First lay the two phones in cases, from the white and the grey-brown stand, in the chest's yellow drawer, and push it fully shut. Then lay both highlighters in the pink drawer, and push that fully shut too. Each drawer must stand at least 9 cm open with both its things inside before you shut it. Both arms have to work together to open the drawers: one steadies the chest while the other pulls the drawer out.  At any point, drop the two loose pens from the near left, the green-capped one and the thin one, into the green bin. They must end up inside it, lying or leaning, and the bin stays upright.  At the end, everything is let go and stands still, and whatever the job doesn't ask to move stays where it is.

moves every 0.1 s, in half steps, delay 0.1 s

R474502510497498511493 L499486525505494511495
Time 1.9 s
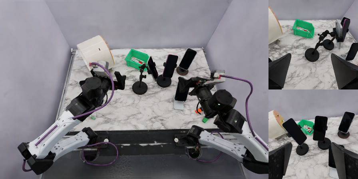C560 R565642349482501598596522517090 L478651359535513593591474469091

R447506520493496525493 L499470552511488522495
R401514533486494546481 L498450599518480541487
R365518544481490564486 L492418634530470554491
R343520542479490577476 L482402658538464564484
R340518539478492588486 L476402666538462572490
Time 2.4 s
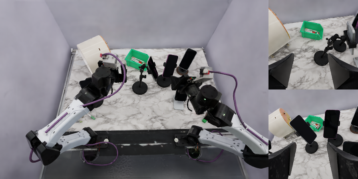C560 R551647354478508597592536518069 L481652373525519595597494475076

R338516525477492592476 L466418668536462579484
R341514518476492595485 L459426671533460584490
R343518511474492589475 L456456667524460589484
R347524503473490585485 L454476664516460591490
R346530495471486579475 L452500654508462591485
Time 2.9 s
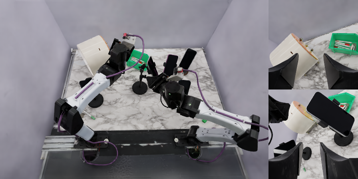C560 R520661359468518593571570511035 L479650407499514599589545495054

R346538487470484574485 L449516644504462591491
R351548481467480566480 L445540625496464587494
R353554477468480560490 L445554610491464582500
R363556474466480554488 L444574587484466573500
R369556474464480548500 L444584571482464568500
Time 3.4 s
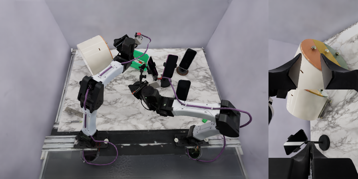C560 R493680358455527585548588497001 L473668434475514596552586501042

R379558479464484546500 L445592547480466560500
R383554486463488544500 L448594534480466554500
R383550499463492544500 L451588517482468545500
R381552508463494544500 L454578507484470538500
R380552525467492543500 L461546501491474528500
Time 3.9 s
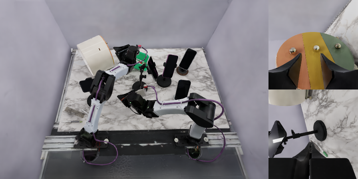C560 R475705355447543573539589476000 L466696442455520587517598487042

R381556541470492540500 L468520499497478518500
R381544564480490539500 L475486501505484509500
R384528588489492541500 L482468503509488503500
R387490612510490547500 L485462506511490501500
R389458626525490551500 L485466506510490499500
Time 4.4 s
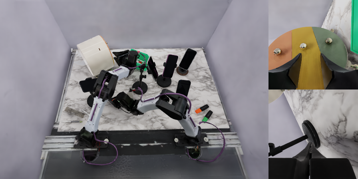C560 R457728362439549562530587461000 L464705441447520582507598480042

R402418633542494557500 L485466506510492499500
R415390636554498561500 L485470506510492499500
R441370626557506565500 L487478504508492500500
R465368615555514565500 L490484503506494498500
R486380586546514557500 L496494501
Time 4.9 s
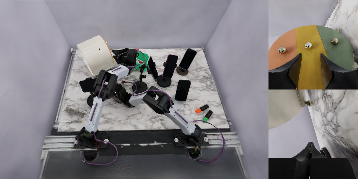C560 R442726386430520569504597476000 L462701442444517581508599485042

R498388563538512549500 L502504499
R505406538527510536500 L504508499
R506418527522508525500 L504508499
R506426521516506520500 L504506499
R504434520515506516500 L504504499
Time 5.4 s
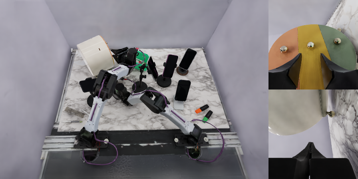C560 R440719393431499573486598488000 L461700442443516581508599486042

R506442519513506515500 L504504499
R506444519512506513500 L504504499
R505450517512504511500 L504504499
R505468511508504506500 L504504499
R504484507 L502504499
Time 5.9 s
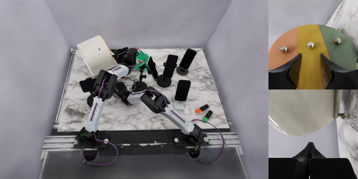C560 R440712395433491574480598493000 L461700442443516581508599486042

hold
R497500497
R497500497
R497500497
R497500497
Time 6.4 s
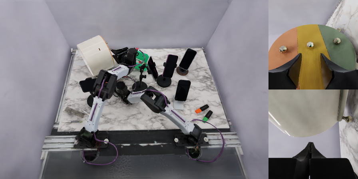C560 R441711396434490574479598495000 L461700442443517581508599486042

R497500497
R497500497
R497500497
R497500497
R497502497
hold
R495498504500498500500 L490500507
R495496510502498501500 L477500513498502501500
R489490520506498505500 L461500524
R487492527506500505500 L445498533
R488508531505500503500 L441498540499502502491
R491526534502500499500 L448498544501502504491
R494534529 L470492540503504503492
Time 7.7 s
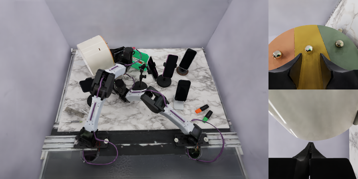C560 R438704399435482574473596500000 L454702445444519580509598484037

R497534524501498496500 L487486533
R498532513500496494500 L488486522
R498528507500496494500 L490486515
R499530502498496494500 L491486513
R499530502498496494500 L493484511
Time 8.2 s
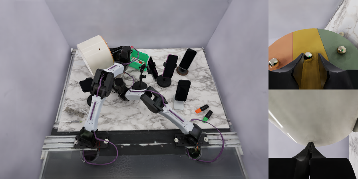C560 R437704403436481574473596501000 L452703449445518581508598484033

R499528502 L493484511
R499528502 L493484511
R501526502 L492486509
R501520504 L493486506
R501510502 L499490502
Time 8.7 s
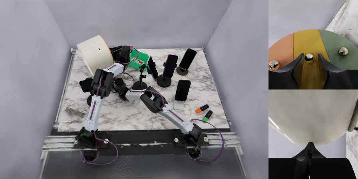C560 R437707403435483574475597500000 L451702450445518581508598484033

L502492501
R499496498 L504496501
R499494498 L504498499
R499494498
R499494498
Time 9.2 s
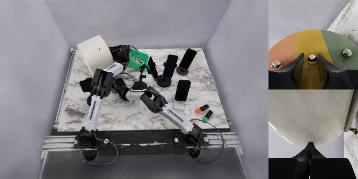C560 R437709403434484573475597499000 L451701450445516582508599486033

R499494498
R499494498
R499496498
R500496500
R500494500
R500494500
R499496498
R500496500
R500496500
R500496500
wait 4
R497498505
R496498507
R493500511
R494514508
R498518507
R500520506496502495500
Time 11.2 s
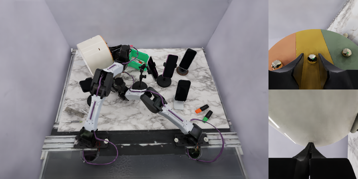C560 R436706404434480573473596502000 L451701450445516582508599486033

R500520506494502495500
R500520506494502495500
R500520506494502495500
R499520504496502495500
R501518504496500495500
R501518504
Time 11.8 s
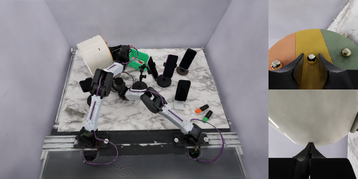C560 R436706404434481573473596501000 L451701450445516582508599485033

R502516501
R502510501
R502504501
R502502501
hold
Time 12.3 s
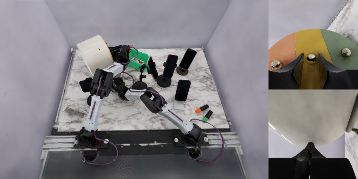C560 R436708404434483573475597500000 L451701450445517582508599485033

R503500503
R501498504
R501498504
R501496504
R499492502
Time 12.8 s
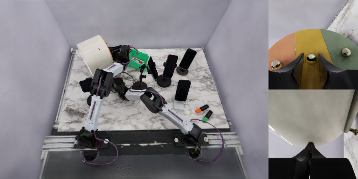C560 R436709404434484573476597499000 L451701450445517582508599485033

R499490502
R497488503
R496490501
R499490502
R500490500
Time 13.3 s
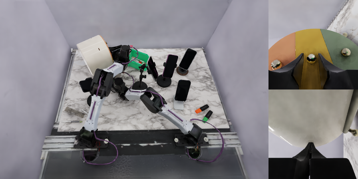C560 R436709404434484573476597500000 L451701450445517582508599485033

R500490500
R500492500
R500492500
R500492500
R500492500
R498492501
R498492501
R498492501 L498498501500500500480
R500492500 L500498500500500500480
R500492500 L508498506500500500485
R502494499 L518496511500500500493
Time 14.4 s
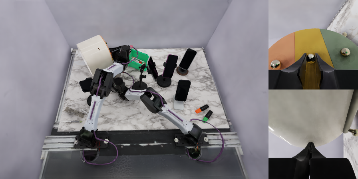C560 R436709405434484573476597499000 L451702450445517582508599485020

R502494499 L532494522500498500493
R501494498 L543494531500498500493
R502494499 L552494535
R500494500 L551494531
R500494500 L540494524
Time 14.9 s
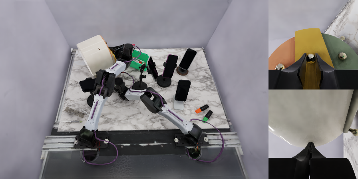C560 R436709405434484573476597499000 L456701454443517581508598485020

R500494500 L530496516
R499494502 L520496511
R499494502 L514496506
R499494502 L512496505
R499496502 L512496505
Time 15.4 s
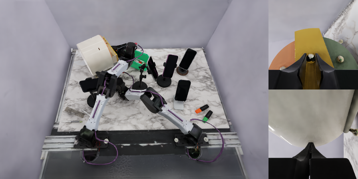C560 R436709405434484573476597500000 L459701456443517580508598484020

R499496502 L512496505
R499496502 L512496505
R500498500 L512496505
L509496503
R502506499 L507496502
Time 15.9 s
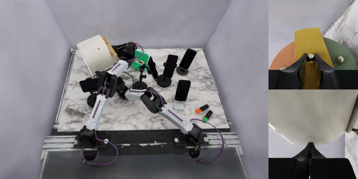C560 R435708405433483573475597500000 L460701456443518580508598484020

R502506501 L507496502
R502506501 L505498503
R502506499 L505496503
R502506499 L504496501
R502506499 L504496501
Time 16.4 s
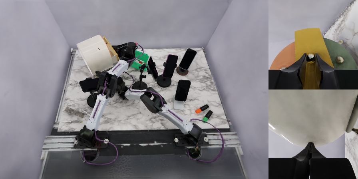C560 R435708405433483573475597500000 L460701456443517581508598484020

R502504501 L504498501
R502504501 L504498501
R502506499 L502498501
R502506501 L502498501
R502504501
R501506502
R500506500
R501504502
R501504502
R501504502
R501504502
R499504502 L500498500502502499525
R499504502 L500498500502500499525
R499504502 L510494493500500500521
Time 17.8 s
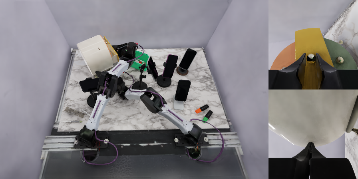C560 R436708405434483573475597500000 L461701457444516581508599485033

R499504502 L514498485
R499504502 L520476477499498496500
R499504502 L524452470502498491500
R499504502 L526416467516502468490
R499504502 L522378468530506445490
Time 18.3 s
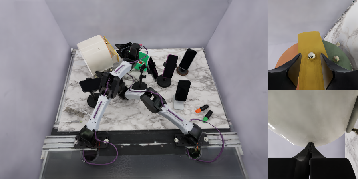C560 R435708405434483573475597500000 L469700455448517584508599486043

L521356458542506417478
L525360449549508396485
R500504500 L533408430540502382476
L540462417530500374486
L542522402517494372484
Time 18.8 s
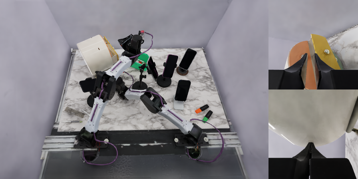C560 R435708405434482573475597500000 L477676447461515591553584509010

L537562391504488372495
R502504499 L506588388497474378500
L481594387493460383500
L442596402496446401500
R501504498 L417596416497436420500
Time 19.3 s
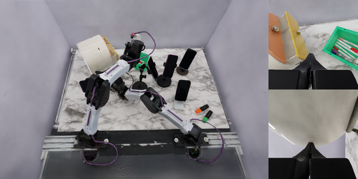C560 R435708405434482573475597500000 L484685429472535589593532517000

R501504498 L408578444500440442500
R501504498 L403558462501446460500
R501504498 L419530474501458477500
R501504498 L439506476502470487500
L454494478503478495500
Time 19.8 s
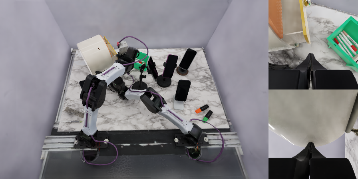C560 R436709405434483573475597500000 L476699422464546581592503539000

R498496494 L456492478499482498500
R496490493 L456494478498484501500
R494488493 L456494478499484502500
R492486494 L458494479499486502500
R492486494 L467496487499490502500
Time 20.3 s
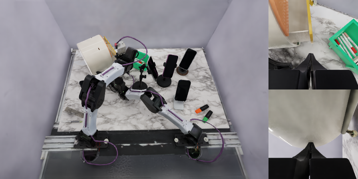C560 R436710406434484574476597499000 L473698420461546580590500544000

R493486496 L481502493499494502500
R493486496 L495506497
R493486496 L502508499
R493486496 L504508501
R493484498 L506508500
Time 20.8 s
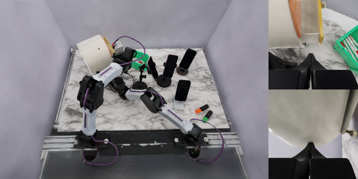C560 R436711406434485574476597499000 L469697419457545578588501548000

R494484502 L507506502
R497486503 L505506503
R499488502 L507504502
R500492500 L505504503
R500496500 L505506503
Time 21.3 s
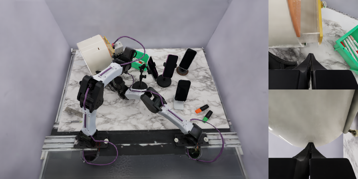C560 R436709406434485573476597499000 L469697419457546578588501548000

R502496499 L503504503
R502496499 L503504503
L503504503
L503504503
L503504503
L503504503
L502504501
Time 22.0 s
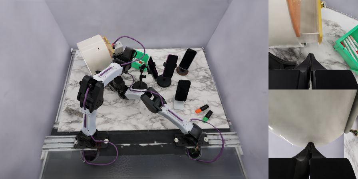C560 R436708406434484573476597500000 L469697419457545578588501548000

L502504501
R500506500 L502504501
R500508500
R498510501
R499510502
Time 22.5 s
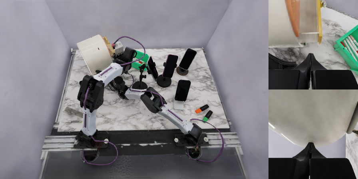C560 R436707406434482573475597501000 L470698419457546578588501548000

R499510502
R499508502
R498508501
R498508501
R500508500
R500508500 L495502510
R500508500 L487506520
R500508500 L482512537500498500500
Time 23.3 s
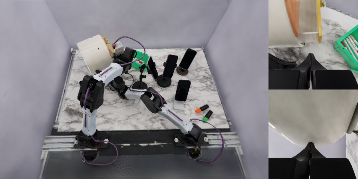C560 R436707406434482573474597501000 L470698419457546578588501548000

R498508501 L473518550500496500500
R498508501 L482512553
R498508501 L495502547
R498508501 L520492540
R498508501 L535486533
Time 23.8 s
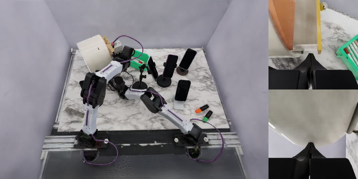C560 R436707406434482573474597501000 L467702427455546577587503549000

R498506501 L541490527
L542494523
R499494502 L546496522
R499492502 L545496520
R498492501 L543498519500494500500
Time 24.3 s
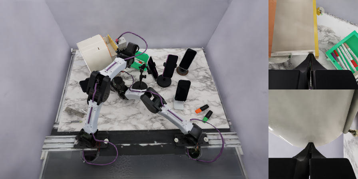C560 R435709406434484573476597500000 L474701434457546578588502547000

R500492500 L540498515500492500500
R499492498 L530498510500492500500
R500492500 L520500503500492500500
R500492500 L507500496500494500500
R502492499 L500498494500494500500
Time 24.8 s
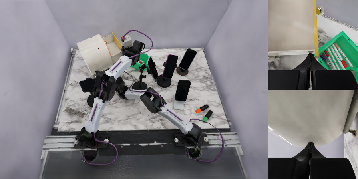C560 R435709406434484573476597500000 L482702438457546578588502548000

R502494499 L500496494502494499500
R501492498 L498496494502494499500
R501494498 L499496496502494499500
R501494498 L497494497502494499500
R501494498 L497496497
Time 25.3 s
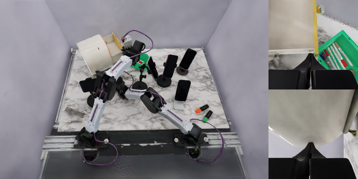C560 R435709406434484573476597500000 L482702437457546577588502548000

R501494498 L497496497
R501494498 L497498497
R502496499
R502494499
R502496499
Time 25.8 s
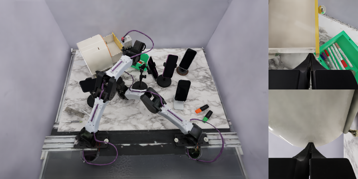C560 R435709406434484573476597500000 L482701437455546577587502550000

R502496499
R500492500
R501490502
R499488502
R499488502
R498490501
R497490503
R497488503
R497490503
R497490503
R495490504
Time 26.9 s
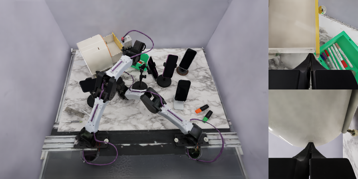C560 R435709406434484573476597500000 L482701437455546576586502550000

R497498505
R497502503
R499508502
R500514500
R501514502
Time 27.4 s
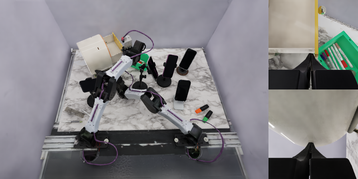C560 R435707406434482573475597501000 L482701437455546576586502550000

R501514502
R509520487 L496492495
R516524470497502497500 L490486488
R525534445491502490500 L482466476
R532532426488502487500 L475446464
R532508395484498482500 L471404457502506499500
R528488369482496480500 L470372455502510501500
R534486352481492477500 L464364448493528512514
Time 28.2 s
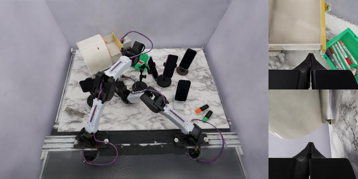C560 R441720397434500575488599490000 L480699433454547576587504550000

R541494348480492475500 L458376443482544524511
R549500348482488474500 L457400440476566538522
R558504350484486473500 L461410445476580547511
R561474359492486479500 L473414450484590553520
R559440368500486487500 L488408458495596554512
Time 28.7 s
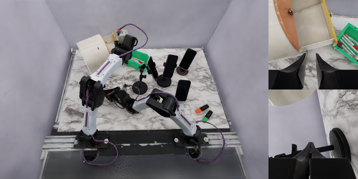C560 R448715368429516568503598480000 L472678423468548582595522524023

R556400400510492499500 L496406459506596557515
R555378425518496505500 L499406461514596561507
R558374462523504508500 L501412460521592563505
R562378484527510507500 L501414462527588563500
R565378502529518508500 L506430471526570553500
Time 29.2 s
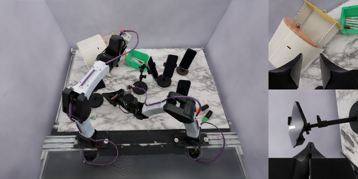C560 R456690353425506566497599487000 L468664413497543590582553477039

R570378511529522508500 L511444480525556541500
R578380523529526508500 L515462494518538524500
R584384531529528506500 L514480498512526513500
R592396542528532504500 L510488499508516506500
R595408553525536501500 L508490498506512500500
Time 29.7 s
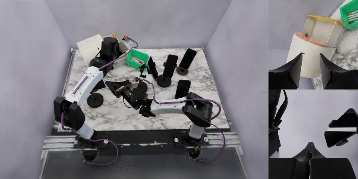C560 R466660355434485574484599505000 L468658410512536593561571465039

R602416564524538497500 L506488498506510498500
R603418568522540496500 L506488498505510496500
R606410571522540491500 L503488497505508496500
R607404575524542489500 L503488497505504496500
R603406582525542478500 L503492497
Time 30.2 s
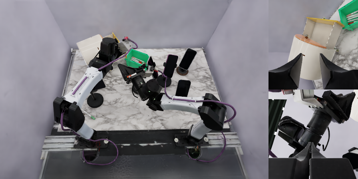C560 R485638368454471584481596523000 L468657410516535593559572463039

R599414588524544468500 L502496499
R590448607518544447500
R579476620513544431500 L500506500
R570520640503542412500 L500506500
R561552649493538400500 L500506500
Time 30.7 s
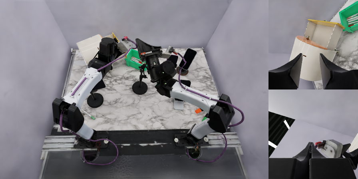C560 R508617387477462590503592540000 L468655410517532593560572464039

R552598654480530391500 L500506500
R544638658469526386500 L500506500
R550670648456520388515 L500504500
R561678636452518393515
R578678617448514403529
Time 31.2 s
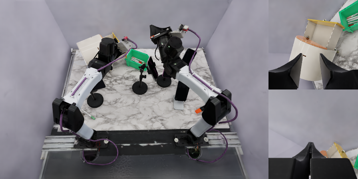C560 R525623415486479597556579525007 L468656410517533593560572464039

R591674604447512411517
R606672590443512421527
R615670579439510428516
R625670563438510437527
R634668550436510444516
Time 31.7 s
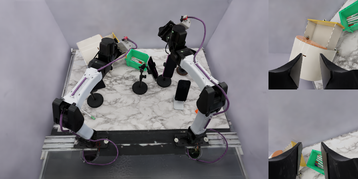C560 R546644434498510600586550497046 L468656410517533593560572464039

R641666533433512451527
R646660522433512457516
R649654504432514462527
R656650492432516466516
R651642476433516472512
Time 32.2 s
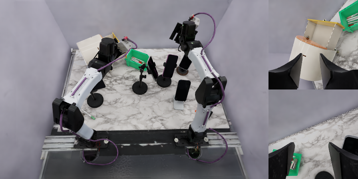C560 R575665442516539591593524473084 L468656410517533593560572464039

R646634465434516476500
R611614461444510481500
R581594464454506486500
R542570471468502491500
R518552482477498492500
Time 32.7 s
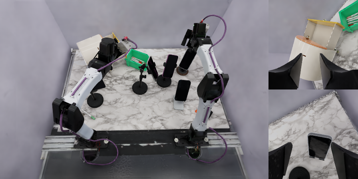C560 R599680438530559575591505459090 L468656409517533593559572464039

R509540489484498494500
R508536493486498496500
R507536494486500496500
R507538496488500495500
R507536496489500497500
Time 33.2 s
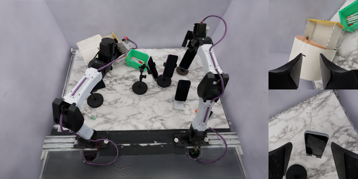C560 R599681437530562572591503460090 L468656409517533593559572464039

R507528494491500497500
R507516494495500497500
R505510494
R503506497
R503506497
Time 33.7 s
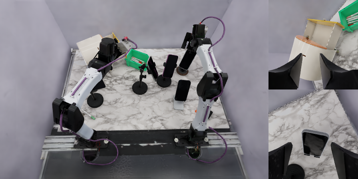C560 R600685437531565570592499460090 L468656409517533593559572464039

hold
hold
R501496502
R499492502
R499490502
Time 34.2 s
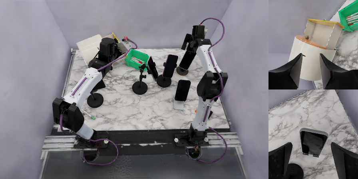C560 R600687436531566569592498460090 L468656410517533593559572464039

R499490502
R499490502
R499488502
R498490501
R500490500
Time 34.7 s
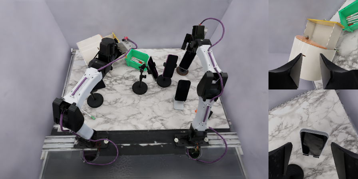C560 R600687436531565569592499460090 L468656410517533593559572464039

R500490500
R500492500
R500492500
R505486503504514499500 L524490497501506489500
R510482505506528498500 L548482494501510477500
R515492508508532498500 L587466485502520458500
R512510513508532498500 L622450476504530443500
R507556510500522500500 L646438463502538430506
R500582513496514501500 L653428455500540423506
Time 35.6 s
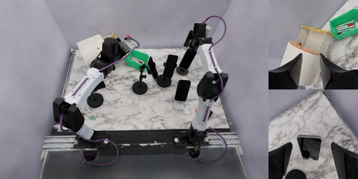C560 R605681437542560568585500448090 L479654407528530591568561459040

R492602515494508502500 L653420445497542420507
R489606514492504502500 L650414435493544419500
R487594514 L646416423487548420500
R487588514 L642416416481550422500
R487578512 L634430417474548426500
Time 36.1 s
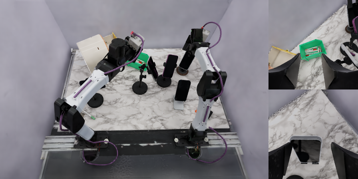C560 R606691437545560566583499444090 L506645397558517579575525439047

R488572510 L624442420469544432500
R488568501490500503500 L598462438474534447500
R488566495488500501500 L572478456478526461500
R488566493486500502460 L543482475486516475500
R487564491484500503460 L523482485495510485500
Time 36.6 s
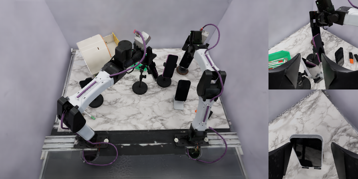C560 R606693440545556569583503444085 L524640386576507564565490424047

R488564489484500501460 L512482490499508490500
R486564487482498501460 L510482491504506493500
R486562489482498501460 L508484493505506494500
R483560491482496503464 L508484493505506496500
R483548492487496504485 L507488494505506496500
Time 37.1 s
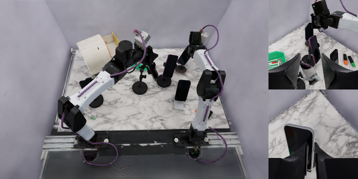C560 R607695439548556567581500442011 L526639385578506563563485423047

R481540493489494505494 L505492494
R479534494489494505500 L503494497
R480530495491494505500
R482526495493496504500
R484520496493496504500 L498504501
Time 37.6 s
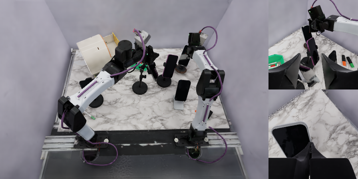C560 R606698439547559566582499442000 L527637384579503561560486422047

R493514496 L498504501
R502504499 L498504501
R507494504 L498504501
R511470507 L498504501
R513448509 L498504501
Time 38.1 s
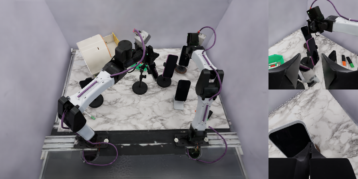C560 R604699439545560565583499444000 L527637384579503561560486422047

R511416503 L498504501
R509384502506502500500 L498504501
R499356502519502509500 L498504501
R490334507534504517500 L498504501
R465332510550502535500 L498504501
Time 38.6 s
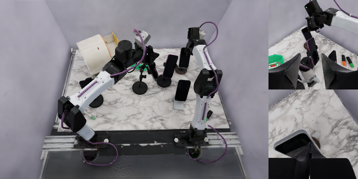C560 R602694439541568561584498446000 L527637384580503561560486422047

R447332511558502550500
R429318508569500565500
R423294508578500573500
R418278503582498580500
R416270504583496584500
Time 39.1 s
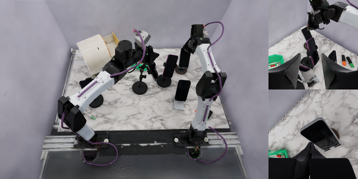C560 R590685437519569570578533447000 L527637384580503561560486422047

R415272494577494586500
R418276483574490587500
R418282462565486587500 L500504500
R417286445561480588500
R417292424555474586500
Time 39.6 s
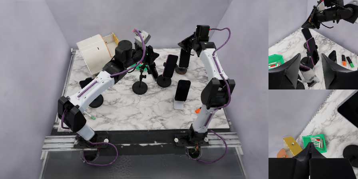C560 R573668432486554583550576459000 L527637384579503561560486422047

R415298408550468583500
R418312397542464577500
R420324390537462570500
R437342406535468554500
R452358422535474540500
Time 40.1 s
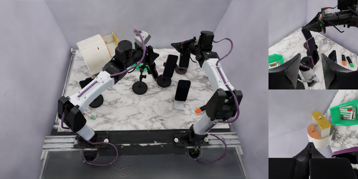C560 R557655416451536580513593466000 L527637384579503561560485422047

R475370451536484525500
R493386469537492514500
R503394480538498508500
R506400484538502503500
R508402485538502501500
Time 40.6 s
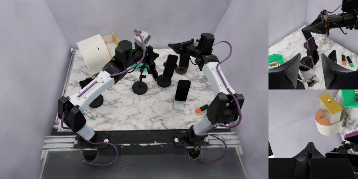C560 R551650410439528574501594466000 L527638384579503561560485422047

R510404485539504499500
R508408485537504497500
R509424489531504499500
R508450500520504498500
R507480510512502499500
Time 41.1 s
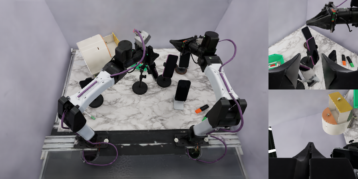C560 R551640407439517577500598478000 L527638384579503561560485422047

R504498513
R503502512
R501504510
R501506510
R502506508
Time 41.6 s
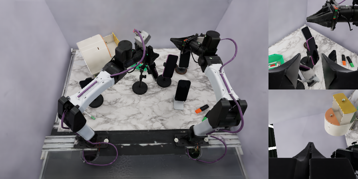C560 R551638407439514578500598482000 L527638384580503561560485422047

R501502504
hold
hold
hold
hold
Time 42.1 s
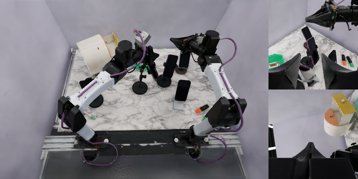C560 R551638408439515578501598482000 L527638384580503561560485422047

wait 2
R512516519504506484514
R523532541507510469512
R545562574514514440535
R564594598514518419524
R585622604510518401540
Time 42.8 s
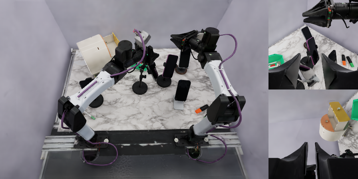C560 R553640414444518581515598489026 L527638384580503561560485422047

R598638600507516389524
R606640585503508382540
R613638573500502379525
R619636559493494379527
R626634546487490379511
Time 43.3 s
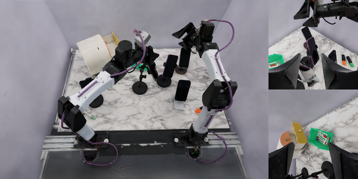C560 R568660434467540586570571494081 L527638384580503561560485422047

R624628532480484383507
R623620522475480386500
R600596508475482409500
R580574497477484430500
R553548489483490455500
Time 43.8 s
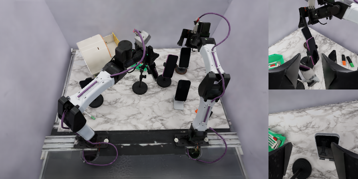C560 R587679442491559580599516500090 L527638384580503561560485422047

R534526488490494474500
R520514490494498487500
R514512492494502493500
R512512492495502497500
R510512493496504499500
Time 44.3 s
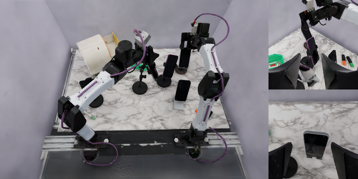C560 R591683441496563578600501504090 L527638384580503561560485422047

R508510493
R505510494
R500510494
R498510494
R498510494
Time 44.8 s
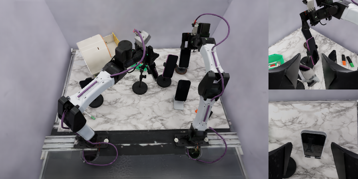C560 R593683441498563577600500503090 L527638384580503561560485422047

R497508497
R497504497
R498498499
hold
R498494501
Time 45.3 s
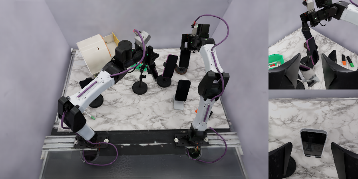C560 R593685440498565576600500503090 L527638384580503561560485422047

R498492501
R498492501
R498492501
R498492501
R498492501
R500492500
R501492502
R498492501
R498492501
R503502510500504500500
R505510517500510500500
R506514521499514498500
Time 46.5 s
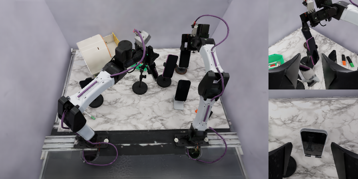C560 R593685440498565576600501502090 L527638384580503561560486422047

R508520527499516498500
R504522526498512499500
R504528522496508499500
R499528517496504499500
R497526511
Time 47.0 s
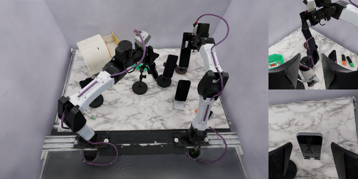C560 R595685442504564577600500494090 L527638384580503561560486422047

R495522512
R495522510
R495522510
R493518504
R494508502
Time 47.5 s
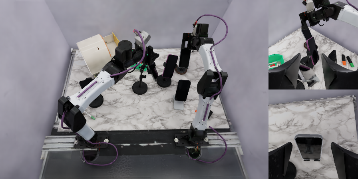C560 R596687444505565576600500493090 L527638384580503561560486422047

R494498500
R496494501
R500494500
R500496500
R502496499
R502496499
hold
R500496500
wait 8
R498500501
R496504499 L498498501
R494514500 L498500501
R492524500501498502500
R492536502
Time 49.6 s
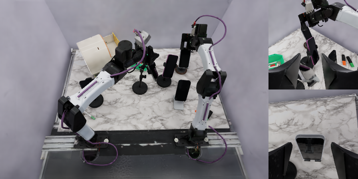C560 R595689444505566575600500494090 L527638384580503561560486422047

R494542502
R493540504
R493538504
R493534504
R495528504506498500500
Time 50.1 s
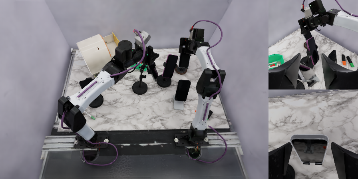C560 R595698444505568574600500494090 L527638384580503561560486422047

R495518504506498500500
R495510504506498500500
R494500502506498500500
R494496502506498500500
R495498497504498501460
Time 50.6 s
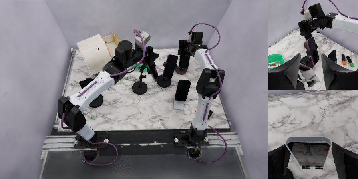C560 R595702444505567574600500494090 L527638384580503561560485422047

R494496495502498501460
R494494495502498501460
R494494495502498501460
R494496495502498501460
R496496495500498500460
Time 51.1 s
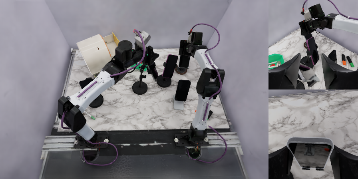C560 R594702445505566575600500494076 L527638384580503561560485422047

R497496497
R497498497
R499490502
R498482507
R499458511
R499436517
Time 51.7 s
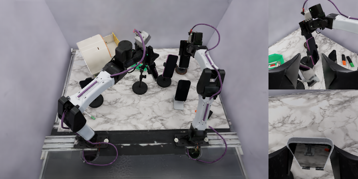C560 R594702444505566575600500494076 L527638384580503561560485422047

R499408519504500501490
R500406515
R489416499501504512490
R478422490503506524490
R458422483510512547490
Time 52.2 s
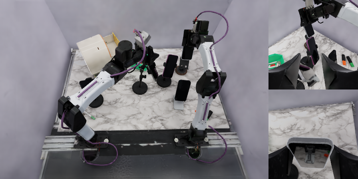C560 R594679446504561579600502493076 L527638384580503561560485422047

R440408480520514567490
R426374476529516585490
R416338470540514594490
R412314470547512603490
R409316468546508607490
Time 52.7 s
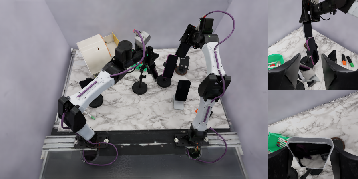C560 R584667439491556582591539484076 L527638384580503561560485422047

R405340455535502611490
R403362445525494614490
R397390428512486613490
R394406415502478612490
R395418406493472604490
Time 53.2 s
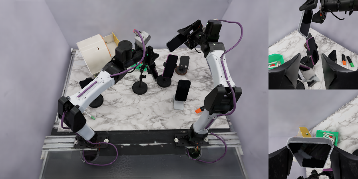C560 R569648426468534589551585486076 L527638384580503561560485422047

R398428401489468597490
R418440420492470578490
R439450441492474559490
R465456473501482537490
R481464493505490524490
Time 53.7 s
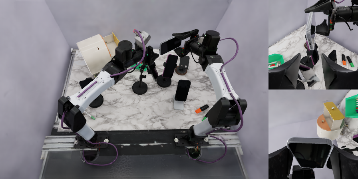C560 R554642409444522580509597479076 L527638384580503561560485422047

R490474501506494515490
R493478504507494508490
R495476504508496506490
R495478504508496506490
R495480506507496504490
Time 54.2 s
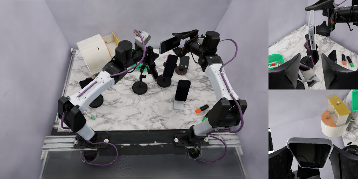C560 R552640408441519579502598479076 L527638384580503561560485422047

R497484505507498502490
R499492504
R500496506
R502500506
R502502506
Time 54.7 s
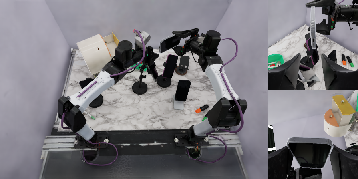C560 R552638408440515579501598482076 L527638384580503561560485422047

R502502506
R501502504
R501502504
R501502504
hold
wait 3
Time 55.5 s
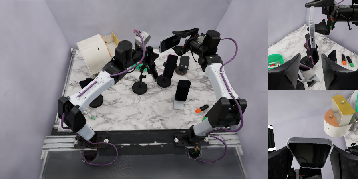C560 R552638408440515579501598482076 L527638384580503561560486422047

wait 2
L512496507498500499500
L523494514495500497500
L536494525495502497500
L550494535493502496500
L557506539491502498500
L557518539490502501500
L546520530490500501500
L536516525490500501500
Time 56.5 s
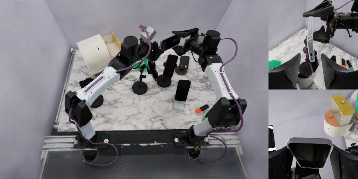C560 R552638408440515579501598482076 L534635389581501559559485420047

L522512518492498500500
L517508514492498500500
L509510508492498500460
L504512505492498500460
L504514505492498500463
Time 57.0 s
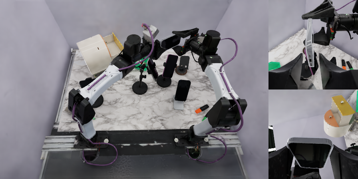C560 R552638408440515579501598482076 L536635391581502559559485420025

L504512505492498502488
L506514505494498502489
L506514505495500504489
L506512505
L506512505
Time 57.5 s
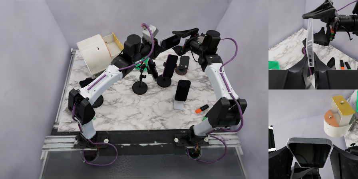C560 R552638408440515579501598482076 L536635391580502560559482421012

L504512505
L506512505
L506512505
L506514505
L506512505
L504512505
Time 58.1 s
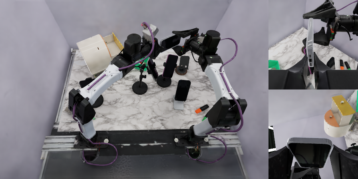C560 R552638408441515579501598481076 L536635391580503560559482422012

L504512505
L503512503
L503512503
L501512504
L501512504
L501510502
R497500497 L501510502
R497500497 L501510502
R495500497 L501510502
R496500499 L501510502
R497500497500498500516 L501510502
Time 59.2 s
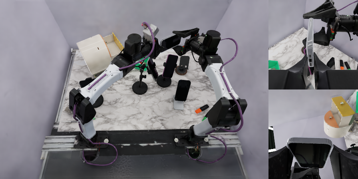C560 R553638409441515579501598482076 L536635391580503560559481421012

R497500497500498500516 L501510502
R497500497500498500515 L501510502
R498498499 L497498497
R498494499 L494492495
R498494499 L494492495
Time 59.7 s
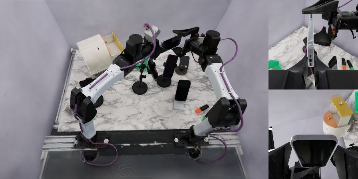C560 R552639409441516579502598481091 L537638392581505559559484421011

R498494499 L494492495
R508492485 L478488483
R517490474 L460484472499498496490
R535492465501500498500 L439488476501490504490
R555494461504506493500 L421490486506482513490
R575516499509518472500 L409508531513466531490
R589546540509526453500 L399530576520448548490
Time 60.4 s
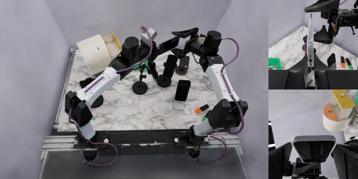C560 R552637403436516575503598482091 L533637387580504559559486421011

R592586585507530431500 L385552611524436566490
R590620615500530416500 L382546622530432574490
R597664626489528405500 L385516611535440577490
R607692621481526399500 L383484599540446578490
R613698600477520394500 L379456586542450577490
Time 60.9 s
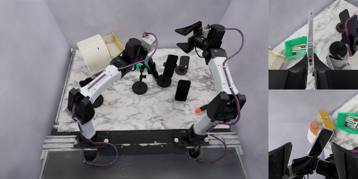C560 R562644418450525583536593493091 L516659403550533580578522442011

R616690583476514390500 L376442580540452580490
R619686563471506388500 L375440570535456583490
R621686550467500387500 L374446562528458588490
R620690531461494389500 L377454549518460591490
R622694516453488391500 L378458540513462592490
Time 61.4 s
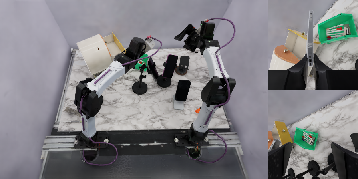C560 R576669436474551582580558489091 L497665414511543590562568460011

R608682497450484402500 L388464529506464590490
R598666486449482411500 L395468520499468590490
R577634471455486432500 L415462515500472571490
R561602467461490447500 L433456512502478556490
R548572465470496463500 L452442508510484533490
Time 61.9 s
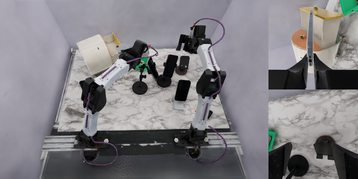C560 R588693441494571570599515494091 L481673418476547585522588458011

R541550469476500474500 L467430508515486516490
R536544473480504481500 L477424507520488505490
R531542472479506485500 L481428508520488498490
R532544474480506487500 L482432509522490496490
R529544473480506487500 L484434509522490496490
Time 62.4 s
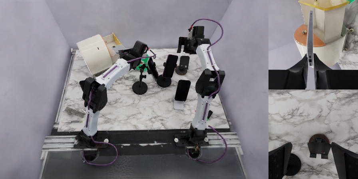C560 R590695440498574568600506497091 L478673418469546583512589456011

R526542476482506489500 L486440508520490496490
R523534479485506492500 L490450507517492495490
R517520487491504497500 L495466504513496494490
R510512491496502499500 L499486502507498496490
R501508496
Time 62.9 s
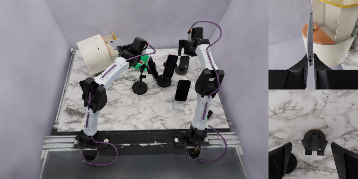C560 R592700437503579562600500495091 L476666420465539585515592464011

R499504498
R500504500
hold
L501502496
L501502496
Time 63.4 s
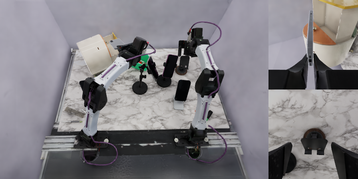C560 R592701436503579561600500495091 L476665420465538586515592465011

R499496502 L499502498
R499494504
R499492504
R499492504
R501494502
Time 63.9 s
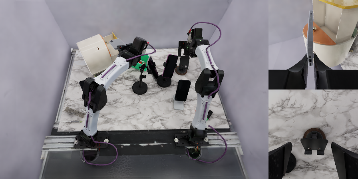C560 R592701436503579561600500495091 L476665420465538586515592465011

R501494502
R500496500
R500494500
R500494500
R500494500
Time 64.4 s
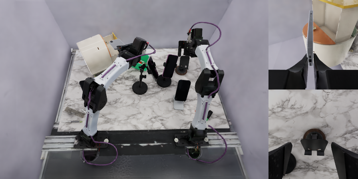C560 R592701437503579561600500495091 L476665420465538586515592465011

R500494500
R500494500
R500494500 L502504499
R503502495500502500500
R503510491
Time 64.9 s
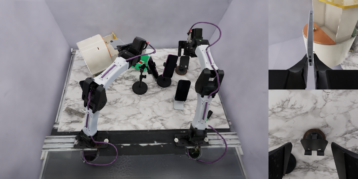C560 R592701437503579561600500495091 L476665419466538586515592465011

R506524484500504500500
R508528479502506499500
R510522485506506498500
R509514495510506499500
R508512506512506499500
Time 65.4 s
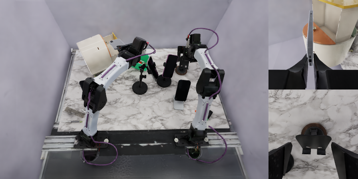C560 R593710432503582557600500495091 L476665419466538586515592465011

R507518508510506499500
R507514510508506500500
R507508508508506500500
R507498508508504500460
R508496506506504498460
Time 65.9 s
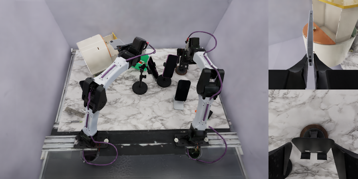C560 R593715432503580559600500494086 L476665419466538586515592465011

R507490504504504499460
R503490503504504499460
R503490503504504501460
R503488503504502501460
R503490503
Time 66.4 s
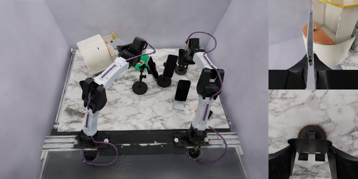C560 R593716432504580560600500494067 L476665419466538586515592465011

R503490503
R505490503504512501490
R507488502502520499490
R511488501502532499490
R514488498501542498490
R514488498501550498490
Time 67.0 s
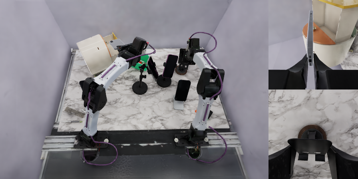C560 R595716432509580560599501484067 L476665419466538586515592465011

R513488496501554498490
R511490495499556498490
R507490496499554496490
R502490499499544496490
R501498502499534496490
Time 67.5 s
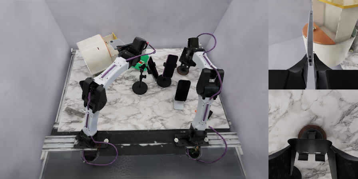C560 R599714431527579555589502455067 L476665419466539586515592465011

R500512500494522495490
R498522499492512494490
R494520502492506494524
R493516504494502493524
R491512505494502493523
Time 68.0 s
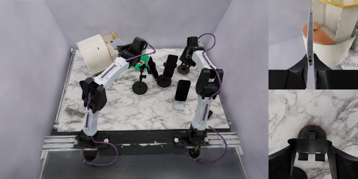C560 R600712430533578553583502444077 L476665419466539586515592465011

R490518501493500496500
R492528494491500497500
R498528486489500499500
R503516489492500500500
R504506493
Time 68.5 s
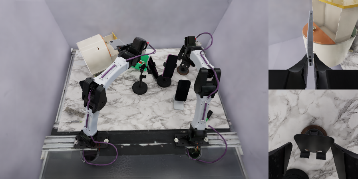C560 R599714432535578551583500444090 L476665419466539586515592465011

R503500497
R501486498
R499474496
R494450493
R491428490
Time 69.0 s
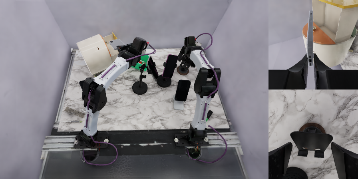C560 R599714430535580549583498444090 L476665419466539586515592465011

R488406489
R487394483
R482380474506498498500
R480370466508496498500
R475364445512490497500
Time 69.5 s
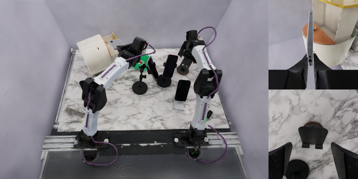C560 R597702430535579550583498444090 L476665419466539586515592465011

R473350431519486494500
R471346408527480492500
R470358392530474487500
R468392384529468485500
R468416391531466485500
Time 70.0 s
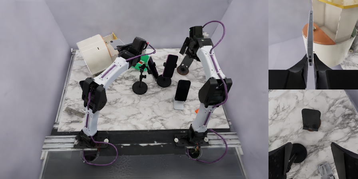C560 R592679414533574559587501451090 L476665419466539586515592465011

R464448392531462487500
R460468391530460487500
R455496390528454490500
R449510392529452493500
R450532400528450496500
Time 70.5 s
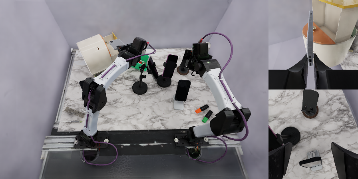C560 R587674388525564573595499469090 L476665419466539586515592465011

R448544409526452496500
R455538440522458498500
R463528465520466498500
R472510496516476499500
R477502507513482500500
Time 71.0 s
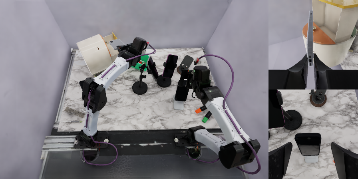C560 R581683370510556582599499488090 L476665419466539586515592465011

R481496512509486502500
R482496509509488502500
R484498509507488502500
R486500508506488500500
R487500506506490500500
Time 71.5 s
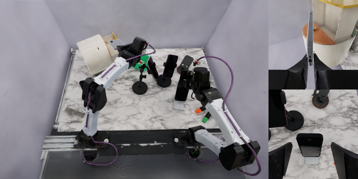C560 R580683371507554584600499492090 L476665419466539586515592465011

R490498503504494501500
R494496502
R498496501
hold
hold
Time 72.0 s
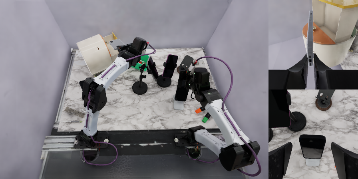C560 R579683371504552585600500495090 L476665419466539586515592465011

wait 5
R500506500 L498514507498498501490
R501510504500504500500 L494528516496496499490
R500518506500506500500 L490552528491490498490
R501522510502510499500 L485574542489486497490
R502522514504512501500 L477584557487486498490
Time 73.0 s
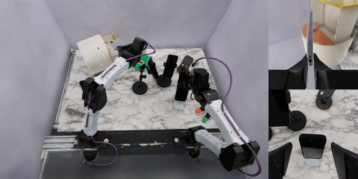C560 R578685371504553585600499496090 L476668420465540585516592464011

R503524518504514501500 L471580563486488496490
R506530519505514503500 L465562567490494495490
R506534519505512503500 L467544570493498492490
R505540517505510503500 L468538570493502492490
R505542515505508503500 L475536570493504492490
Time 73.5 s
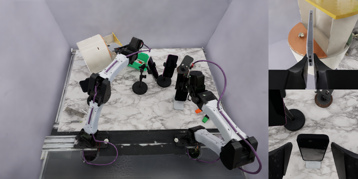C560 R578692372507553584600499493090 L469681431459546579520589459011

R505538515507508502500 L479540563492510494490
R506536513507508502500 L483544555491512497490
R506524513507508502500 L484542551489514497490
R506516513507508502500 L487538554493516496490
R506504513507508502500 L489534555494516495490
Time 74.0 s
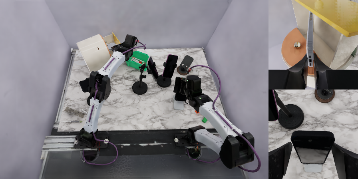C560 R578701372507553584600498493090 L463687439461551577523586455011

R505498511505508503500 L488532551497516497490
R507496508504508501460 L493522546499514496490
R507498508502508501460 L498516542501512498490
R506498507502508501460 L506510534501512496514
R504500507501506502460 L507510529499514496500
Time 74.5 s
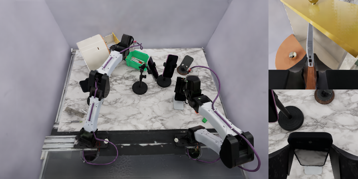C560 R578701373508551585600499492075 L460692444464554576522584451011

R505490509501506502460 L507510525494518493508
R505482511500504500460 L509514522489524493500
R503458512 L511514517483526491504
R503434512 L512516513478526490506
R500398506502502501490 L518510503478524490510
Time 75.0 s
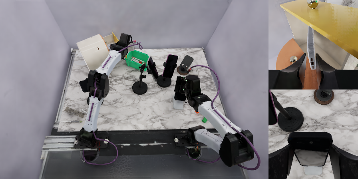C560 R578701374509553585600499490076 L460691445471557577521582447024

R499364504507502504490 L521518494477520492505
R489338505514502519490 L525526480476518497506
R484332501518504532490 L529520473479514498500
R470332511522504554490 L533496470487514500500
R455332524527502571490 L534464467498512501500
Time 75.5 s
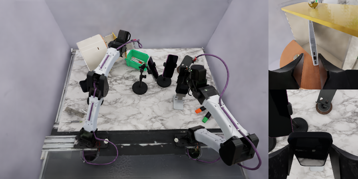C560 R577680377507550587599507489076 L461689444477563574520578441033

R450334550530502587490 L546428464511514495500
R447338576531500597490 L549396461522512489500
R447350597527498607490 L565368460534512467500
R446348608530496614490 L581360464540510446500
R444350606527490619490 L598374457537512427506
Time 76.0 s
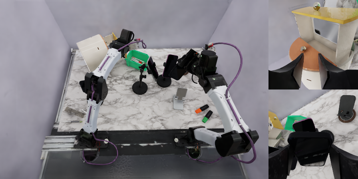C560 R571660389492541591584552484076 L469677437484558580521581446033

R444346600524484622490 L615388452533518415506
R436356579514474619490 L625402442527524407508
R428366561508466612490 L629402435522530404500
R417382531500456600490 L630396426519534403505
R412394507495450589490 L631390420515538402500
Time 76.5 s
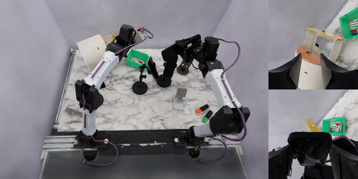C560 R563651408468530590535592481076 L485654426511540591554574460042

R426402490498454570490 L629394408509544403505
R445408483501462552490 L629396399505550405500
R465412479510474533490 L624410389498554409505
R480414481514482521490 L621416381492558411500
R487420483519486513490 L622440376483560415500
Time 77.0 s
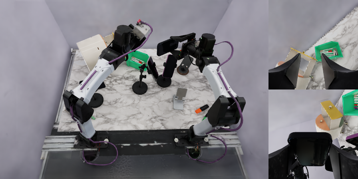C560 R552648410445525580505596473076 L503635408545518587577541452048

R492424486519488509490 L621462375476564418500
R494426487521490506490 L616508391465558431500
R494428487520492505490 L608544406458554443500
R497436490518494505490 L587554435463542461500
R500456492513496502490 L568552455471534473500
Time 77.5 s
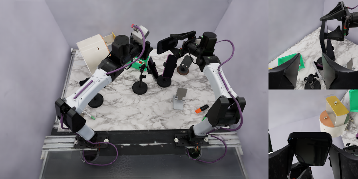C560 R551643409441520578502597477076 L520633389571505571571500429049

R502478493507498502490 L543526471482524482500
R505492494 L531506478492520488500
R503498497 L524502482495516491500
R503498497 L523504485496514495500
R501500498 L521508486498514499500
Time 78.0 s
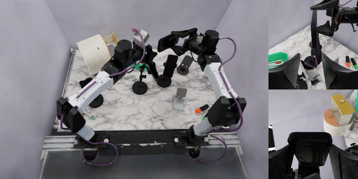C560 R551639409439515578501598481076 L524637386575504566566487426049

L519510486498514499500
L517512489498512501500
L514512492498510501500
L510510497
R502506499 L506510500
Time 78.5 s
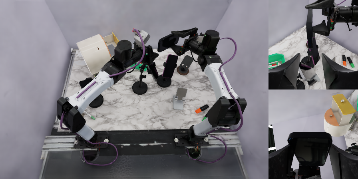C560 R551638408439515578501598482076 L526637384579503561561486422049

R501508502 L504510505
R501508502 L502510506
R501508502 L502510506
R501508502 L502510506
R501508502 L500508506
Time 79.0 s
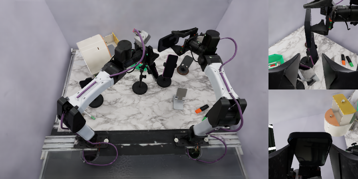C560 R551637408439515578501598482076 L526637384580503560560486421049

R501508502 L499504504
R501508502
R500508500
R500508500
R500508500
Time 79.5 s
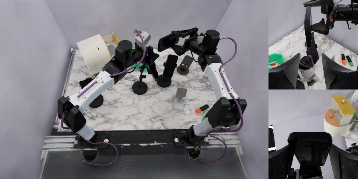C560 R551638408440515578501598482076 L527638384580504560560486421049

R500504500
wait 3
L505498509
L512498519
L522494531
L530486539
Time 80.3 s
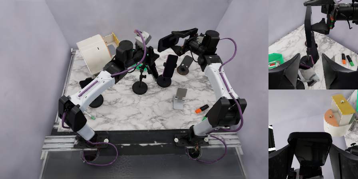C560 R551638408440515578501598482076 L528640385580505560560485421049

L533474534
L531472528
L530474524
L530478523
L523480516
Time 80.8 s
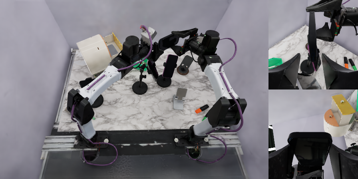C560 R551638408440515578501598482076 L534640392580505560560485421049

L518482511
L508482506
L502478501
L497478497501498498460
L491478492501498498460
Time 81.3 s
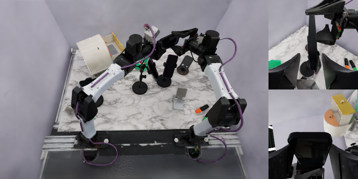C560 R551638408440515578501598482076 L537640394580506560560485421044

L493478492501498498461
L489478497501498498488
L490478495503500497489
L490478495504500499489
L492478494504500499489
L490478495
L490478495
L492478494
L492480494
L492480494
L493480496
L493480496
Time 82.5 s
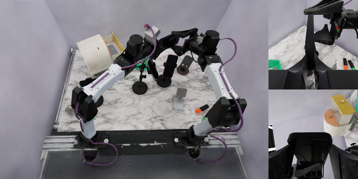C560 R551638408440515578501598481076 L537640394580506560560484421012

L495482497
L496482499
R503500503 L496482499
R503500503 L496484501
R503500503 L498484501
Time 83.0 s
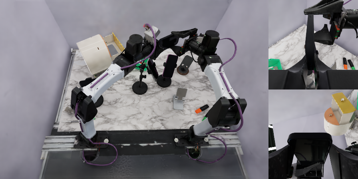C560 R550638408438515577500598481076 L537640393580507560560484422012

R503500503 L498484501
R503500503 L498484501
L498484501
R503500503 L498484501
L498486501
R503502503 L498486501
L498486501
R503502503 L498486501
R503502503499502498516 L498488501
R501504504499502498516 L498488501
R501504504499502498515 L498488501
L504496501
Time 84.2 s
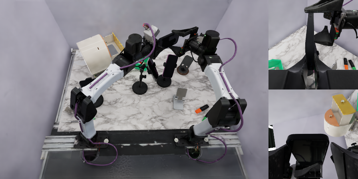C560 R551638408440515579501598482089 L536638393580506560560485421012

R497504497 L511504501
R497506497 L511504501
R497506497 L511504501
R506502484 L493500490
R516500470 L475496478
R521496450499498496500 L451500483504492505490
R519496432500500494500 L426506490506482515490
R476504419504504484470 L416532533512466532490
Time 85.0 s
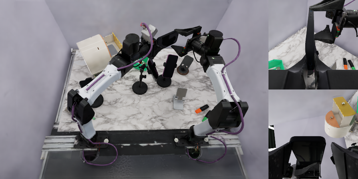C560 R554635406442513580502599485090 L533635390580503560560487421012

R436516417505508476470 L411566578513450550490
R410522414511516466460 L405606609510438570490
R396522408515522458467 L406634619504434584490
R427524403517532453460 L402642614501434594490
R459522404521540450460 L394646606496436599490
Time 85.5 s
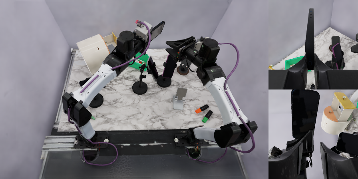C560 R539630386446512583517599496034 L518632401560506580579514440012

R497528411519544453473 L385640590491438605490
R519532417517546453490 L378628575490440607490
R532540447510542462500 L376616561485444611490
R535542469505536467500 L374612547481446612490
R529544498499528475500 L377612536473450614490
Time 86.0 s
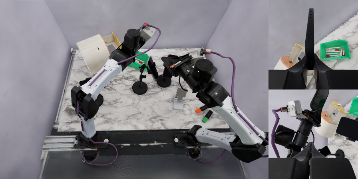C560 R535626364462507592538592509000 L501644416522522595577556470012

R513548509494518481500 L378614525466452618490
R499546511492508486500 L386618515457456617490
R492542507493502490500 L394620508453458616490
R487540504493500492500 L414612498454466599490
R485538505494498493500 L429600494457474581490
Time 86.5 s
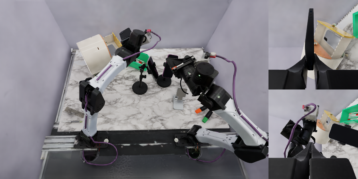C560 R540628364473508596544589505000 L484653422484531594542588478012

R484532503494498495500 L449580490465482558490
R488518503 L463562488473486541490
R492506502 L472554490476488532490
L476556490477490528490
L479558492478490525490
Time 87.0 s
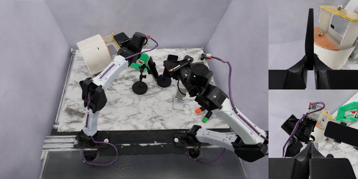C560 R538633365472512595548588503000 L479657422472533590526593474012

L481562493478490523490
L483562492477492521490
R500496500 L486552494480494518490
R500496500 L488530493487496512490
R500496500 L489508493495498506490
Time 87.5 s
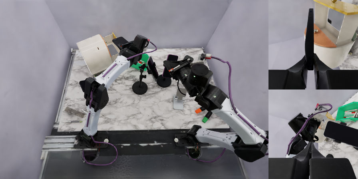C560 R538633365472512595548588503000 L478664421466538586518593467012

R500496500 L492498494
R499496498 L496498495
R499496498 L499498496
L499494496
L499488498
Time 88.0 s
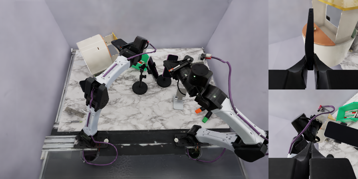C560 R538632365472511595547588503000 L476666421463539585516592465012

L499488498
L499488498
L499486498
L501484498
L501482498
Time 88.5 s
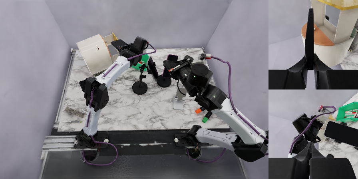C560 R538632365472511595547588503000 L476667421463539584515592464012

L502486499
L502494501
hold
L502504501
L502504501
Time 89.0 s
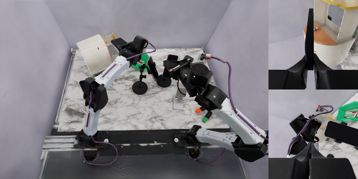C560 R538632364472511595547588503000 L476664420464538585517593466012

L497518509496498499490
L490532515496496499490
L481554527491494498490
L471578536489492497490
L469596549487492498490
L471610558484494496490
L478612567482498495490
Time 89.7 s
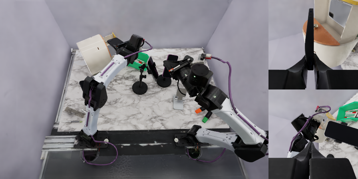C560 R538632364472511595547588503000 L469667424459539583519592466012

L480602573484502494490
L479586577487504491490
L465582579488502493490
L471570571488504495490
L487560562490508495490
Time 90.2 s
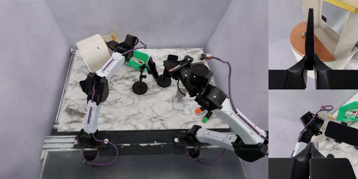C560 R538632364472511595547588503000 L462680435458545579522589461012

L499554554493512496490
L501556552493512496490
L496560551493512498490
L495558554493510498490
L497552545495510497490
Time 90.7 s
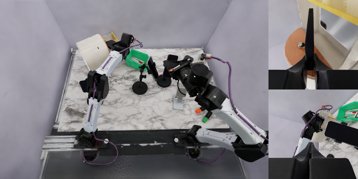C560 R538632364472511595547588503000 L458685442460547579522588459012

L503544539495510497490
L510538526494510495514
L515534523492510494500
L520534519487514491511
L521542515478516490500
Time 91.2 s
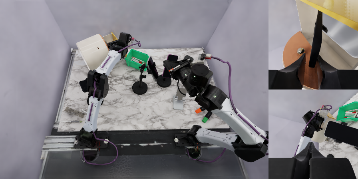C560 R538632364472511595547588503000 L456686446462547580523588459024

L521556502471518492505
L522566491464518492506
L524570476465514496508
L528566469470512496500
L533554463476510497500
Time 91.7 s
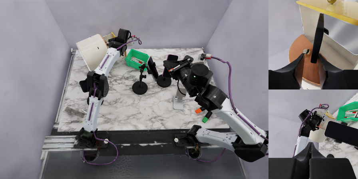C560 R538632364472511595547588503000 L458683446469552579523585453031

L538536458482508497500
L541496457491510497500
L546454457499512496500
L555430473507516496496
L563430488512520497495
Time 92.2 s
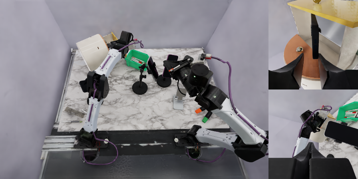C560 R538632364472511595547588503000 L462683441471555578521583449032

L588454516514530498481
L612476542518538499484
L635502556520546496476
L651530566517550495486
L651588568508550498493
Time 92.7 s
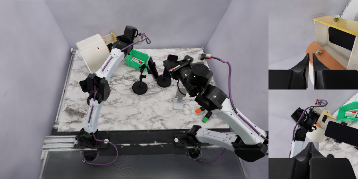C560 R538632364472511595547588503000 L476667444484541590516591462004

L645628568498548501500
L609662558487540506500
L577672550482532509500
L540668536479520513500
L519660528477512515500
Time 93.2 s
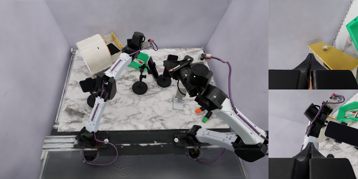C560 R538632364472511595547588503000 L493683453500539592508592461000

L506640519477508515500
L500624515479506513500
L501598510481508508500
L504574507485508505500
L509564503486508502500
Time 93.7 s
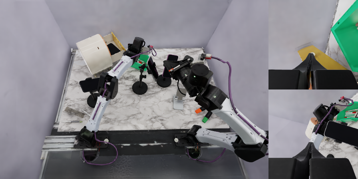C560 R538632364472511595547588503000 L492695456499544590501590456000

L511564503488508501500
L513566502488508501500
L513566502488508501500
L511566501486508502500
L508562500487506504500
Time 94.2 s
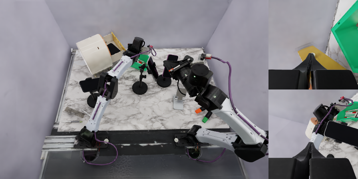C560 R538632364472511595547588503000 L493697456500544590501590456000

L504542499490504503500
L499516496
L497496497
L497490497
L497490497
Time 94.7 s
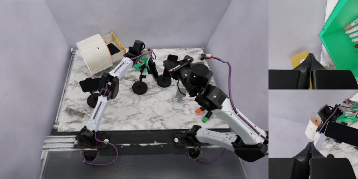C560 R538632364472511595547588503000 L494705457502549587499587451000

L497490497
L497490497
L498490499
L499488498
L499486498
L500486500
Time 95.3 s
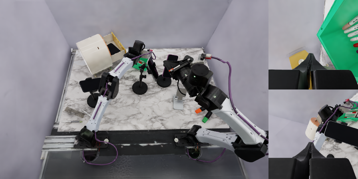C560 R538632364472511595547588503000 L494705456501550587498587450000

L500486500
L500482500
L500482500
L500484500
L500484500
L500488500
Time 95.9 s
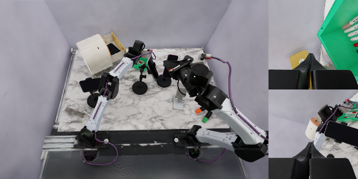C560 R538632364472511595547588503000 L494705456501550587499587450000

L501496502
hold
L501504502
L501504502
L491504498
L482504495500498500500
L463504486500488500500
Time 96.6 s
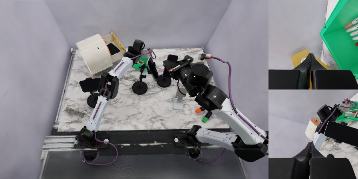C560 R538632364472511595547588503000 L493704456501549587499587451000

L447494482502480499500
L434480476506466498500
L423476471509452495500
L409478466510440497500
L401486460508434498500
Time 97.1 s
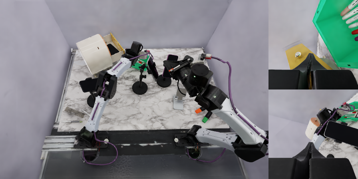C560 R538632364472511595547588503000 L486705451492551586503586449000

L395494454504432499500
L389498449501430502500
L389496447501430502500
L391492449501432504500
L405490455503444503500
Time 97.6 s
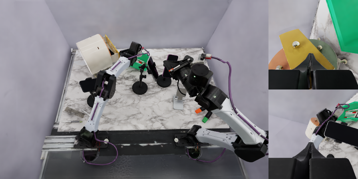C560 R538632364472511595547588503000 L472704445465550579520586454000

L419502457502456506500
L434516459498468507500
L443516463498478507500
L453504468500484506500
L462492476504486505500
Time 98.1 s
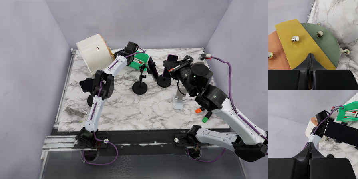C560 R538632364472511595547588503000 L461705440452551571527586457000

L473484487507488502500
L481486493507488502500
L484492494505490503500
L486494494503490503500
L486494494503490503500
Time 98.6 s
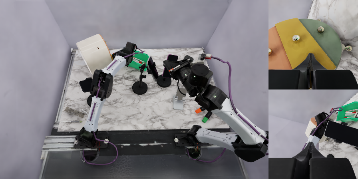C560 R538632364472511595547588503000 L459704438451550571528586458000

L486494494503490503500
L488496495503492503500
L491498497
L493500498
L495500497
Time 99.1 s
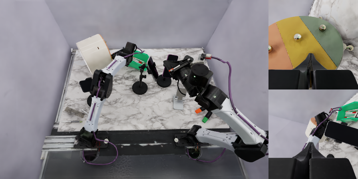C560 R538632364472511595547588503000 L458703438448549570529587461000

L495500497
L495500497
L495500497
L495500497
L495500497
L496500499
L496500499
L496500499
L496500499
L496500499
L496500499
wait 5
R476508518497506505500 L507496504
R453516533495510512500 L515488510
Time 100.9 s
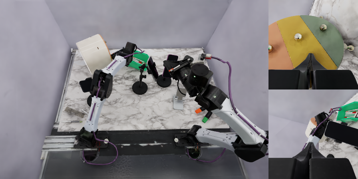C560 R538632364472511595547588503000 L457703438447548570528588461000

R410538547492516523500 L523480516501502502514
R383550557493520531500 L532488522501504502506
R368570547490520538500 L535510521501508504509
R371582536492520542500 L539522520502514506500
R384586511491514547500 L539522520505516509514
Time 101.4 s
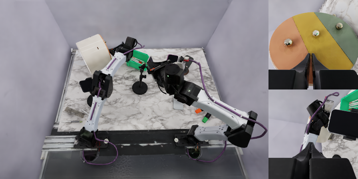C560 R517644371476517596539592494000 L456692439442542570527591468007

R391596497490510545500 L540514524511518509510
R394616481486502537500 L542494523515520508515
R396626472484496532500 L543474525521520506509
R404634466482490524500 L542454523526522505514
R413638465482488518500 L542440523531522506509
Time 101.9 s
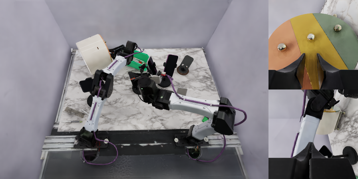C560 R494663368472520594521597486000 L455697441439535571517593468027

R420644467479484513500 L543436525531522506513
R421652467477478507500 L543434525531522506508
R424664468473472502500 L543438525531522506506
R424672468470466498500 L542444523529524506500
R421676473468460499500 L542442523529524506500
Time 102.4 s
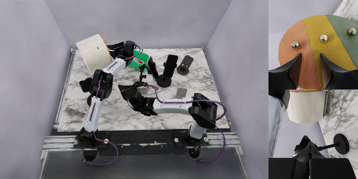C560 R478689363463530588520595475000 L455691443438521576508597479041

R418676478467458501500 L542442523529524506500
R408656500471454508500 L542444521526524505500
R397630520474454518500 L541450519523524501500
R387560562489460533500 L540460515519522501500
R382502589503466545500 L539468513514522498500
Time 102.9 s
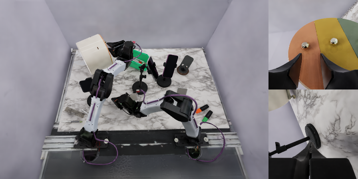C560 R463724361446548569530588462000 L455686445439511579502599488041

R397450612521476550500 L539476513512522497500
R415424627533486549500 L539480511510522497500
R448412641541500546500 L539482511510522497500
R471406650547512547500 L539482511509522495500
R500410648547520547500 L536482515509520495500
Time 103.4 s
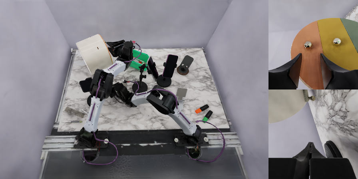C560 R445719384432524569506596473000 L455684444440508579500600490041

R519414642545526547500 L531484514507516496500
R530434610537522539500 L524492510503512497500
R535446583528520531500 L515502508499508498500
R528464546520514519500 L506504505
R520474525514508511500 L499504502
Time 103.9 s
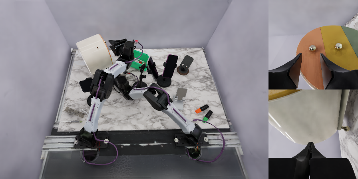C560 R446709406439494579480598493000 L459682446446506584502600494041

R514482513510504505500 L496504499
R512490511509504503500 L494504500
R512494511507502502500 L496502499
R512496511507502502500 L496502499
R509500510
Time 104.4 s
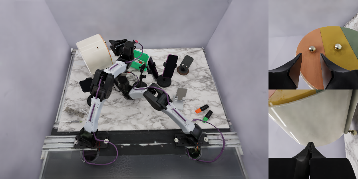C560 R447706407441488580476597496000 L460682446447507584502600493041

R509502510
R506504507
hold
hold
R497500497 L500496500
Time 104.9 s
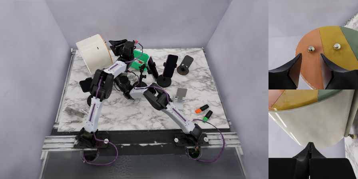C560 R448706409442487581476597499000 L459683446447507584502600492041

R497500497
R497500497
R497500497 L501496502
R497500497
R497500497
R497500497
R497500497
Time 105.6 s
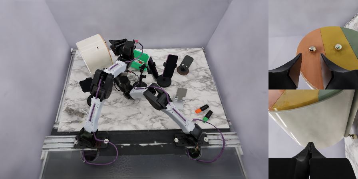C560 R449706409443486581476597499000 L460682446447507584502600493041

hold
L500504500
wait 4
R499500504 L488504501
R499498511 L474502505
R497496518 L460502512
R494492523 L442502517
R496500522 L441502526501500502491
R500514521 L448502530501502502491
R505526517496500495500 L469504528499504502492
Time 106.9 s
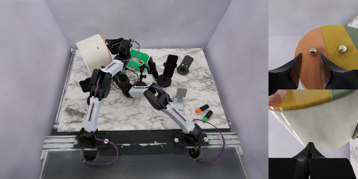C560 R447701410442484580474597501000 L452682448445507583503600494037

R504528513494500495500 L487504527499506502500
R503524512496500495500 L495506520499506504500
R503518510 L497506520499506504500
R503516510 L497506518501506504500
R504514507 L497506518501506502500
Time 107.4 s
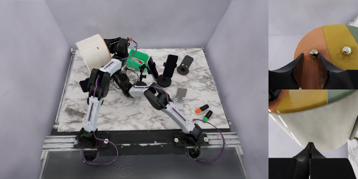C560 R447703411442486580475597500000 L450681450445507583503600493033

R504512505 L497506518
R503506503 L497506518501506504500
L497506518
L496506514
L495504506
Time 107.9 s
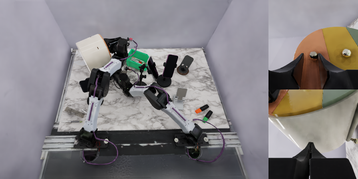C560 R448705412442487580476597499000 L450682452447507585502600493033

L499504498
L501504496
L501504496
L501504496
L501504496
L501504496
L501504498
L501504498
L501504498
L501504498
L501504498
L501504498
L499504498
L499504498
L499504498
L499504498
R498500501 L499504498
R495500506 L498504499
R493500511 L498504499
R491500513 L498502499
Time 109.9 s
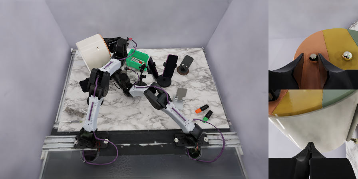C560 R448705412442487580476597499000 L449682453448506585501600494032

R490500515 L499504498
R492502515
R495500512
R495500512
R497500511
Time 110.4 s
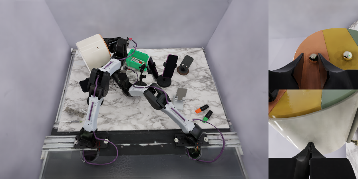C560 R446705414442487580476597499000 L449682452447506585501600494032

R497498511
R501496510
R501496510
R501496510
R501494510
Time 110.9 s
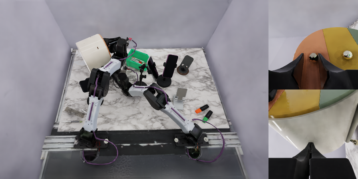C560 R446705414441487580477597499000 L449682452447506584501600494032

R503494510
R504494507
R506494505
R507494504
R507496504
R507496502
R507496502
R507494502
R507494502
R506496500
R508496498
R508496498
R506496498
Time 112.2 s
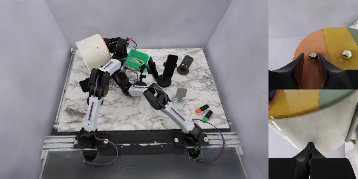C560 R446706414441488580477597498000 L449682452447506584501600494032

R501490496
R498486492
R498486492
R498488494
R498486494
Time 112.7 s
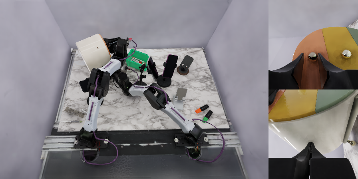C560 R447707415442489580478598498000 L449682452447506584501600494032

R496482495
R496484495
R495484497
R495486497
R495488497
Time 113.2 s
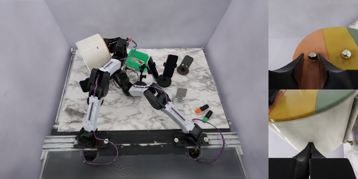C560 R447707415442488581477597498000 L449682452447506584501600494032

R496488499
R496492501
R496494501
R496494501
R497494503
R497494503
R497496503
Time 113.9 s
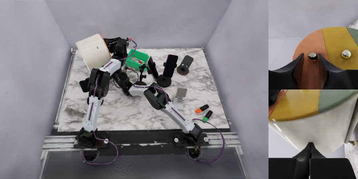C560 R447706415442487580477597499000 L449682452447506584501600494032

R495500504
R497498503
hold
R501502498
hold
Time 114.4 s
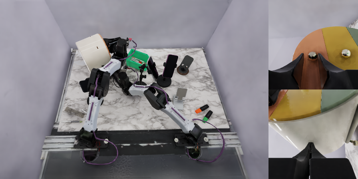C560 R446705415442488580477597498000 L449682452447506584501600494032

hold
L500504500499500498480
R501502498 L501510498499500498480
R503502497 L514510504500500500485
L524502510504498499493
R503502497 L542502521504498499493
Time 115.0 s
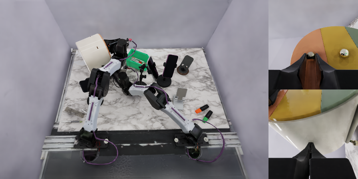C560 R446705415442488580477597498000 L449683452447507584501600492020

R503502497 L563500531504498499492
R501506498 L573502535
R500512500 L572504533
R500514500 L554504522
R501514502 L541506513
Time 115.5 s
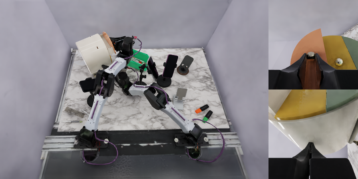C560 R446703415442485580475597500000 L459683458446505584501600495020

R501514502 L524506503
R499512502 L516506499
R499510502 L514506498
R497508503 L514508498
R497510503 L512508499
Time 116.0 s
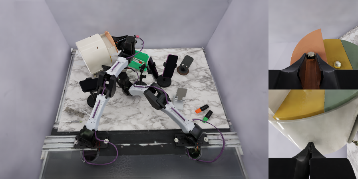C560 R447704415442486580476597500000 L461683459447505584501600495020

R497508503 L512508497
R497506503 L512506497
R497502503 L510508497
R497500503 L510506497
R497498505 L510506497
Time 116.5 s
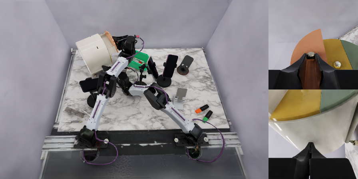C560 R446705415442488580477597498000 L462683460447505584501600495020

R497496505 L507506496
L507506496
R498498501 L505506496
L503506497
R502502499 L500506500
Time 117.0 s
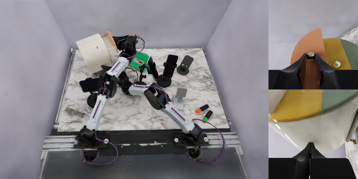C560 R446705415441488580478597498000 L463683459447505584501600495020

R503504497 L500506500
R503502497 L498506501
R503502497 L500506500
R503504497 L498506501
R504504499 L498506501
R504504499 L500506500
R504504499 L500506500
R503508497 L500506500
R501512498 L500506500
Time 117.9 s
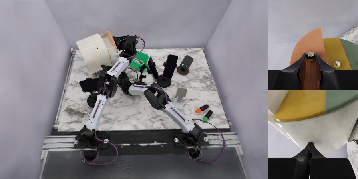C560 R446703415442486580476597499000 L463683459447505584501600495020

R501514498 L498506501
R502516499 L500506500
R502516499 L500506500
R502516499 L498506501
R499516498 L500506500
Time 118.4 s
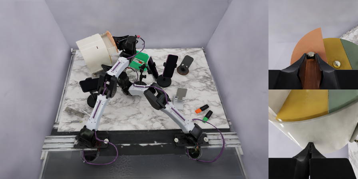C560 R446703415442485580475597500000 L463683459447505584501600495020

R500516500 L500506500
R498510501 L500506500
R498508501 L500506500
R496508501 L500506500
R499508498 L500506500498500501525
R501506496 L500504500498500501525
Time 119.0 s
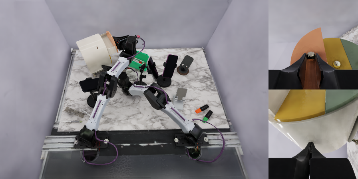C560 R446704415442486580476597500000 L463683459446505584501600494022

R502504493 L507500496498500501521
R503500491 L504478493
R503486495 L514460485507500494500
R501474498 L530444474507502494500
R502464499504500507500 L546418474516512477500
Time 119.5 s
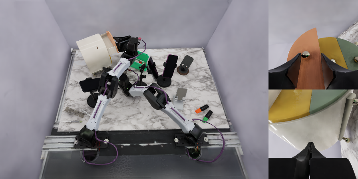C560 R447709414442490581479598497000 L466686458447508584500600491045

R500462500504500507500 L551388476528522460500
R499462498504500507500 L527348478548520430493
R502464499504500507500 L500308477565516404493
R502464499506500505500 L471290471576504384491
R502466501504500505500 L456298463580496374500
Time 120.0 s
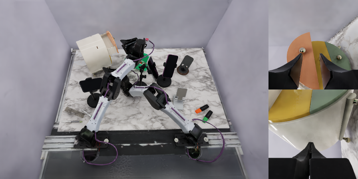C560 R447709414442490581479598497000 L479684453457513590523597497038

R500470500 L446326458577488371500
R500472500 L437356456573484372500
R500474500 L435396457567480372500
R500480500 L437422456560478372500
R499490498 L444460464549478383500
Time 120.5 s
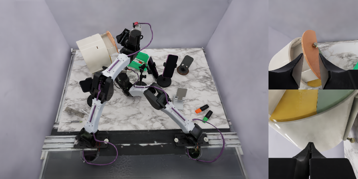C560 R447706414442488581477597498000 L475668445457512589576557530035

L452488470540478394500
R500508500 L461494480529482421500
R500510500 L469490488522488441500
R500510500 L474460495520494461500
R500510500 L475438499521496473500
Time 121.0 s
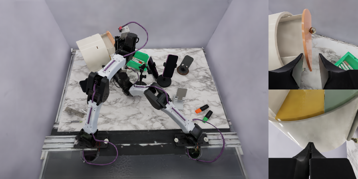C560 R447704414442487580476597499000 L471679440453524585588515545035

R500510500 L473420502521498479500
R500508500 L471414502520498484500
R500508500 L471414500519500488500
R500508500 L469412501517500489500
R500508500 L471414500518498491500
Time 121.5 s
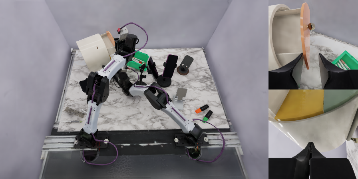C560 R447704414442487580476597499000 L471680440454526585589509546035

R498506501 L480428502516500491500
R498506501 L496452501511500495500
R500506500 L509478503508502498500
R500504500 L512496505
R500506500 L512502505
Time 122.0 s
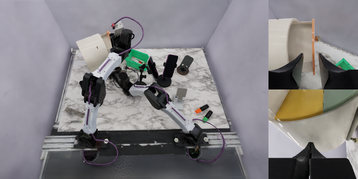C560 R447704414442487580476597499000 L466669440454521586588502547035

R500506500 L507506504
R500506500 L505508503
R500504500 L503508503
R500504500 L503510503
R500506500 L502510501
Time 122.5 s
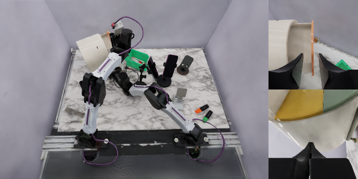C560 R447704414442487580476597499000 L467668440454520586588500547035

R500504500 L502512501
R500504500 L502514501
R500504500 L502514501
R500504500 L501514502
R500504500 L501512502
R500504500 L498508501
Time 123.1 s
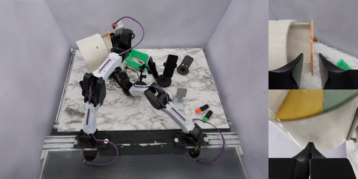C560 R447704414442487580476597499000 L467669440454520586588501547035

hold
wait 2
L493506506
L490512515
L481524528
L480534539
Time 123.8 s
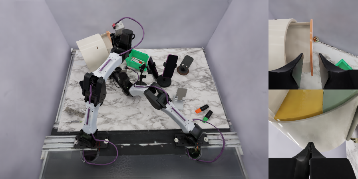C560 R447704414442487580476597499000 L467670441454521586588502547035

L471532544
L467524545501502498500
L473508537
L483496528503504497500
L493490519503504497465
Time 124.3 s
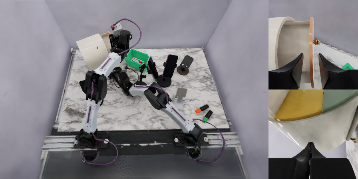C560 R447704414442487580476597499000 L463677447453522586588503547035

L497492511503504497465
L496496507502502499477
L492498507501502502494
L492498507501502502494
L493498506501502502494
R501502498 L491498505
R504502493 L491498505
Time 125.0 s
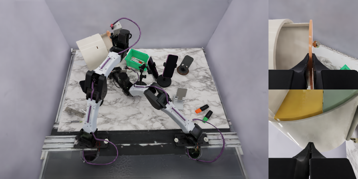C560 R447704414442487580476597499000 L464676448455521587589500546006

R506502486 L492498502499498502494
R511492480 L495498497499494502494
R509470483506502505500 L498498492499488502494
R508446485509502510500 L503498489499486502494
R502422491512502513500 L505498482499482502494
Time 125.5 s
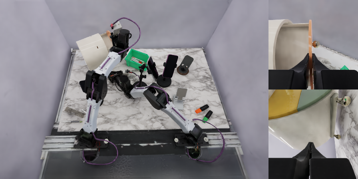C560 R449715412442495581483598493000 L464676450455521587589500546006

R498414492513500515500 L507500475497478503494
R496414493513500515500 L507498473497478503494
R496420493512500513500 L505500474496480501494
R496424493512500513500 L502500472497482503494
R496432493510500512500 L502500470497484503494
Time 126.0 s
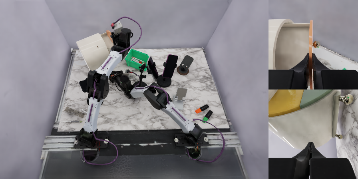C560 R450713412442493581481598495000 L464676450451521585586500550006

R496450493507500508500 L502500470497484503495
R496478495 L502500470497484503495
R499502498 L502500472497486503495
R501518502 L501500475497488505495
R501520504 L500500477495490506495
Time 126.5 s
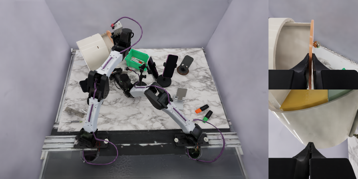C560 R449702411443485581475597500000 L464676449449521583585498553006

R501518504 L497500482495492506494
R501518504 L495500485495494506494
R501518504 L494500487495494506494
R501518502 L493500492495498506494
R501518502 L494500495497498505494
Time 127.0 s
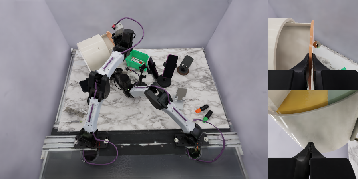C560 R449702411443485581475597500000 L465676447445521581583499556006

R501518502 L494500495
R501516502 L495500497
R501516502 L493500498
R501514502 L495500497
R501512502 L495500497
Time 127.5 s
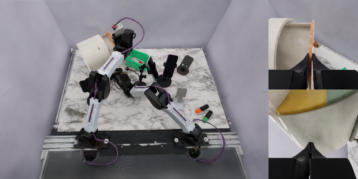C560 R449703411443486581475597499000 L465676447445521581583499556006

R501512502 L495500497
R500510500 L495500497
R500510500 L495500497
R500508500 L496500499
R500508500
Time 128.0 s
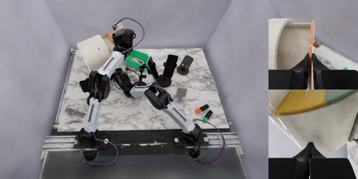C560 R449703411443487581476597499000 L465676447445520581583501556007

R500508500
R500508500
R500508500
R500508500
R497506505
R494502508
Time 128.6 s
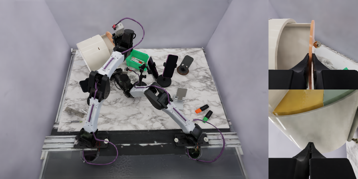C560 R449704411443487581476597498000 L465676447445520581583501556007

R493498511
R491488513
R489472514506500505500
R491460511506500507500
R491458511506500507500
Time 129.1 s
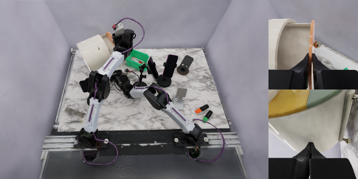C560 R448709411442491581479598496000 L464676447444520581583501556007

R491462513506500507500
R489464514506500507500
R491466513506500505500
R495468510506500505500
R497468509506500505500
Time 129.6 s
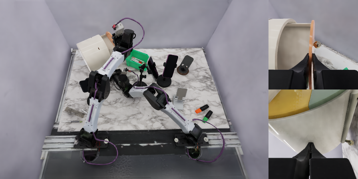C560 R447709412442490581478598497000 L464676447444520581583501556007

R497464509506500505500
R497464509506500505500
R498464507506500505500
R500464506506500505500
R499464504506500505500
R501464504506500505500
R501464504506500505500
R502464501506500505500
R502464501506500505500
R502464501506500505500
R504464499506500505500
R504464499506500505500
R505466496506500505500
R505466496506500505500
R505466496506500505500
R506466498506500505500
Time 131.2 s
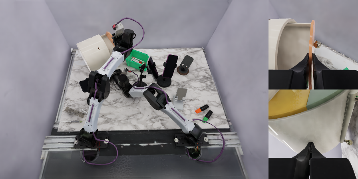C560 R447709412442490581478598497000 L464676447444520581583501556007

R504464499506500505500
R502464499504500505500
R502466499504500505500
R501476502
R501490502
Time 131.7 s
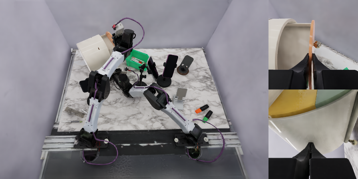C560 R447706412442488581477597498000 L464676447444520581583501556007

R501492502
R501492502
R501492502 L502498499499502498530
R501492502 L502498499499502498530
R501494502 L502500501499502498526
R501492502 L509494510508502493500
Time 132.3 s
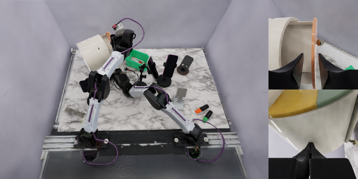C560 R447706412442488581477597498000 L463677445444522579582507556035

R501494502 L510492514512502490500
R499492502 L513492515512502490500
R501494502 L510492514512502490500
R501494502 L517494514510510491500
R501494502 L525498515508518491500
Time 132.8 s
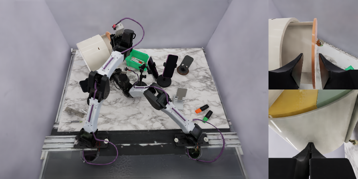C560 R447706412442488581477597498000 L463676445444522580582506556036

R501494502 L536504516503532495500
R501494502 L547500517501542498500
R501494502 L554490522501550498500
R500494500 L564482527504554499500
R500494500 L565482531504556499500
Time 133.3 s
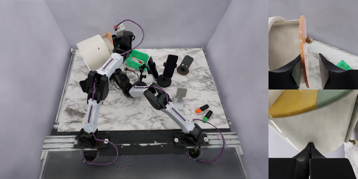C560 R447706412442488581477597498000 L469679448458523588590502543036

R500494500 L570484533504556499500
R500494500 L560486528504548499500
R502494499 L550486523504540499500
R502494499 L539488518504530499500
R501494498 L529488512504522499500
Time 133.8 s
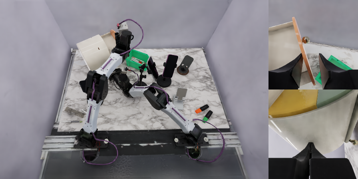C560 R447706412442488581477597498000 L477678451479523595598502521036

R501494498 L522488510504516499500
R503496497 L519488509504514499500
R503496497 L517490508504512499500
R503496495 L515490508504510499500
R503500497 L512490507504508499500
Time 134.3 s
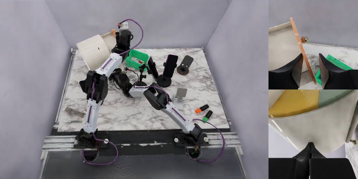C560 R447705412442487580476597499000 L479678452484523596599501516036

R503506497 L510492505504506499500
R501510498 L506492505
R503514497 L503494503
R503516497 L499496502
R503516497 L497496503
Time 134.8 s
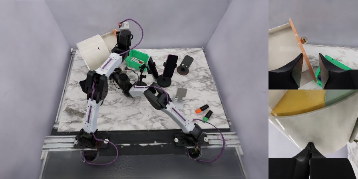C560 R447703412442485580475597500000 L481677453488522597599501512036

R501518498 L496498501
R499526498496500495500
R499532498496500493500
R498532501496500493500
R498526501496500495500
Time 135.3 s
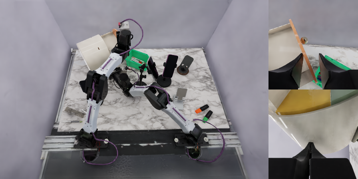C560 R448702411442485580474597500000 L481677453488522597599501512036

R497520503
R497518503
R497518503
R495518504 L498504501
R495518504 L498504501
R495518504 L498504501
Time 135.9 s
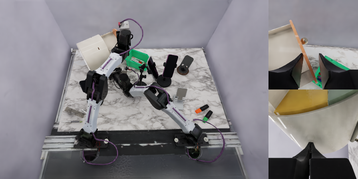C560 R448703411442485580475597500000 L481676453488521597599500512036

R495516504 L498506501
R495512504 L500508500
R497510505 L500508500
R497512503 L500506500
R499514502 L498506499
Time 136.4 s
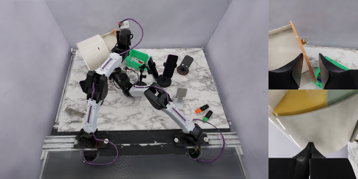C560 R447703412442486580476597499000 L481676453488521597599500512036

R499510502 L498506499
L499508498
R501494502 L500508500
R501492502 L498508499
R510496485 L502502491
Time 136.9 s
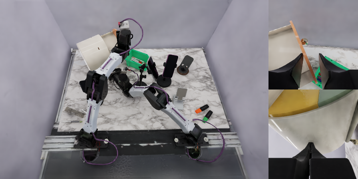C560 R447705412442487580477597498000 L481676453488521597599500512036

R519500465500500500500 L503496482496498501500
R520512434494496495500 L507478467
R516508406489494493500 L511458453
R503480374488488493500 L508432435497502509500
R482456347488480493500 L509406418496508514500
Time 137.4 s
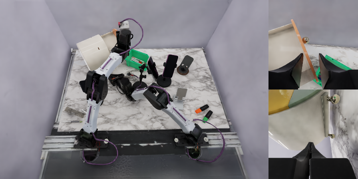C560 R452720406441501581487599490000 L480675451487522597599501513036

R477450323487474491500 L490404397490522538500
R483464322485472486500 L469418382485534561500
R503472326486472479500 L450450367479546585500
R517472332489470476500 L446470360479558598500
R528444340496468480500 L449492361481564604500
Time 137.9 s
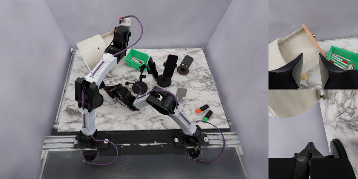C560 R450716376431515571500598480000 L477657433495523597597526499036

R529412345502464487500 L450502365484566603500
R529378366512466499500 L465510396489558584500
R531360385516468506500 L481520420491548567500
R537350414521474515500 L498524457492534544500
R541348434524480518500 L504536478491522528500
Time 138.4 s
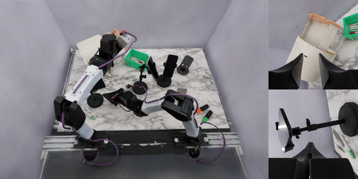C560 R455697355421514560505598483000 L468652412511529595569567472036

R549348454527486521500 L507536489490514515500
R556344469528492523500 L503532491492510509500
R566348485528498523500 L503526491493508506500
R574352495528504525500 L502526491493506504500
R588364516530512523500 L502520491495504504500
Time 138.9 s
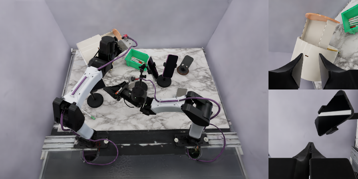C560 R462666350418493557490599497000 L468654410515532594561572466036

R596376528529516521500 L502508493
R607394539527524515500 L501500496
R616404547526528511500 L499496496
R633426561524538503500
R642444573520544498500
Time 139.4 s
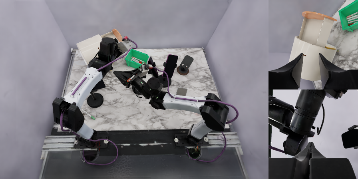C560 R480643360429474565478597514000 L468656409516534593560572464036

R650478583516552485500
R651506589511556474500
R649540587503558462500
R644562585499558454500
R637584576492556446500
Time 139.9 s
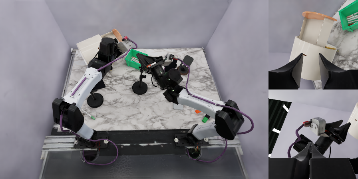C560 R509634378453469583491595530000 L468656409516533593560572464036

R635598569489554441500
R638612559483552434500
R642618552480550431500
R651624539476548426500
R655628529471544423500
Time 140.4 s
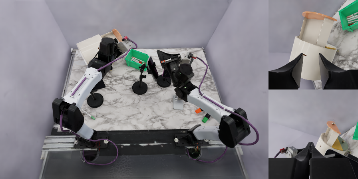C560 R537645393478485596530593522000 L468656409516533593560572464036

R658632514466538420500
R659632501462534421500
R654638486455526424514
R648642473449520425510
R640644459442512430519
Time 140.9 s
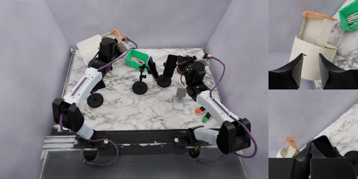C560 R570662398506506600567573492006 L468656409516533593560572464036

R636646445437508435509
R629648429434504445517
R623648416430504452511
R614648400427502463518
R606644387425504472511
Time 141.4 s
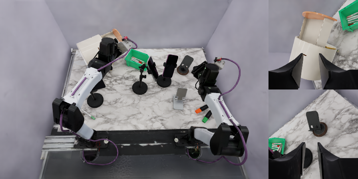C560 R601682390527533590583540461030 L468656409516533593560572464036

R596640372427504484518
R585636358427506492511
R571630344426508503518
R557624333426510511511
R535612327430508518508
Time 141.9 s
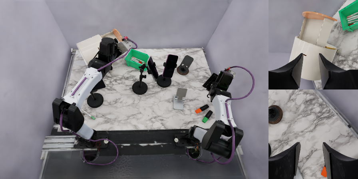C560 R624701369541563566578513439055 L468656409516533593560572464036

R519604323433508526500
R494586354445504527500
R479570385457500525500
R467550430472492519500
R467540458482490516500
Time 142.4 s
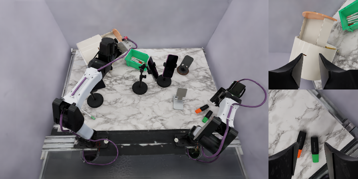C560 R632712344540583539570500429059 L468656409516533593560572464036

R469532472489492512500
R471530479493494511500
R474528483492494509500
R476526482494496508500
R479522485494496508500
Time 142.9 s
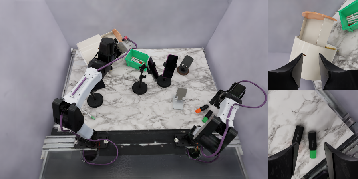C560 R631714341536586536572499430059 L468656409516533593560572464036

R485512492
R493502498
hold
hold
hold
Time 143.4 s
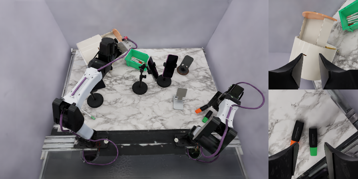C560 R628716339533588535573500431059 L468656409516533593560572464036

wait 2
R503518503500500500493 L522498498497500482506
R506534505500500500493 L542494494496498464506
R509556508501500498487 L578486488490498432508
R517568516503500497492 L606472479489498407500
R521562521505500494494 L631452472484500388506
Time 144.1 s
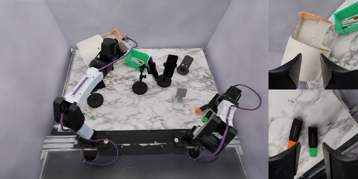C560 R627722338531589533573500432049 L472658409519535592569561462043

R524550524508498493500 L640436467482498376500
R526536526510500491500 L643420460476498369506
R524530524512500490500 L643418454470500369500
R523524522510500491500 L644414449463502369506
R520518519508500491500 L642408446458504371500
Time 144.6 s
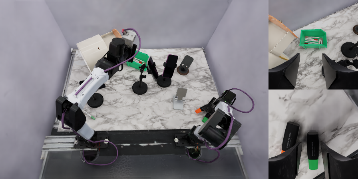C560 R627733338530590532573500432046 L496654402538530587591501460051

R520506517507500494460 L638402438452504372506
R514506511503500495460 L633396434448506374500
R507504504501502498466 L627394427441508378505
R507504502501502498475 L624394424438510381500
R507490502500502500475 L619396423431512387500
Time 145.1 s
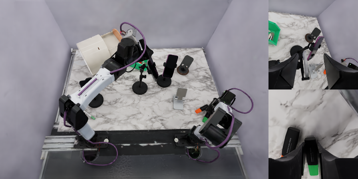C560 R629734340533588535574500432026 L520645391557524579569434471058

R507474502499502498475 L618400419426514390500
R506448507502502499490 L612410419423516400500
R507420508 L606420421423518408500
R507394539516506499490 L581432436437516427500
R502382564525510501490 L561438451450512442500
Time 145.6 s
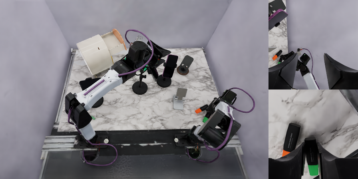C560 R628729340532588535574500432026 L541638377573522564523403507059

R483386592538514510490 L533440471471508458500
R467388614547516517490 L515438481487504470500
R452382629555518525490 L505438488498504478500
R448374634560520528490 L503442489501504483500
R438364631562520534490 L503444489504504484500
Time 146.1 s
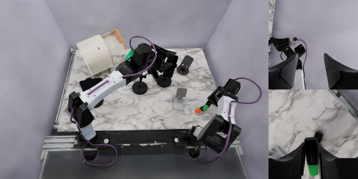C560 R625711355530581551570518431026 L547637374578522559508404525059

R433360628563518538490 L503444491506504486500
R427352621562516542490 L502452491507502488500
R424344616563514544490 L502468493504502493500
R417334608562512546490 L503488495
R411328601560510549490 L501496496
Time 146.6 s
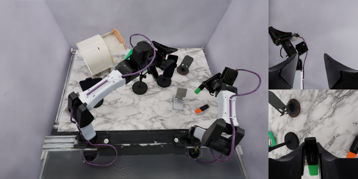C560 R611693374518569571558551436026 L547631373580516559502403523059

R405324588559506551490
R402320579556504556490 L499504498
R398318565553500559490 L498504501
R395314554551496560490 L498504501
R391312540548492563490 L498504501
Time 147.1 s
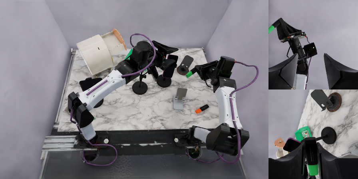C560 R593670386501552585537579451026 L548630372580515558502403523059

R389314526544488564490
R393320513540484563490
R398326501536482560490
R422352496531486549490 L498504501
R442376494526488538490
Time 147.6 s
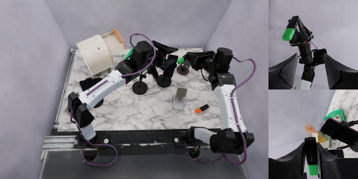C560 R573648389479535591512594467026 L548630372580515558502403523059

R468402497522494525490
R481418499522496517490
R487426500520498511490
R490432501521498508490
R490434501521498506490
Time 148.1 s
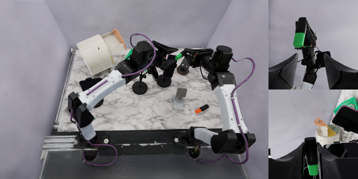C560 R569642389474531591501595468026 L548630372580515558502403523059

R490434501520498505490
R492438500520498505490
R496454499515498502490
R498480501507500502490
hold
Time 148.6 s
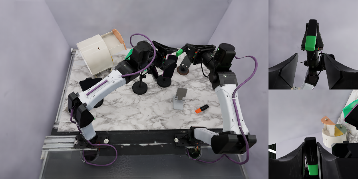C560 R567634389472522594499597477026 L548630372580516558502403523059

hold
R502504499
R502504499
R502504499
R502504499
R502504499
R502504499
R502504499
R502504499
R502504499
R502504499
R502504499
hold
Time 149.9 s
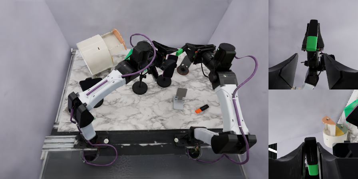C560 R567633389472521594499597477026 L548630372580516558502403523059

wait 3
L509502508
L519504515
L533506528
L547508538
L555510544
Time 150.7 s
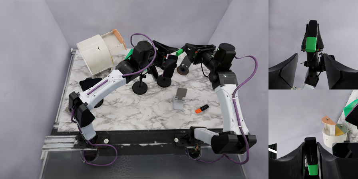C560 R567634389472522593499597477026 L549630374580515558502403523059

L552514543
L548510536
L544506531
L536504525
L531506520
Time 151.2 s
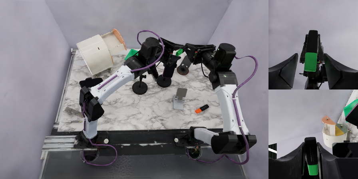C560 R567634389472522593499597477026 L557632380580515558502403523059

L522506512
L517504509
L511502503502500499460
L506500500502500499460
L506502500502500499460
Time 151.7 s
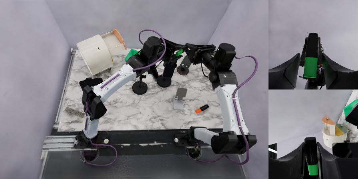C560 R567634389472522593499597477026 L558632381580516558502403523038

L506504500502500499474
L506504500500500500475
L506504500502500499475
L506504500
L506504500
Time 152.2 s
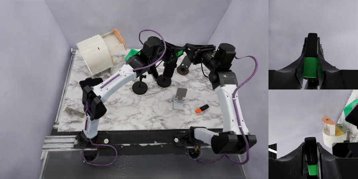C560 R567634389472522593499597477026 L558632381580515558502403523026

L506504500
L506504500
L506504500
L506502498
L504502499
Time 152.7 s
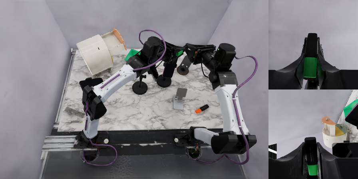C560 R567634389472522594499597477026 L559632382580515558502403523026

L504502499
L504504499
L504502499
L504504499
L504504499
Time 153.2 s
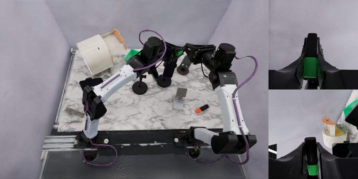C560 R568634389472522594499597477026 L559632382580515559501403522026

L504502499
hold
hold
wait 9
R498500501500498500525
R498500501500498500525
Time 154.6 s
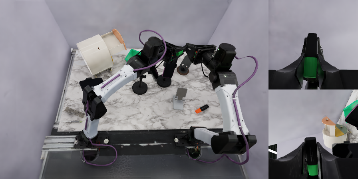C560 R568634389473522594499597477026 L559632382580514559501402522026

R496500501500498500524
R501502502 L492494502
R503502503 L483484507
R503502503 L485484505
R503502503 L488484501
R510502491 L472482491
R516500477499504498500 L457480481
R534520473495510491500 L431484487503492503490
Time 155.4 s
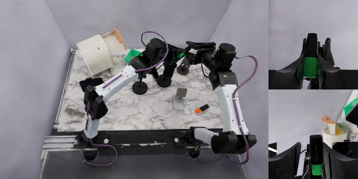C560 R567633388470522593499597477049 L561635381580516557503403522026

R549542469489514484500 L413488494509488508490
R576588488479524473500 L406504542518476520490
R590636507466528464500 L406522586527466529490
R599672517454530457500 L406536619533458540490
R609686516449532453500 L403550637535452548490
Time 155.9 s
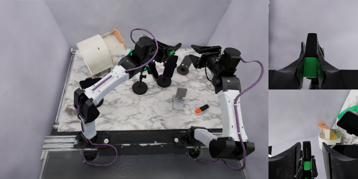C560 R575638385481525595507597476050 L547632384574516565508401515026

R613688502446530451506 L400558640533450555490
R616688489444528450506 L398560641532450557490
R614684470442526450506 L390558637526450561490
R614680456439522449500 L378552632525448564490
R611678438434520453500 L365544623524448566490
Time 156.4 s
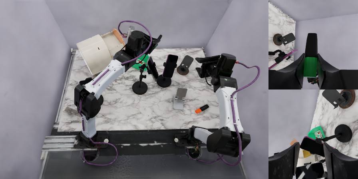C560 R593666387506550586525583450056 L528642408549521585535407503026

R610674426430516454500 L357544617520448569490
R604670409426514455500 L348546607515448573490
R600668393423510458500 L342548601511448574490
R592660375419506459500 L336550588504448578490
R587652364416504462500 L331550579500448579490
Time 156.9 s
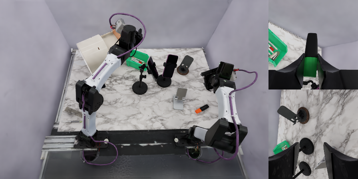C560 R611691376528571565538554425056 L503649428515524596567426508026

R577638356415500467500 L331552571493452583490
R569628351415498473500 L333556562488454587490
R550600366427498480500 L354568556480464589490
R535578385439498485500 L375578549474474589490
R517550416456498492500 L415574538475484572490
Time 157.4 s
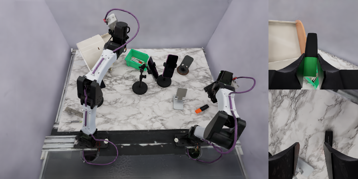C560 R624711358541584536544516412056 L476657441481526595589464527026

R510536436465500496500 L445564527477492557490
R505530446473504500500 L466538512486494537490
R502530451475504501500 L478512504494496523490
R500528452477506500500 L480498502500494513490
R501526454477506500500 L482496501502492508490
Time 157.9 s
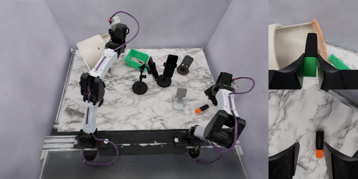C560 R625713355544585530547507412056 L469667445474530592595493530026

R500526456480506502500 L484496503502492506490
R499518467484504503500 L484496503503490503490
R498510480492502502500 L486496502502492501490
R498502494 L488496503502494501490
L493498504
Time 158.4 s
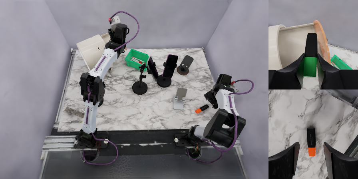C560 R625716349544587521545499410056 L468667445471529591595496532026

R499498504 L497498503
R499498504
R499498504 L503502503
R499498504 L503504503
R499498504 L502504501
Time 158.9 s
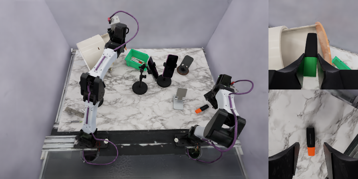C560 R625716349544588520545499410056 L467666445469528591594496534026

R499498504 L502504499
R499498504
R499498504
R499498504
R501496504
R502496506
R502496506
R502496506 L502504499
R499496504
R499496504
R499498502
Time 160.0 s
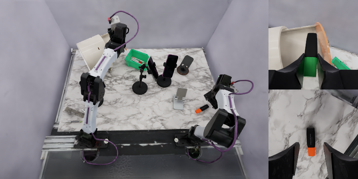C560 R625716349544587521545499410056 L467666445469528591594495533026

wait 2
R502516506500498500506 L494516508495500497490
R502532508500498500506 L488530516493500496490
R505556511500498500506 L477550528488500495490
R505578511 L469566536484498494490
R505580511 L473566535483498492490
R505570511 L480556531485500490490
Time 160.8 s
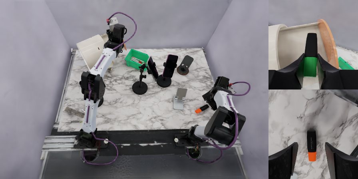C560 R626723350544587521545499411063 L463674449469533589594497534026

R506552513 L492538517489500491490
R507546510 L501520510491500492490
R504538507 L505506503496500493514
R503534503 L507496502498500494514
R502522501498498501460 L504496499500500494513
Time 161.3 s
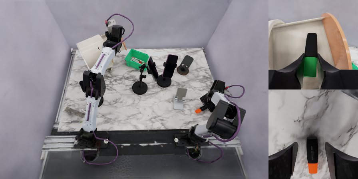C560 R626732351544587522545500411063 L461682453470540587594498534031

R500516500498498501460 L502496499
R499514496496498501460 L502496499
R498514494496498501474 L500496500
R498514492494498502475 L500496500
R498514492494498502475 L500494500
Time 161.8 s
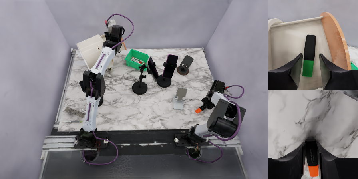C560 R627733352545586524545501411026 L461682453471540587594496533038

R498514492 L500494500
R498512492 L503482495502498499500
R498512492 L507474489504500501500
R498512492 L514454477510500505500
R497512490 L523430464517500508500
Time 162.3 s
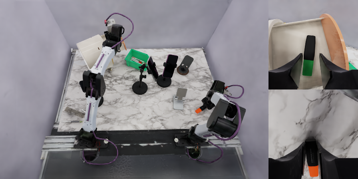C560 R627733352545586524546501411026 L461681452471540587594495534038

R496496493 L534398452526500503500
R496480493 L545360447537502497500
R495448497499500502490 L566334447546506478500
R494420502501502504490 L578334448547508463500
R488390537518502505490 L596350443542512444507
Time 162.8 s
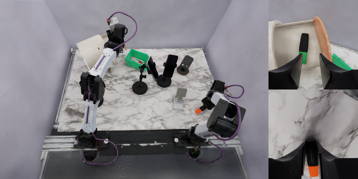C560 R626732351544587522546499411026 L469668446475532591595488530038

R482372572535504506490 L615374437536520431507
R462370599550506514490 L634402425525528422509
R444374614559506522490 L645416413517534416505
R429368619565504529490 L649424404510538414507
R422360619568504532490 L648428394504542413505
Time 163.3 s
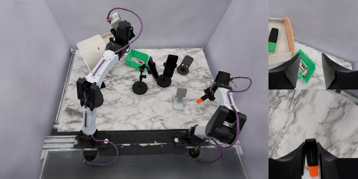C560 R623714364540583540545520413026 L489649435496522597584448516049

R416346612571504535490 L643434385495544414507
R413336607571502537490 L639438378492544415505
R406326599570498540490 L635442371486546419506
R402316593571496544490 L631448363481548422500
R394308579568492547490 L625448357476550426500
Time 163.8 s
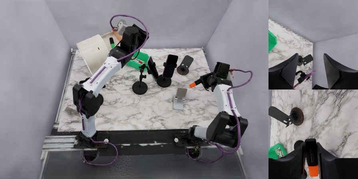C560 R609694382525571566538555426026 L515641415529521593552415503058

R389302568567488549490 L620448354473550429500
R385296548563484552490 L614450348470552434500
R383294534561482553490 L609452345469554438500
R379294515558478556490 L597458348470552446500
R375292501556474556490 L584460354469550453500
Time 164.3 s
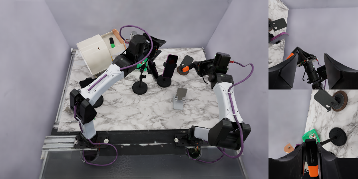C560 R591669392504552585523582448026 L537636390562520576518402512059

R379298486549470554490 L562466384477540465500
R386306473546468551490 L540470411484532473500
R410336470537472541490 L521474444492520481500
R430364468530476533490 L508480462499512488500
R455398476523484522490 L500482473503508491500
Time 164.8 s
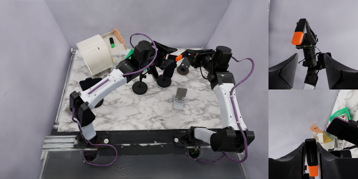C560 R573645391480532592506595468026 L548633375578519560505403524059

R469418480519490515490 L498482478505506494500
R478428482518492511490 L498482478507506494500
R482430482519494509490 L498480478507504496500
R485430484519494507490 L498482480507504496500
R485430484519494507490 L498486486505502496500
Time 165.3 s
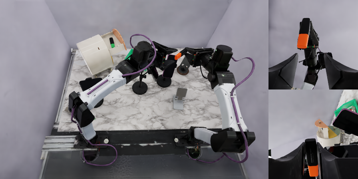C560 R570642391475530592501595469026 L547632373579517559503403525059

R487436485518496505490 L502494493
R488454489513496502490 L504504499
R494480495506498500490 L505510503
L503512503
R502512506 L503512503
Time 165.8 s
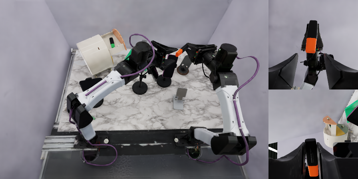C560 R568632388472520594499598479026 L547629372580514558501403522059

R502514506 L503510503
R502514506 L503508503
R502514506 L503508503
R502512506 L503508503
R501510504 L503508503
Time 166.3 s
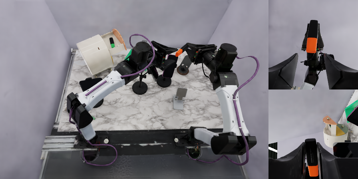C560 R568632388472520594499598479026 L547630372580514558501403523059

R502508501 L503508503
R502506499 L503506503
R502506499 L503506503
R502506499 L503506503
R502504499 L503506503
R502504499 L501504502
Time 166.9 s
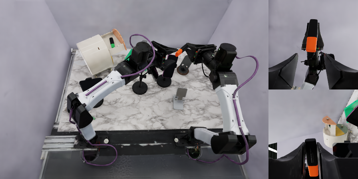C560 R568633389472521594499598478026 L547630372580515558501403522059

R502504499
R502504499
R502504499
hold
hold
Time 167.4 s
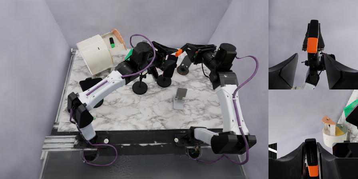C560 R568633389472521593499597477026 L547631372580515558502403523059

hold
L508498506
L519498513
L533500521
L544498529
L545496526
L541494527
L535490525
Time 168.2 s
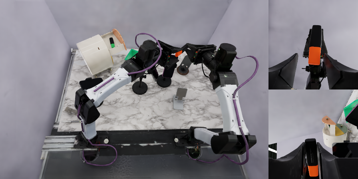C560 R568633389472521593499597477026 L554633376580517557503403524059

L530488524
L523488520
L517490516
L509490508
L506488505
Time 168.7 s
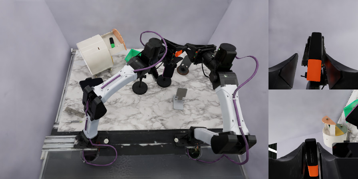C560 R568633389472521593499597477026 L560634380581516557503403523059

L498484499503498497460
L493482496503498497460
L493484496503496497460
R501490502 L493494496500498500474
R501490502 L492494494500498500474
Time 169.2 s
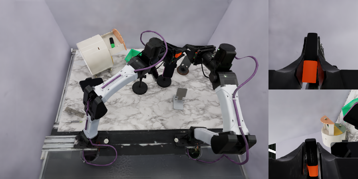C560 R568635388471523593500597476025 L560633381580515558502403522026

R501490502 L492494494500498500474
R501492502 L492494494
R499492502 L492494494
R498492501 L492494494
R501492502 L492494494
R501492502 L494494495
R503492503 L494494495
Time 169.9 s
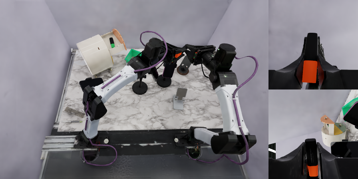C560 R567635388470523593500597476025 L560633380580515559502403522026

R502492501 L497496497
R503494503 L497496497
R503494503 L497498497
R502496501
R504498501
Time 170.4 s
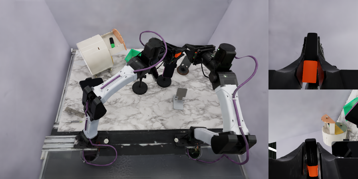C560 R566634388470522593499597477025 L559632380579514559501402522026

R504500501
R504500501
R504500501
R504500501
R504500501
R504500501
R504500501
R504500501
hold
R502500501
R502500501500502500526
R502500501500502500526
R503500503500502500524
R493506496 L503492503
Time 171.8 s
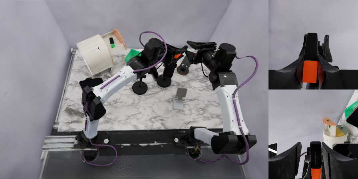C560 R568633389473520594499598479049 L559634379580517558504403524026

R489506493497492503500 L502488506
R489506493497492503500 L502488506
R489506493497492503500 L502488508505498496490
R497504476496494501500 L486486496
R503500460496494501500 L471482486505498496490
R511494432496496501500 L445484491509492502490
R517492416 L427486499514488506490
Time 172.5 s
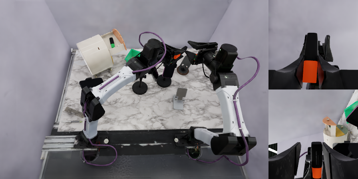C560 R569632387473520594499598479050 L557633378580516558503403523026

R515498423496496501500 L417496550524474518490
R506518442490494501500 L410506599535462525490
R496538474484492501500 L406514640540452536490
R493552496479492500500 L402526656542448544490
R493552504479494500500 L398530657540446551490
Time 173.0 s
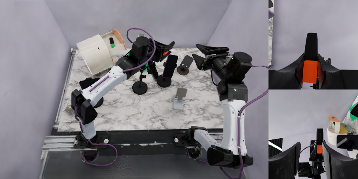C560 R572624374474513596498599486050 L542633387570516570512401511026

R495546506483496499500 L396534658537446554490
R496542507483496499500 L388540652532444559490
R496540507485496498500 L378544644529444562490
R498536507487496500500 L367546635524444566490
R497526503491496498500 L361548629518444568490
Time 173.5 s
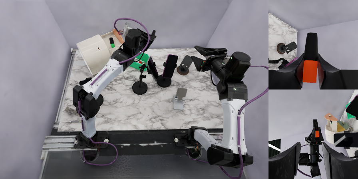C560 R572628374472518594498598480050 L522638411541517590540408499026

R498512501 L352550619513446571490
L347554610507446575490
R502494499 L339560598500446579490
R502494499 L335562590497448580490
R502492499 L336566580489450584490
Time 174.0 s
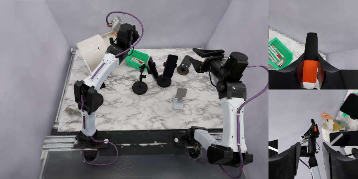C560 R571631375471522593499597477050 L497646430506520598571430509026

R500492500 L334572572484454588490
R500492500 L359580565478464588490
R500494500 L380590560472476588490
R500494500 L420580548475486570490
R500494500 L450566536478494554490
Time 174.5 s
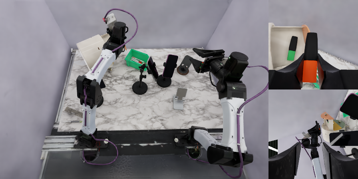C560 R571631375471522593499597477050 L472658442478524594591471529026

R500494500 L471540521485496536490
R500494500 L481516514494496521490
R500494500 L483504511498494513490
R500494500 L483504511500492508490
R500494500 L484506511500492506490
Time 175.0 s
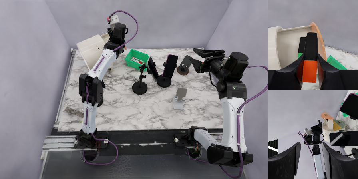C560 R571631375471522593499597477050 L469664444475527593595490529026

R500494500 L484506511501492504490
R500494500 L486508510501492504490
R500494500 L488510508499494502490
R500494500 L492506507
R500494500 L495500504
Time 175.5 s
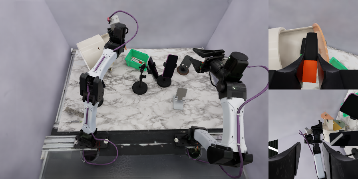C560 R571631375471522593499597477050 L468665445471526592595492531026

R500494500 L498496501
R500494500
R500494500 L503498497
R500496500
R502496499
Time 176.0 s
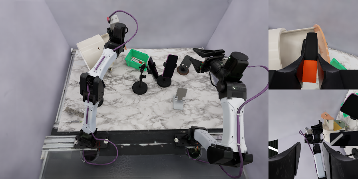C560 R571631375471522593499597477050 L467665446471526592594492532026

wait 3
L500510506
L498520515497502497490
L494540529493502496490
L490558543490502495490
L489574549486504494490
L491584547484506494490
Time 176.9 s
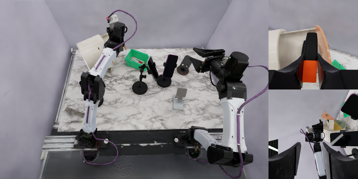C560 R571630375471521593499597478050 L465668449470528591594493533026

L496574537483506492490
L500560527485508492490
L503540518489506491490
L505530511491506492490
L506522507496504493514
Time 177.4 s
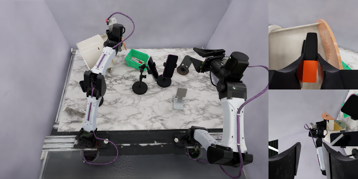C560 R572630375471521593499597478050 L463679455471536589594495532026

L508518506498504492514
L508518506498504494513
L506518505498504494500
L506518505498502494500
L506518505498502494500
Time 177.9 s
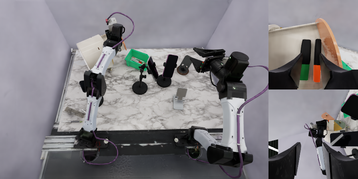C560 R572630375471521593499597478050 L463679455473537589595494531038

L504516505
L501516504
L501516504
L505502496500500500500
L509488489503498503500
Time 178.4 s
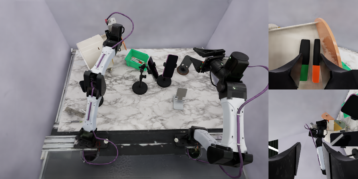C560 R572630375471521593499597478050 L463680456474538589595492531038

L516458477510498505500
L520432461517496509500
L514402448521494523500
L512370442525496534500
L515346460526508559483
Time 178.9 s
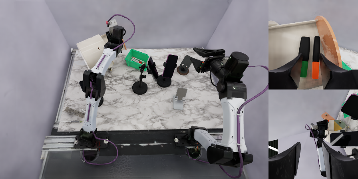C560 R572630375471521593499597478050 L465680453472534590595494532038

L511332474525516576483
L530346489520528590474
L555368496514538598486
L587404504508546604481
L614434510504552605491
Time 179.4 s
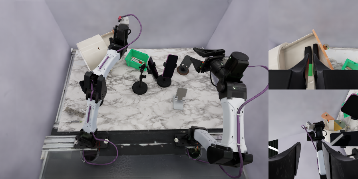C560 R572630375471521593499597478050 L471665451477517596593533517006

L618488519499552611500
L612542525491548617500
L585578527484540622500
L562584528482534622500
L535568525486528615500
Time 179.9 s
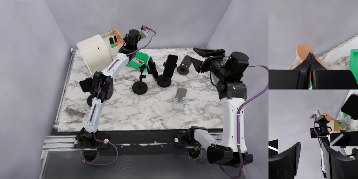C560 R572630375471521593499597478050 L490673455497517598557581488000

L517548522489524605500
L506516515495518581500
L505498509497514561500
L506482505501510537500
L505472503504506522500
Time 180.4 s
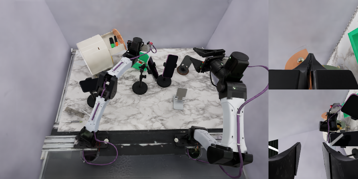C560 R572630375471521593499597478050 L492688458498526596508596474000

L505472503504504513500
L504472501505502509500
L504474501504502507500
L504474501506502505500
L504476501
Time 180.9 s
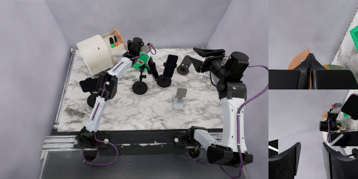C560 R572630375471521593499597478050 L492687459498526596501596474000

L504480501
L504484499
L504490499
L504498499
hold
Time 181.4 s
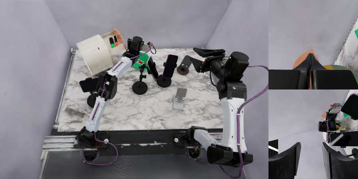C560 R572630375471521593499597478050 L492684459498524597499597476000

hold
L494500493
L486502487
L470506476499494498500
L456500463499490498500
L436466459505474496500
L419436457512460492500
L403424455516444491500
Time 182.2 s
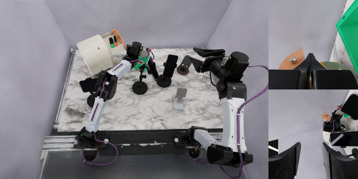C560 R572630375471521593499597478050 L489694455495531595496595469000

L391438449512434492500
L384454445509428495500
L380466439505426496500
L380466439504426499500
L382464441506428498500
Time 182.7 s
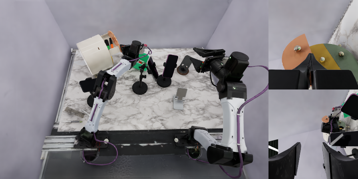C560 R572630375471521593499597478050 L476690449467526591506596474000

L390468445506438498500
L399484448502448501500
L413500453497462503500
L424496456497472503500
L438494460497480503500
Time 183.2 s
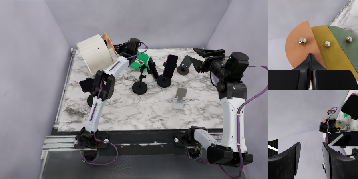C560 R572630375471521593499597478050 L464686444446524580513597480000

L445486462499484502500
L456472469504486501500
L461466474506486500500
L466464477506488500500
L468466478506488500500
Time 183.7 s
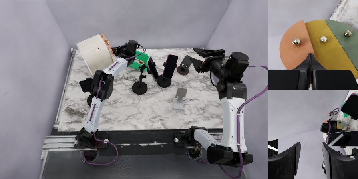C560 R572630375471521593499597478050 L460689442444526578512596477000

L468466478506488500500
L468466478506488500500
L469468480506488500500
L477474486506490498500
L485490492502492499500
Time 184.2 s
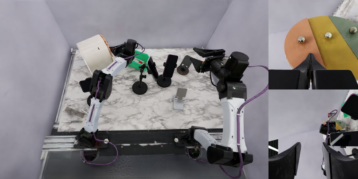C560 R572630375471521593499597478050 L457685440441524577513597479000

L497506497
L500512500
L500512500
L500512500
L500512500
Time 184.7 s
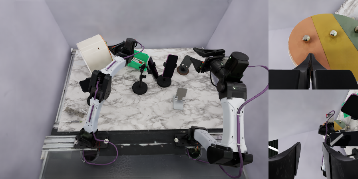C560 R572630375471521593499597478050 L456684439440523576515597482000

L500510500
L501510502
L501510502
L501510502
L501510504
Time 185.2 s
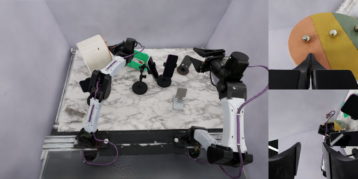C560 R572630375471521593499597478050 L456684439440525576515597480000

L501510504
L516506504
L530502504500502500500
L547482503505508490514
L564464504509516481506
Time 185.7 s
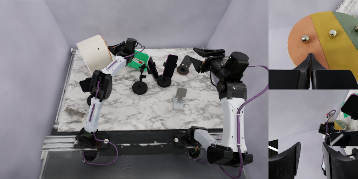C560 R572630375471521593499597478050 L456684439437523574513597481000

L556424498520526461507
L548392492528534446500
L508378477531532435508
L476354461535528427506
L431368443532514430509
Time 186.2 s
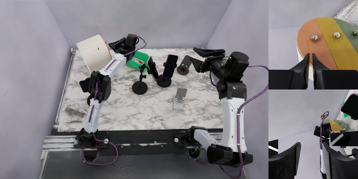C560 R572630375471521593499597478050 L459674437445527579529595488009

L402404437524504434506
L391462428512496442509
L394504425506492448505
L401530419502490451508
L406532413502488451505
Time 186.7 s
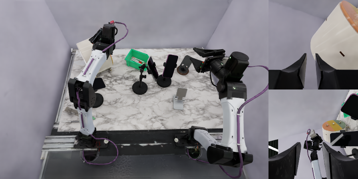C560 R572630375471521593499597478050 L433658424444532576556582507021

L412532407506484450508
L417532402510482449505
L427546394510478449508
L435560392509478447505
L446574389511474445509
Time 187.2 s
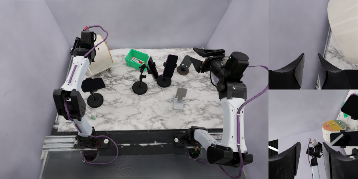C560 R572630375471521593499597478050 L408664403435544562569569523032

L456586386512472442506
L472596383513468438509
L484602384515466437506
L506608388516466433505
L524616389515466431500
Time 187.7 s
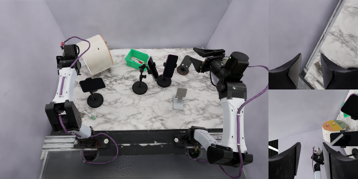C560 R572630375471521593499597478050 L393679378433560544574548547043

L549618396515470429500
L565620402512472428500
L588620409510474426500
L602618414507476425500
L619616415504476422500
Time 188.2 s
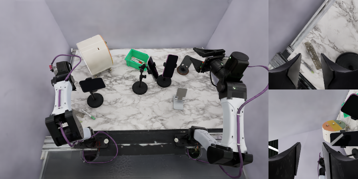C560 R572630375471521593499597478050 L395700356446579528570523568044

L626612413502474420500
L633602415500474421500
L638592418498472421500
L621568437499478434500
L603548453500482444500
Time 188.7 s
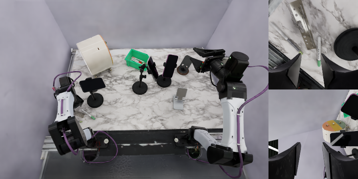C560 R572630375471521593499597478050 L411718338473595516559504581044

L575526478505490459500
L557516489506496469500
L547510497505502476500
L543508496506504479500
L540508494505504480500
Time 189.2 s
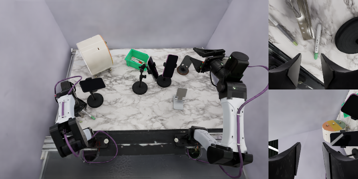C560 R572630375471521593499597478050 L417722334483598513553498585044

L540508494505504480500
L536508496505504482500
L529504500504504486500
L520502503503504489500
L512498505502502493500
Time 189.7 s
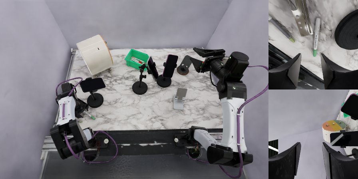C560 R572630375471521593499597478050 L421723333489598514553493585044

L506500505
hold
hold
hold
hold
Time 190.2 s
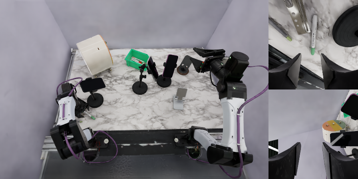C560 R572630375471521593499597478050 L422723333492598516553491584044

hold
hold
L496498501
L496498501
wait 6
L500512506502504501493
L501528510502508501493
L502546514502510501491
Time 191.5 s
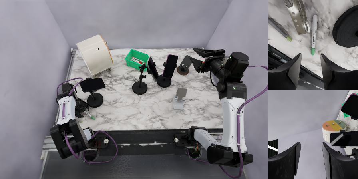C560 R572630375471521593499597478050 L422723334492599515553491584041

L505564511500512500495
L506562507500510500500
L503554510502508501500
L501538510505506503500
L500530508505506503500
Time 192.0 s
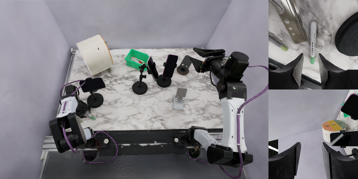C560 R572630375471521593499597478050 L423732335493599515555492583034

L501520504502504501466
L500516500502504501466
L501512498500504500478
L503514495500504500494
L503516495
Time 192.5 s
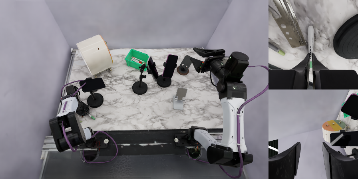C560 R572630375471521593499597478050 L422733336492598517556490582004

L503516495
L503518495
L503518495
L503518495
L503518495
L503518495
L503518495
L503518495
L500500494
L500484492
L493456496501506502500
L488428501501510504500
L462406534511522517500
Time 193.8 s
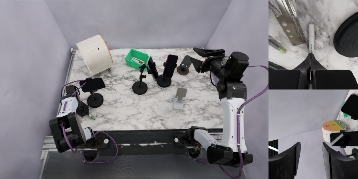C560 R572630375471521593499597478050 L422731336493598516556491582000

L442404559517532528500
L428410580520542538500
L417416593520548546500
L417414608521552550500
L421410619524552553500
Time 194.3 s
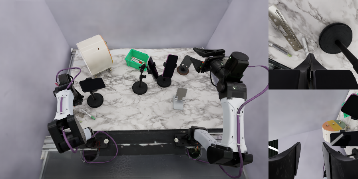C560 R572630375471521593499597478050 L413713349482593531572491569000

L436398629530554552500
L450392636532556551500
L479384640534562546500
L498380642536566544500
L529378642537572539500
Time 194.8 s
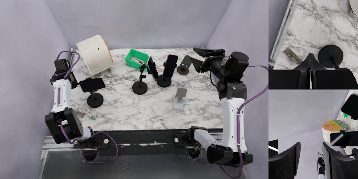C560 R572630375471521593499597478050 L405697371473581552591502542000

L551378639535576535500
L580386631534580530500
L599394623533584526500
L618408609532584522500
L629418599528586519500
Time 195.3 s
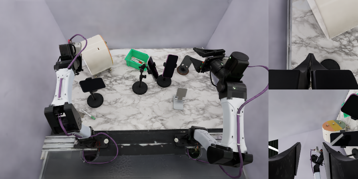C560 R572630375471521593499597478050 L417678394489567573599514501000

L644432591527586515500
L652440584525588514500
L662454575525590514500
L669462571527592513500
L674474566528592517500
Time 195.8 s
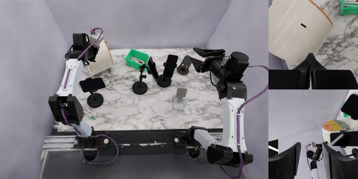C560 R572630375471521593499597478050 L444671409523560577587523456000

L674480566532592518500
L668492569538588522500
L661504571543586525500
L649522581549582533500
L641538588556580540500
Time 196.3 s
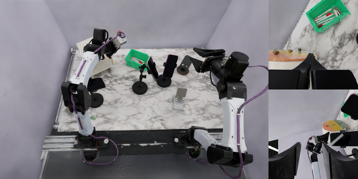C560 R572630375471521593499597478050 L474675420553557563551538423000

L631556591561576545500
L624568589564574548500
L612572582564570548500
L604568576566566547500
L578542558557552537500
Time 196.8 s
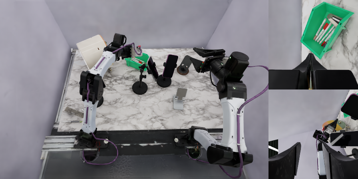C560 R572630375471521593499597478050 L497695434562560550502563422000

L557516546550540527500
L533484534537524514500
L519462530531514506500
L511458524525508501500
L508466521518506499500
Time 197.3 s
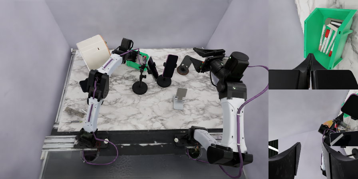C560 R572630375471521593499597478050 L506703438563561547477573436000

L507472517516504499500
L506474515514504498500
L508476512512502499500
L503482510508502498500
L504486505
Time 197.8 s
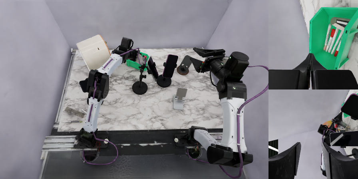C560 R572630375471521593499597478050 L506701439564558550476577441000

L501492504
hold
L501504498
L501508496
L501508496
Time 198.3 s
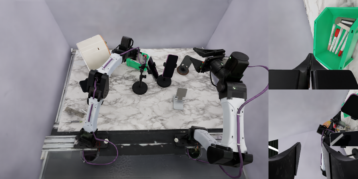C560 R572630375471521593499597478050 L507699440565557551476579443000

L499508496
L499508496
L501508496
L501508496
L499508496
L499508496
L501508496
L501508498
L501508498
L499508498
L499508498
L478490496494492495514
L457472496491484492506
L421442492484470482507
L386402490481456472500
L360360479481446464506
L354328470483440457500
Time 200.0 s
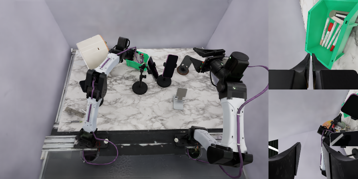C560 R572630375471521593499597478050 L497700440561559552487572432006

L356328457485436455507
L361352445481434451505
L362388434476432453508
L359410431473430452505
L353424427476424453508
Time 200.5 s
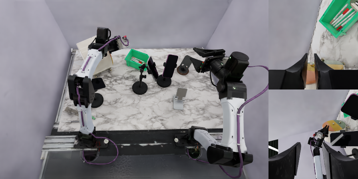C560 R572630375471521593499597478050 L471675433553551568530563429016

L348432422476418455505
L345444414479412456508
L344450410481408456505
L345476406481406458509
L347494405482404459506
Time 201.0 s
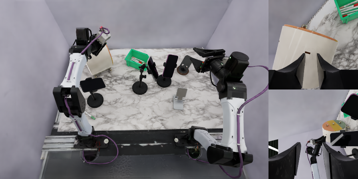C560 R572630375471521593499597478050 L444667420532552579573539445027

L359518402481406464508
L367536402482406466505
L379552394480408468508
L386562390481410470505
L399570384479410473507
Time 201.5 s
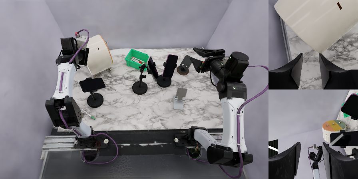C560 R572630375471521593499597478050 L420676402502562578598515486038

L408574379480412475505
L425578374478416475500
L436580369479418477500
L457578367477422478500
L471578367477426478500
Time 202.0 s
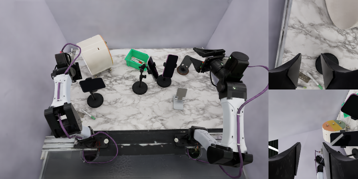C560 R572630375471521593499597478050 L407695380482577561596499530044

L493576369476432476500
L509578368476436474500
L530576368473442472500
L545574370472444469500
L557568375473448466500
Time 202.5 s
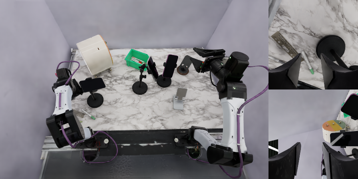C560 R572630375471521593499597478050 L410712356481590538579491560044

L565564381473450466500
L555546404479460471500
L544530429483468478500
L523514458490478488500
L511506474494484495500
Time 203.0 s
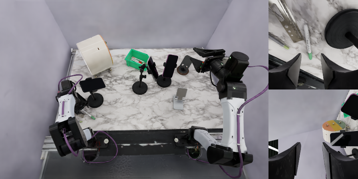C560 R572630375471521593499597478050 L421722339492597522562488577044

L503502482496488499500
L500500485496492501500
L498500486496494501500
L498500486496494501500
L498500486497496503500
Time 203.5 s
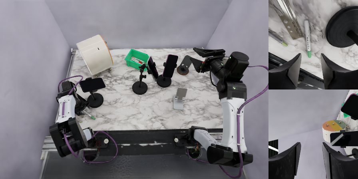C560 R572630375471521593499597478050 L422722337493598520559487580044

L497500488
L496500493
L494502495
L495502497
L494502500
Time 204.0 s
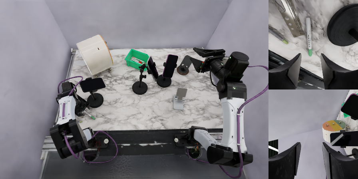C560 R572630375471521593499597478050 L422722336493598520558488581044

L496502499
hold
hold
hold
hold
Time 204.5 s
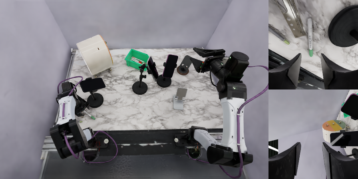C560 R572630375471521593499597478050 L422722336492598519557489581044

L501506502500500500487
L501512502498500499487
L502518501498500499490
L501520504
L502520506500500500500
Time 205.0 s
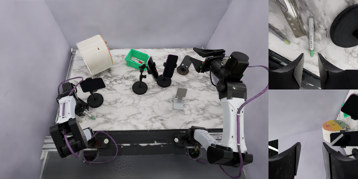C560 R572630375471521593499597478050 L422724335493598517557490581032

L500518508
L499514511
L501514510501500502500
L501514510
L503518510498500501500
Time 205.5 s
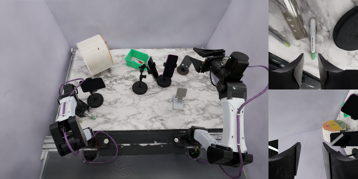C560 R572630375471521593499597478050 L422727334493599516557491582032

L505520509
L505520509498502501500
L503516510
L503514510
L501516510
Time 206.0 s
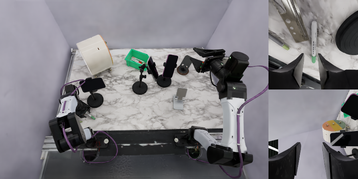C560 R572630375471521593499597478050 L422731334493599513557493582032

L503518510
L503516510
L501516510
L501514512
L501514510
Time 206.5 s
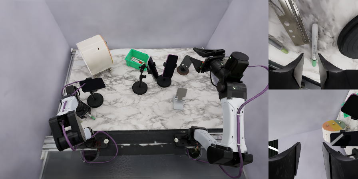C560 R572630375471521593499597478050 L422734334493599513557494582032

L501514510
L501514510
L501514510
L501516510
L500500500500500500500
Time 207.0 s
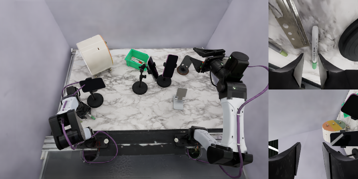C560 R572630375471521593499597478050 L422735334493599513557493582032

hold
L500498500
L502496501
L502494501
L502494501
L504494505500502500468
L507494508500502500468
L507494508500502500479
L504494507500500500492
L504494507500500500492
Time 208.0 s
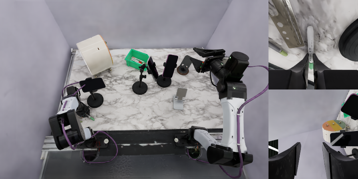C560 R572630375471521593499597478050 L422735334493599513557494582009

L502494508500500500492
L504494507
L502494508
L500494508
L498494509
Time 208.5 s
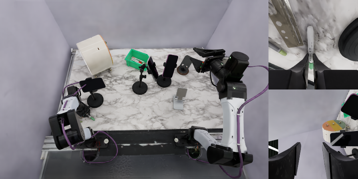C560 R572630375471521593499597478050 L423735334493599512557494582009

L498494509
L498496507
L499498504
hold
hold
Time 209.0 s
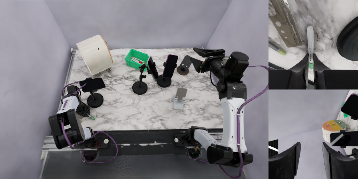C560 R572630375471521593499597478050 L423734335493599512557494582009

hold
L499484502504500499492
L499466502
L494440508508500498492
L491418511510500499492
L474412531515496508492
L457414544517494516492
L443418567522490525492
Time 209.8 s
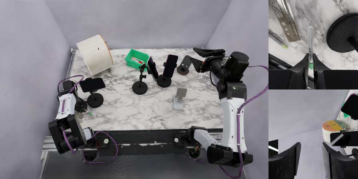C560 R572630375471521593499597478050 L420722340490598519555490583009

L428420582524486531492
L428418596528484531492
L434416607532484530492
L449408617538486529492
L461398624543488525492
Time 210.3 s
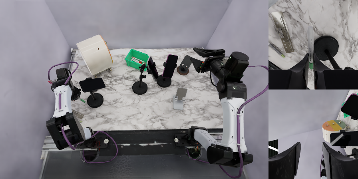C560 R572630375471521593499597478050 L409706356473591533552485584009

L480392631547490517492
L493390633550492512492
L515390635549498504492
L534388636550502500492
L554392634548506492492
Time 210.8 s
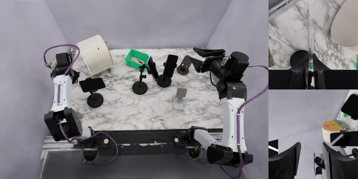C560 R572630375471521593499597478050 L409688379466578553553469579009

L569394630549508488492
L587406625544512481492
L598416619541516477492
L613430615538518472492
L623438614535520469492
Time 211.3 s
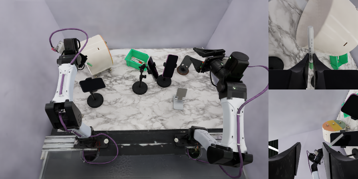C560 R572630375471521593499597478050 L424672401476566571555449566009

L638450607530522466492
L646456605527526465492
L651468595521526467492
L655478586520526467492
L654490578516524468492
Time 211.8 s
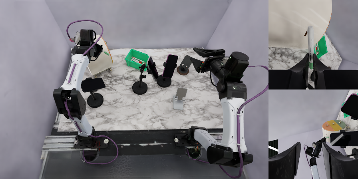C560 R572630375471521593499597478050 L450669419498561579553434553009

L656498569512524471492
L655510565510522472492
L654518561509520474492
L652534555507516473492
L649542554505512474492
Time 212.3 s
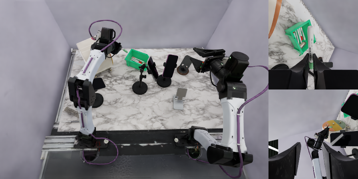C560 R572630375471521593499597478050 L479676429517561577550427547009

L639554553502504472492
L629562556500496473492
L600570558498482471492
L576576561498472471492
L539556555499468475492
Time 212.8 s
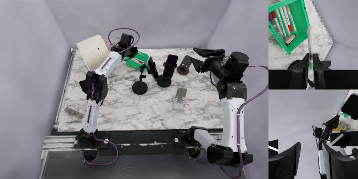C560 R572630375471521593499597478050 L505694436526564572542425552009

L517534549503468480492
L504498541508476485492
L498472534514484490492
L498462528514490492492
L499468523515494494492
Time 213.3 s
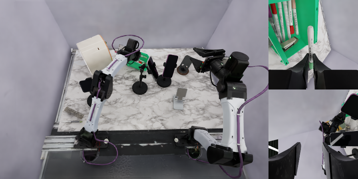C560 R572630375471521593499597478050 L509705440521567571529426561009

L498472521513496494492
L499474519513498496492
L499478517510498497492
L499484511508498498492
L497490505
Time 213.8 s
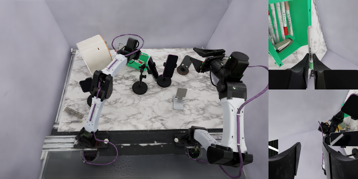C560 R572630375471521593499597478050 L510702442521563575527423558009

L499494502
hold
hold
L497502497
L497502497
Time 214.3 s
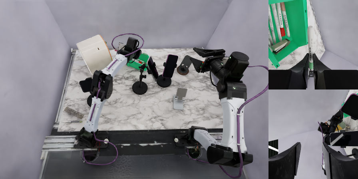C560 R572630375471521593499597478050 L510701443521561576526421556009

L497502497
L497502497
L497502497
L497502497
L497502497
L497502497
L497502497
L497502497
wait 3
L500496500
L500494500
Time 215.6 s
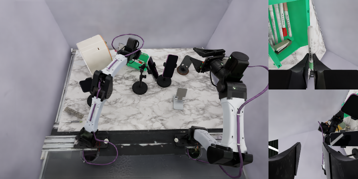C560 R572630375471521593499597478050 L510702443521562575526422557009

L497510505501502502492
L495524512501504504492
L491544519504508505492
L489568526504510507492
L493576525505512509492
L500576523502514508492
L509566516500512506522
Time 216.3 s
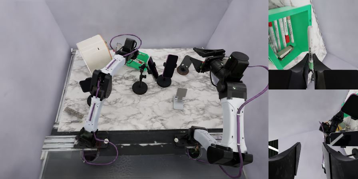C560 R572630375471521593499597478050 L505705445519561577528422556009

L515556510499512504522
L516546506499510504520
L516536506501510504500
L514536506501508502500
L514538504501508502500
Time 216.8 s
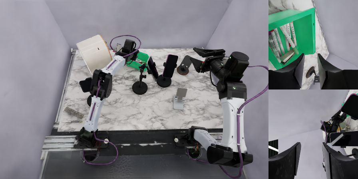C560 R572630375471521593499597478050 L505708446520561577530422555029

L513536502499506502500
L509528502499506502500
L506514498
L507478494
L507446488
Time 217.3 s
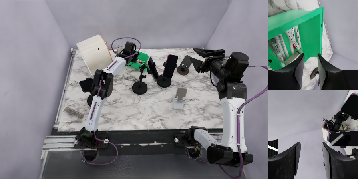C560 R572630375471521593499597478050 L506714447522562575533423555029

L503408474505504503500
L499370461508510506500
L472330448515516514500
L450296438522522518500
L413298432523516522500
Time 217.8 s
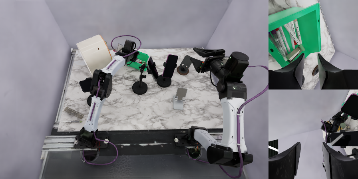C560 R572630375471521593499597478050 L505707443522563574539424552029

L383328430518508524500
L349374434509494522505
L333410437502486520505
L333434428495480520506
L339438422494478516500
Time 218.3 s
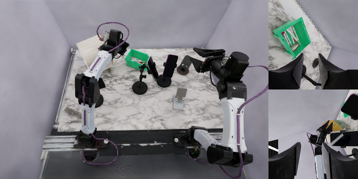C560 R572630375471521593499597478050 L484679434517557580549424543034

L345444414494476516500
L344452410494472516500
L345468404492470517500
L344482402489466518500
L349500397485466519500
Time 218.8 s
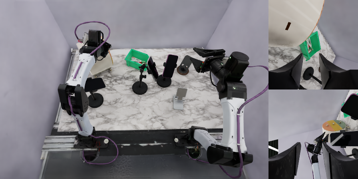C560 R572630375471521593499597478050 L455671421501560580547429552036

L352510394483466520500
L358526387479468521505
L364534384477468521505
L371544380475468520505
L376554376470468519500
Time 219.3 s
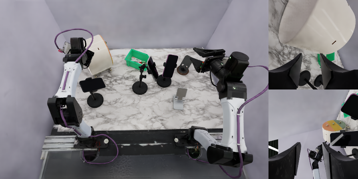C560 R572630375471521593499597478050 L429676404481567572543439567041

L386562369468468518500
L393568365465468517500
L405574355464468513500
L412578349462468511500
L424580341461468509500
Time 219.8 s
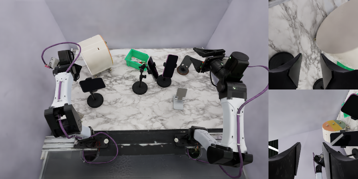C560 R572630375471521593499597478050 L409689383465576554533456583042

L435582336459470508500
L450584331457472504500
L459586326456472500500
L473586324458474498500
L485586323457474496500
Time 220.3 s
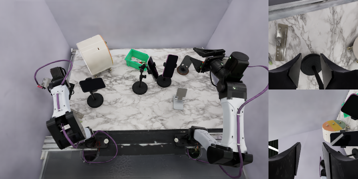C560 R572630375471521593499597478050 L398706356458586530517476595042

L500582331458478493500
L511576340460480491500
L517558372466484491500
L518542397473488493500
L512520434480492497500
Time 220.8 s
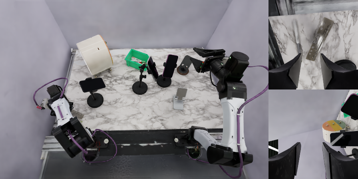C560 R572630375471521593499597478050 L397720330461592508504493600042

L509510453485494500500
L506504465487496500500
L507504467487496500500
L507504467487496500500
L507504469487494500500
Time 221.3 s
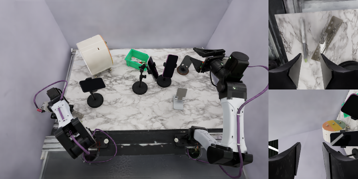C560 R572630375471521593499597478050 L398722327462592505504496600042

L508504471490494501500
L506502477492496500500
L502500487
L501500496
hold
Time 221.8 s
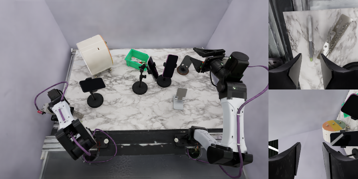C560 R572630375471521593499597478050 L399722323462592500503501600042

hold
L499500504
L499500504
L499500504
L499500504
L499500504
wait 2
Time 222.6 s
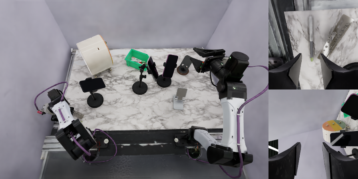C560 R572630375471521593499597478050 L399722323461592499502502600042

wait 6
L496510501502500499495
L492524500502500499495
L489542499502500499489
L490556495501500498492
L493554498502502499494
L492548502
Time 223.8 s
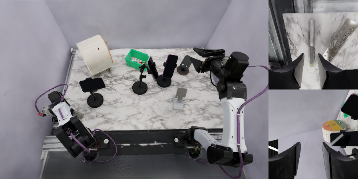C560 R572630375471521593499597478050 L398728322462592498499502600031

L494538508504506501500
L496534507502506501500
L497526505502506499500
L499520502
L501512502
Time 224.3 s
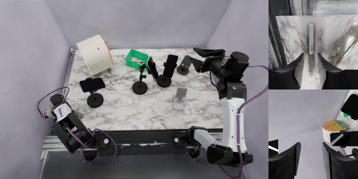C560 R572630375471521593499597478050 L397734323461592499499501600030

L504512499
L505512496499504496470
L507512494499504496470
L510512493497504497480
L512512490496504495494
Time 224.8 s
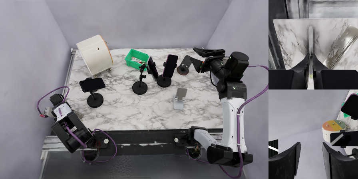C560 R572630375471521593499597478050 L395734324459591501499499600006

L512512490496504495494
L510512491496504495494
L510512491496504495494
L510512491496504495494
L510512491496504495494
L510512491496504495494
L512512490496504495494
L510512491496504495494
L510512491496504495494
L510512491496504495494
L510512491
L512512490
L510496491
L510480493
L512450497499504496494
L509422503
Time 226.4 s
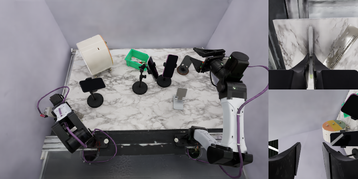C560 R572630375471521593499597478050 L396734323460592500500500600007

L503396539505512503494
L501388568511520507494
L510396599513526509494
L513400615518524511494
L513400630522522512494
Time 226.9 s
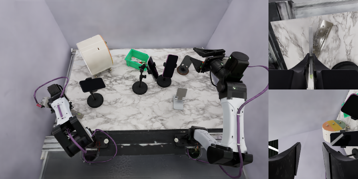C560 R572630375471521593499597478050 L396718334457590510512495599007

L509398637529518514494
L512394640533516513494
L517392641535514513494
L523388643539514511494
L528384644543514510494
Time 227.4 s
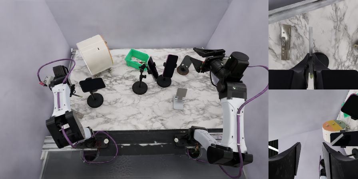C560 R572630375471521593499597478050 L400702361456584531528480594007

L536380644547514509494
L542376644548514509494
L555374644550514506494
L563370644551514504494
L570374640550514500494
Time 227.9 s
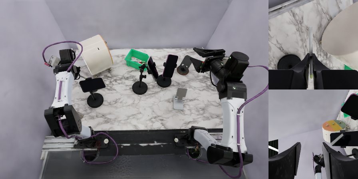C560 R572630375471521593499597478050 L410685386459573554540461583007

L578376636551514497494
L587386631548514494494
L599394629547514490494
L613406627544514487494
L622416625542514486494
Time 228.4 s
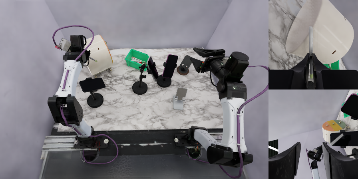C560 R572630375471521593499597478050 L427670410469560574548443567007

L631434618537514485494
L635446612533514484494
L638466601528512481494
L640480592523510481494
L637500576519510480494
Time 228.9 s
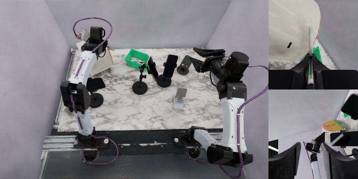C560 R572630375471521593499597478050 L453669430484553583550432553007

L637514568515508481494
L633530557511508480494
L634540552507506481494
L633550542505506480494
L633554534503504480494
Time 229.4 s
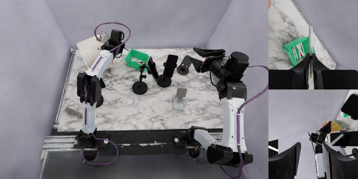C560 R572630375471521593499597478050 L480684440496557582548429551007

L626556523503502480494
L620554517503502480494
L592532515506500484494
L569508515508498485494
L539476518511496488494
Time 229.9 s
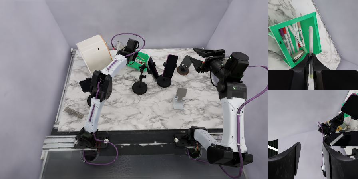C560 R572630375471521593499597478050 L503705441504564577546431555007

L521452521516496489494
L508444521516496491494
L506450519515496494494
L505452517513496494494
L505452517513496494494
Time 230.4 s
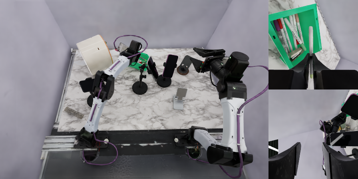C560 R572630375471521593499597478050 L506707441505563577544429555007

L505456515513496494494
L503472510510498497494
L501486504
L500492500
L501496498
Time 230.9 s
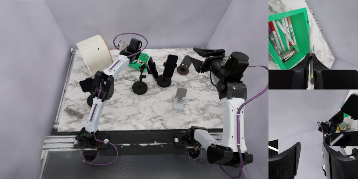C560 R572630375471521593499597478050 L506702443505559581542425552007

L501496498
L501496496
L499498496
L499498496
L497498497
L499498496
L499498496
L499498496
L499498496
L499496498
L499492498
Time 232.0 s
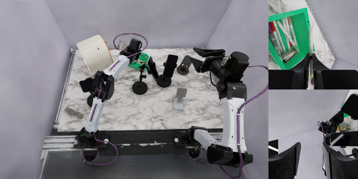C560 R572630375471521593499597478050 L506702443505559581542426552007

L500490500
L500490500
L500492500
hold
hold
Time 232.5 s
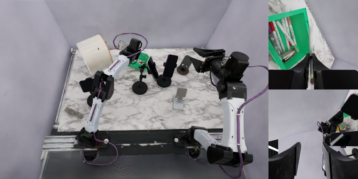C560 R572630375471521593499597478050 L506701443505559581542425552007

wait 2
L501514504
L498530509
L499552517
L498574521
L496582522
L494590523495500504494
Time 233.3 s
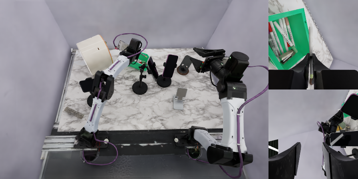C560 R572630375471521593499597478050 L507701444506556583541423549007

L493592519491500505524
L493588512489500505524
L492578509491500505521
L494564508493500504500
L494562508493500504500
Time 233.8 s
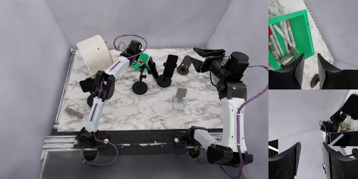C560 R572630375471521593499597478050 L507705446505556583540423549029

L493564506491500505500
L493562504491500505500
L492550502493502504500
L496524501
L502478493
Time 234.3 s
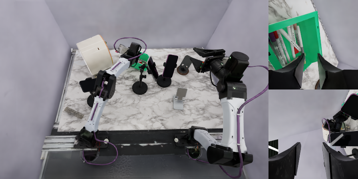C560 R572630375471521593499597478050 L505713447504559581542426552029

L507446488
L504408470502504499506
L499368454502506499506
L488320431505514503523
L476282413511520503519
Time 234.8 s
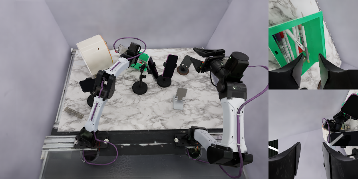C560 R572630375471521593499597478050 L504712445503562579544428554037

L464278392512524505533
L456300379511526507520
L447338370507528510532
L441370363504528513519
L439394357503528516513
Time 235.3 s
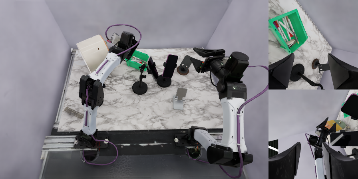C560 R572630375471521593499597478050 L497675427512555583552425542083

L443398356504528513500
L456418379503526512500
L467440403503520510500
L482470439500514506500
L493498461495510506500
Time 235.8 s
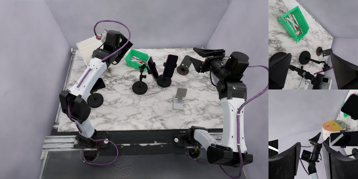C560 R572630375471521593499597478050 L488658408519552583562427531090

L496504474495506504500
L498498478
L497494482
L497494482
L497490482
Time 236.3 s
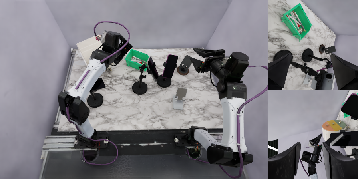C560 R572630375471521593499597478050 L487660405520554582564430531090

L498488486
L499486490
L501490496
hold
L503504503
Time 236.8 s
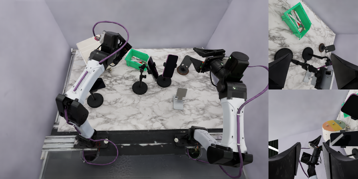C560 R572630375471521593499597478050 L487658403521554582564429530090

L503504503
L503504503
L503504503
L503504503
L503504503
L503504503
L503504503
L501504504
L501504504
L501502504
L502502501
L501502502
L501502502
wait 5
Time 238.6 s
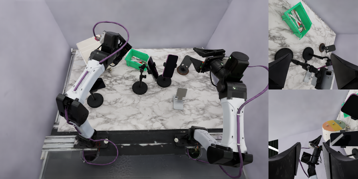C560 R572630375471521593499597478050 L487659403521554582564430530090

hold
hold
hold
hold
hold
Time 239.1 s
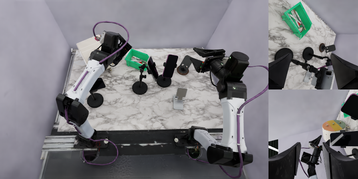C560 R572630375471521593499597478050 L487659403521554582564430530090

hold
hold
hold
hold
hold
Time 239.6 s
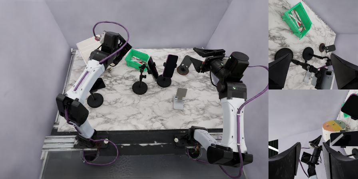C560 R572630375471521593499597478050 L487659403521554582564430530090

done
